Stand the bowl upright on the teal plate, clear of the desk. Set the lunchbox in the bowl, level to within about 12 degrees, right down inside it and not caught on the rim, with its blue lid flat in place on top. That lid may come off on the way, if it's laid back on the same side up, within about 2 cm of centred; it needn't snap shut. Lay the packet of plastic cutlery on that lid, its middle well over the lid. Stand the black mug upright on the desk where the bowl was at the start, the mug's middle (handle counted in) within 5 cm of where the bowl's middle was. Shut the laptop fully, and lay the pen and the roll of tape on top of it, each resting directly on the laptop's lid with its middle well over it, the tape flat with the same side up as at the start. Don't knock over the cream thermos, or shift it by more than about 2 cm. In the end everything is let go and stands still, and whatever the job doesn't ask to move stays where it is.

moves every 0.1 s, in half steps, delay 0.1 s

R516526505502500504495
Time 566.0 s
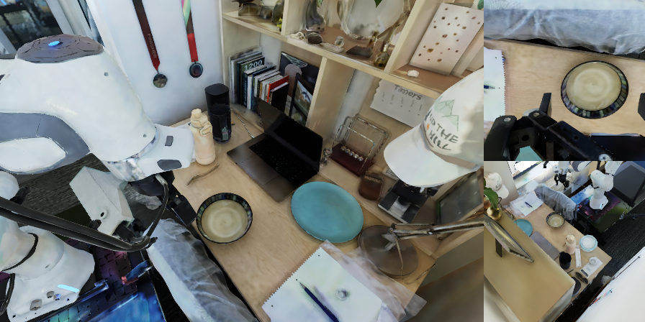C546 R464608315512599505428505569088e340528282

R533550511504500506495
R561594521513502515486
R586628532519502525489
R604648535526504535482
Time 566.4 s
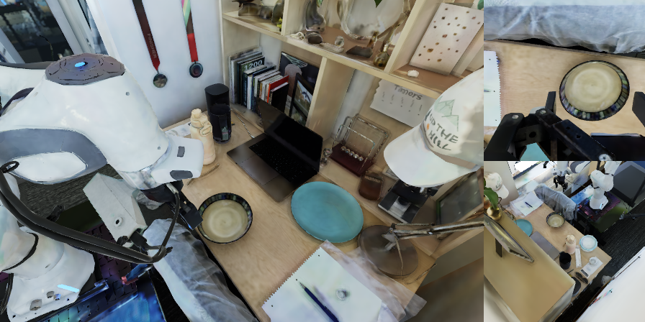C546 R467615316508599509429500570076e348526285

R618654533526504541490
R629654528524504543482
R637654524522504543491
R637656524520500543485
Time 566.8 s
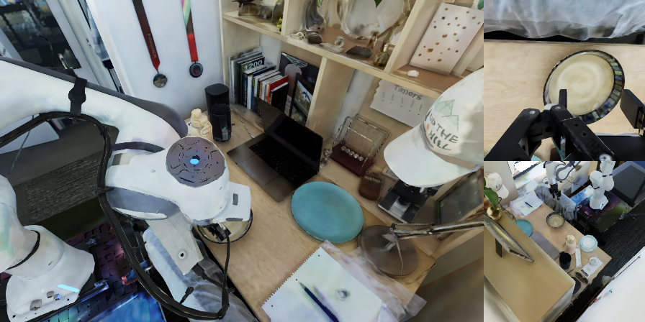C546 R478636323489595528435472570055e377523298

R635660526520498541493
R627656524516496535495
R615650523513494529500
R583602516509494520500
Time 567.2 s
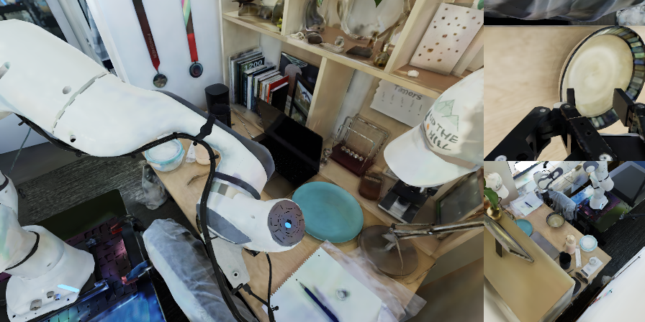C546 R494659327472588538444453568045e411535319

R554552510506496510500
R532510507506496504500
R520482507506498500500
R512476507508498500500
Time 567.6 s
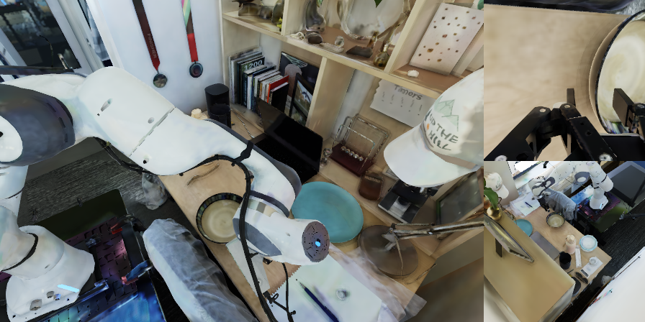C546 R502671328465586538446449567045e425549324

R508480506506500500500
R502488504
R500496504
R496498504
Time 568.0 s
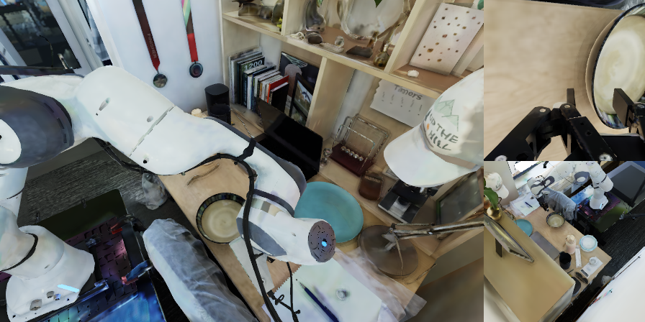C546 R503668328465585540445448565045e426549323

R496500504
R498498502
hold
hold
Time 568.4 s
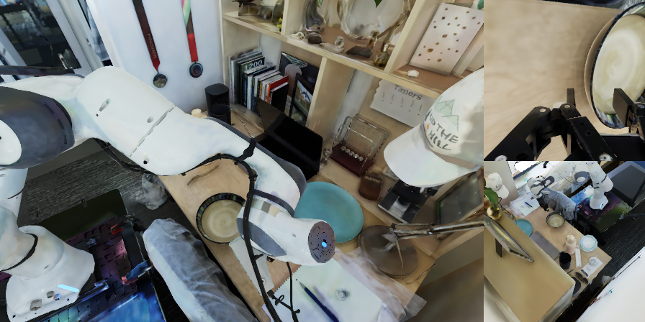C546 R503668328465585540445447565045e426549323

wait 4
R487522513
R475542523
R469562531
R471574533
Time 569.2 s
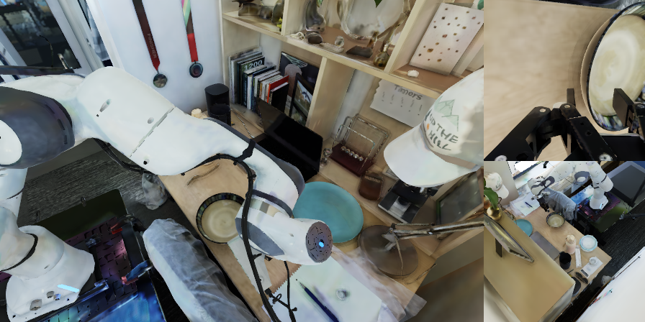C546 R501670331464584541446445564045e426549323

R477572527
R483568521496500496500
R494552508496500496500
R502536500494500494500
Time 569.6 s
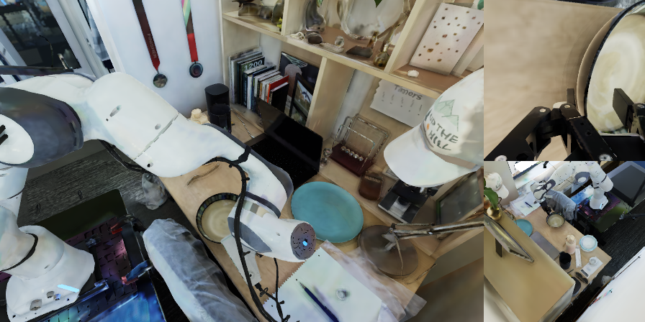C546 R496678336463583543447444563045e426550325

R508526494494500494460
R510520494494500494460
R510518496494500494460
R510518496494500494470
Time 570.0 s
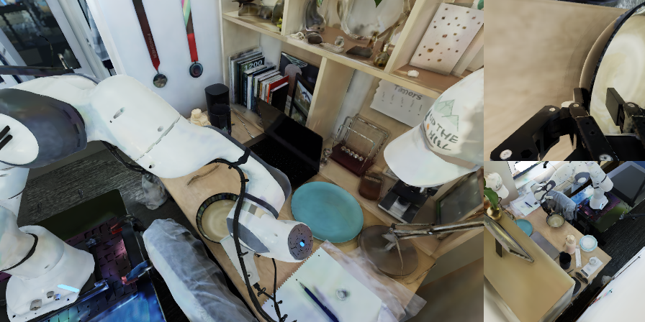C546 R496679336464583542447444564026e426550325

R506516498496500496479
R498512500498498500489
R496508502498498500493
R498508502498500500493
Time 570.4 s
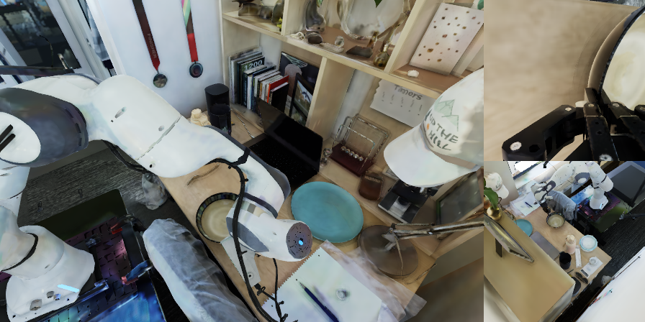C546 R497680335466585541445447565007e426551326

R496508500500500502493
R496508500
R496508500
R496508500
R496508500
R498486500
R498464500
R508436496
R516410489
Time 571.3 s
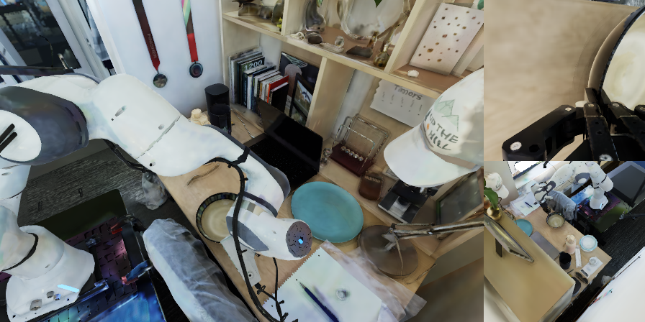C546 R497680335466585540445447565007e426550326

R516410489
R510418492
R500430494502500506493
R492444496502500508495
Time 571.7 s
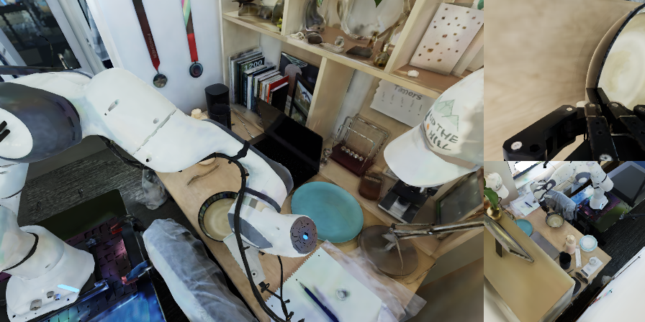C546 R500675335468586540444449565003e425549326

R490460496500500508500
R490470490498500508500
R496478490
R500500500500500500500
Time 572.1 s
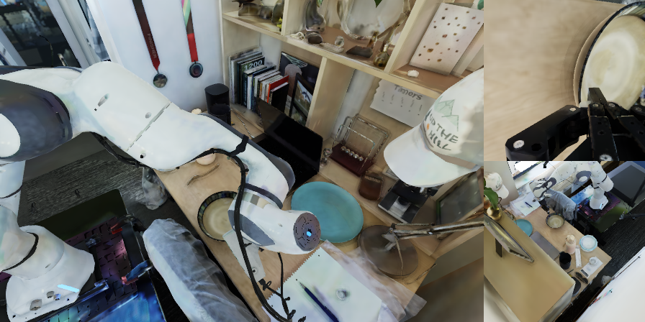C546 R499671335466585541445447564001e424547325

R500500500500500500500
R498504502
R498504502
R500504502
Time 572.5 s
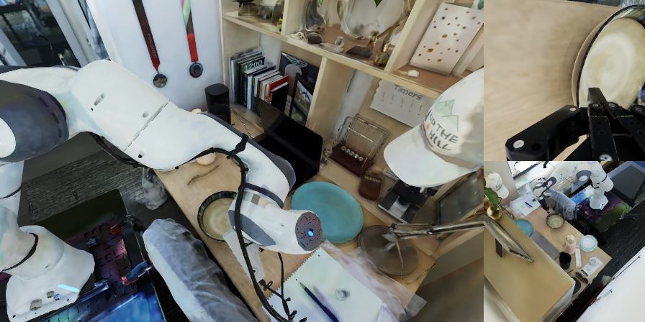C546 R499670335465585540445447564001e423547325

R500504502
R500512502500502500517
R500520498500506500517
R500526496500510500530
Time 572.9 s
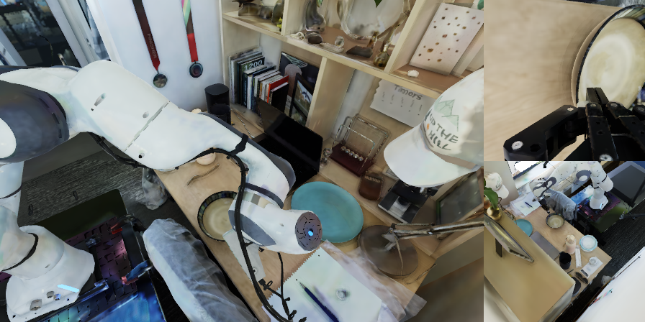C546 R499670335465584541446446565009e423547324

R500534492500512498521
R502540496500514498523
R504546500500516496514
R502554510500514496507
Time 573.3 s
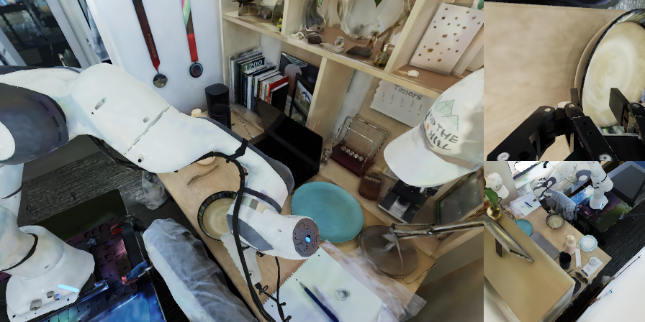C546 R497672333465584542449446567041e424547324

R499562520500510494500
R497562522500508494500
R497562524500506494500
R501548516500504494500
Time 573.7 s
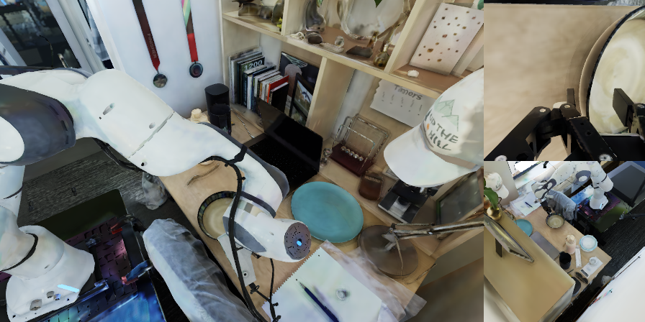C546 R496678336466584543451446568045e424548324

R506534508500504494500
R510524504500504494500
R512520501502504494500
R512518501502504494460
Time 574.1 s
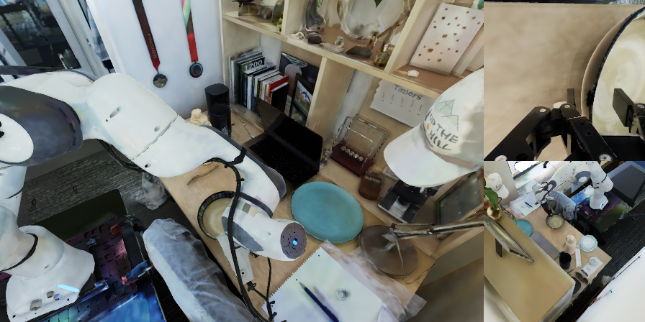C546 R495680337466584543452446569045e425549325

R512518501500504494460
R508518500500502494460
R504514498500500496470
R500510500500498496479
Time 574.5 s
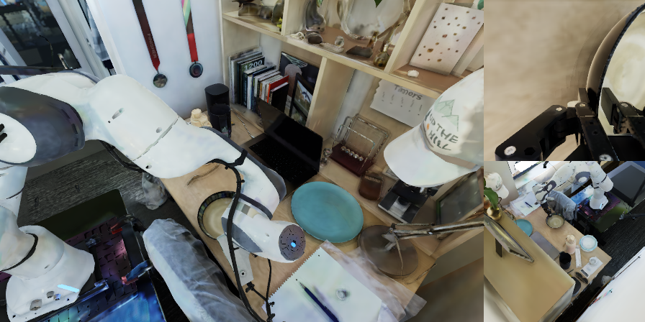C546 R496682337468584544452446570016e426549325

R500504500500498498489
R498500500500498498493
R498500500500500500493
R498502500500500500493
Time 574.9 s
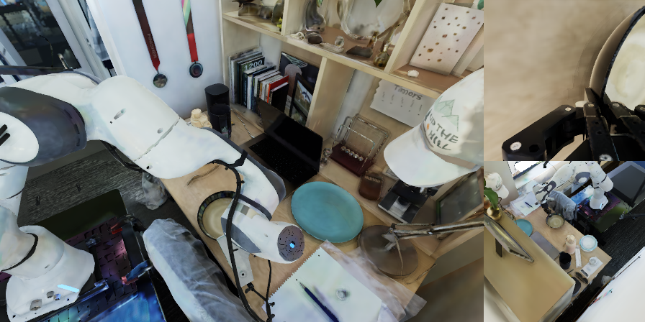C546 R496683337469585543451447569007e426550326

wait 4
R498488500
R500472500
R502458500
R506446498
R510432498
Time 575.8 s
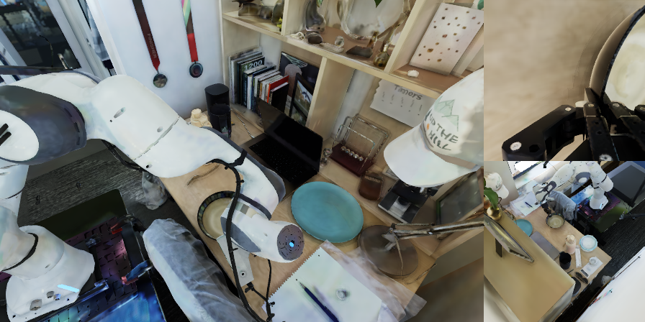C546 R496683337469585543451447569007e425550326

R514418497
R512422499
R506428502
R500438504
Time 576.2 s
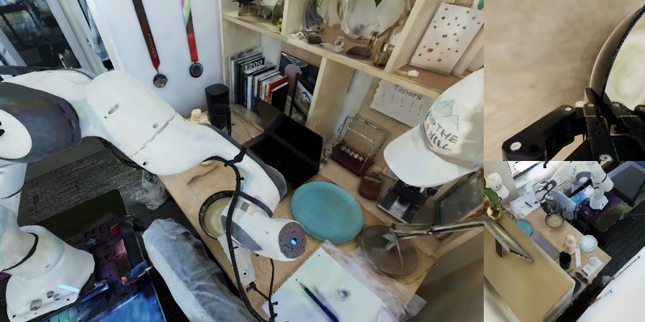C546 R498679336471586543450449570007e424548326

R496446504502500506493
R494450504500500508493
R494450504500500508493
R494452506502500508493
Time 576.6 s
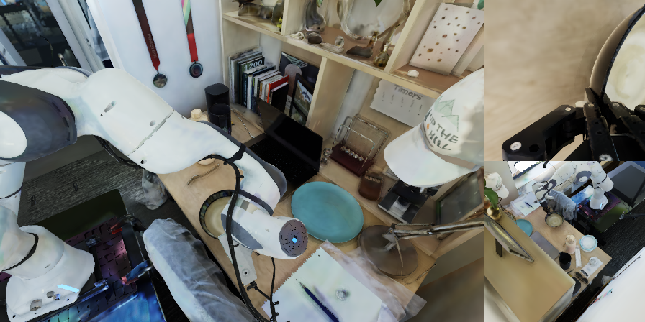C546 R499678336471586542450449570007e424547325

R496462506504500506493
R496478502
R498496498
R498506496
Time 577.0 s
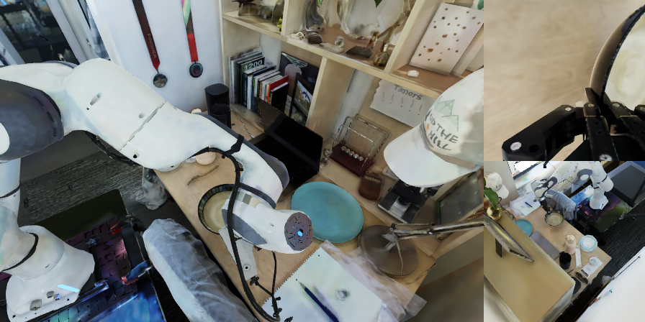C546 R498671337469585543451447569007e422545324

R500510498
R500510500
R500510502
R502510502
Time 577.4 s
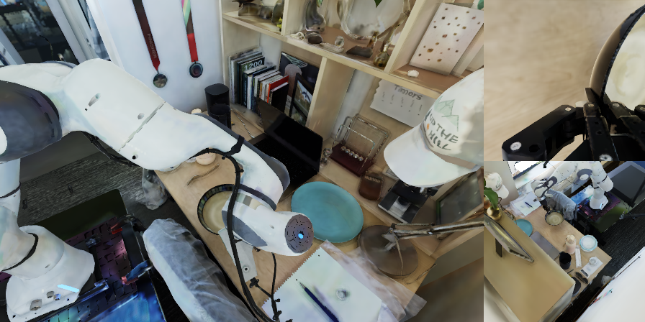C546 R498671337469585543452447569007e422545324

R502508502
R504506500
R506502500
R506500500
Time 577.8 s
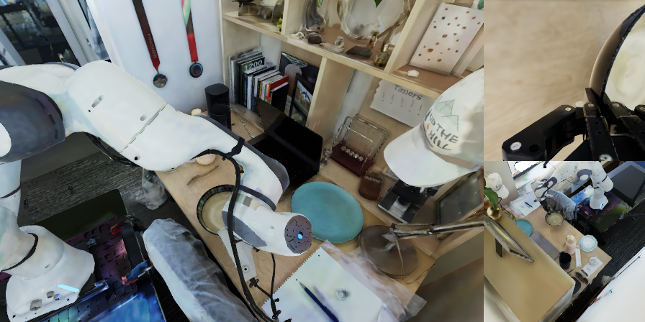C546 R497672337468584543452446569007e422546324

R506500500
R504500500
hold
hold
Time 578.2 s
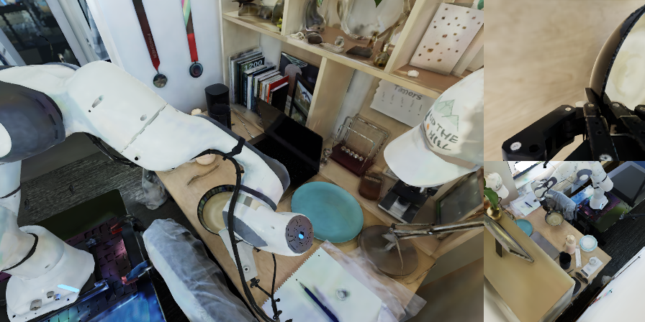C546 R498672337468584543452446569007e423546324

hold
R522498503500504498493
R542494508500508498493
R575490515500520498493
R599486522500532500493
R615486527500544502493
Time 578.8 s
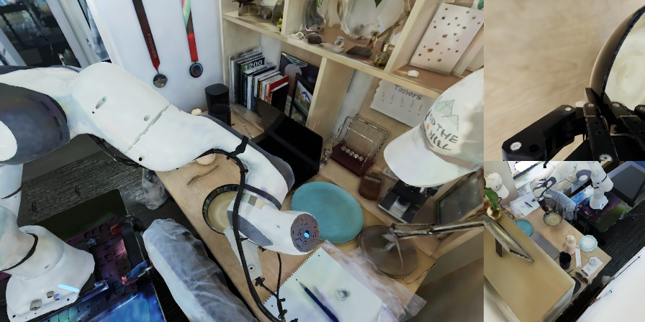C546 R504671337471585544453448571007e424547324

R623488528502550502493
R623494528502558504493
R621498527502562502493
R621504527500566502493
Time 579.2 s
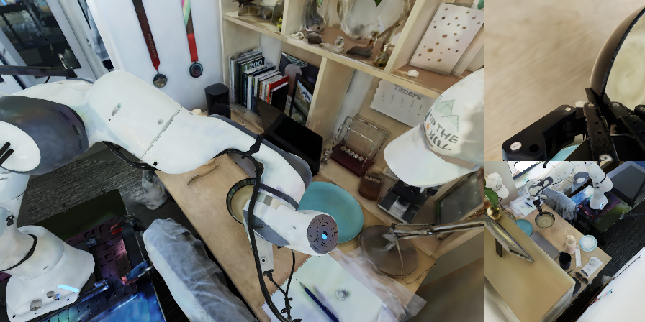C546 R520668340482585550471447580007e428552323

R619506527500568502493
R619506527500568502493
R619508527500570500493
R621508525502570500493
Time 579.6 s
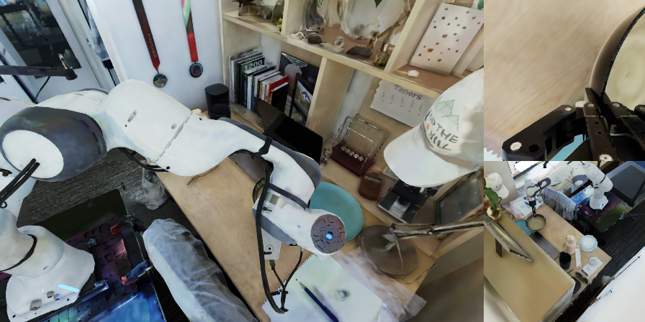C546 R537669343498585553498447585007e432557324

R621510525502570500493
R621510525502568500493
R623512526500566498493
R611516525500560498493
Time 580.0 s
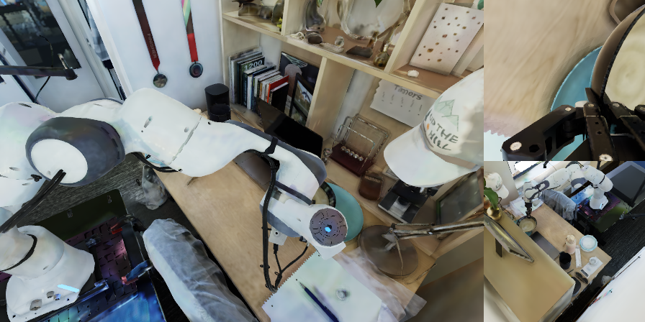C546 R553670345515585551526447581007e435563326

R599518526500554498493
R573528521500540498493
R553534514500530496493
R536542508500520496493
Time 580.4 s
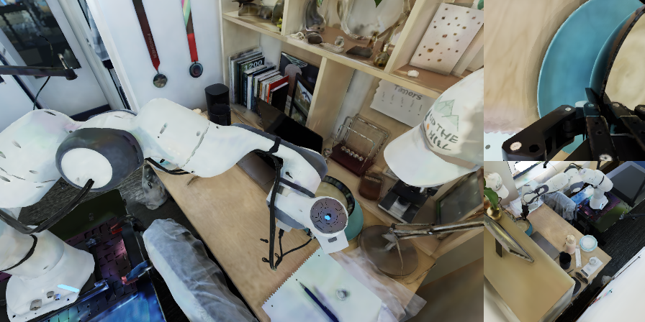C546 R564673348525585546544448573007e438571329

R526546507500514496493
R520544507500510496493
R520540507500508494493
R520524505500508494493
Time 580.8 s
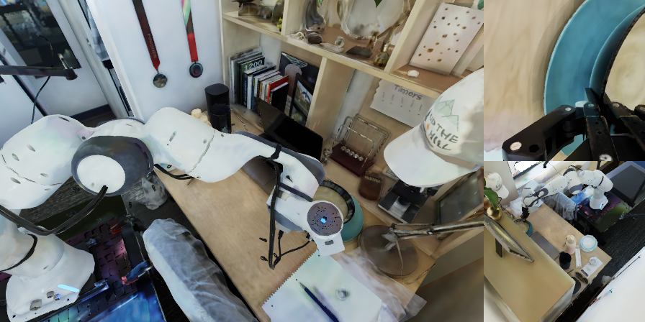C546 R565680348526586544548449571007e440575330

R520510505502506494493
R516510503500506494493
R514510503500506494493
R514508501500506494529
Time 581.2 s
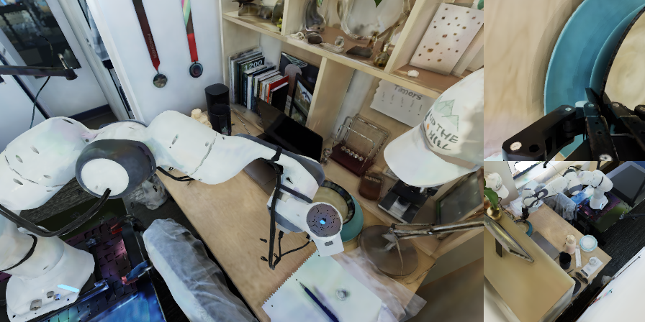C546 R566681349527585545548448571007e440577330

R514508501500506494529
R510508502498504496527
R502516498498502498518
R498520496496502500508
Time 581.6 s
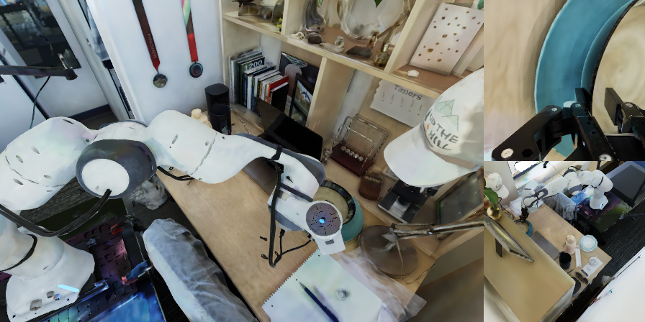C546 R568680349530584545548446569032e440577330

R496520496
R496514498
R498506500
hold
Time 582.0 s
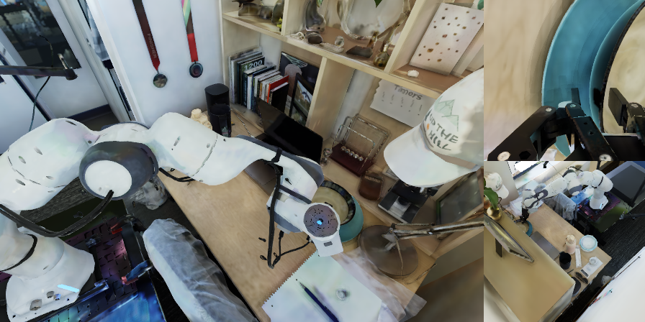C546 R568682348530585544549447569036e440578330

R500496502
hold
hold
hold
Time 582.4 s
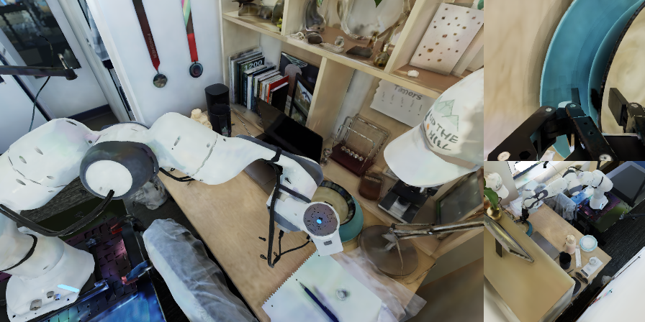C546 R568682349530585544548447570036e440578330

hold
hold
hold
hold
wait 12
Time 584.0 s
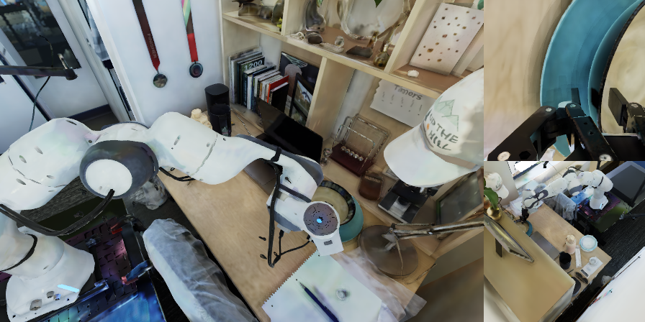C546 R568682349530585543549447570036e440578330

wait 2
R489476488
R483454477
R475434473500498500500
R467420475500494498500
R460406512496484494493
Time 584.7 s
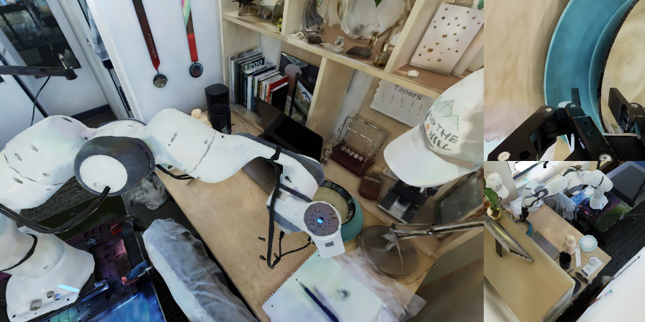C546 R568678345531585542549448570036e439575331

R454400548491474488493
R450390590487464485492
R449384614483460479500
R451380622479456475493
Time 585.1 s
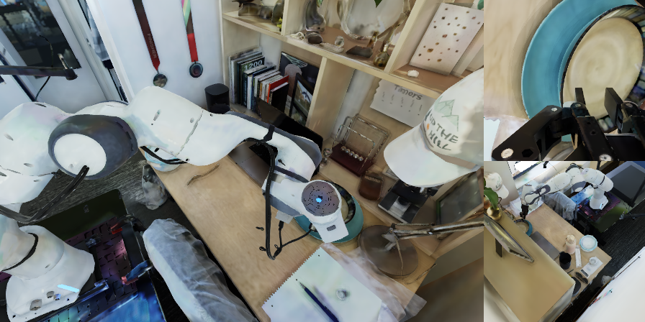C546 R565664353531585542538448577027e434565333

R455378620477456473500
R459382616477454471493
R463384612475454469500
R467388610474452467494
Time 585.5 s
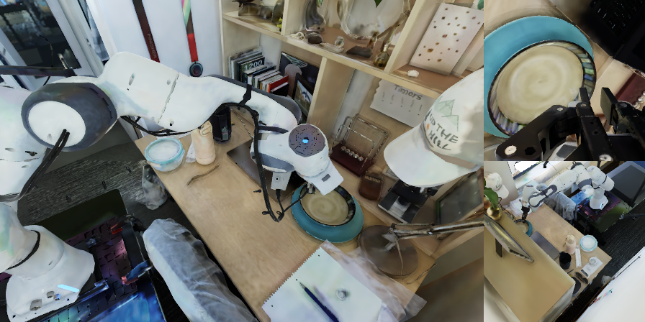C546 R559646374532586540514454588018e425556339

R471390611474452467500
R475396617474450467493
R482400623474450465495
R492410632474450465493
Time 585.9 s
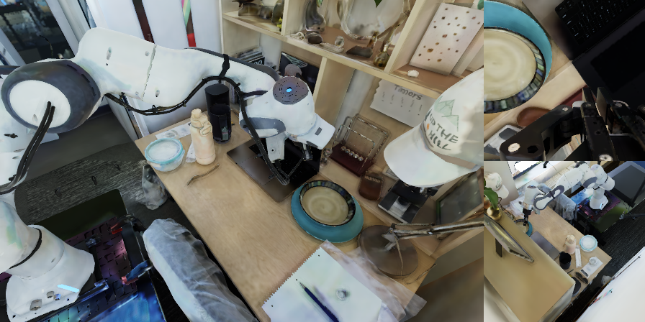C546 R554631393535586538486465593010e418551343

R498418640474450465500
R509434650474450465493
R517448659474450465500
R527476661476454467500
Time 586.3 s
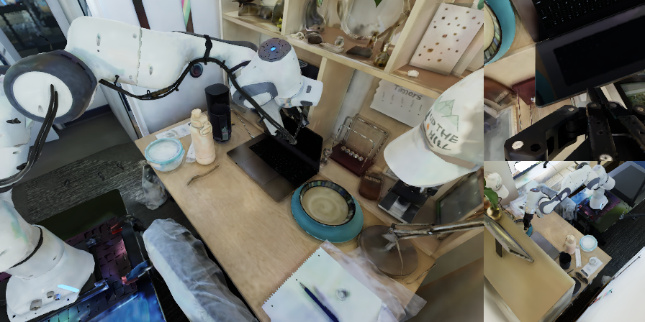C546 R550619414539584536460480590002e414552348

R533498659477456471500
R537524620481464477500
R540540584485472481500
R540560548491482486500
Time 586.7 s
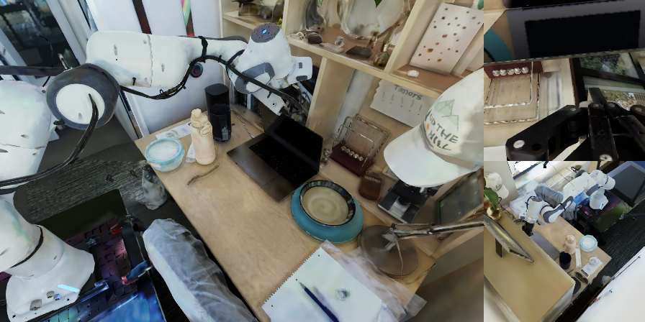C546 R551618435543583536443494582000e417562355

R541574526496488492500
R539570516498490494500
R539564516500492492500
R516540503502492492500
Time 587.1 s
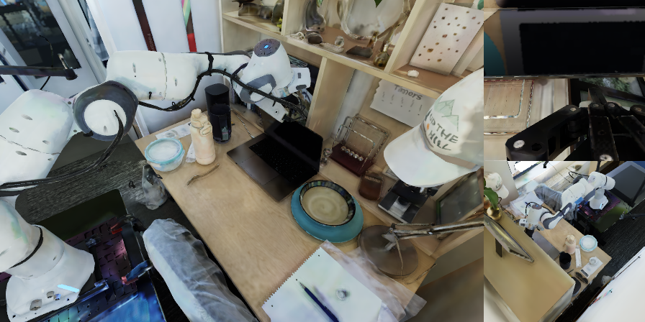C546 R553630439542584534439498579000e421571358

R496522490504494492500
R473510475504494494500
R452508462504494496500
R430516451502494500500
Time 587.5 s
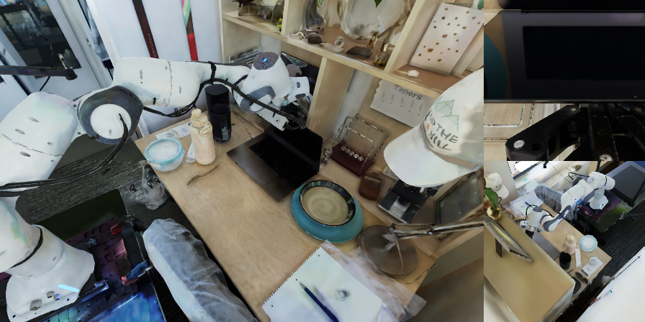C546 R554636438546582534439501579000e421572358

R413530442502494502500
R399548433498494508500
R388564425495494512500
R386582423493494514500
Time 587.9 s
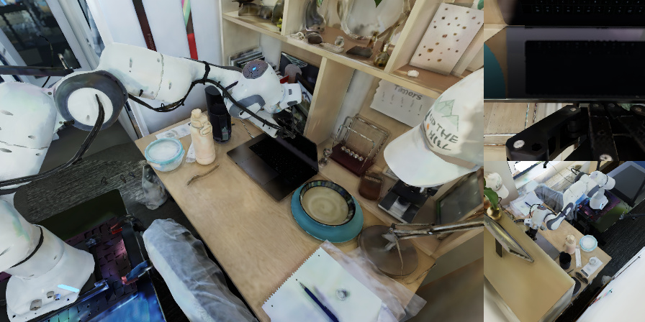C546 R547640431546582534439501579000e416562357

R391590427491494516500
R399598435491496514500
R407602440491496514500
R420608452493496512500
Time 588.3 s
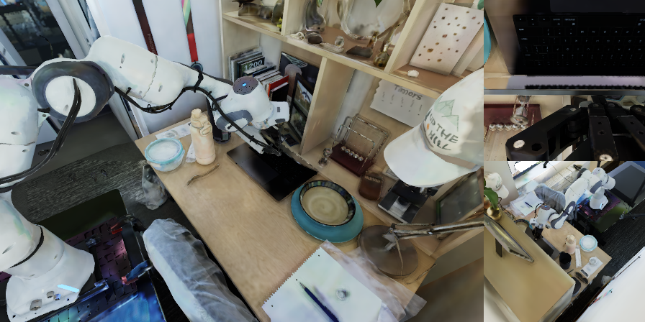C546 R534654421538588529439501579000e412555355

R432610459493494512500
R449600472494494510500
R465590482494496508500
R483572489498496506500
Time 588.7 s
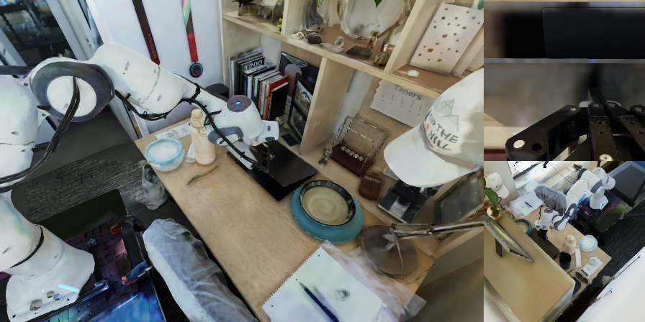C546 R524670414531592524438500579000e411555355

R494562496498496504500
R502548500
R506538504
R510530508502496500500
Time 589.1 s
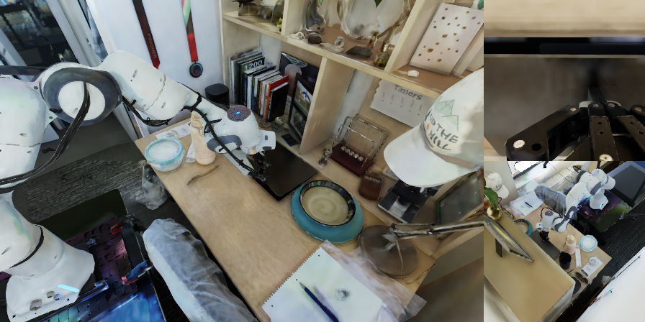C546 R521680412527594521438501579000e413558357

R513524511
R515522513
R517520515
R517520515504496500500
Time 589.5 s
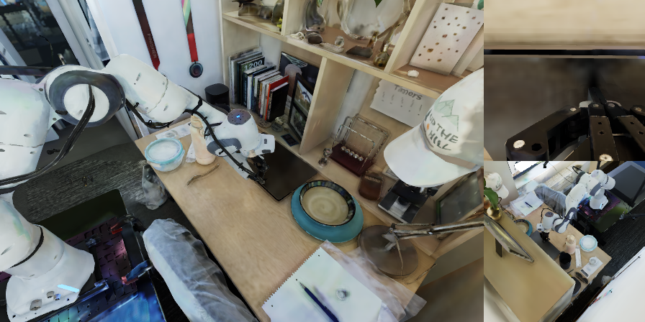C546 R520683411526595519438501579000e414560357

R517520515
R519520515
R519520515
R517522515
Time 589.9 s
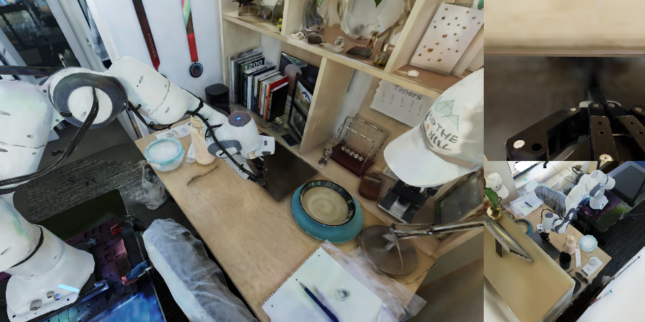C546 R520685411526595519438501579000e414561358

R517528513
R515528513
R515528513
R515528513
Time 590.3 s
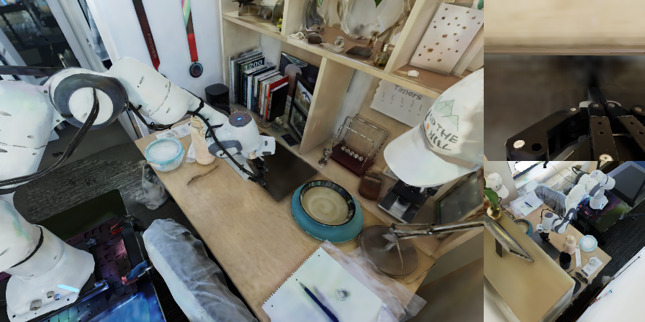C546 R520685411526595520438500579000e415561358

R515528513
R515528513
R515528513
R515528513
R515528513
R515504513
R515482511
R492470510508498504514
R470458507513498511507
R416446500519498523512
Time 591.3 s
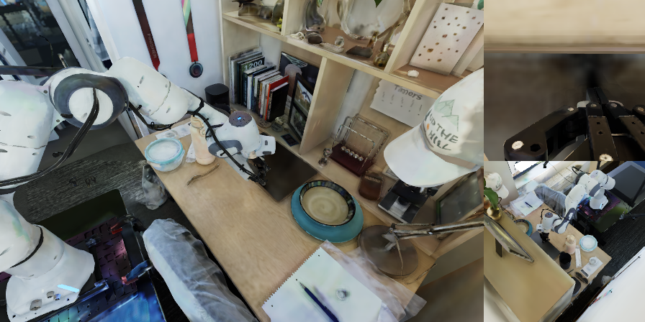C546 R520685411525595520438500579008e414560357

R368438492526498533500
R331432484532498539513
R313426478534498543507
R305424475536498542511
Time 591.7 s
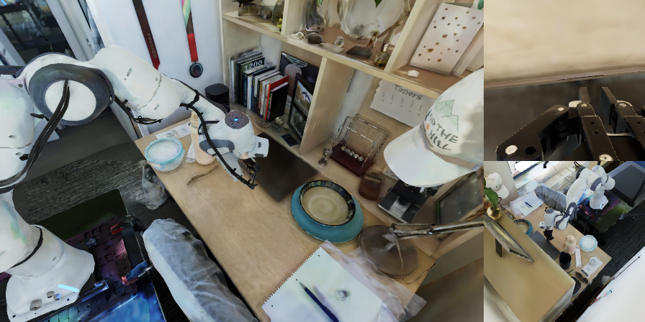C546 R504681411511595529442483580021e412551350

R305424475536498542506
R307424477536498540511
R311426479534498541507
R313428484534500537514
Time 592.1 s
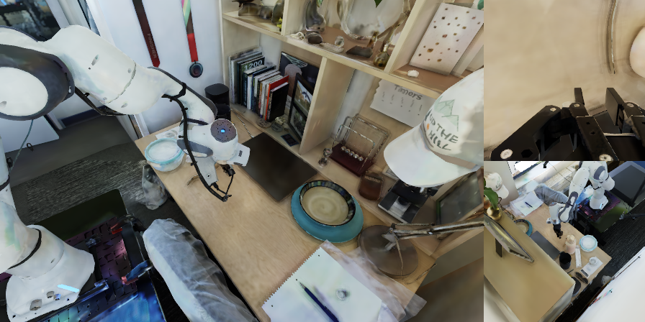C546 R476674408490589544451457576032e405538338

R315428486534500535508
R315428490529500529507
R315428492527502525500
R332432496523502517500
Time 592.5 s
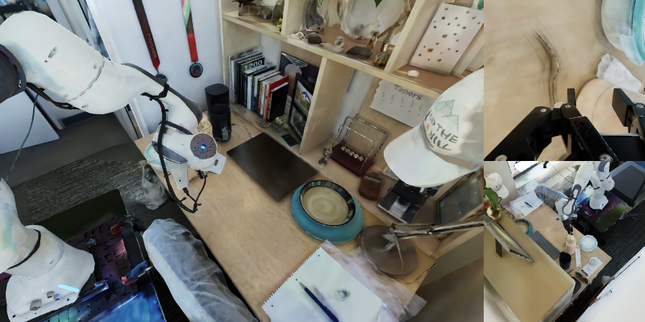C546 R448668406472579555463438569044e396530329

R346434497521502511500
R400446499514500503500
R448456500512500499500
R486464505510500496500
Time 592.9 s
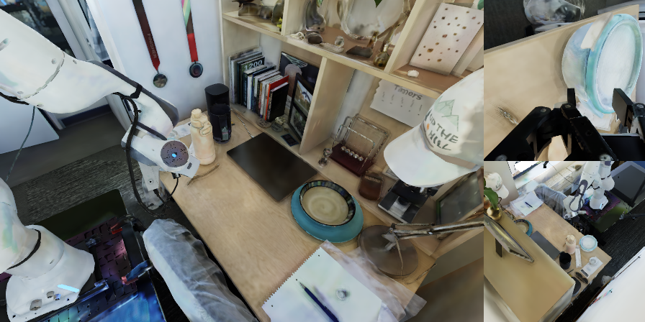C546 R425663405466572560469431566044e386525323

R502472508508500496500
R506476510508500496500
R509478512508500496500
R508480510508500496500
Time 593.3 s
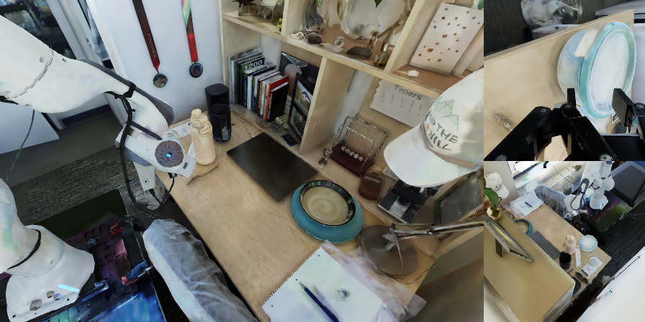C546 R424661405466572561469430565044e383523321

R506486508506500496500
R504492504
hold
hold
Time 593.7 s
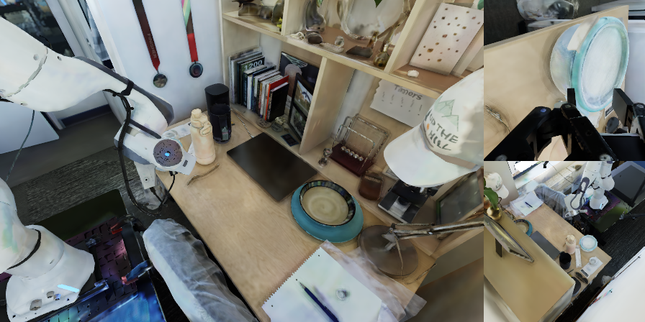C546 R425658406468571563468429563044e382523320

R500502496
hold
hold
hold
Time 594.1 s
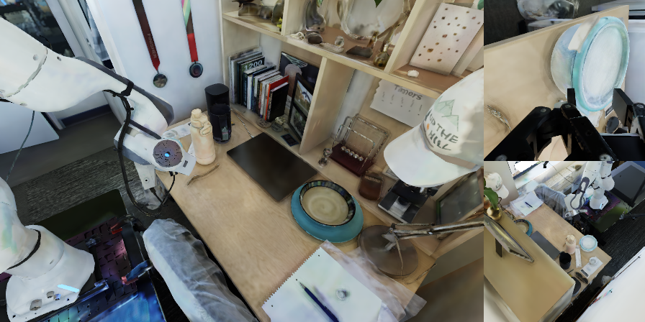C546 R425658406468571563468429563044e383523320

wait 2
R494520510508500506500
R487540521516502509500
R483564531529502517500
R482586537537502522500
R486590543531502519500
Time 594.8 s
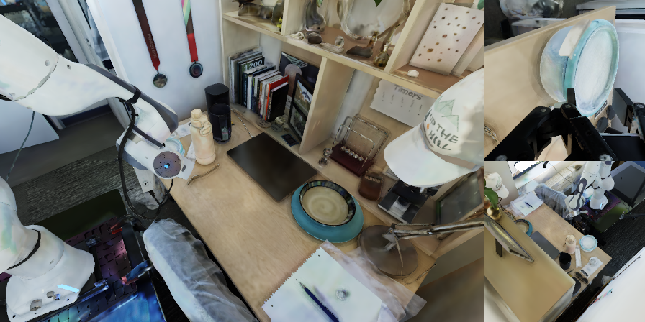C546 R421660409465561571472421554044e386525323

R496586550521502513500
R500570552510500506500
R498554554
R500536542
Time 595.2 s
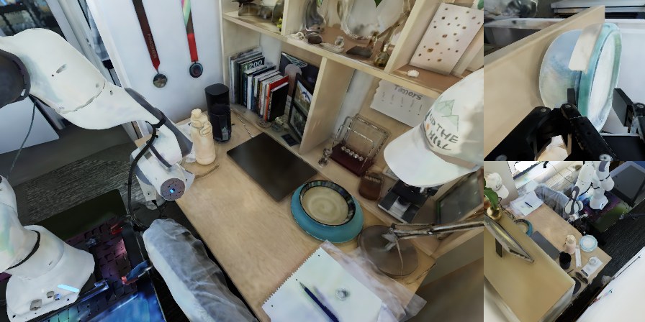C546 R418670414462550578478413545044e398531331

R501526528
R503522516
R504520510
R502520508496500500460
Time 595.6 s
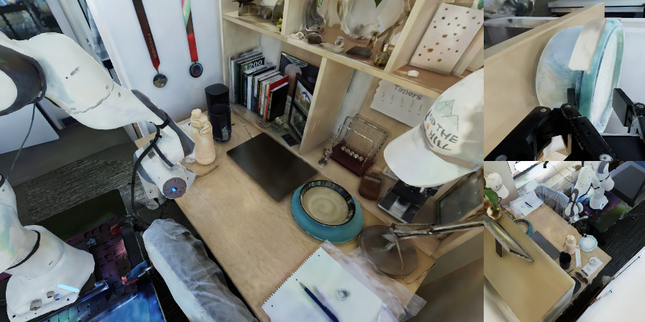C546 R418671417462549579478413543044e400533333

R502520508496500500460
R502520508496500500461
R504514508496500500470
R504508508498500498477
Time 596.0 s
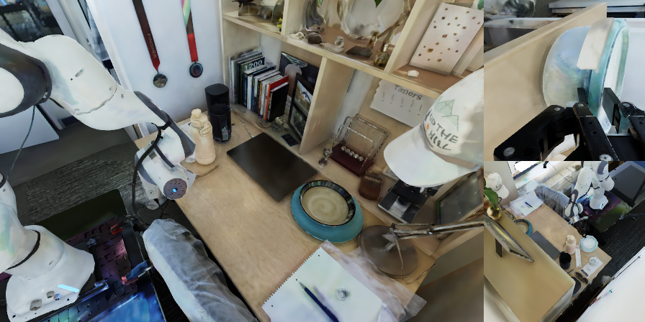C546 R418673418462549578479413544023e401534334

R504508502498500500477
R502508498498500500477
R502508496
R502506496
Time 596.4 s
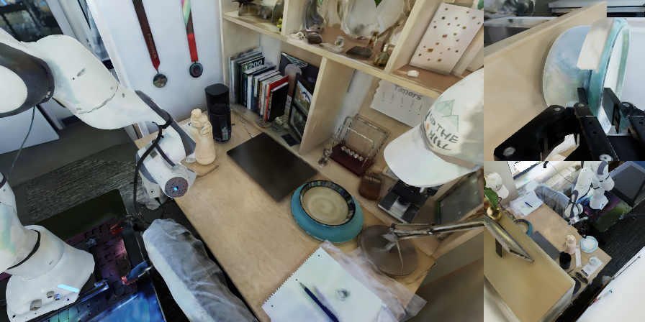C546 R418673419462549578478413544023e401534335

R502506496
R502506496
R502490496500500502490
R502472496504500504490
R502454496510500508490
R502434496516500509490
R500418496525500513490
R500404496529500515490
R500394494531500515479
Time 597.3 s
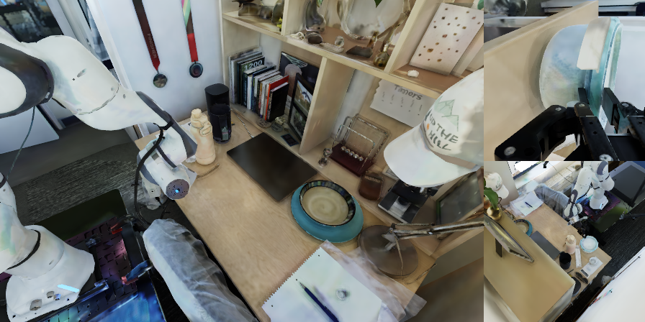C546 R418670419461544581481410540021e402534335

R498388490531498513480
R495398488525498511480
R491410488520496507481
R487420489516496505490
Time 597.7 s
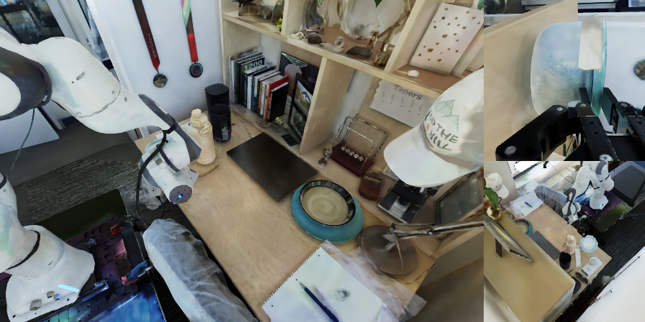C546 R420665420460536584486407533020e402534333

R483426489514496505490
R483428489514496505490
R483430489514496505490
R488432493512498505490
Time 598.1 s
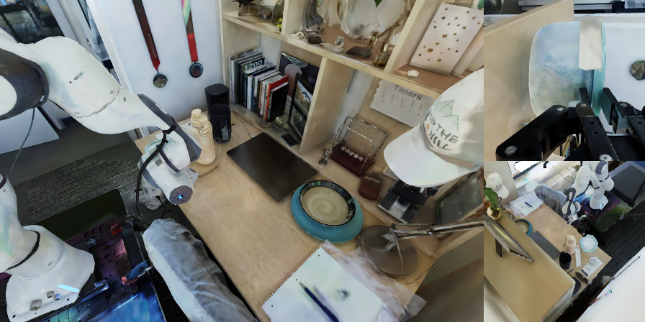C546 R419663419459534585486406531019e402533332

R494442498510498504490
R500454504508500500490
R502470508
R500486508
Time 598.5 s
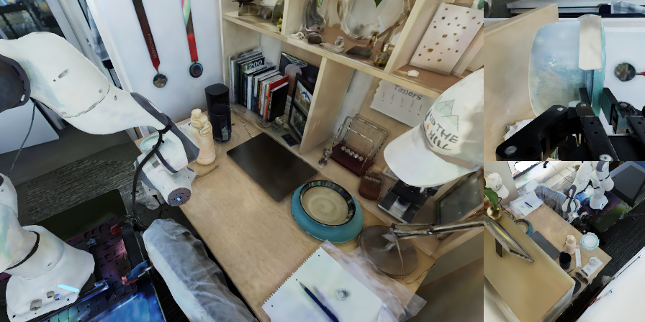C546 R418656418458529586488404527019e399531329

R500500506
R502508504
R504510504
R506510504
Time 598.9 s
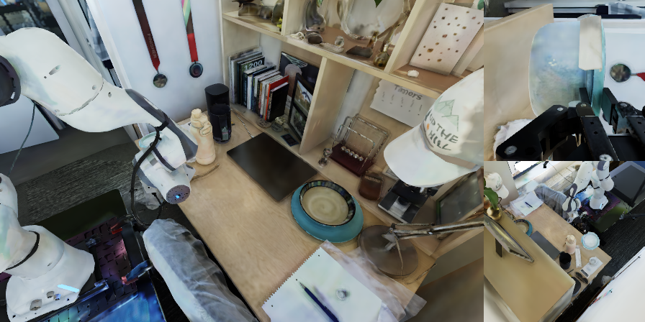C546 R417654418458529586487404526019e398530328

R506510504
R507496488
R511484471
R517458441
R520432413
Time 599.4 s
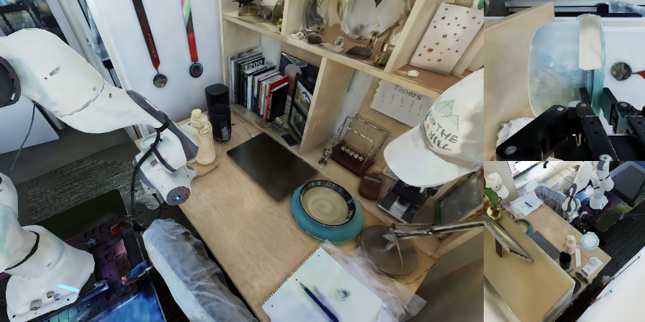C546 R418654417458529586487404526019e398529326

R531406388
R539390378
R550388376502504500490
R559394379
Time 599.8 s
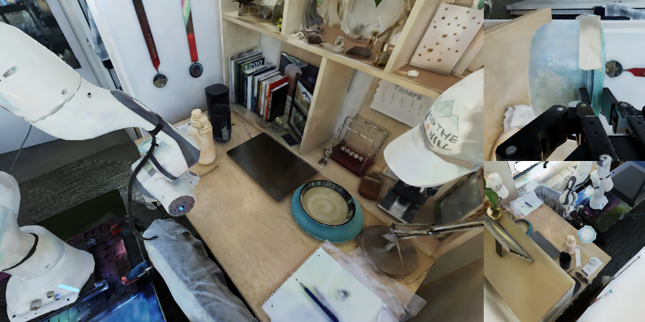C546 R425645402457529586487404526019e392526318

R575410388502506500490
R587424396502508500490
R608442409504510502490
R626454418504510502490
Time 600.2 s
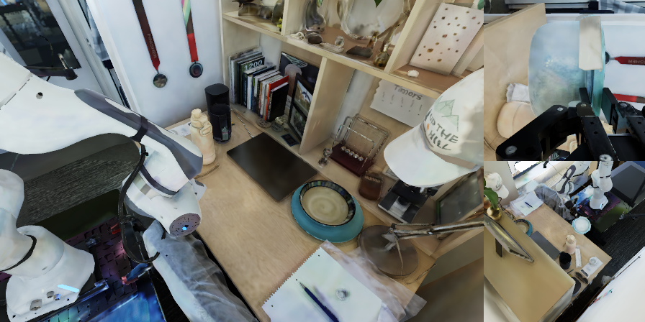C546 R436633384461529588488404526019e386523309

R641472432504510502490
R651490439504512504490
R660508449504512504490
R662522457506514506490
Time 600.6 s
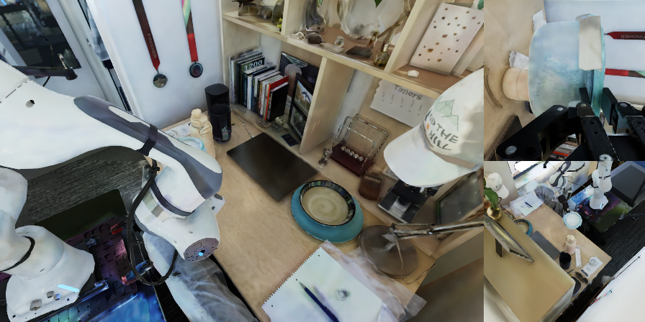C546 R454627373468527591490404525019e391524307

R667530464508518506490
R671532472510522506490
R673534476512524503490
R673534478512526503490
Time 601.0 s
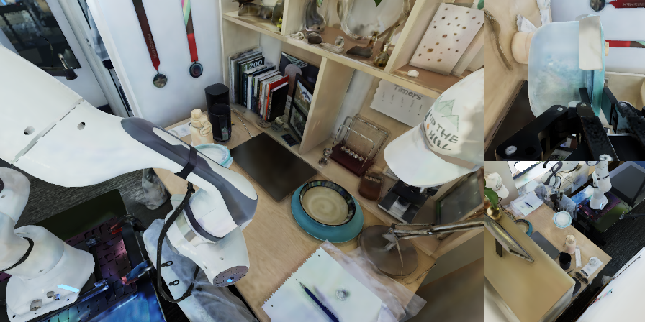C546 R476630366477524594494403523019e405531308

R671534480512528503490
R669534480514530501490
R667534482514532501490
R665536482516534501490
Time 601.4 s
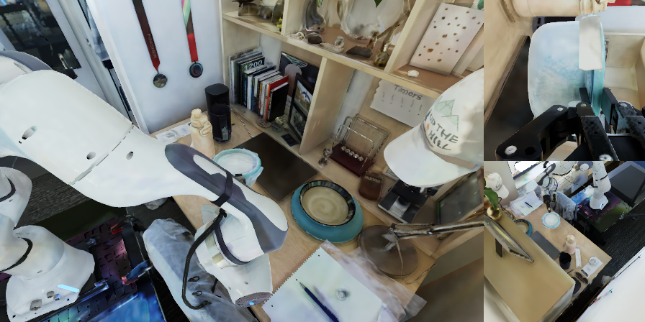C546 R499635362492519598498402519019e418539309

R665536484516534501490
R665538484514536499490
R667540484514538499490
R667544484512540497490
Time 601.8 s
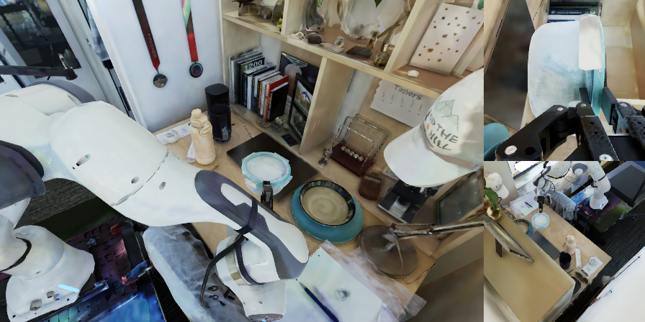C546 R521638358510511599501401511019e428548308

R669544484508540500490
R669546484504540500490
R669544484502536500490
R671544484500534500490
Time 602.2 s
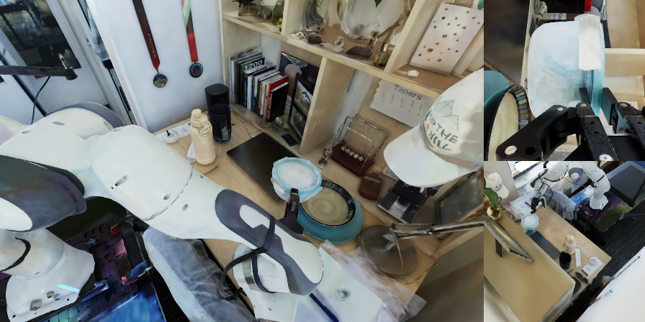C546 R543643354529507595502400507019e435558307

R659542485500528500490
R650544487500524500490
R608538495500516500490
R572532501502510500490
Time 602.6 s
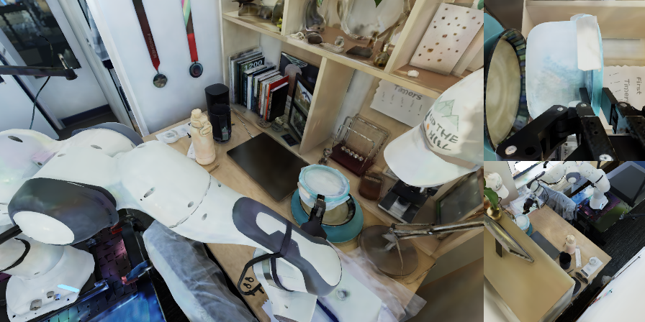C546 R562646350541507591503400507019e440567307

R544524506502508500490
R530518509502506500490
R526514509500506500490
R524514507500506500490
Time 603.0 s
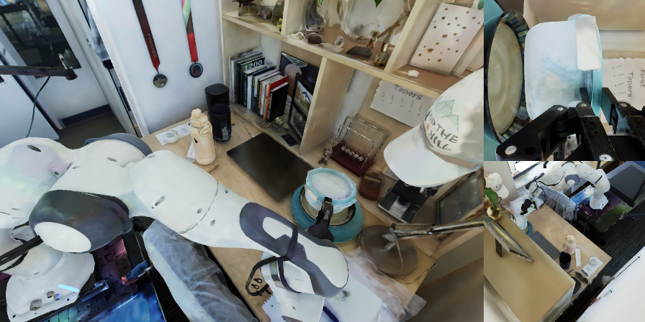C546 R567648350542507590503400506019e442573307

R520514507
R512512505
R506508502
R502504500
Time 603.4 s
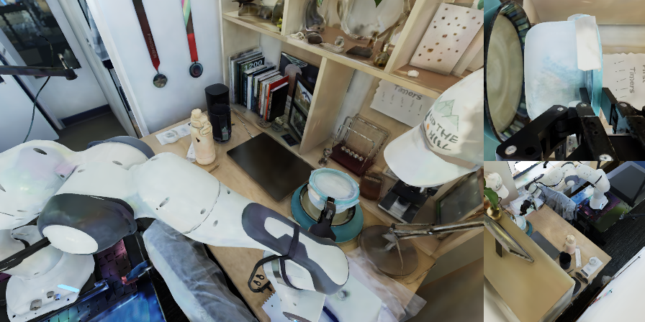C546 R569649351544507589503400506019e443575307

hold
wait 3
R498522500
R498546502
R498572504
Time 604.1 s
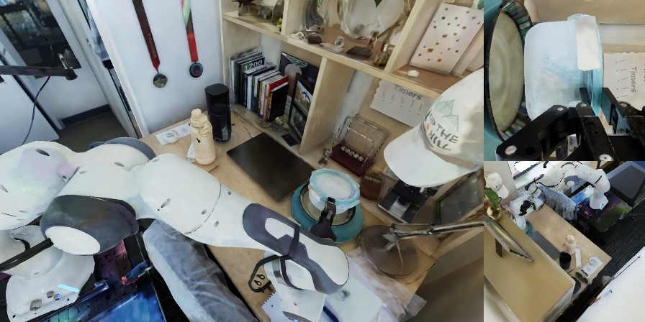C546 R570650351545507589503400506019e443576307

R500588504
R504580504496500498490
R506564504494500498490
R506544502490500500490
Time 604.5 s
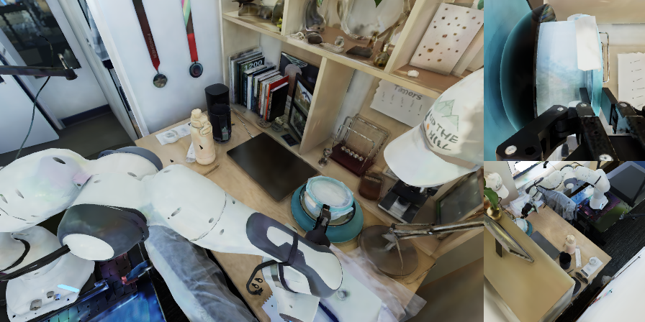C546 R569661351545508589506400506019e445581307

R502546504484498503490
R498546504486498503490
R496546506486498503490
R494544506486498505514
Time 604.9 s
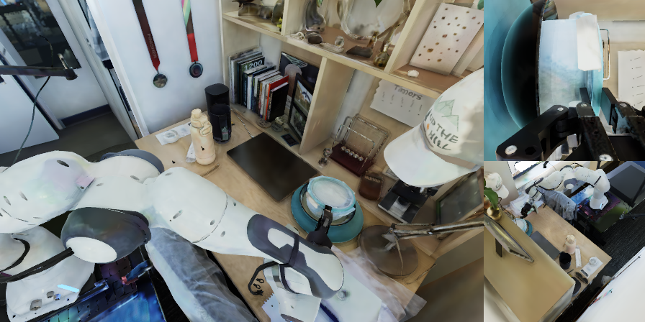C546 R570661351546508589505400507019e445583307

R494542506486498505512
R492542506486498505512
R490544508488496505500
R486546509488496505500
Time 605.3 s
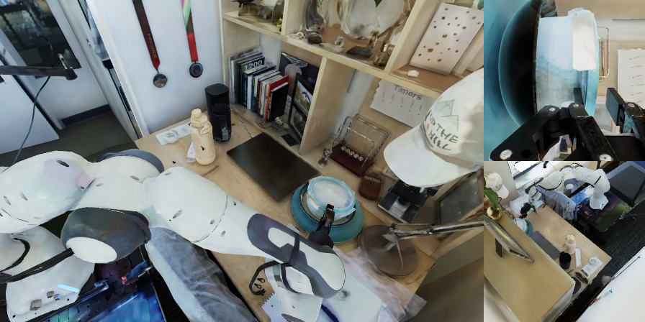C546 R571660350546508588504400507031e445583307

R486546509488496505500
R486546509488496505500
R484544511488496505500
R484544511490496504500
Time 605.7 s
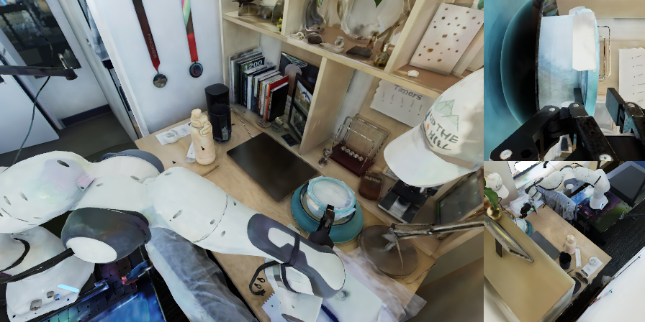C546 R571661350546509588505400508031e445583307

R487536513492496504500
R490524510494496502500
R494510506
hold
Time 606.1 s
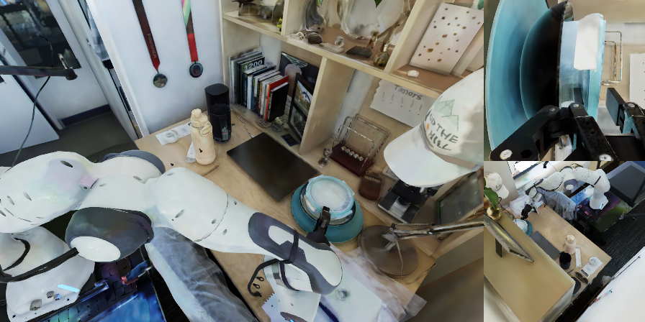C546 R570666352545513588507401511031e446584308

hold
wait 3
R489494474
R478488453
R469484431492504504500
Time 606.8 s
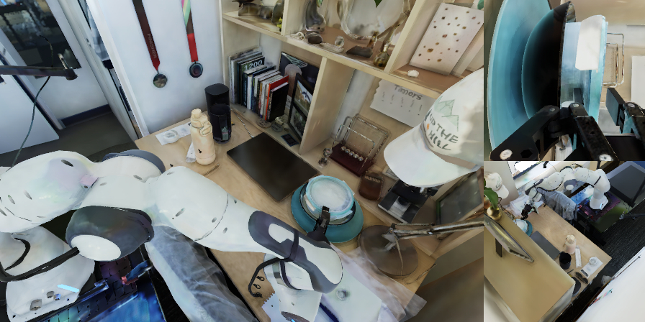C546 R569667351544515589506401513031e446584308

R460478416488506511500
R453472396469514523505
R451472382452522536505
R448470378436528547506
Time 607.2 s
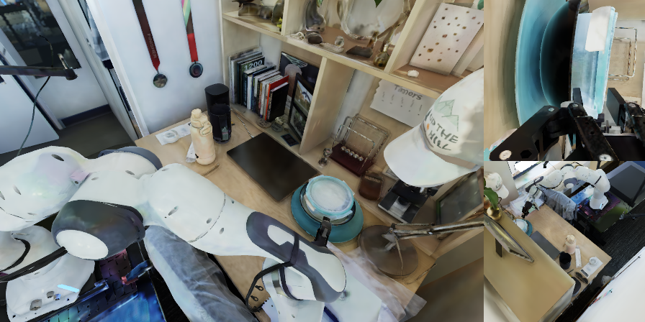C546 R568668340545527585512404525034e444578308

R445468386430532553500
R441474393426536555505
R441486395424536555500
R441498391424536555505
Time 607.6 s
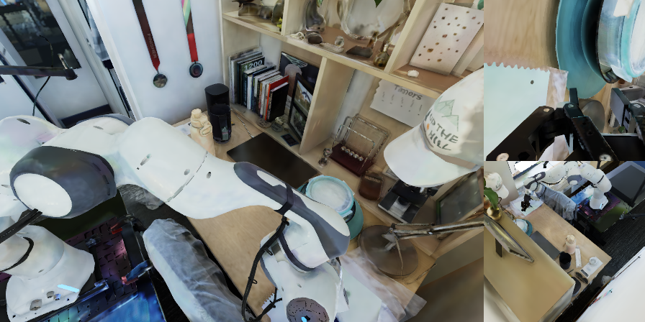C546 R565665322543568559539427555040e437564316

R443506384424538555500
R446512372426538553500
R450516360428536551500
R458522358438532545500
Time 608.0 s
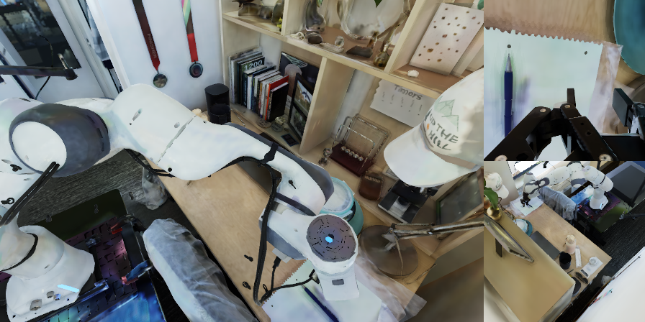C546 R559662307528594519564467570044e433561327

R464526360450528540500
R471528395469520529500
R477526431485514521500
R480522463495508514500
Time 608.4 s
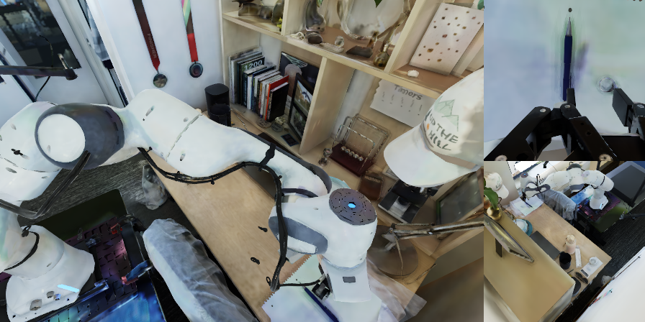C546 R556663290515598491574495567044e435566331

R479516477501506512500
R477514481503506512500
R475512481505506512500
R481510483504506508500
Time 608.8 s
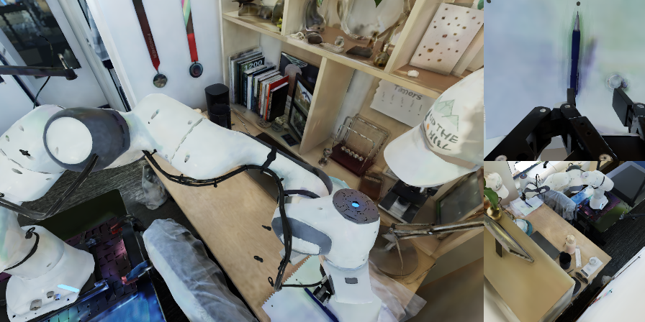C546 R556664288512599488575499566044e436569331

R487508487502504506500
R494506496
R498504504
R500504508
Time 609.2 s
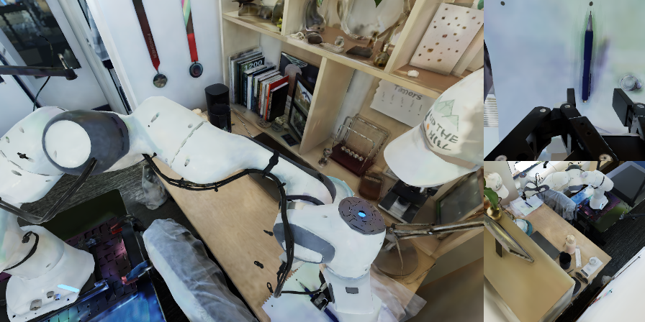C546 R554665286508599489577501564044e437569330

R500502506
R500502504
hold
hold
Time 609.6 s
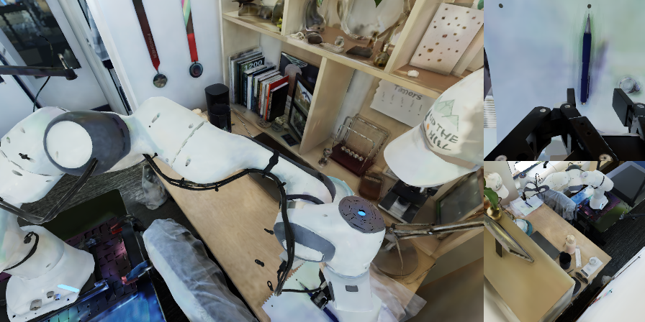C546 R554665286508599489577501564044e437569329

hold
R510524498
R518548495502498498500
R520578491500496498493
R523598485500496498493
R521596485498496496495
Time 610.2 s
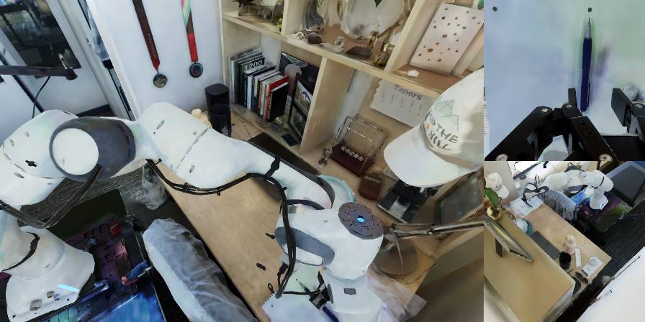C546 R554671287507599490576501565039e439572328

R522584489500496494500
R518564495500496494500
R512546499502498492500
R510526502502498492500
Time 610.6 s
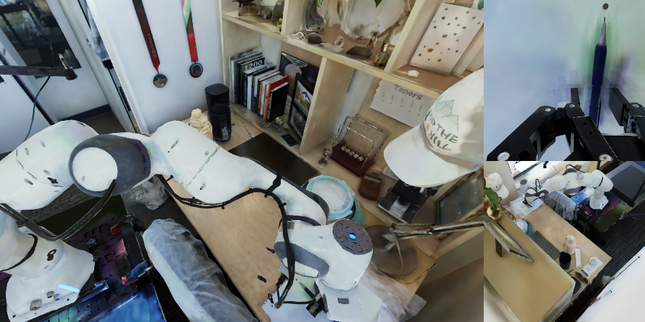C546 R554684285506599489576503565037e441579327

R506512502504498492500
R504512502504498494500
R502512502504498494500
R502512502504498494463
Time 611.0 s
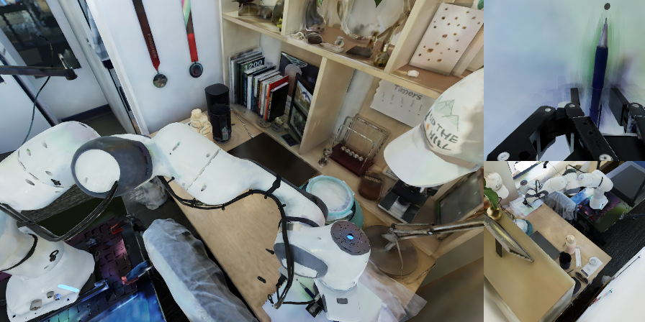C546 R554685285506599488575503566037e442580327

R502512502504498494463
R502512502504498494467
R500512500504498494477
R498510498502498496487
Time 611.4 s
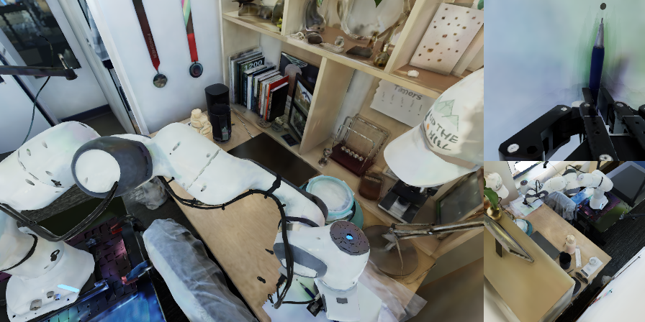C546 R555685286508599489575501566012e442580327

R496510498500500498489
R494508498500500498489
R494508498500500498489
R494508498
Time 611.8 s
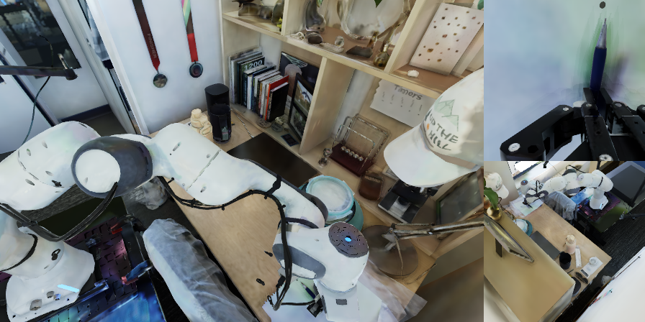C546 R555686286509599490575500566011e442580327

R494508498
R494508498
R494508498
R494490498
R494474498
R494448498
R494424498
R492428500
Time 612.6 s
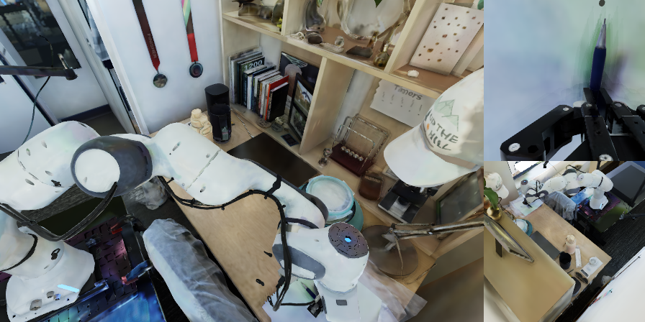C546 R556684285510599490576499565011e442579327

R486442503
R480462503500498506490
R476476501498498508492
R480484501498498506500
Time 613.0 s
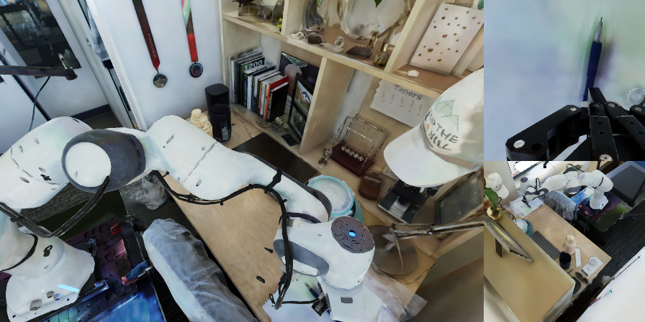C546 R557678285511599490575498566000e440576327

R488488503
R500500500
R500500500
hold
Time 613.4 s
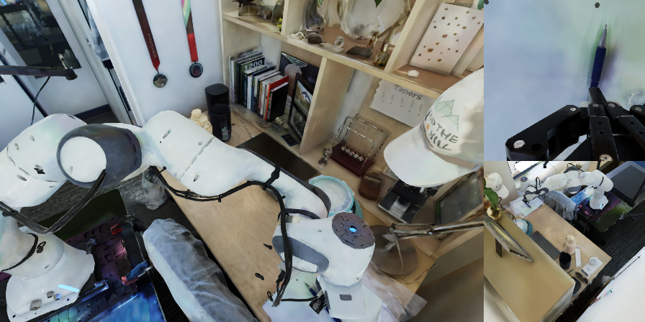C546 R555676286509599490575500566000e440574328

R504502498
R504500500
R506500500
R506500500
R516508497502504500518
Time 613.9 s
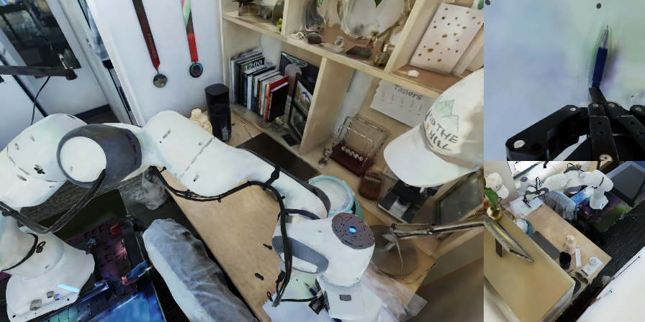C546 R554676286509599490575501566000e440574328

R526516497506508502518
R530524497510512506532
R538534496512516507523
R540548494510516506515
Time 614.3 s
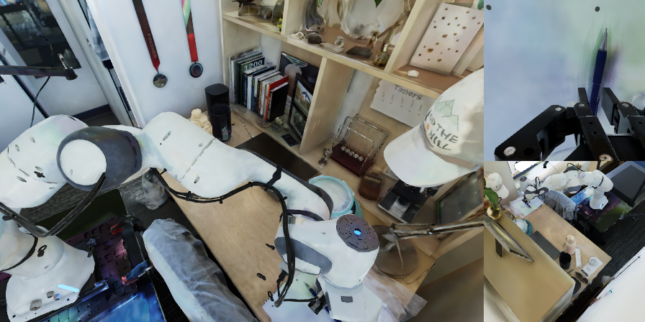C546 R554677286506600492577501564027e440575326

R538560494508514502506
R532564499504510500500
R524564505504506500500
R520548507502504498500
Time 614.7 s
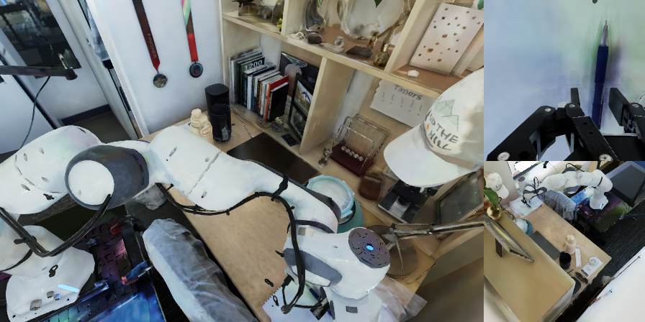C546 R555682284502600495579501561037e443580322

R518534507504504496500
R522522505504506496500
R524518505504506494500
R524516503504506494463
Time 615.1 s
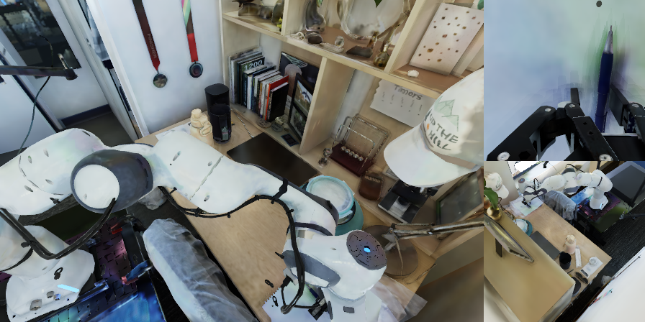C546 R555685285501600495579502561037e444582321

R522518503504506494463
R522518503504506494467
R522516503502504496477
R520514499500502496487
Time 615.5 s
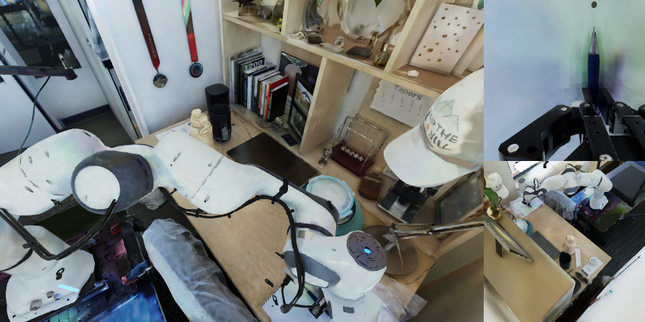C546 R555685285502600496580501560012e444582321

R514512499500502496490
R508512500500500498490
R504512500500500500490
R500512500
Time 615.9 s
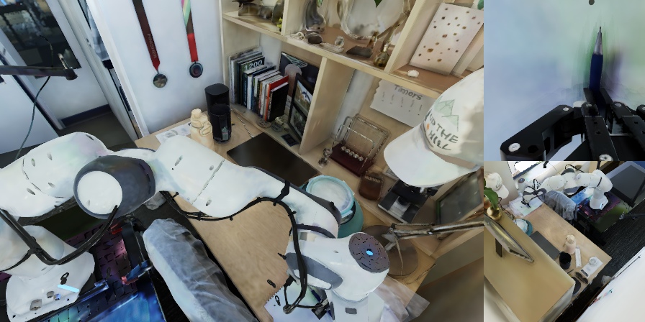C546 R558686285503600496581500559011e444584320

R498510500
R496510500
R496510500
R496510500
R496510500
R494510500
R494510500
R494510500
R494510500
R494510500
R494510500
R494496504
R494484506
R494466510
R495452512
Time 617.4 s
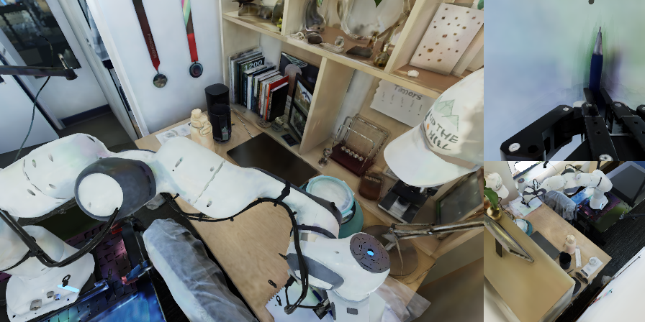C546 R559686285504600496581499559011e445584320

R491438514
R487426515
R480434511
R476448507498500506490
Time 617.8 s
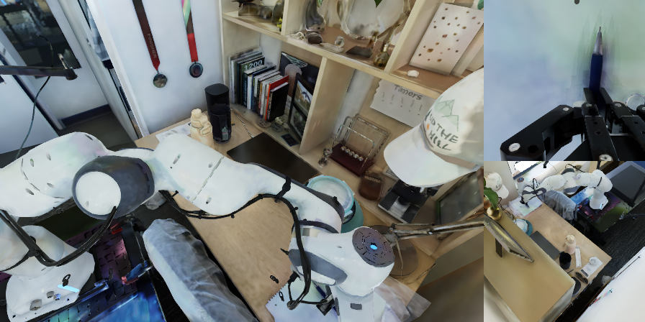C546 R561681287506600497581497559011e444583320

R472464503496500506490
R470474499496500508490
R468478499496500508490
R468478497496500508490
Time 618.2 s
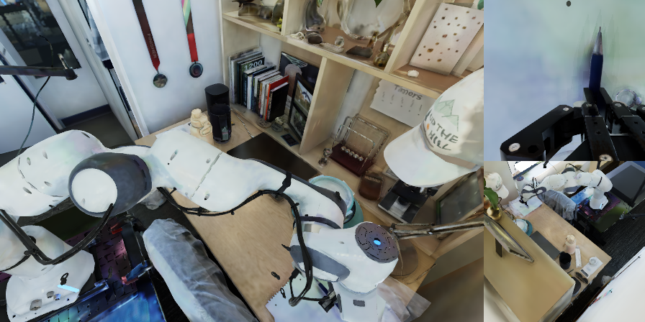C546 R561678288507600498581496559011e444581320

R472478499496500506490
R476484501
R482490501
R490498498
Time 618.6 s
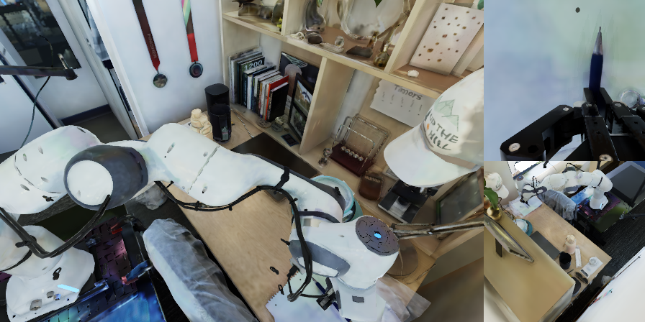C546 R559675288504600496581499559011e443579321

R496502496
R502504496
R506504498
R508502500
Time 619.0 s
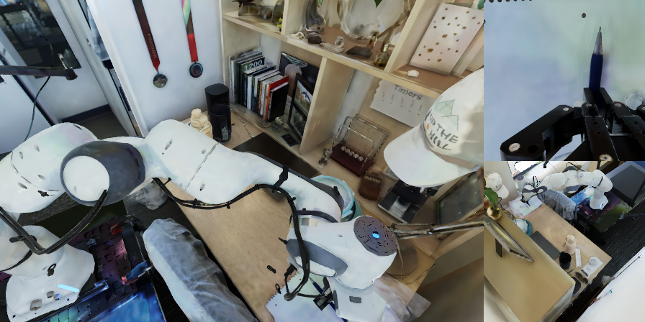C546 R557675288503600496581500558011e442577322

R508502500
R508502500
R508502500
R508502500
R508502500
R508502500
R508502500
R506502500
R506504498
R504504498
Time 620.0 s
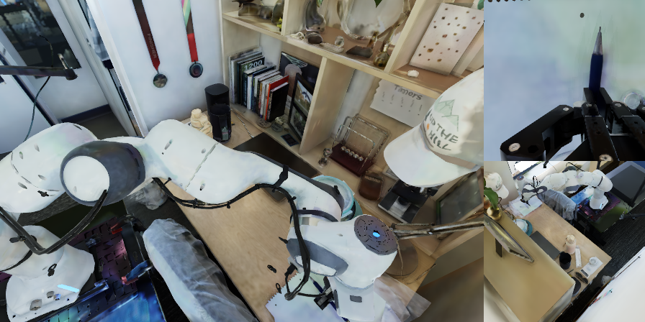C546 R557675288503600496581500559011e442577322

R504504498
R504504498
R504502498
hold
hold
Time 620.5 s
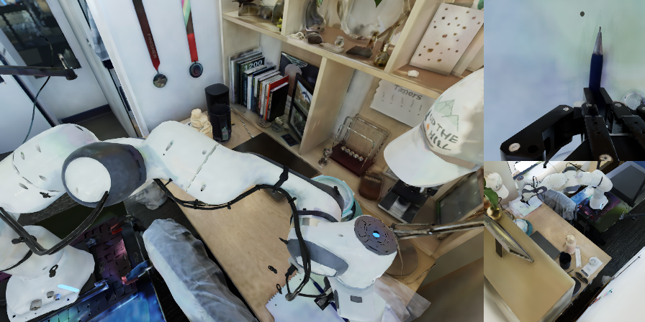C546 R558676288503600495581500559011e442578322

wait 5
R491498522
R482494545502498500490
R466488592500496502490
R448482630500496502490
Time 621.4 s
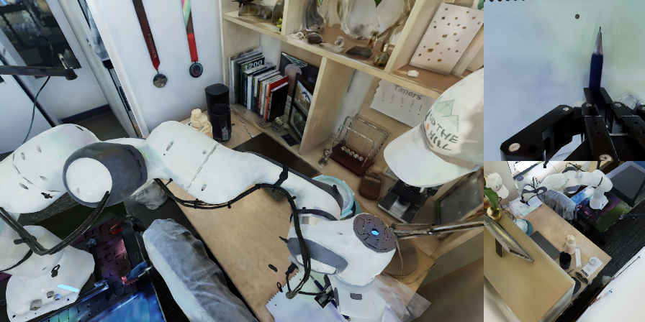C546 R558676291504600496580499560011e442578324

R431474661500494502490
R418470674500494502490
R408468670500494502490
R403468663500492502490
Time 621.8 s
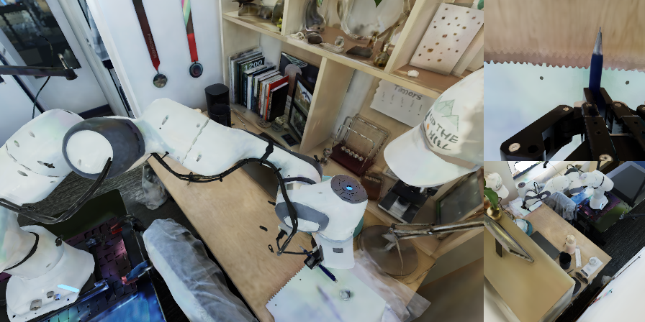C546 R554674315505600496576499565011e436573334

R401468655500490502490
R401468649502488502490
R403470649502486502490
R407472650502484502490
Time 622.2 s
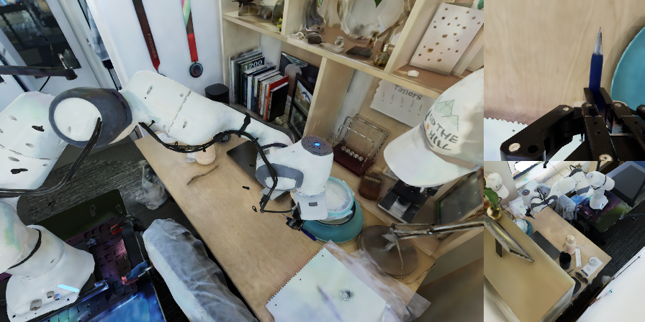C546 R545671341506600496569499572011e427565345

R415476650500482502490
R425480652500482502490
R443488653500480502490
R459496652500478502490
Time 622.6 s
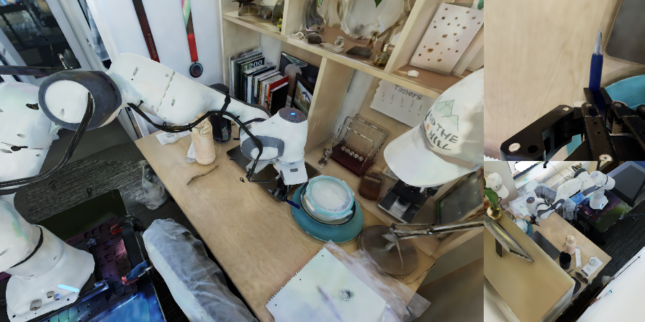C546 R535668367506600497560499580011e420561352

R487510651498478500490
R509522648496478500490
R528546627494480500490
R541568610494480502490
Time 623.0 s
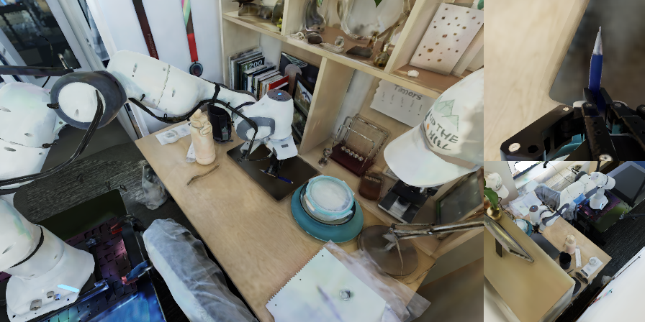C546 R532669393508600500547497588011e418565357

R539580566494488504490
R534584533494494504490
R520576507494498504490
R508564502494502504490
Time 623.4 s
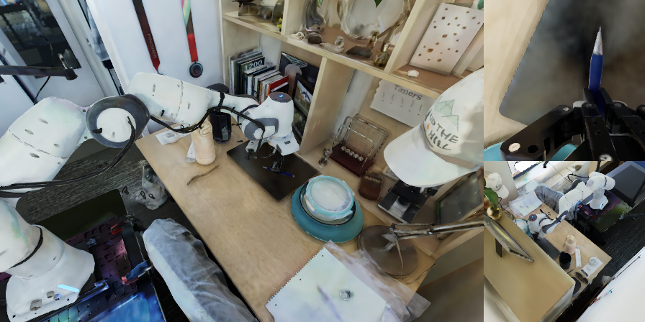C546 R537679404508600500540497592011e424580359

R500538502494502504490
R496518504
R494504502496504504524
R490506498496504504524
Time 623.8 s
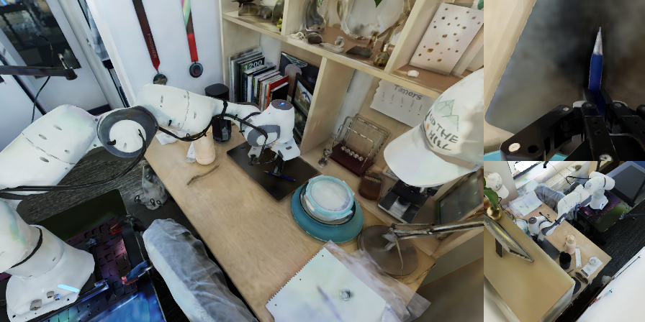C546 R539685405508600499538497592011e427586358

R490506494496504504523
R488504495496504504513
R490504494496504504500
R492502496
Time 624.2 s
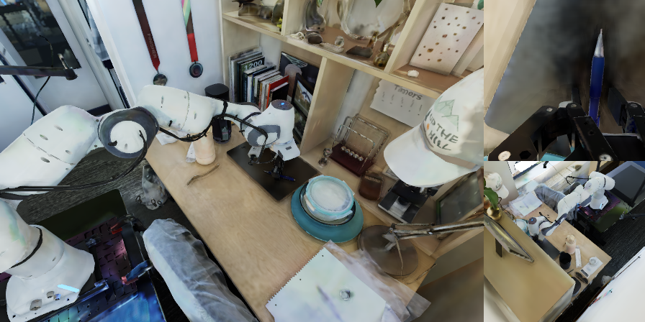C546 R538686405508600499539498592035e427587358

R496502496
hold
hold
hold
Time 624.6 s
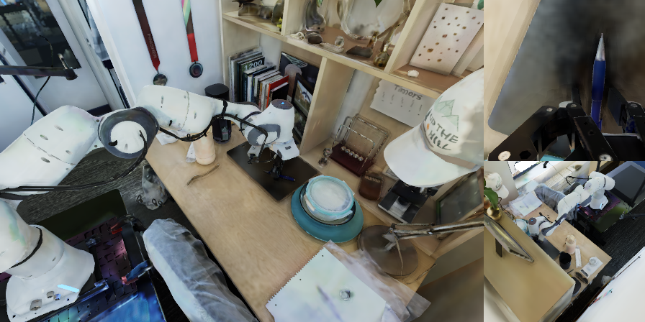C546 R537686405506600498540500592035e427587358

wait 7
R500476500
R500452502
R487422517500492500500
R471398531502484500500
R441382561502474500500
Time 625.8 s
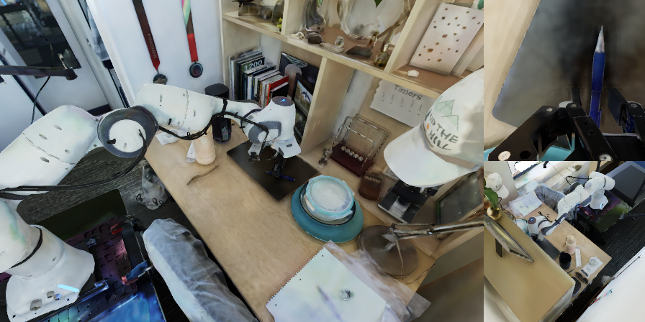C546 R538682405508600496539500592035e426585358

R415374578502466502500
R394380589502460502500
R384388591502456502500
R380396590502452502505
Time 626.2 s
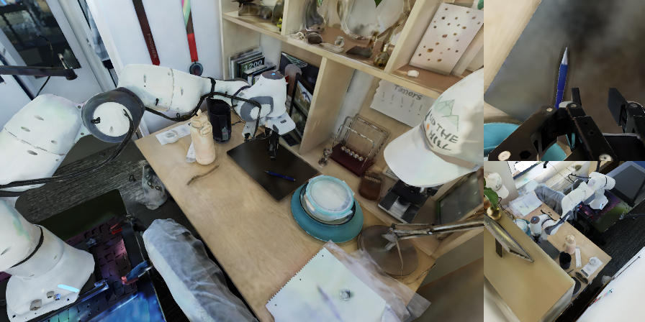C546 R531665418511599498525500597035e420576361

R378402586502450504505
R378406586502448504505
R378410588502446504500
R378414590504446504500
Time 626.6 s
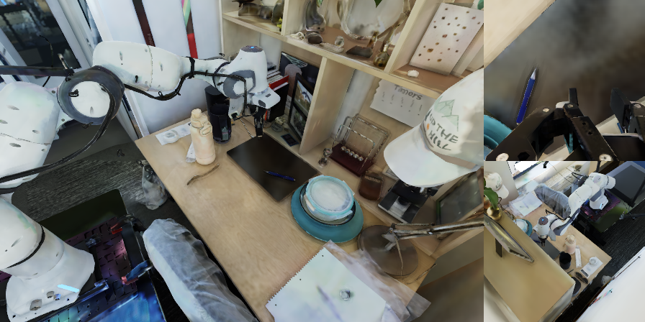C546 R516651434513599499501500600040e411566364

R378420594504444504500
R376430596502444504500
R374438598502446502500
R375450604502448502500
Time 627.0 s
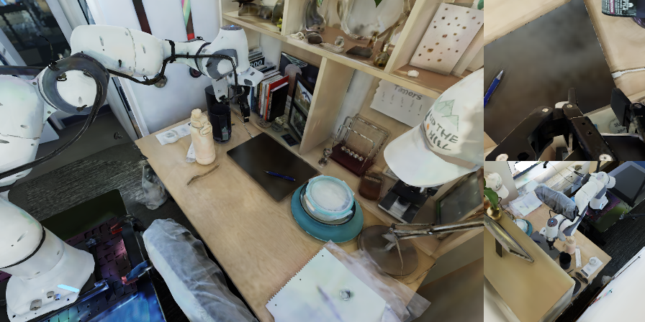C546 R500641450513599503476500597041e404561366

R375458610502450500500
R375472616502454500500
R377482620502458500500
R391492611502466500500
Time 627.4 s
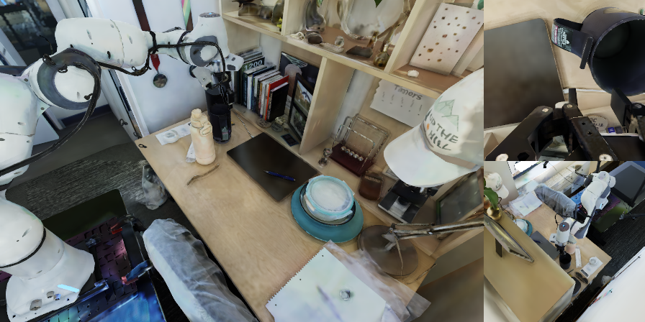C546 R481636467512599506455500589041e398560368

R407502604502474498500
R443504571500482498500
R474500541500488500500
R495494520502494500500
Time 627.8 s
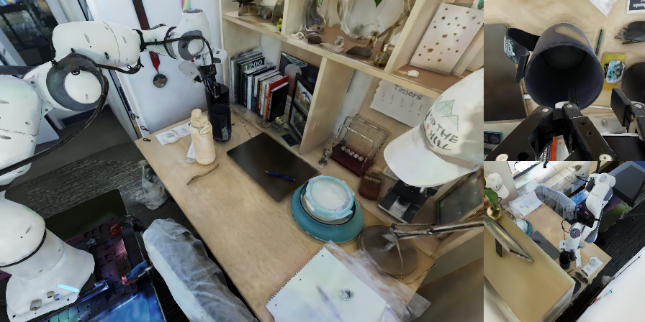C546 R467637480511599507444500583041e395564372

R503490512
R502488508
R498488508
R494490506
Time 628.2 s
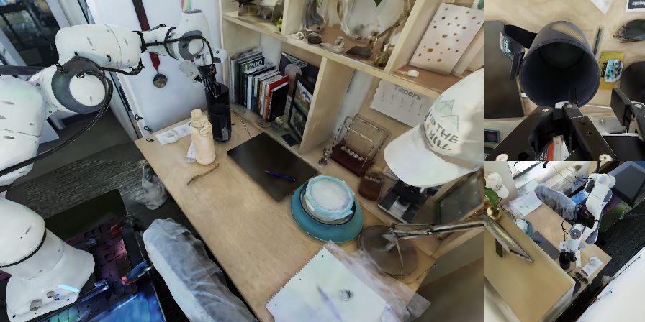C546 R468637481512599507444501583041e395566373

R494494504
R496498502
hold
hold
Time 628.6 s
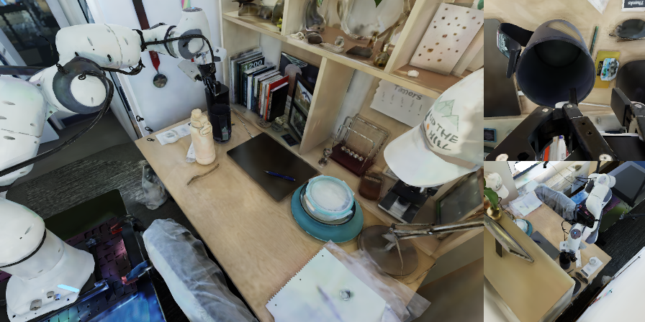C546 R467636482511599508443499582041e396567373

hold
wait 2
R500522510
R501544520
R501562520
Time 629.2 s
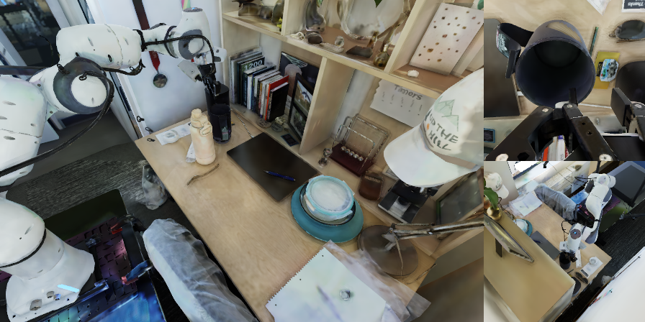C546 R467637482511599508442499582041e396567374

R505574520
R507570516
R509560518
R509548514506502496500
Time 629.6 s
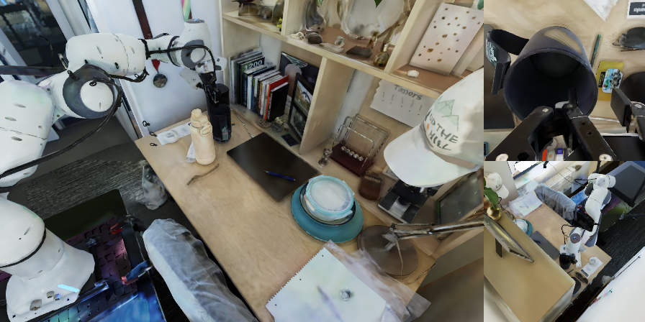C546 R466647483510599506442501581041e397571375

R504542510506502498500
R502528506506502498500
R500518502506502498500
R500508502506502498500
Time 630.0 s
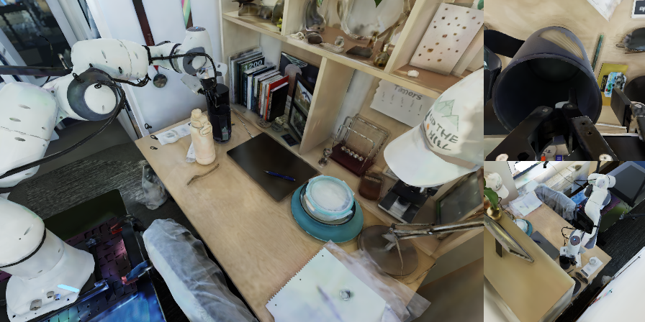C546 R467652483510599506442501581041e397574376

R500504500
R498502500504502498460
R498500500504502498460
R498500500504502498463
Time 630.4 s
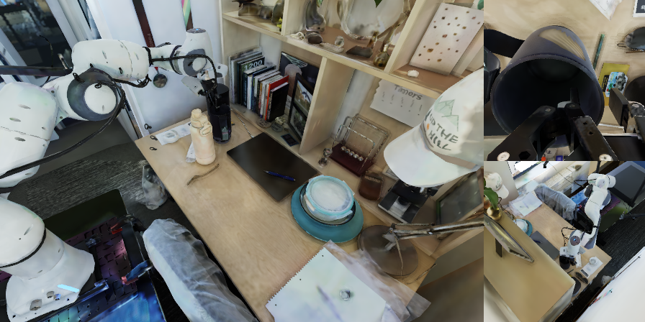C546 R467653483510599507442501581032e397573376

R498500500504502498473
R496500498502502500483
R494502494500502500493
R496502494500502500493
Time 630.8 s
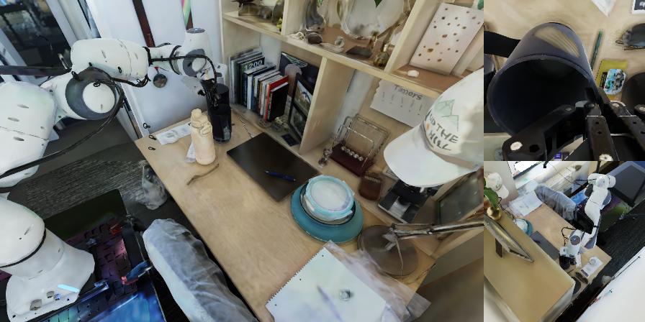C546 R467653484511599508442500581007e397572376

R496502494500502500493
R498502496
R498502496
hold
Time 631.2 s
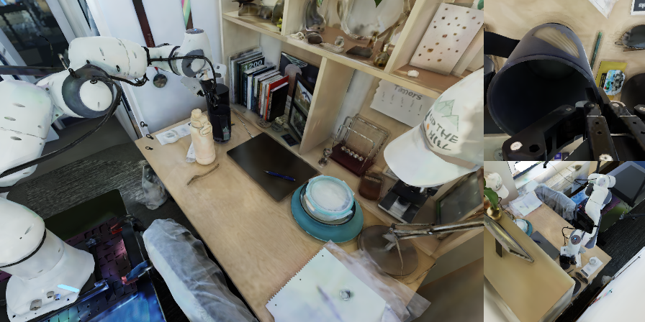C546 R466653484511599509442499581007e396571375

hold
R504480500
R506456500
R512432501
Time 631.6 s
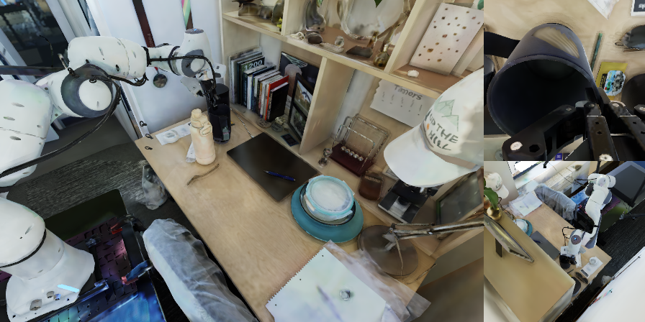C546 R466653483511599509442500582007e396570375

R518410503
R516424503
R514448505
R510474504
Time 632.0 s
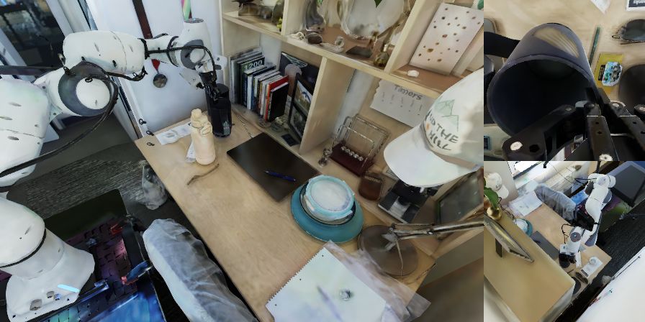C546 R468643483512599509443499582007e396569374

R508488504
R506492506
R506492506
R508490510
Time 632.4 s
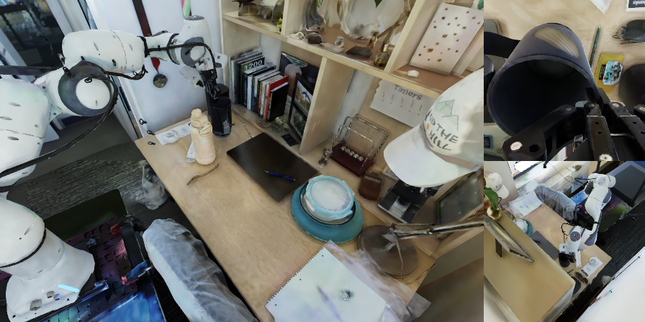C546 R468643482511599508443500582007e397569374

R509486514
R507484518
R503482516
R501484512
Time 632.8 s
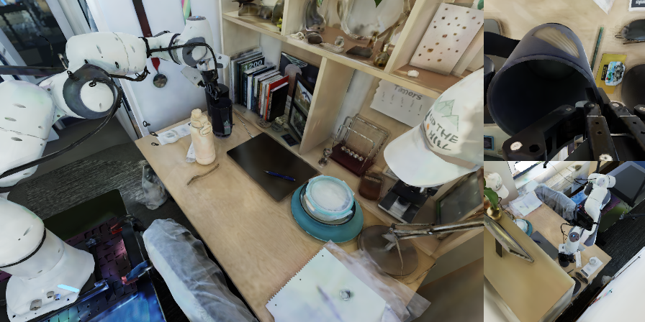C546 R469643483511599507443500582007e398571375

R500490506
hold
hold
R500502498
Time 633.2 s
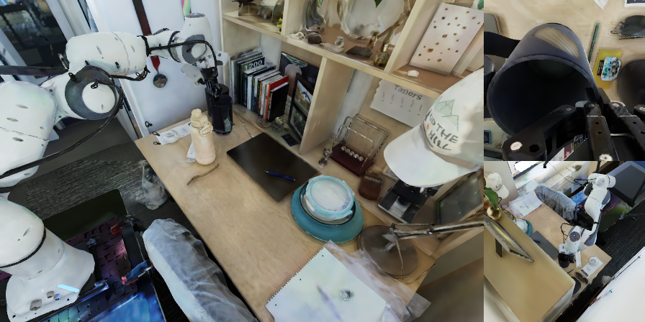C546 R469641484511599509442500582007e398572375

hold
hold
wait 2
R515496481
R533492466500498500494
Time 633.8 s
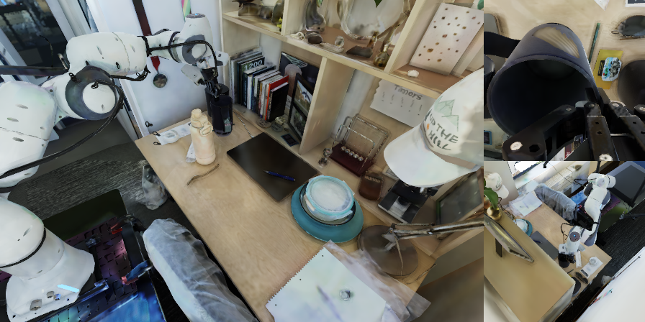C546 R469641484511599508442500582007e398572375

R561486431500496502494
R580478402500492502494
R584470372502488502494
R580464356502486502494
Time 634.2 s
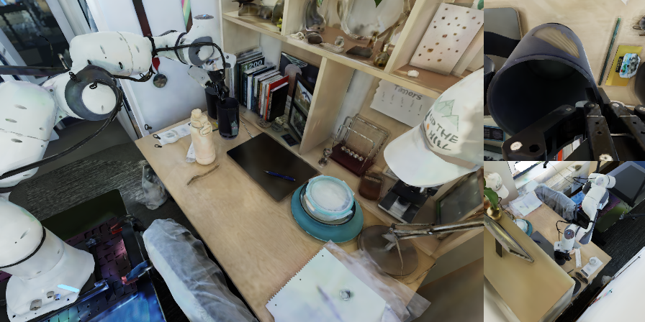C546 R479640476511599507442501581007e401569372

R559464341502484502494
R539468334502482502494
R516476325502482502494
R500482320504480502494
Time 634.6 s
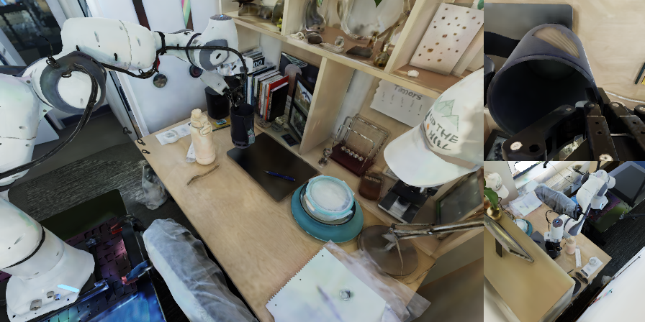C546 R493636455511599508437501577007e403556362

R482490315504480500494
R467494311504480500494
R451500310504482500494
R439502313506482500493
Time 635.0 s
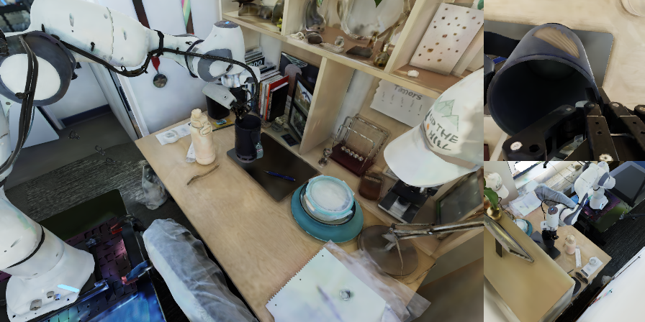C546 R496634430509599507430501572007e400542349

R430506315506484500494
R424510317508484500494
R418514322508484500494
R414516326508484498494
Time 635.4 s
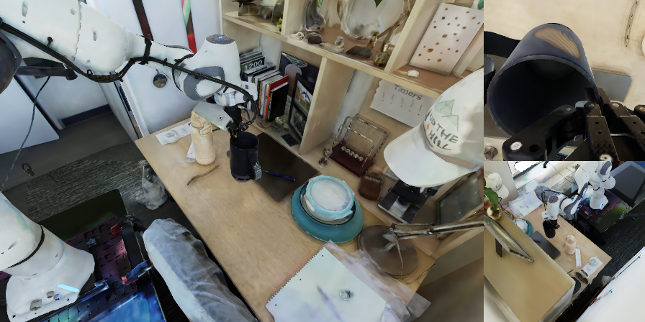C546 R491636404507599507425501567007e393531334

R414520328510486498494
R412522332510486496494
R417524346510488496494
R422526359510488496494
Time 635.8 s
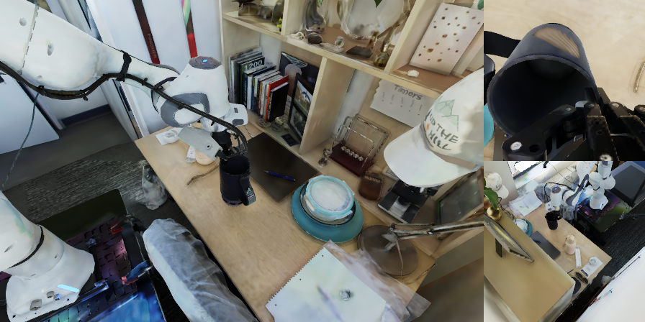C546 R483640379506600507421501562007e386524319

R435528401512490495494
R451532434512492495494
R466538467510494496494
R479546487508496496494
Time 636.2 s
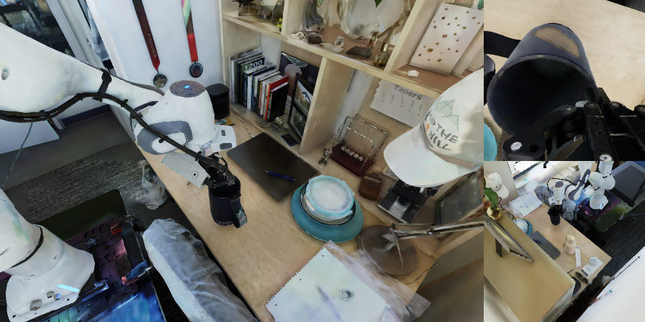C546 R475645364505600508419500558007e381522309

R490546496508498496494
R496546498508500496494
R500534500508502496494
R500522502508502496494
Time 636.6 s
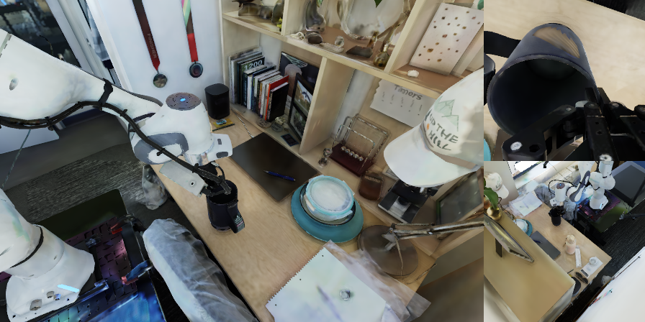C546 R473651362506599508418500557007e381522309

R500510502508502498494
R498508502508502498494
R498508502508502498532
R498508502508502498531
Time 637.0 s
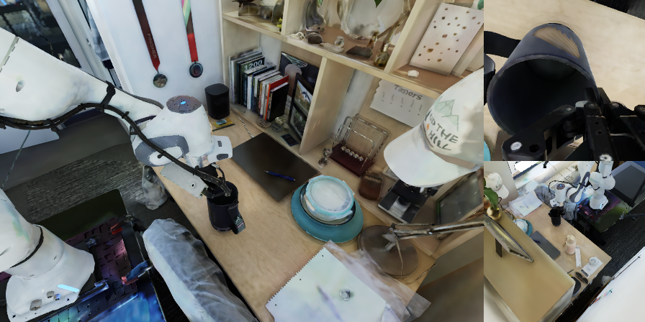C546 R473652363507599508418501557008e382522310

R496508500506502498529
R494506500504500500520
R494504500502500500510
R496500500
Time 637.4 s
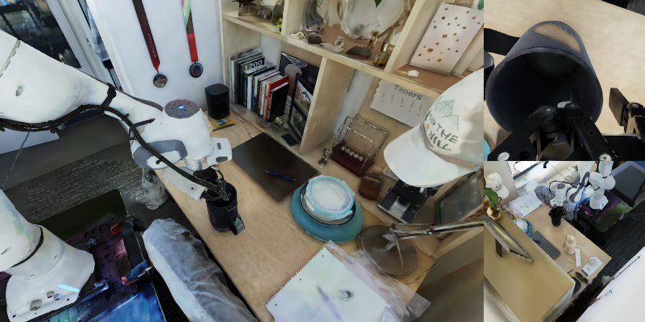C546 R473653363508599511418500557038e382522310

hold
hold
hold
hold
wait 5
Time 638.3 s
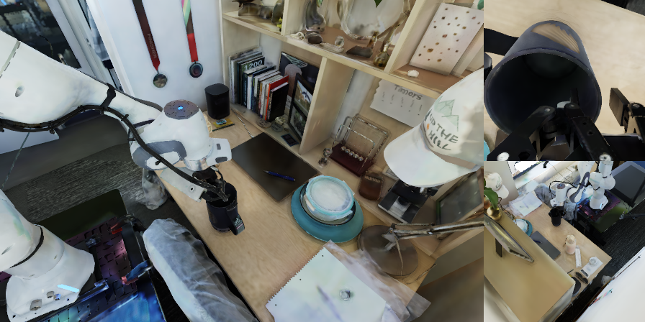C546 R473653363508599511418500557038e382522310

hold
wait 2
R498476500
R498450500
R498430500
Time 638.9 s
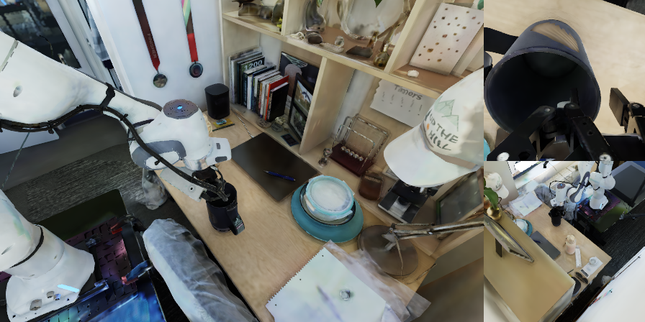C546 R473652363508599512418500557038e381522309

R496416500
R479430523
R464452544
R434480579496502500500
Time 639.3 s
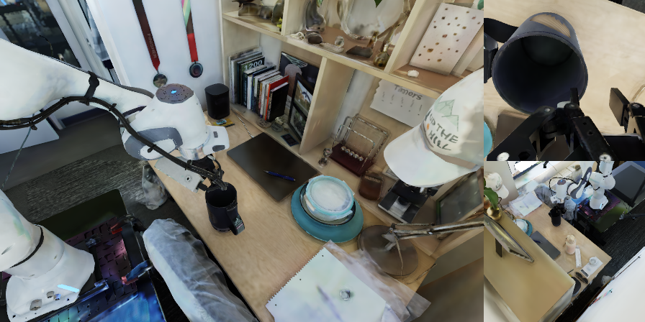C546 R472642365508599514418499557038e377521303

R411502606
R389520621496502500506
R384528627498502498506
R388534625500502496505
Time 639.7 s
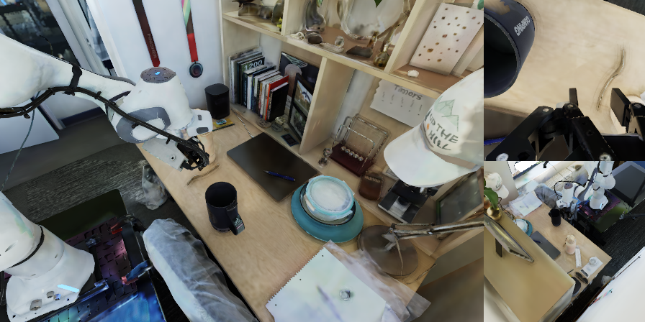C546 R458641382507599514417498556042e374521304

R392540625
R396548627500504496500
R400556631500504496500
R406562638500504496500
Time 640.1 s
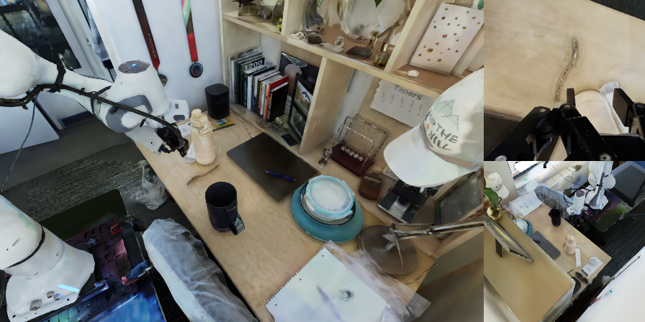C546 R439645401508598516417498556045e373521309

R412568644
R425568656498504496505
R435570665498504496505
R450572676
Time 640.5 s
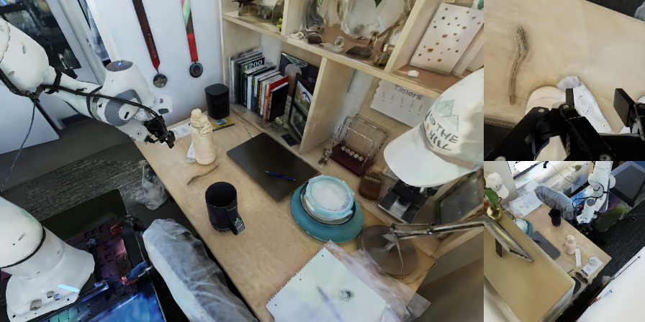C546 R423652420509598517417498556048e375522321

R458576684
R473578693498502498500
R481580697
R492578685
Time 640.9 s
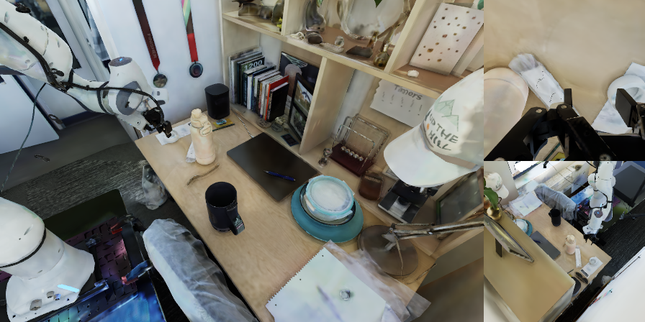C546 R415658444510598519417498556050e378529339

R498576668496504498500
R505562614494504498500
R507546570494504498500
R508534534494504498500
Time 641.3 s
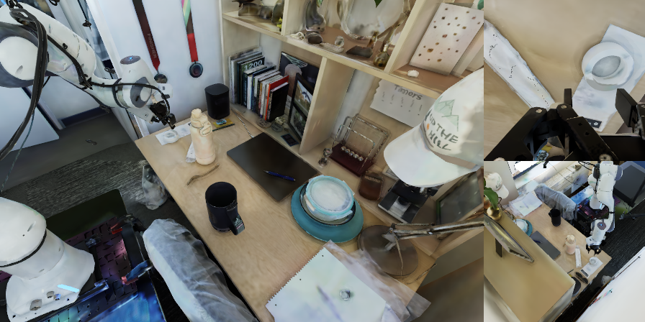C546 R413665466511597520417497556050e381539355

R507524514492504498500
R504520506492502500500
R502520502492502500500
R502518504
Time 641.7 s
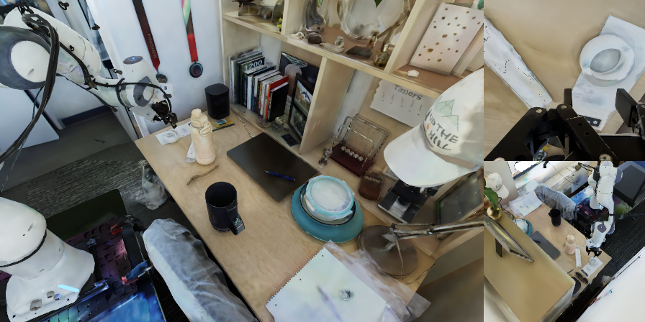C546 R414666468511597519418498557050e381541358

R500516504
R498510502
R498504502
hold
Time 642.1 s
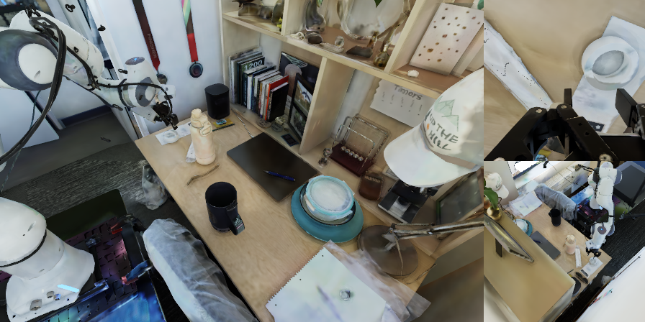C546 R414669469512598517418500557050e382543360

R500496498
R502496496
R502498496
R500498496
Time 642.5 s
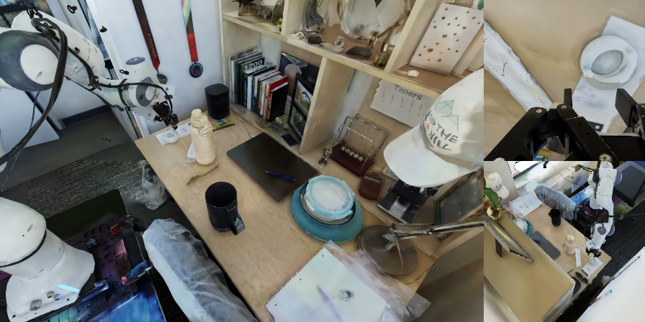C546 R414669469511598517418499557050e382543360

R498498496
R498498496
R498498496
R498498496
R500498496
R500498496
R500498496
R500498496
R500498496
R500498496
R502528504
R507558514
R507580516
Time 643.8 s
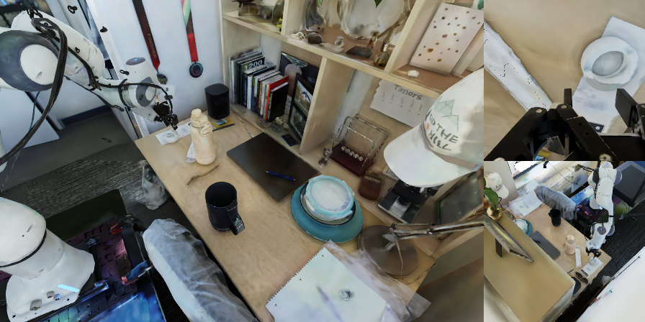C546 R414670468511598517418499557050e382544361

R509594522
R511590526
R513580529506500498500
R511566528506502498500
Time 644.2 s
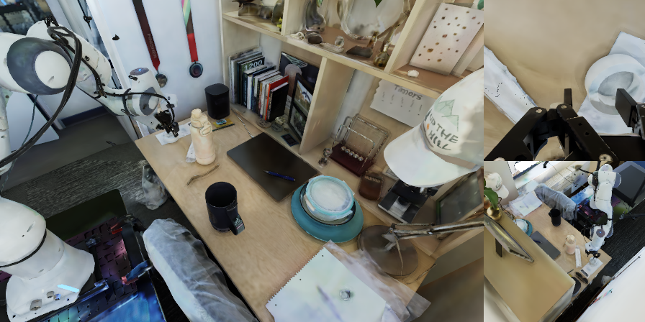C546 R413680467510598515418500557050e383548364

R511556524506502498500
R509538520506502496500
R509526518506502496500
R509516518506502496500
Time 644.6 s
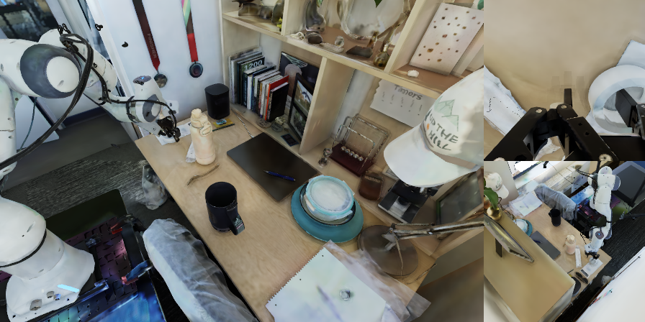C546 R413687466510598515418500557050e384551367

R507512518506502498500
R507512518506502498460
R507512518506502498460
R507512518506502498460
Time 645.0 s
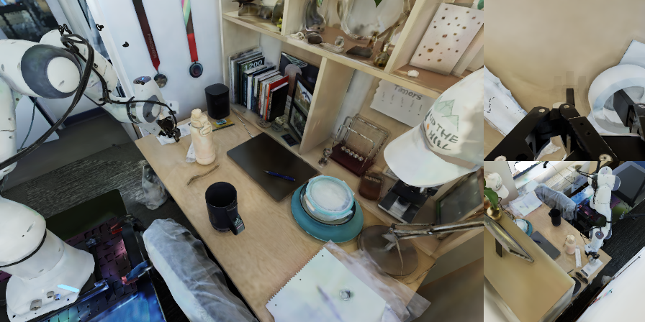C546 R413687466510598515417500556041e384551367

R507514518506502498465
R505514514504502498474
R503512512502502498484
R502510510500502498486
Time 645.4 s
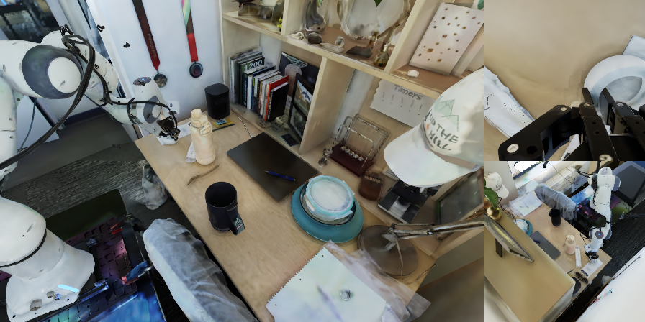C546 R414687468511598517418499557014e384552368

R502510508500502498486
R500512508500502500486
R500512506
R500512506
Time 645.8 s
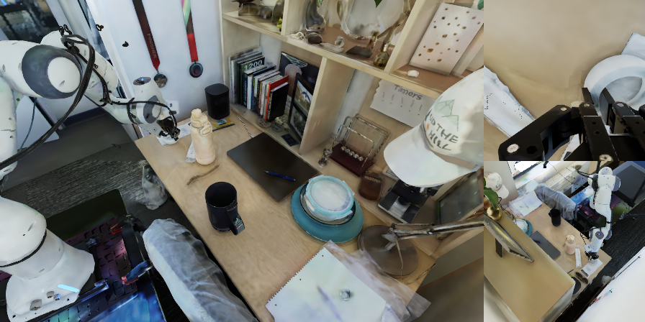C546 R414687468511598517418499557014e384552368

R500512504
R500512504
R500492502
R500474502
R500448502
R500422502
R498428496
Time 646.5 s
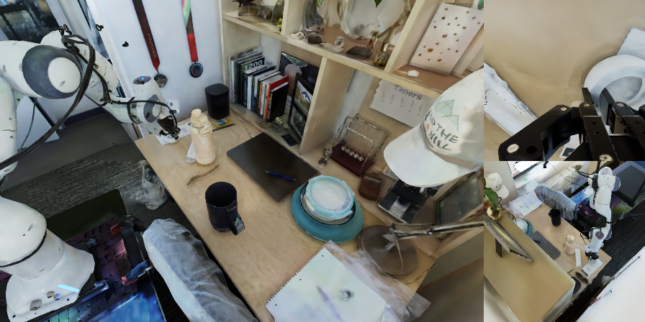C546 R415686470512598518418499557014e384552368

R495442488
R493460482
R491474480
R489480478494500502490
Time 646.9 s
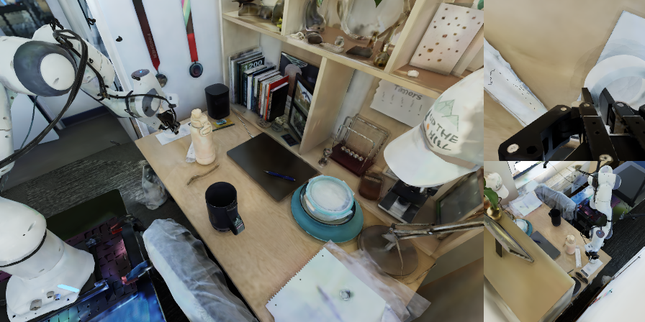C546 R415680471512597519418499558014e383549366

R489482482
R491486486
R491490488
R496496492
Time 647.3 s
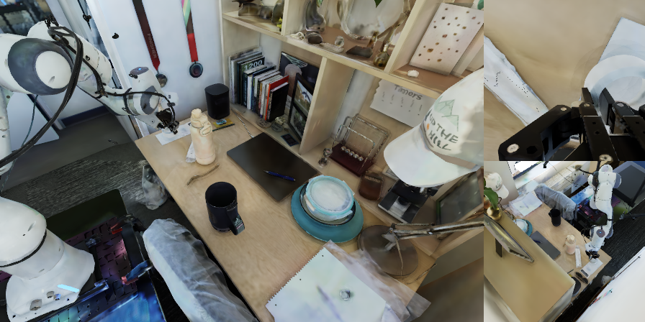C546 R415678469512598517418500558014e383548365

hold
hold
R500504504
R500502506
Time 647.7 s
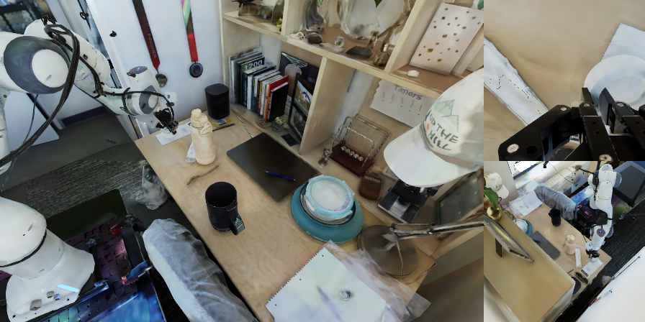C546 R414677468512598517418500558014e383547364

R500502506
R502502506
R502502506
R502502506
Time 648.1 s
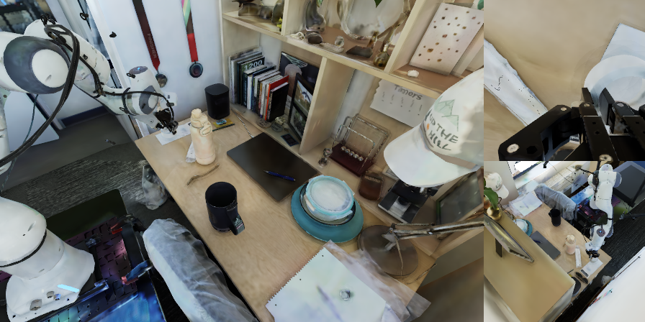C546 R414677468511598517419500558014e383547364

R502502506
R502502506
R502502506
R502502506
R502502506
R502502506
R502502504
R502504504
R502504502
R502504502
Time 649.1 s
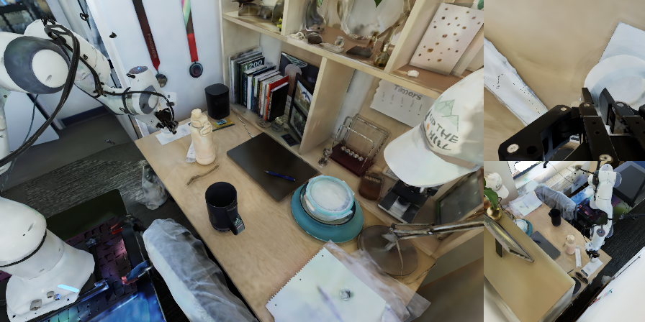C546 R414677468511598517418500558014e383547364

hold
hold
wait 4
R510480508
R521464513
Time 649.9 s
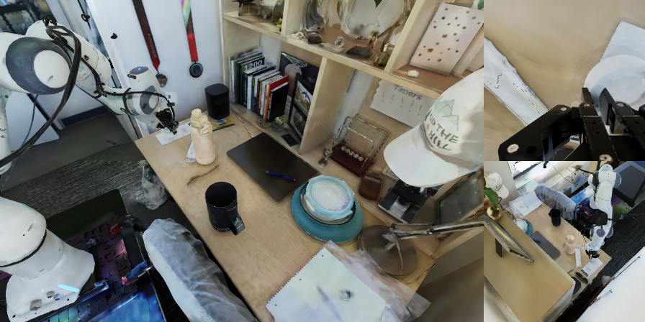C546 R415677469511598517418499558014e383547364

R547430524
R565402529
R585380528496504500490
R597368528494506500490
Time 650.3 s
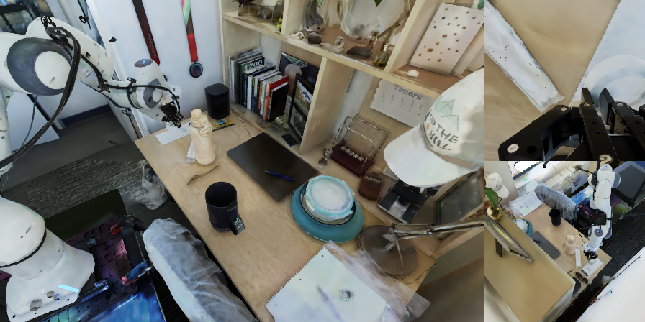C546 R422669474512597520418499558014e385547363

R607370519494506502490
R613380513494506502490
R622398496494506502490
R630412486494506502490
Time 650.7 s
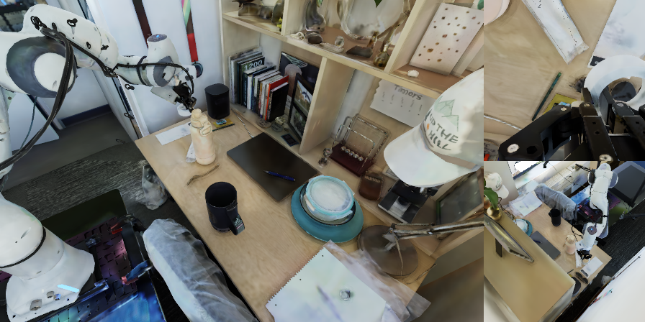C546 R440650478513597519420499560014e390546361

R637432470494506502490
R642448460494506502490
R644472445494508502490
R643486435494508502490
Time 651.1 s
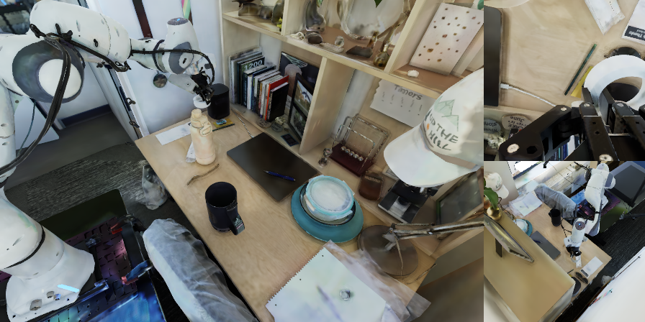C546 R462638474514597519422499563014e396547358

R639504424494506502490
R634514416494506502490
R626526408494506502490
R620536402494506502490
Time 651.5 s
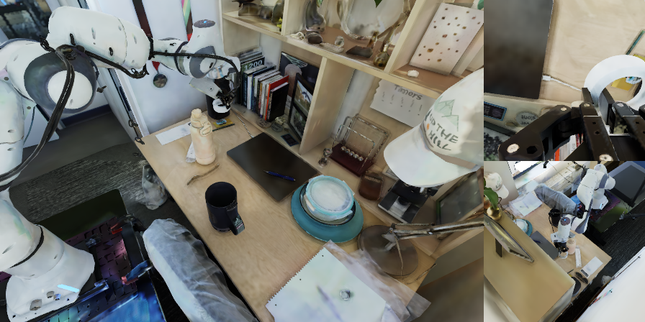C546 R485638462514597518425499566014e404549356

R614548401494506502490
R610558403496506502490
R604572407
R600582409498504500490
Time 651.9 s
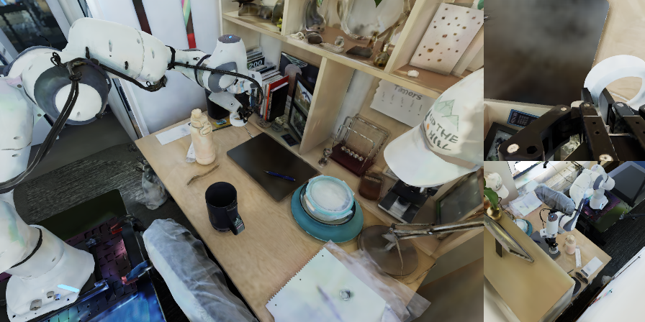C546 R503645446513598516427499568014e412553352

R590602418498504498490
R581614424500506498490
R560624445
R542628460
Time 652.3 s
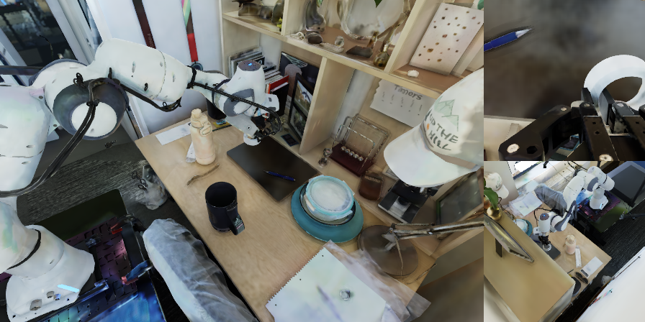C546 R517660432513598516428498570014e419559350

R523608481
R510588498
R504562508
R502544510
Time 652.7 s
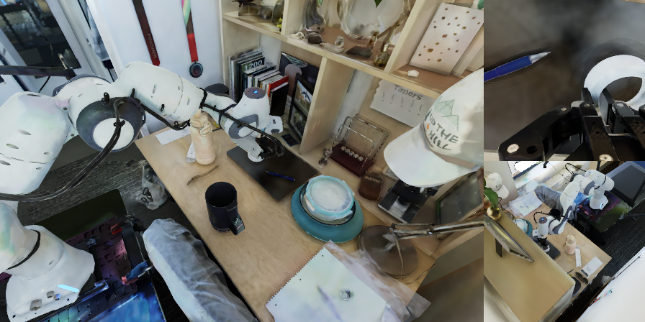C546 R521678427513598515429499571014e424567351

R502522510
R502508508
R500504506498500498524
R500504506498500500524
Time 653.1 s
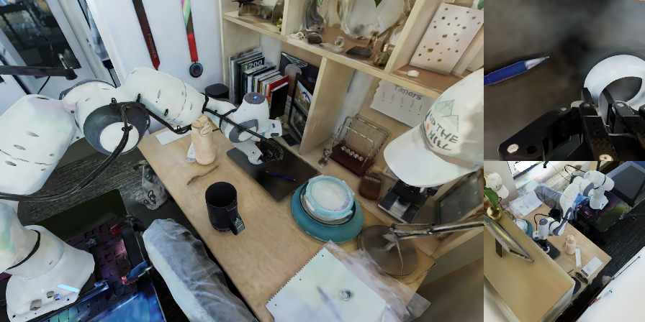C546 R521682427514598516429499570014e425569352

R500504504498500500524
R500504502498500500514
R498502500498502500505
hold
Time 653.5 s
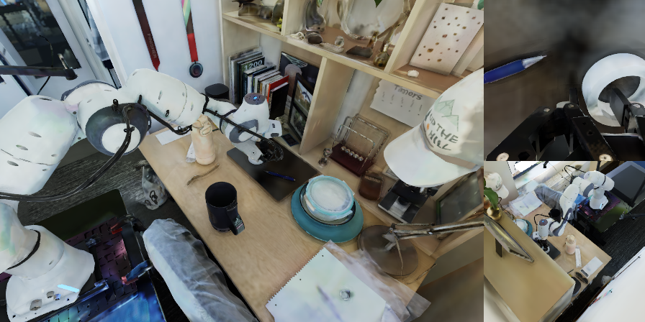C546 R522683428514598516429499570039e425570352

R500496498
R500496496
R500498494
R498500494
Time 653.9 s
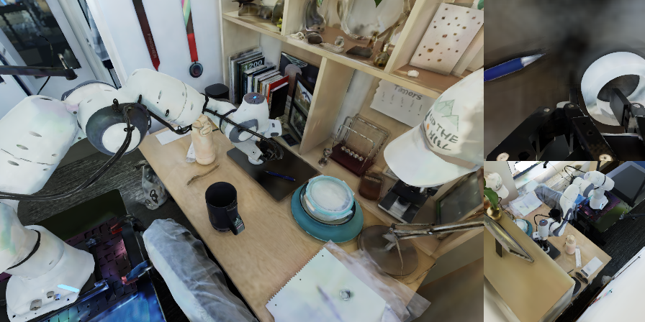C546 R522683428514598516429499570039e425570353

R498500496
R496500496
R496500498
R496500498
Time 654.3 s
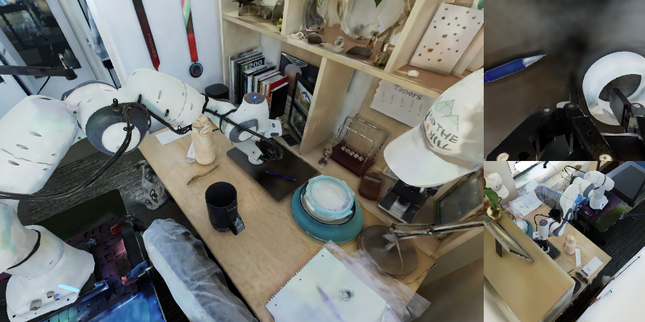C546 R522683428514598515430499571039e425570353

R496500498
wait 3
R500470498
R500444498
R496400508
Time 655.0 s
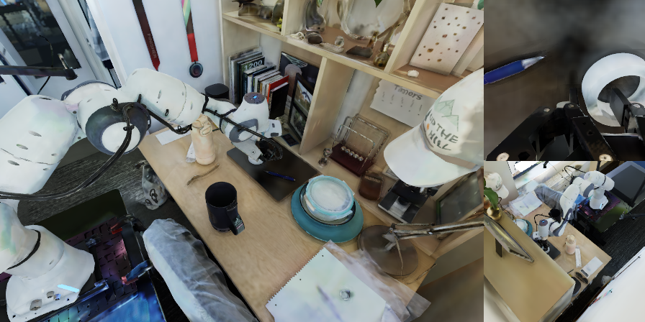C546 R522682428514598515430499571039e425570353

R491368518
R472350549500502500507
R457346574500506498507
R437366601498510498509
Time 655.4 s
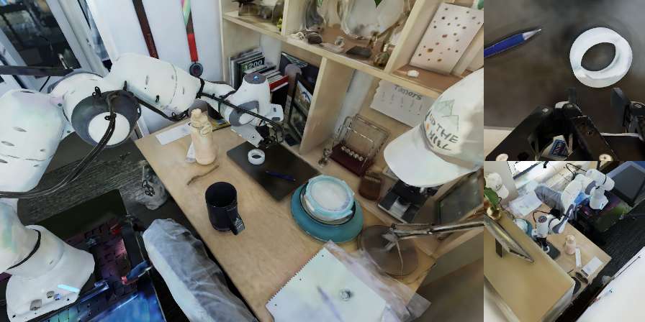C546 R520664433514598516430498572043e421564352

R425388618496514498500
R416420626496522496506
R414442626496528494500
R407466620496538494506
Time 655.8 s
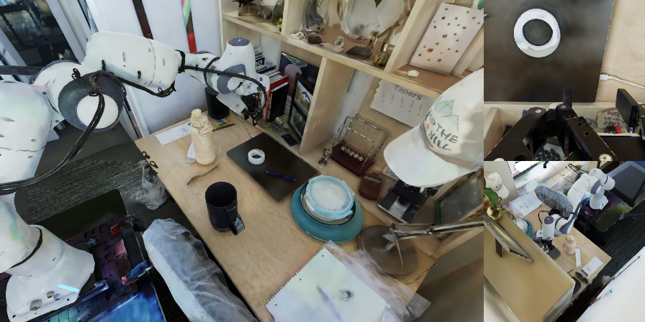C546 R507646452514598515437497577052e413560358

R405484614496544492500
R404504600494556492506
R402518591494566490500
R405530570494576490506
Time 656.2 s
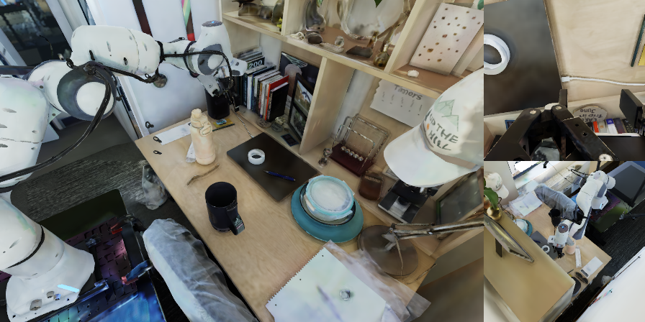C546 R488641469518598509457499590059e404562366

R408536554495584488500
R415542532495592488506
R423544518495598488500
R430546499495602488505
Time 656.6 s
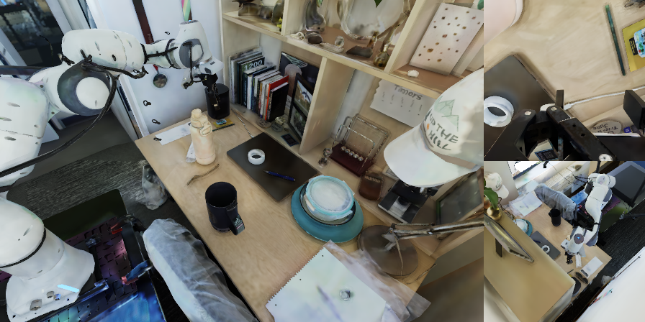C546 R469646477521598497500503600066e395568374

R436546491495604488500
R441548481495608488500
R443548475498610490500
R447550468500610490500
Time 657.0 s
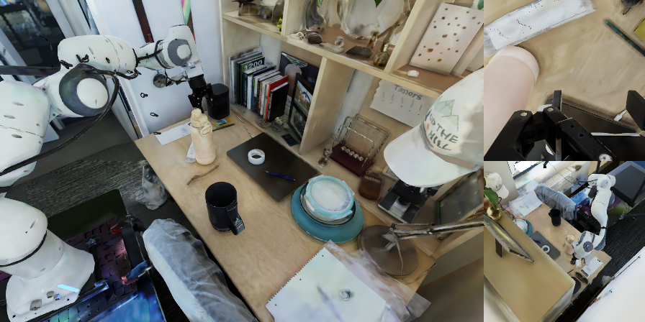C546 R457651474521596481553505584069e390574379

R448550464500612492500
R450550458500612492500
R452548456500614494500
R454550460500604494500
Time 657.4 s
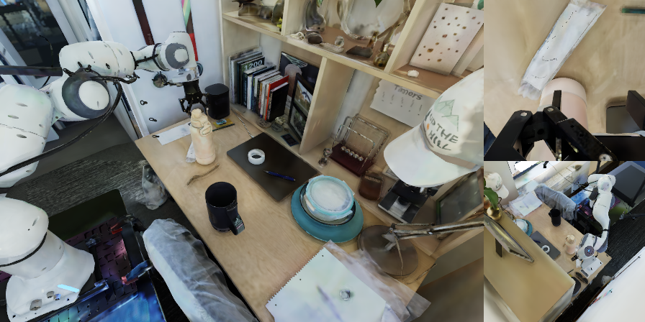C546 R448658467511595470591502540069e388578381

R456552462498594496500
R469540471498562498500
R481528481500536500500
R490516490500516502500
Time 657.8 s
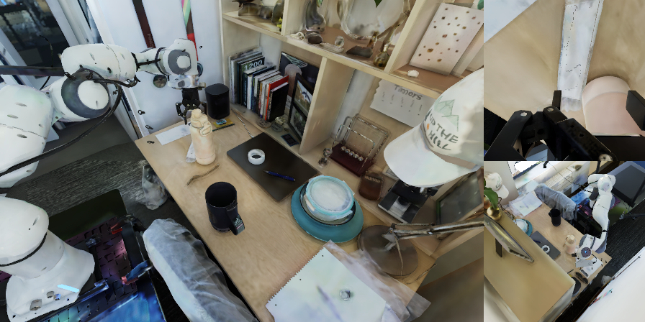C546 R442663463501594467600498498069e388578381

R492510494502508504500
R494508496502504504500
R494508496502502506500
R496506496
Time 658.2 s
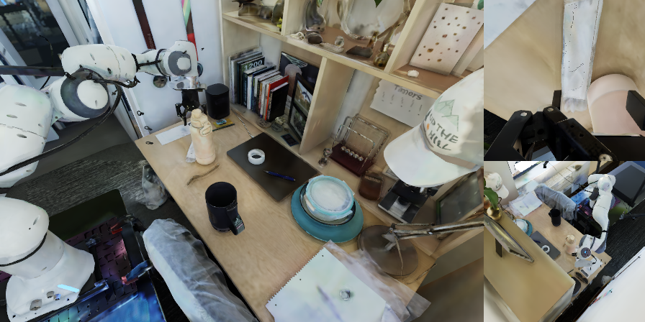C546 R441664462500594466600498494069e388578381

R498504498
hold
hold
R502500506
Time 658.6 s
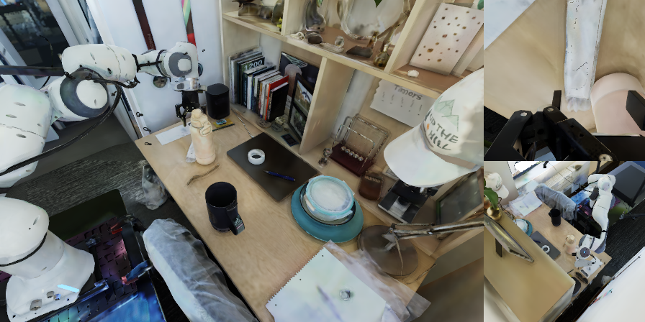C546 R441665461498594466600499493069e388578381

R502502506
R500502504
R500504502
hold
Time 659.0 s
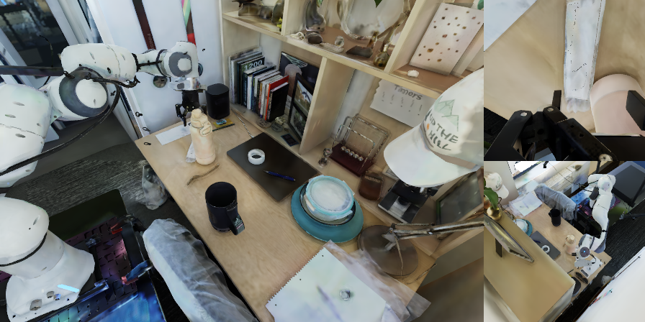C546 R441664462498594467600499493069e388577381

hold
hold
hold
hold
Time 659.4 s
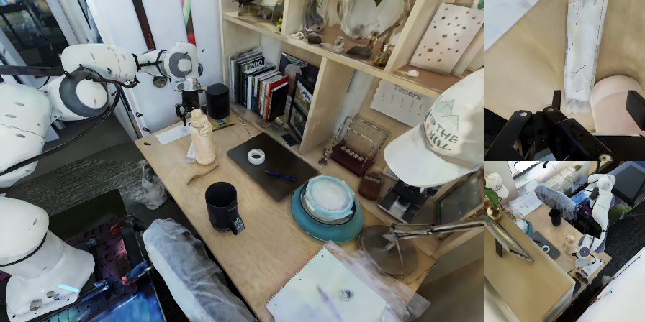C546 R441665462498594467600500493069e388577381

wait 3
R502522506
R502546510
R502572506
R504596500
R506606492
R505608488
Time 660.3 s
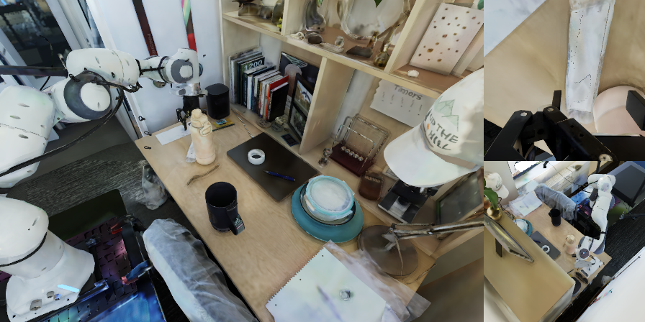C546 R440673462497595468600501494069e388580381

R504592490e485540515
R502576496e485542515
R504560498
R502548498500496494500
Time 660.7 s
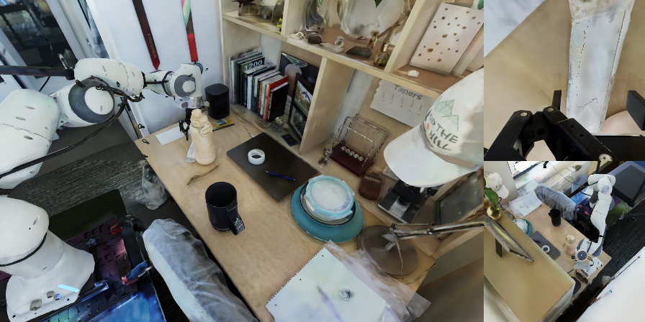C546 R440686460496595468600502493069e388584383

R500532496498496494500
R500520492498498494500
R502510494
R504506498
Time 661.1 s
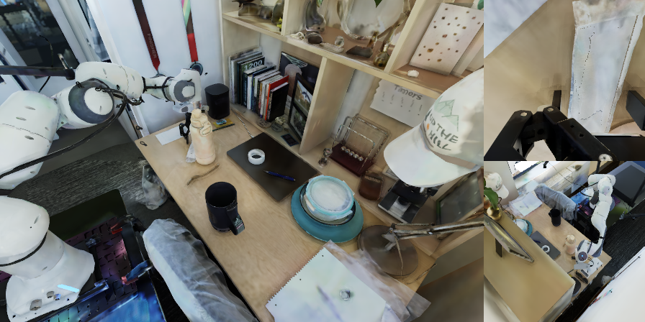C546 R440691459497594467600501493069e387586383

R502504498500498496460
R502502500500498496460
R500502500500498498460
R500502500498498498460
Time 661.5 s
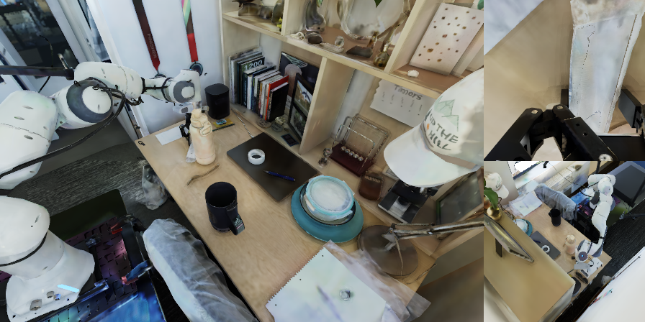C546 R440691459498595468600500494051e386585384

R500504500500500500460
R500506498500500500460
R502504498500500500460
R502504498500500500460
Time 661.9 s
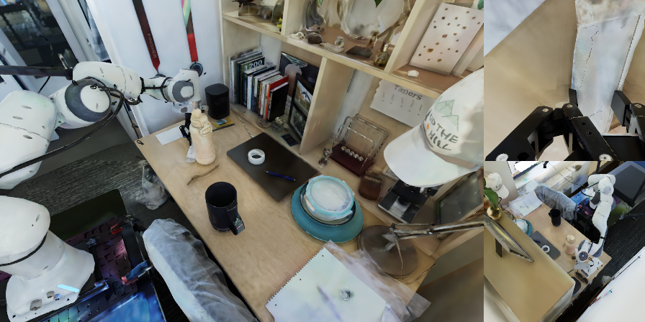C546 R440691459499595467600499494041e385585384

R502504498
R502504498
R502504498
R502504498
R502504498
R502504498
R502504498
R502504498
R502504498
R502504498
R502504498
R502504498
R498490498
R492476498
R488456497
R482438499
R476422499
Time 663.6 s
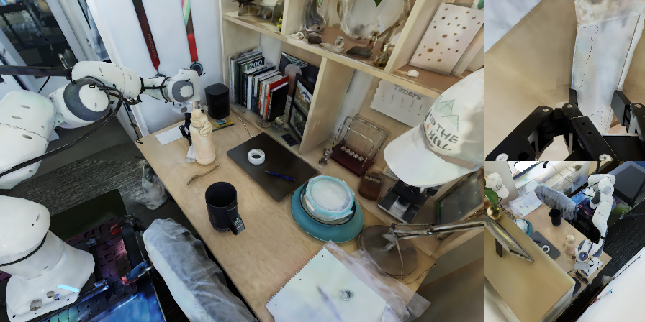C546 R440690459499594467600499494041e384584384

R472414497
R476430493e476456493
R479448489e480470495
R483466487494500504490
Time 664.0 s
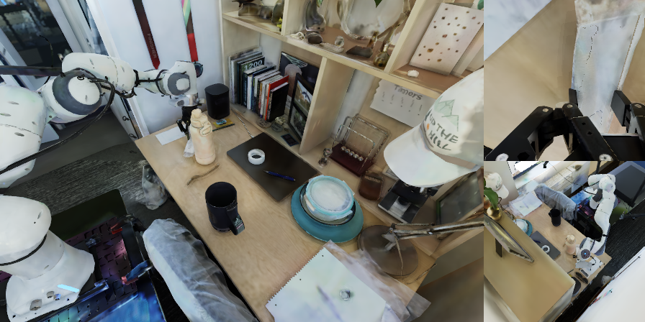C546 R439682460500595469600498494041e382579383

R485478487494500504490
R487482489496502504490
R488480493
R488480495
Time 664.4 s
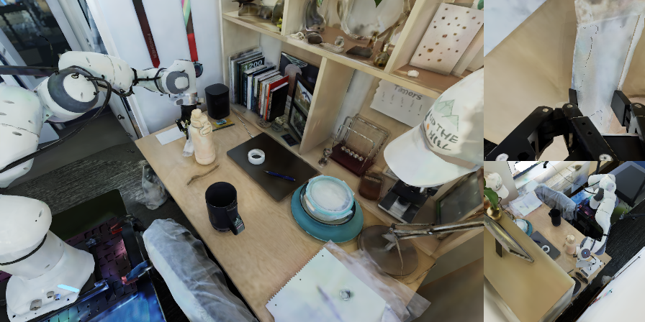C546 R438681459500595468600498494041e380578383

R490482498
R494488500
R498496500
hold
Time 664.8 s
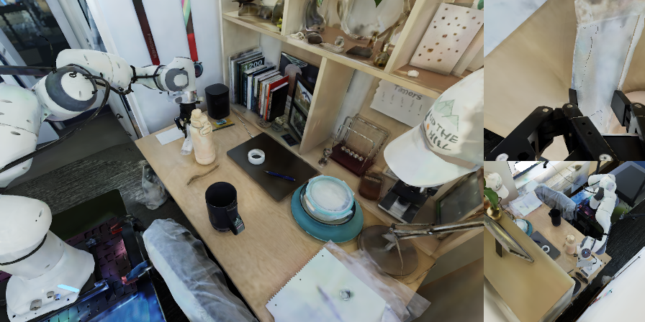C546 R437678459498595467600500494041e380577382

R500504498
R500504500
hold
hold
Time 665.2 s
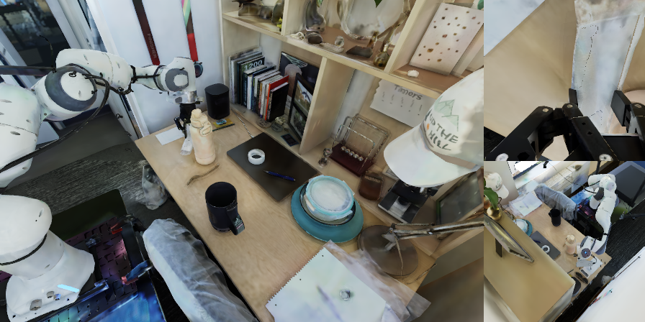C546 R436678458498594467600500494041e379576382

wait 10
R486490493500498498490
R471476483500494500490
R456460464500490500490
R448446446500486498490
R447436424500478498490
R448432406498472500490
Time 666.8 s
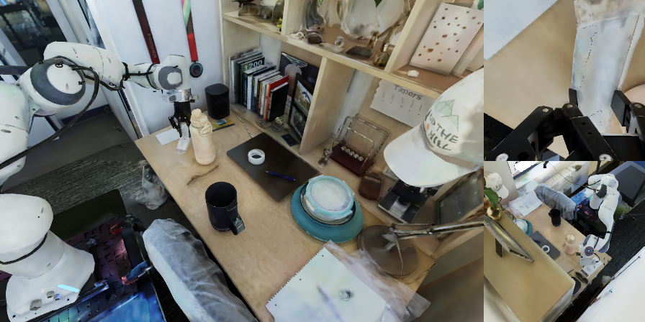C546 R430674456499595468600499497041e374569380

R451430388498466500490
R456428378500462502490e440362403
R466426367500458502490
R472424361500454504490
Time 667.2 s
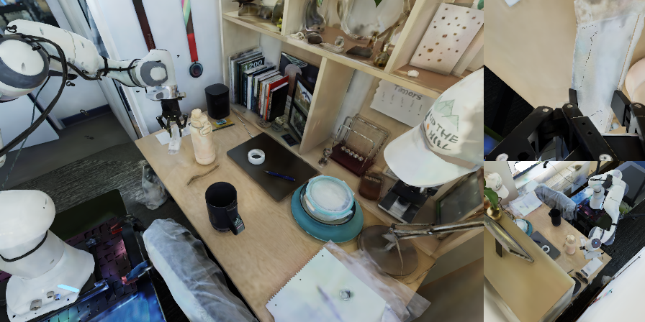C546 R423665445506594467599498511041e365553371

R483422357502448504490
R491422354502444504490
R507420352504440506490
R519420351504436508490
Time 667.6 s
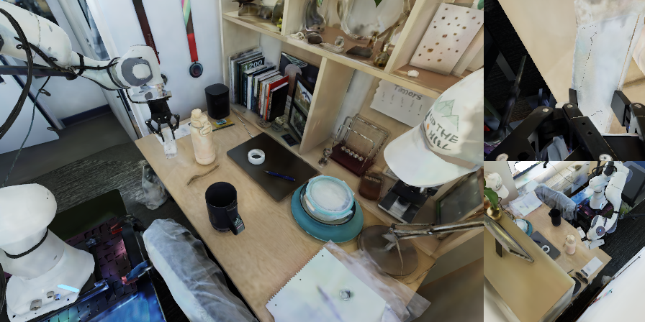C546 R423654426515593467594497535041e362537354

R538424358506434510490
R552428366507432512490
R571436381509432514490
R585442394509432514490
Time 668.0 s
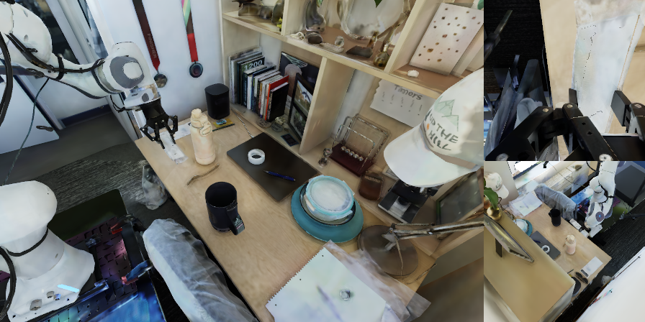C546 R431644406525592470579499562041e372524330

R608448411511434512490
R627452424508436508490
R645460439508440506490e538508400
R658466451506444504490e521506443
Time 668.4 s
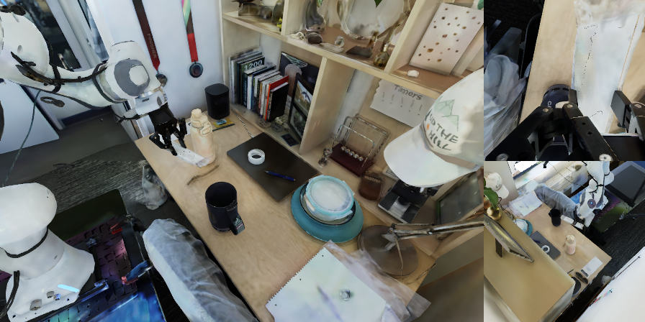C546 R447637392528594480555501583041e384522307

R672472462504450500490
R683478470500454496490
R695478477498458494490
R691482483496464492490
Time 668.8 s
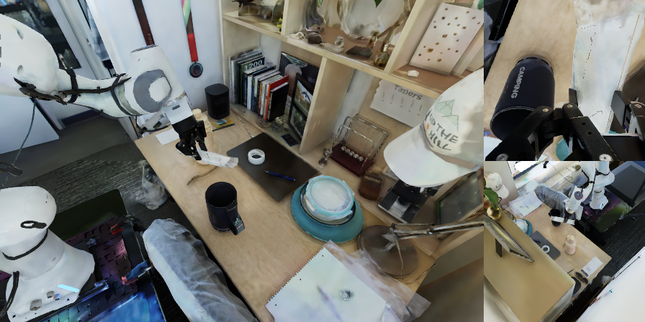C546 R468636386527596493533498595041e387523302

R658476491491474488490
R662470493487476481490
R632470498485482479490
R656480489485478481490
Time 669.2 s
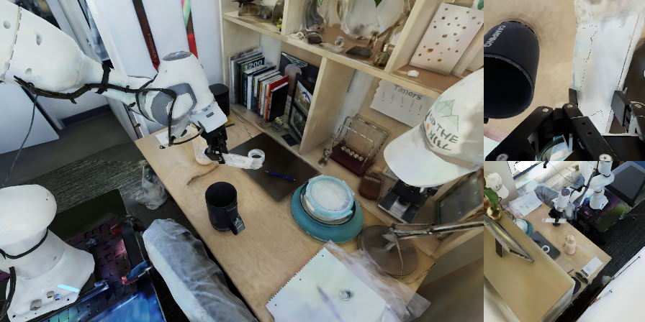C546 R486636384525597501520494598041e384523318

R677492476485476483490
R701498467487474487490
R712506460490474490490
R713512462490474492490
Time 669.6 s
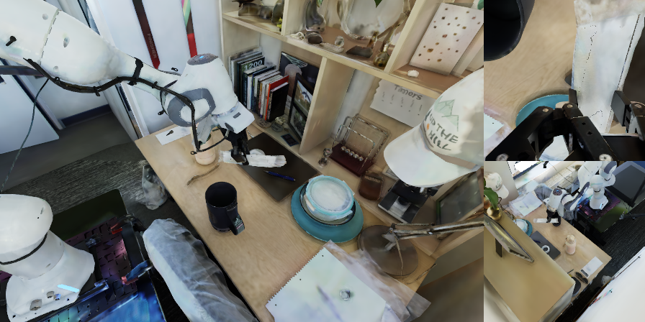C546 R507636381530595501510496599041e386529336

R709520467492474494490
R705526471492476496490
R699536471492476500490
R699542471492478502490
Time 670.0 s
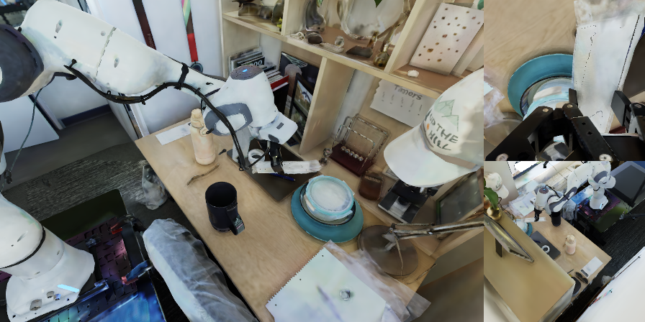C546 R534638374533594504500496600041e403540344

R695558471492480502490
R691570473494480502490
R663588481494484500490
R636600488496486500490
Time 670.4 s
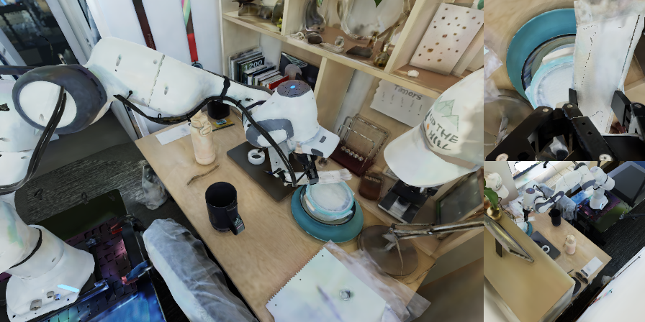C546 R559645367533594504493498600041e422556344

R592598502496488500490
R561588511496488502490
R535570514496490502490
R523554515498492502490
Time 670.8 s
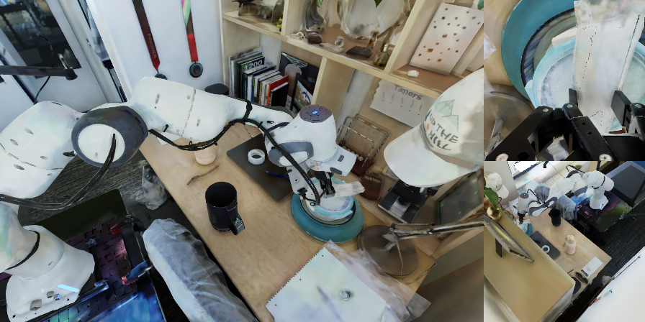C546 R571659365533594504491499600041e433573342

R516534509498492502490
R514518505500494502490
R512510501500494502526
R508508500500494502526
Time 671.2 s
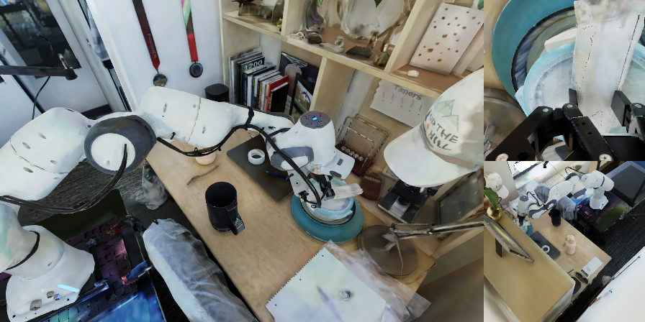C546 R573663366533594504490499599041e435578342

R508510500500494502526
R506510500498494502518
R506508500498494502509
R504506500
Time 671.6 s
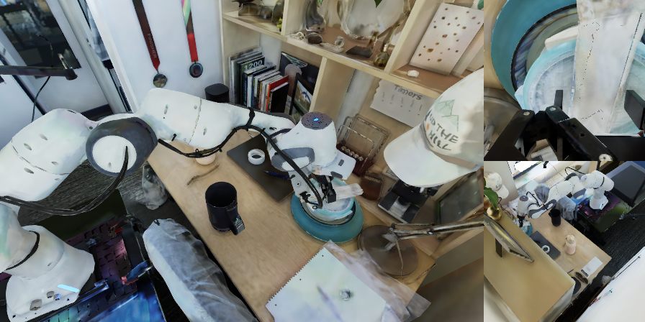C546 R573663366533594504489499599066e436579341

R504502502
hold
hold
hold
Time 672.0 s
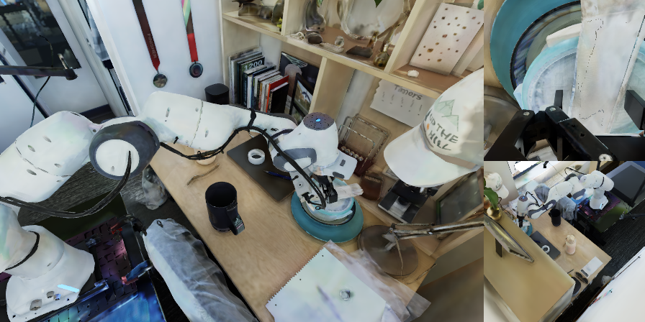C546 R574664366532595505487500599066e437580341

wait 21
R492476498
R488450499
R464428492500502500508
R441414485500500500508
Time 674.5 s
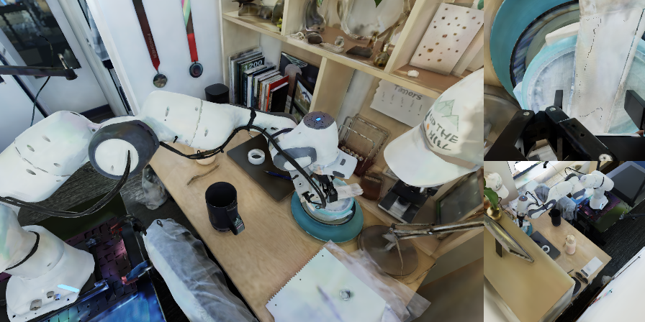C546 R574662366532594505487499599068e436578341

R393402471500500502516
R352396461498500500511
R334402455498498500511
R314424450
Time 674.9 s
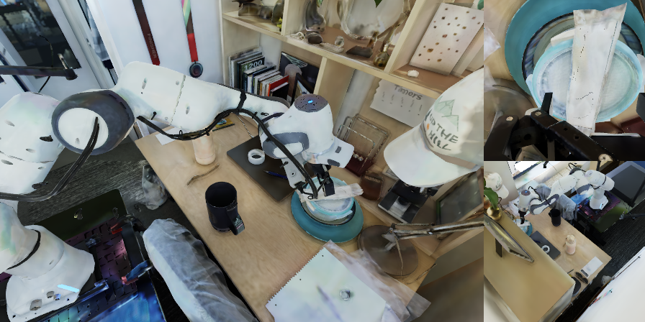C546 R565647365534594505488499599086e427562342

R343476447498500508500
R388510451498500506500
R442512467
R481498481496498494500
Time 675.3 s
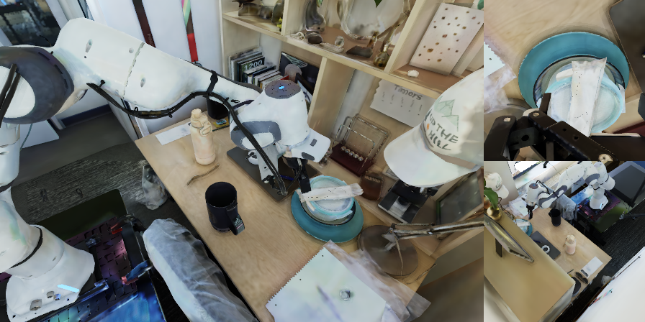C546 R545641361529595506489497599088e413544340

R502488490496498492500
R510480494496496490500
R510480496498498492500
R506484496
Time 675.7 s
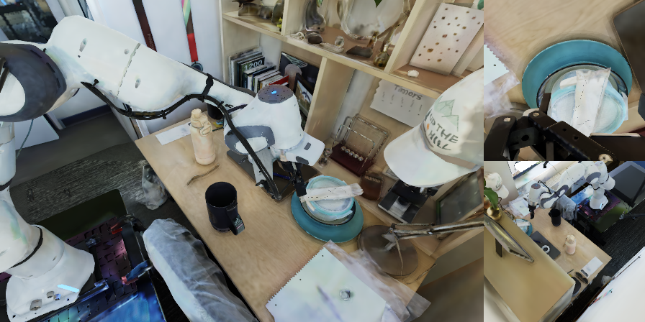C546 R543642359531595505488499599088e411542339

R504490496
R502496498
hold
R502504500
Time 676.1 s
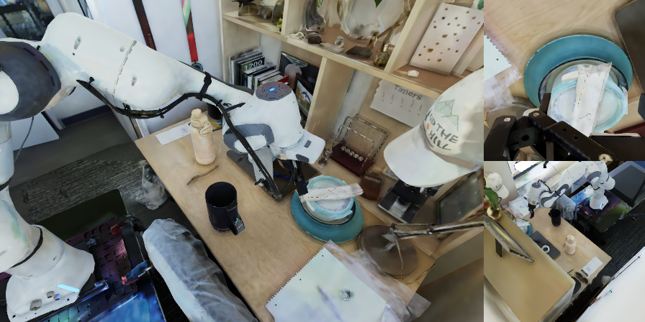C546 R543640359532594505488499599088e410541338

R502504500
hold
hold
hold
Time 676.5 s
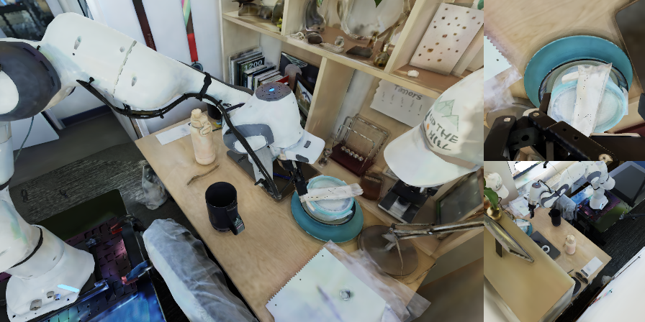C546 R543640359532594505488499599088e410541338

hold
hold
hold
hold
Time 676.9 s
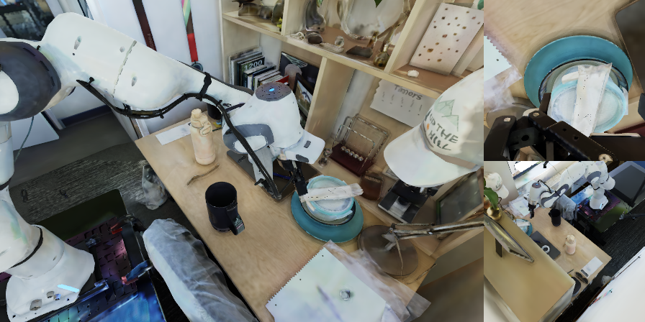C546 R543640359532594505488499599088e410541338

hold
hold
hold
hold
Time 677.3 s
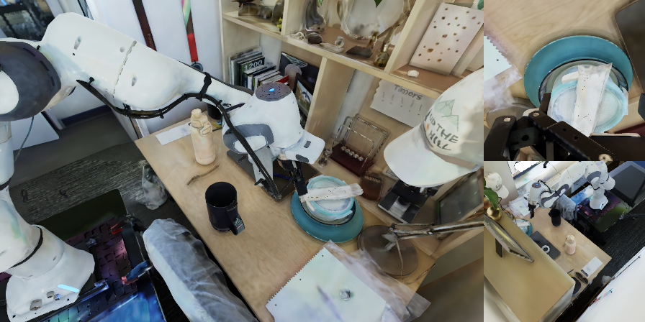C546 R543640359532594505488499599088e410541338

hold
hold
hold
hold
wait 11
done
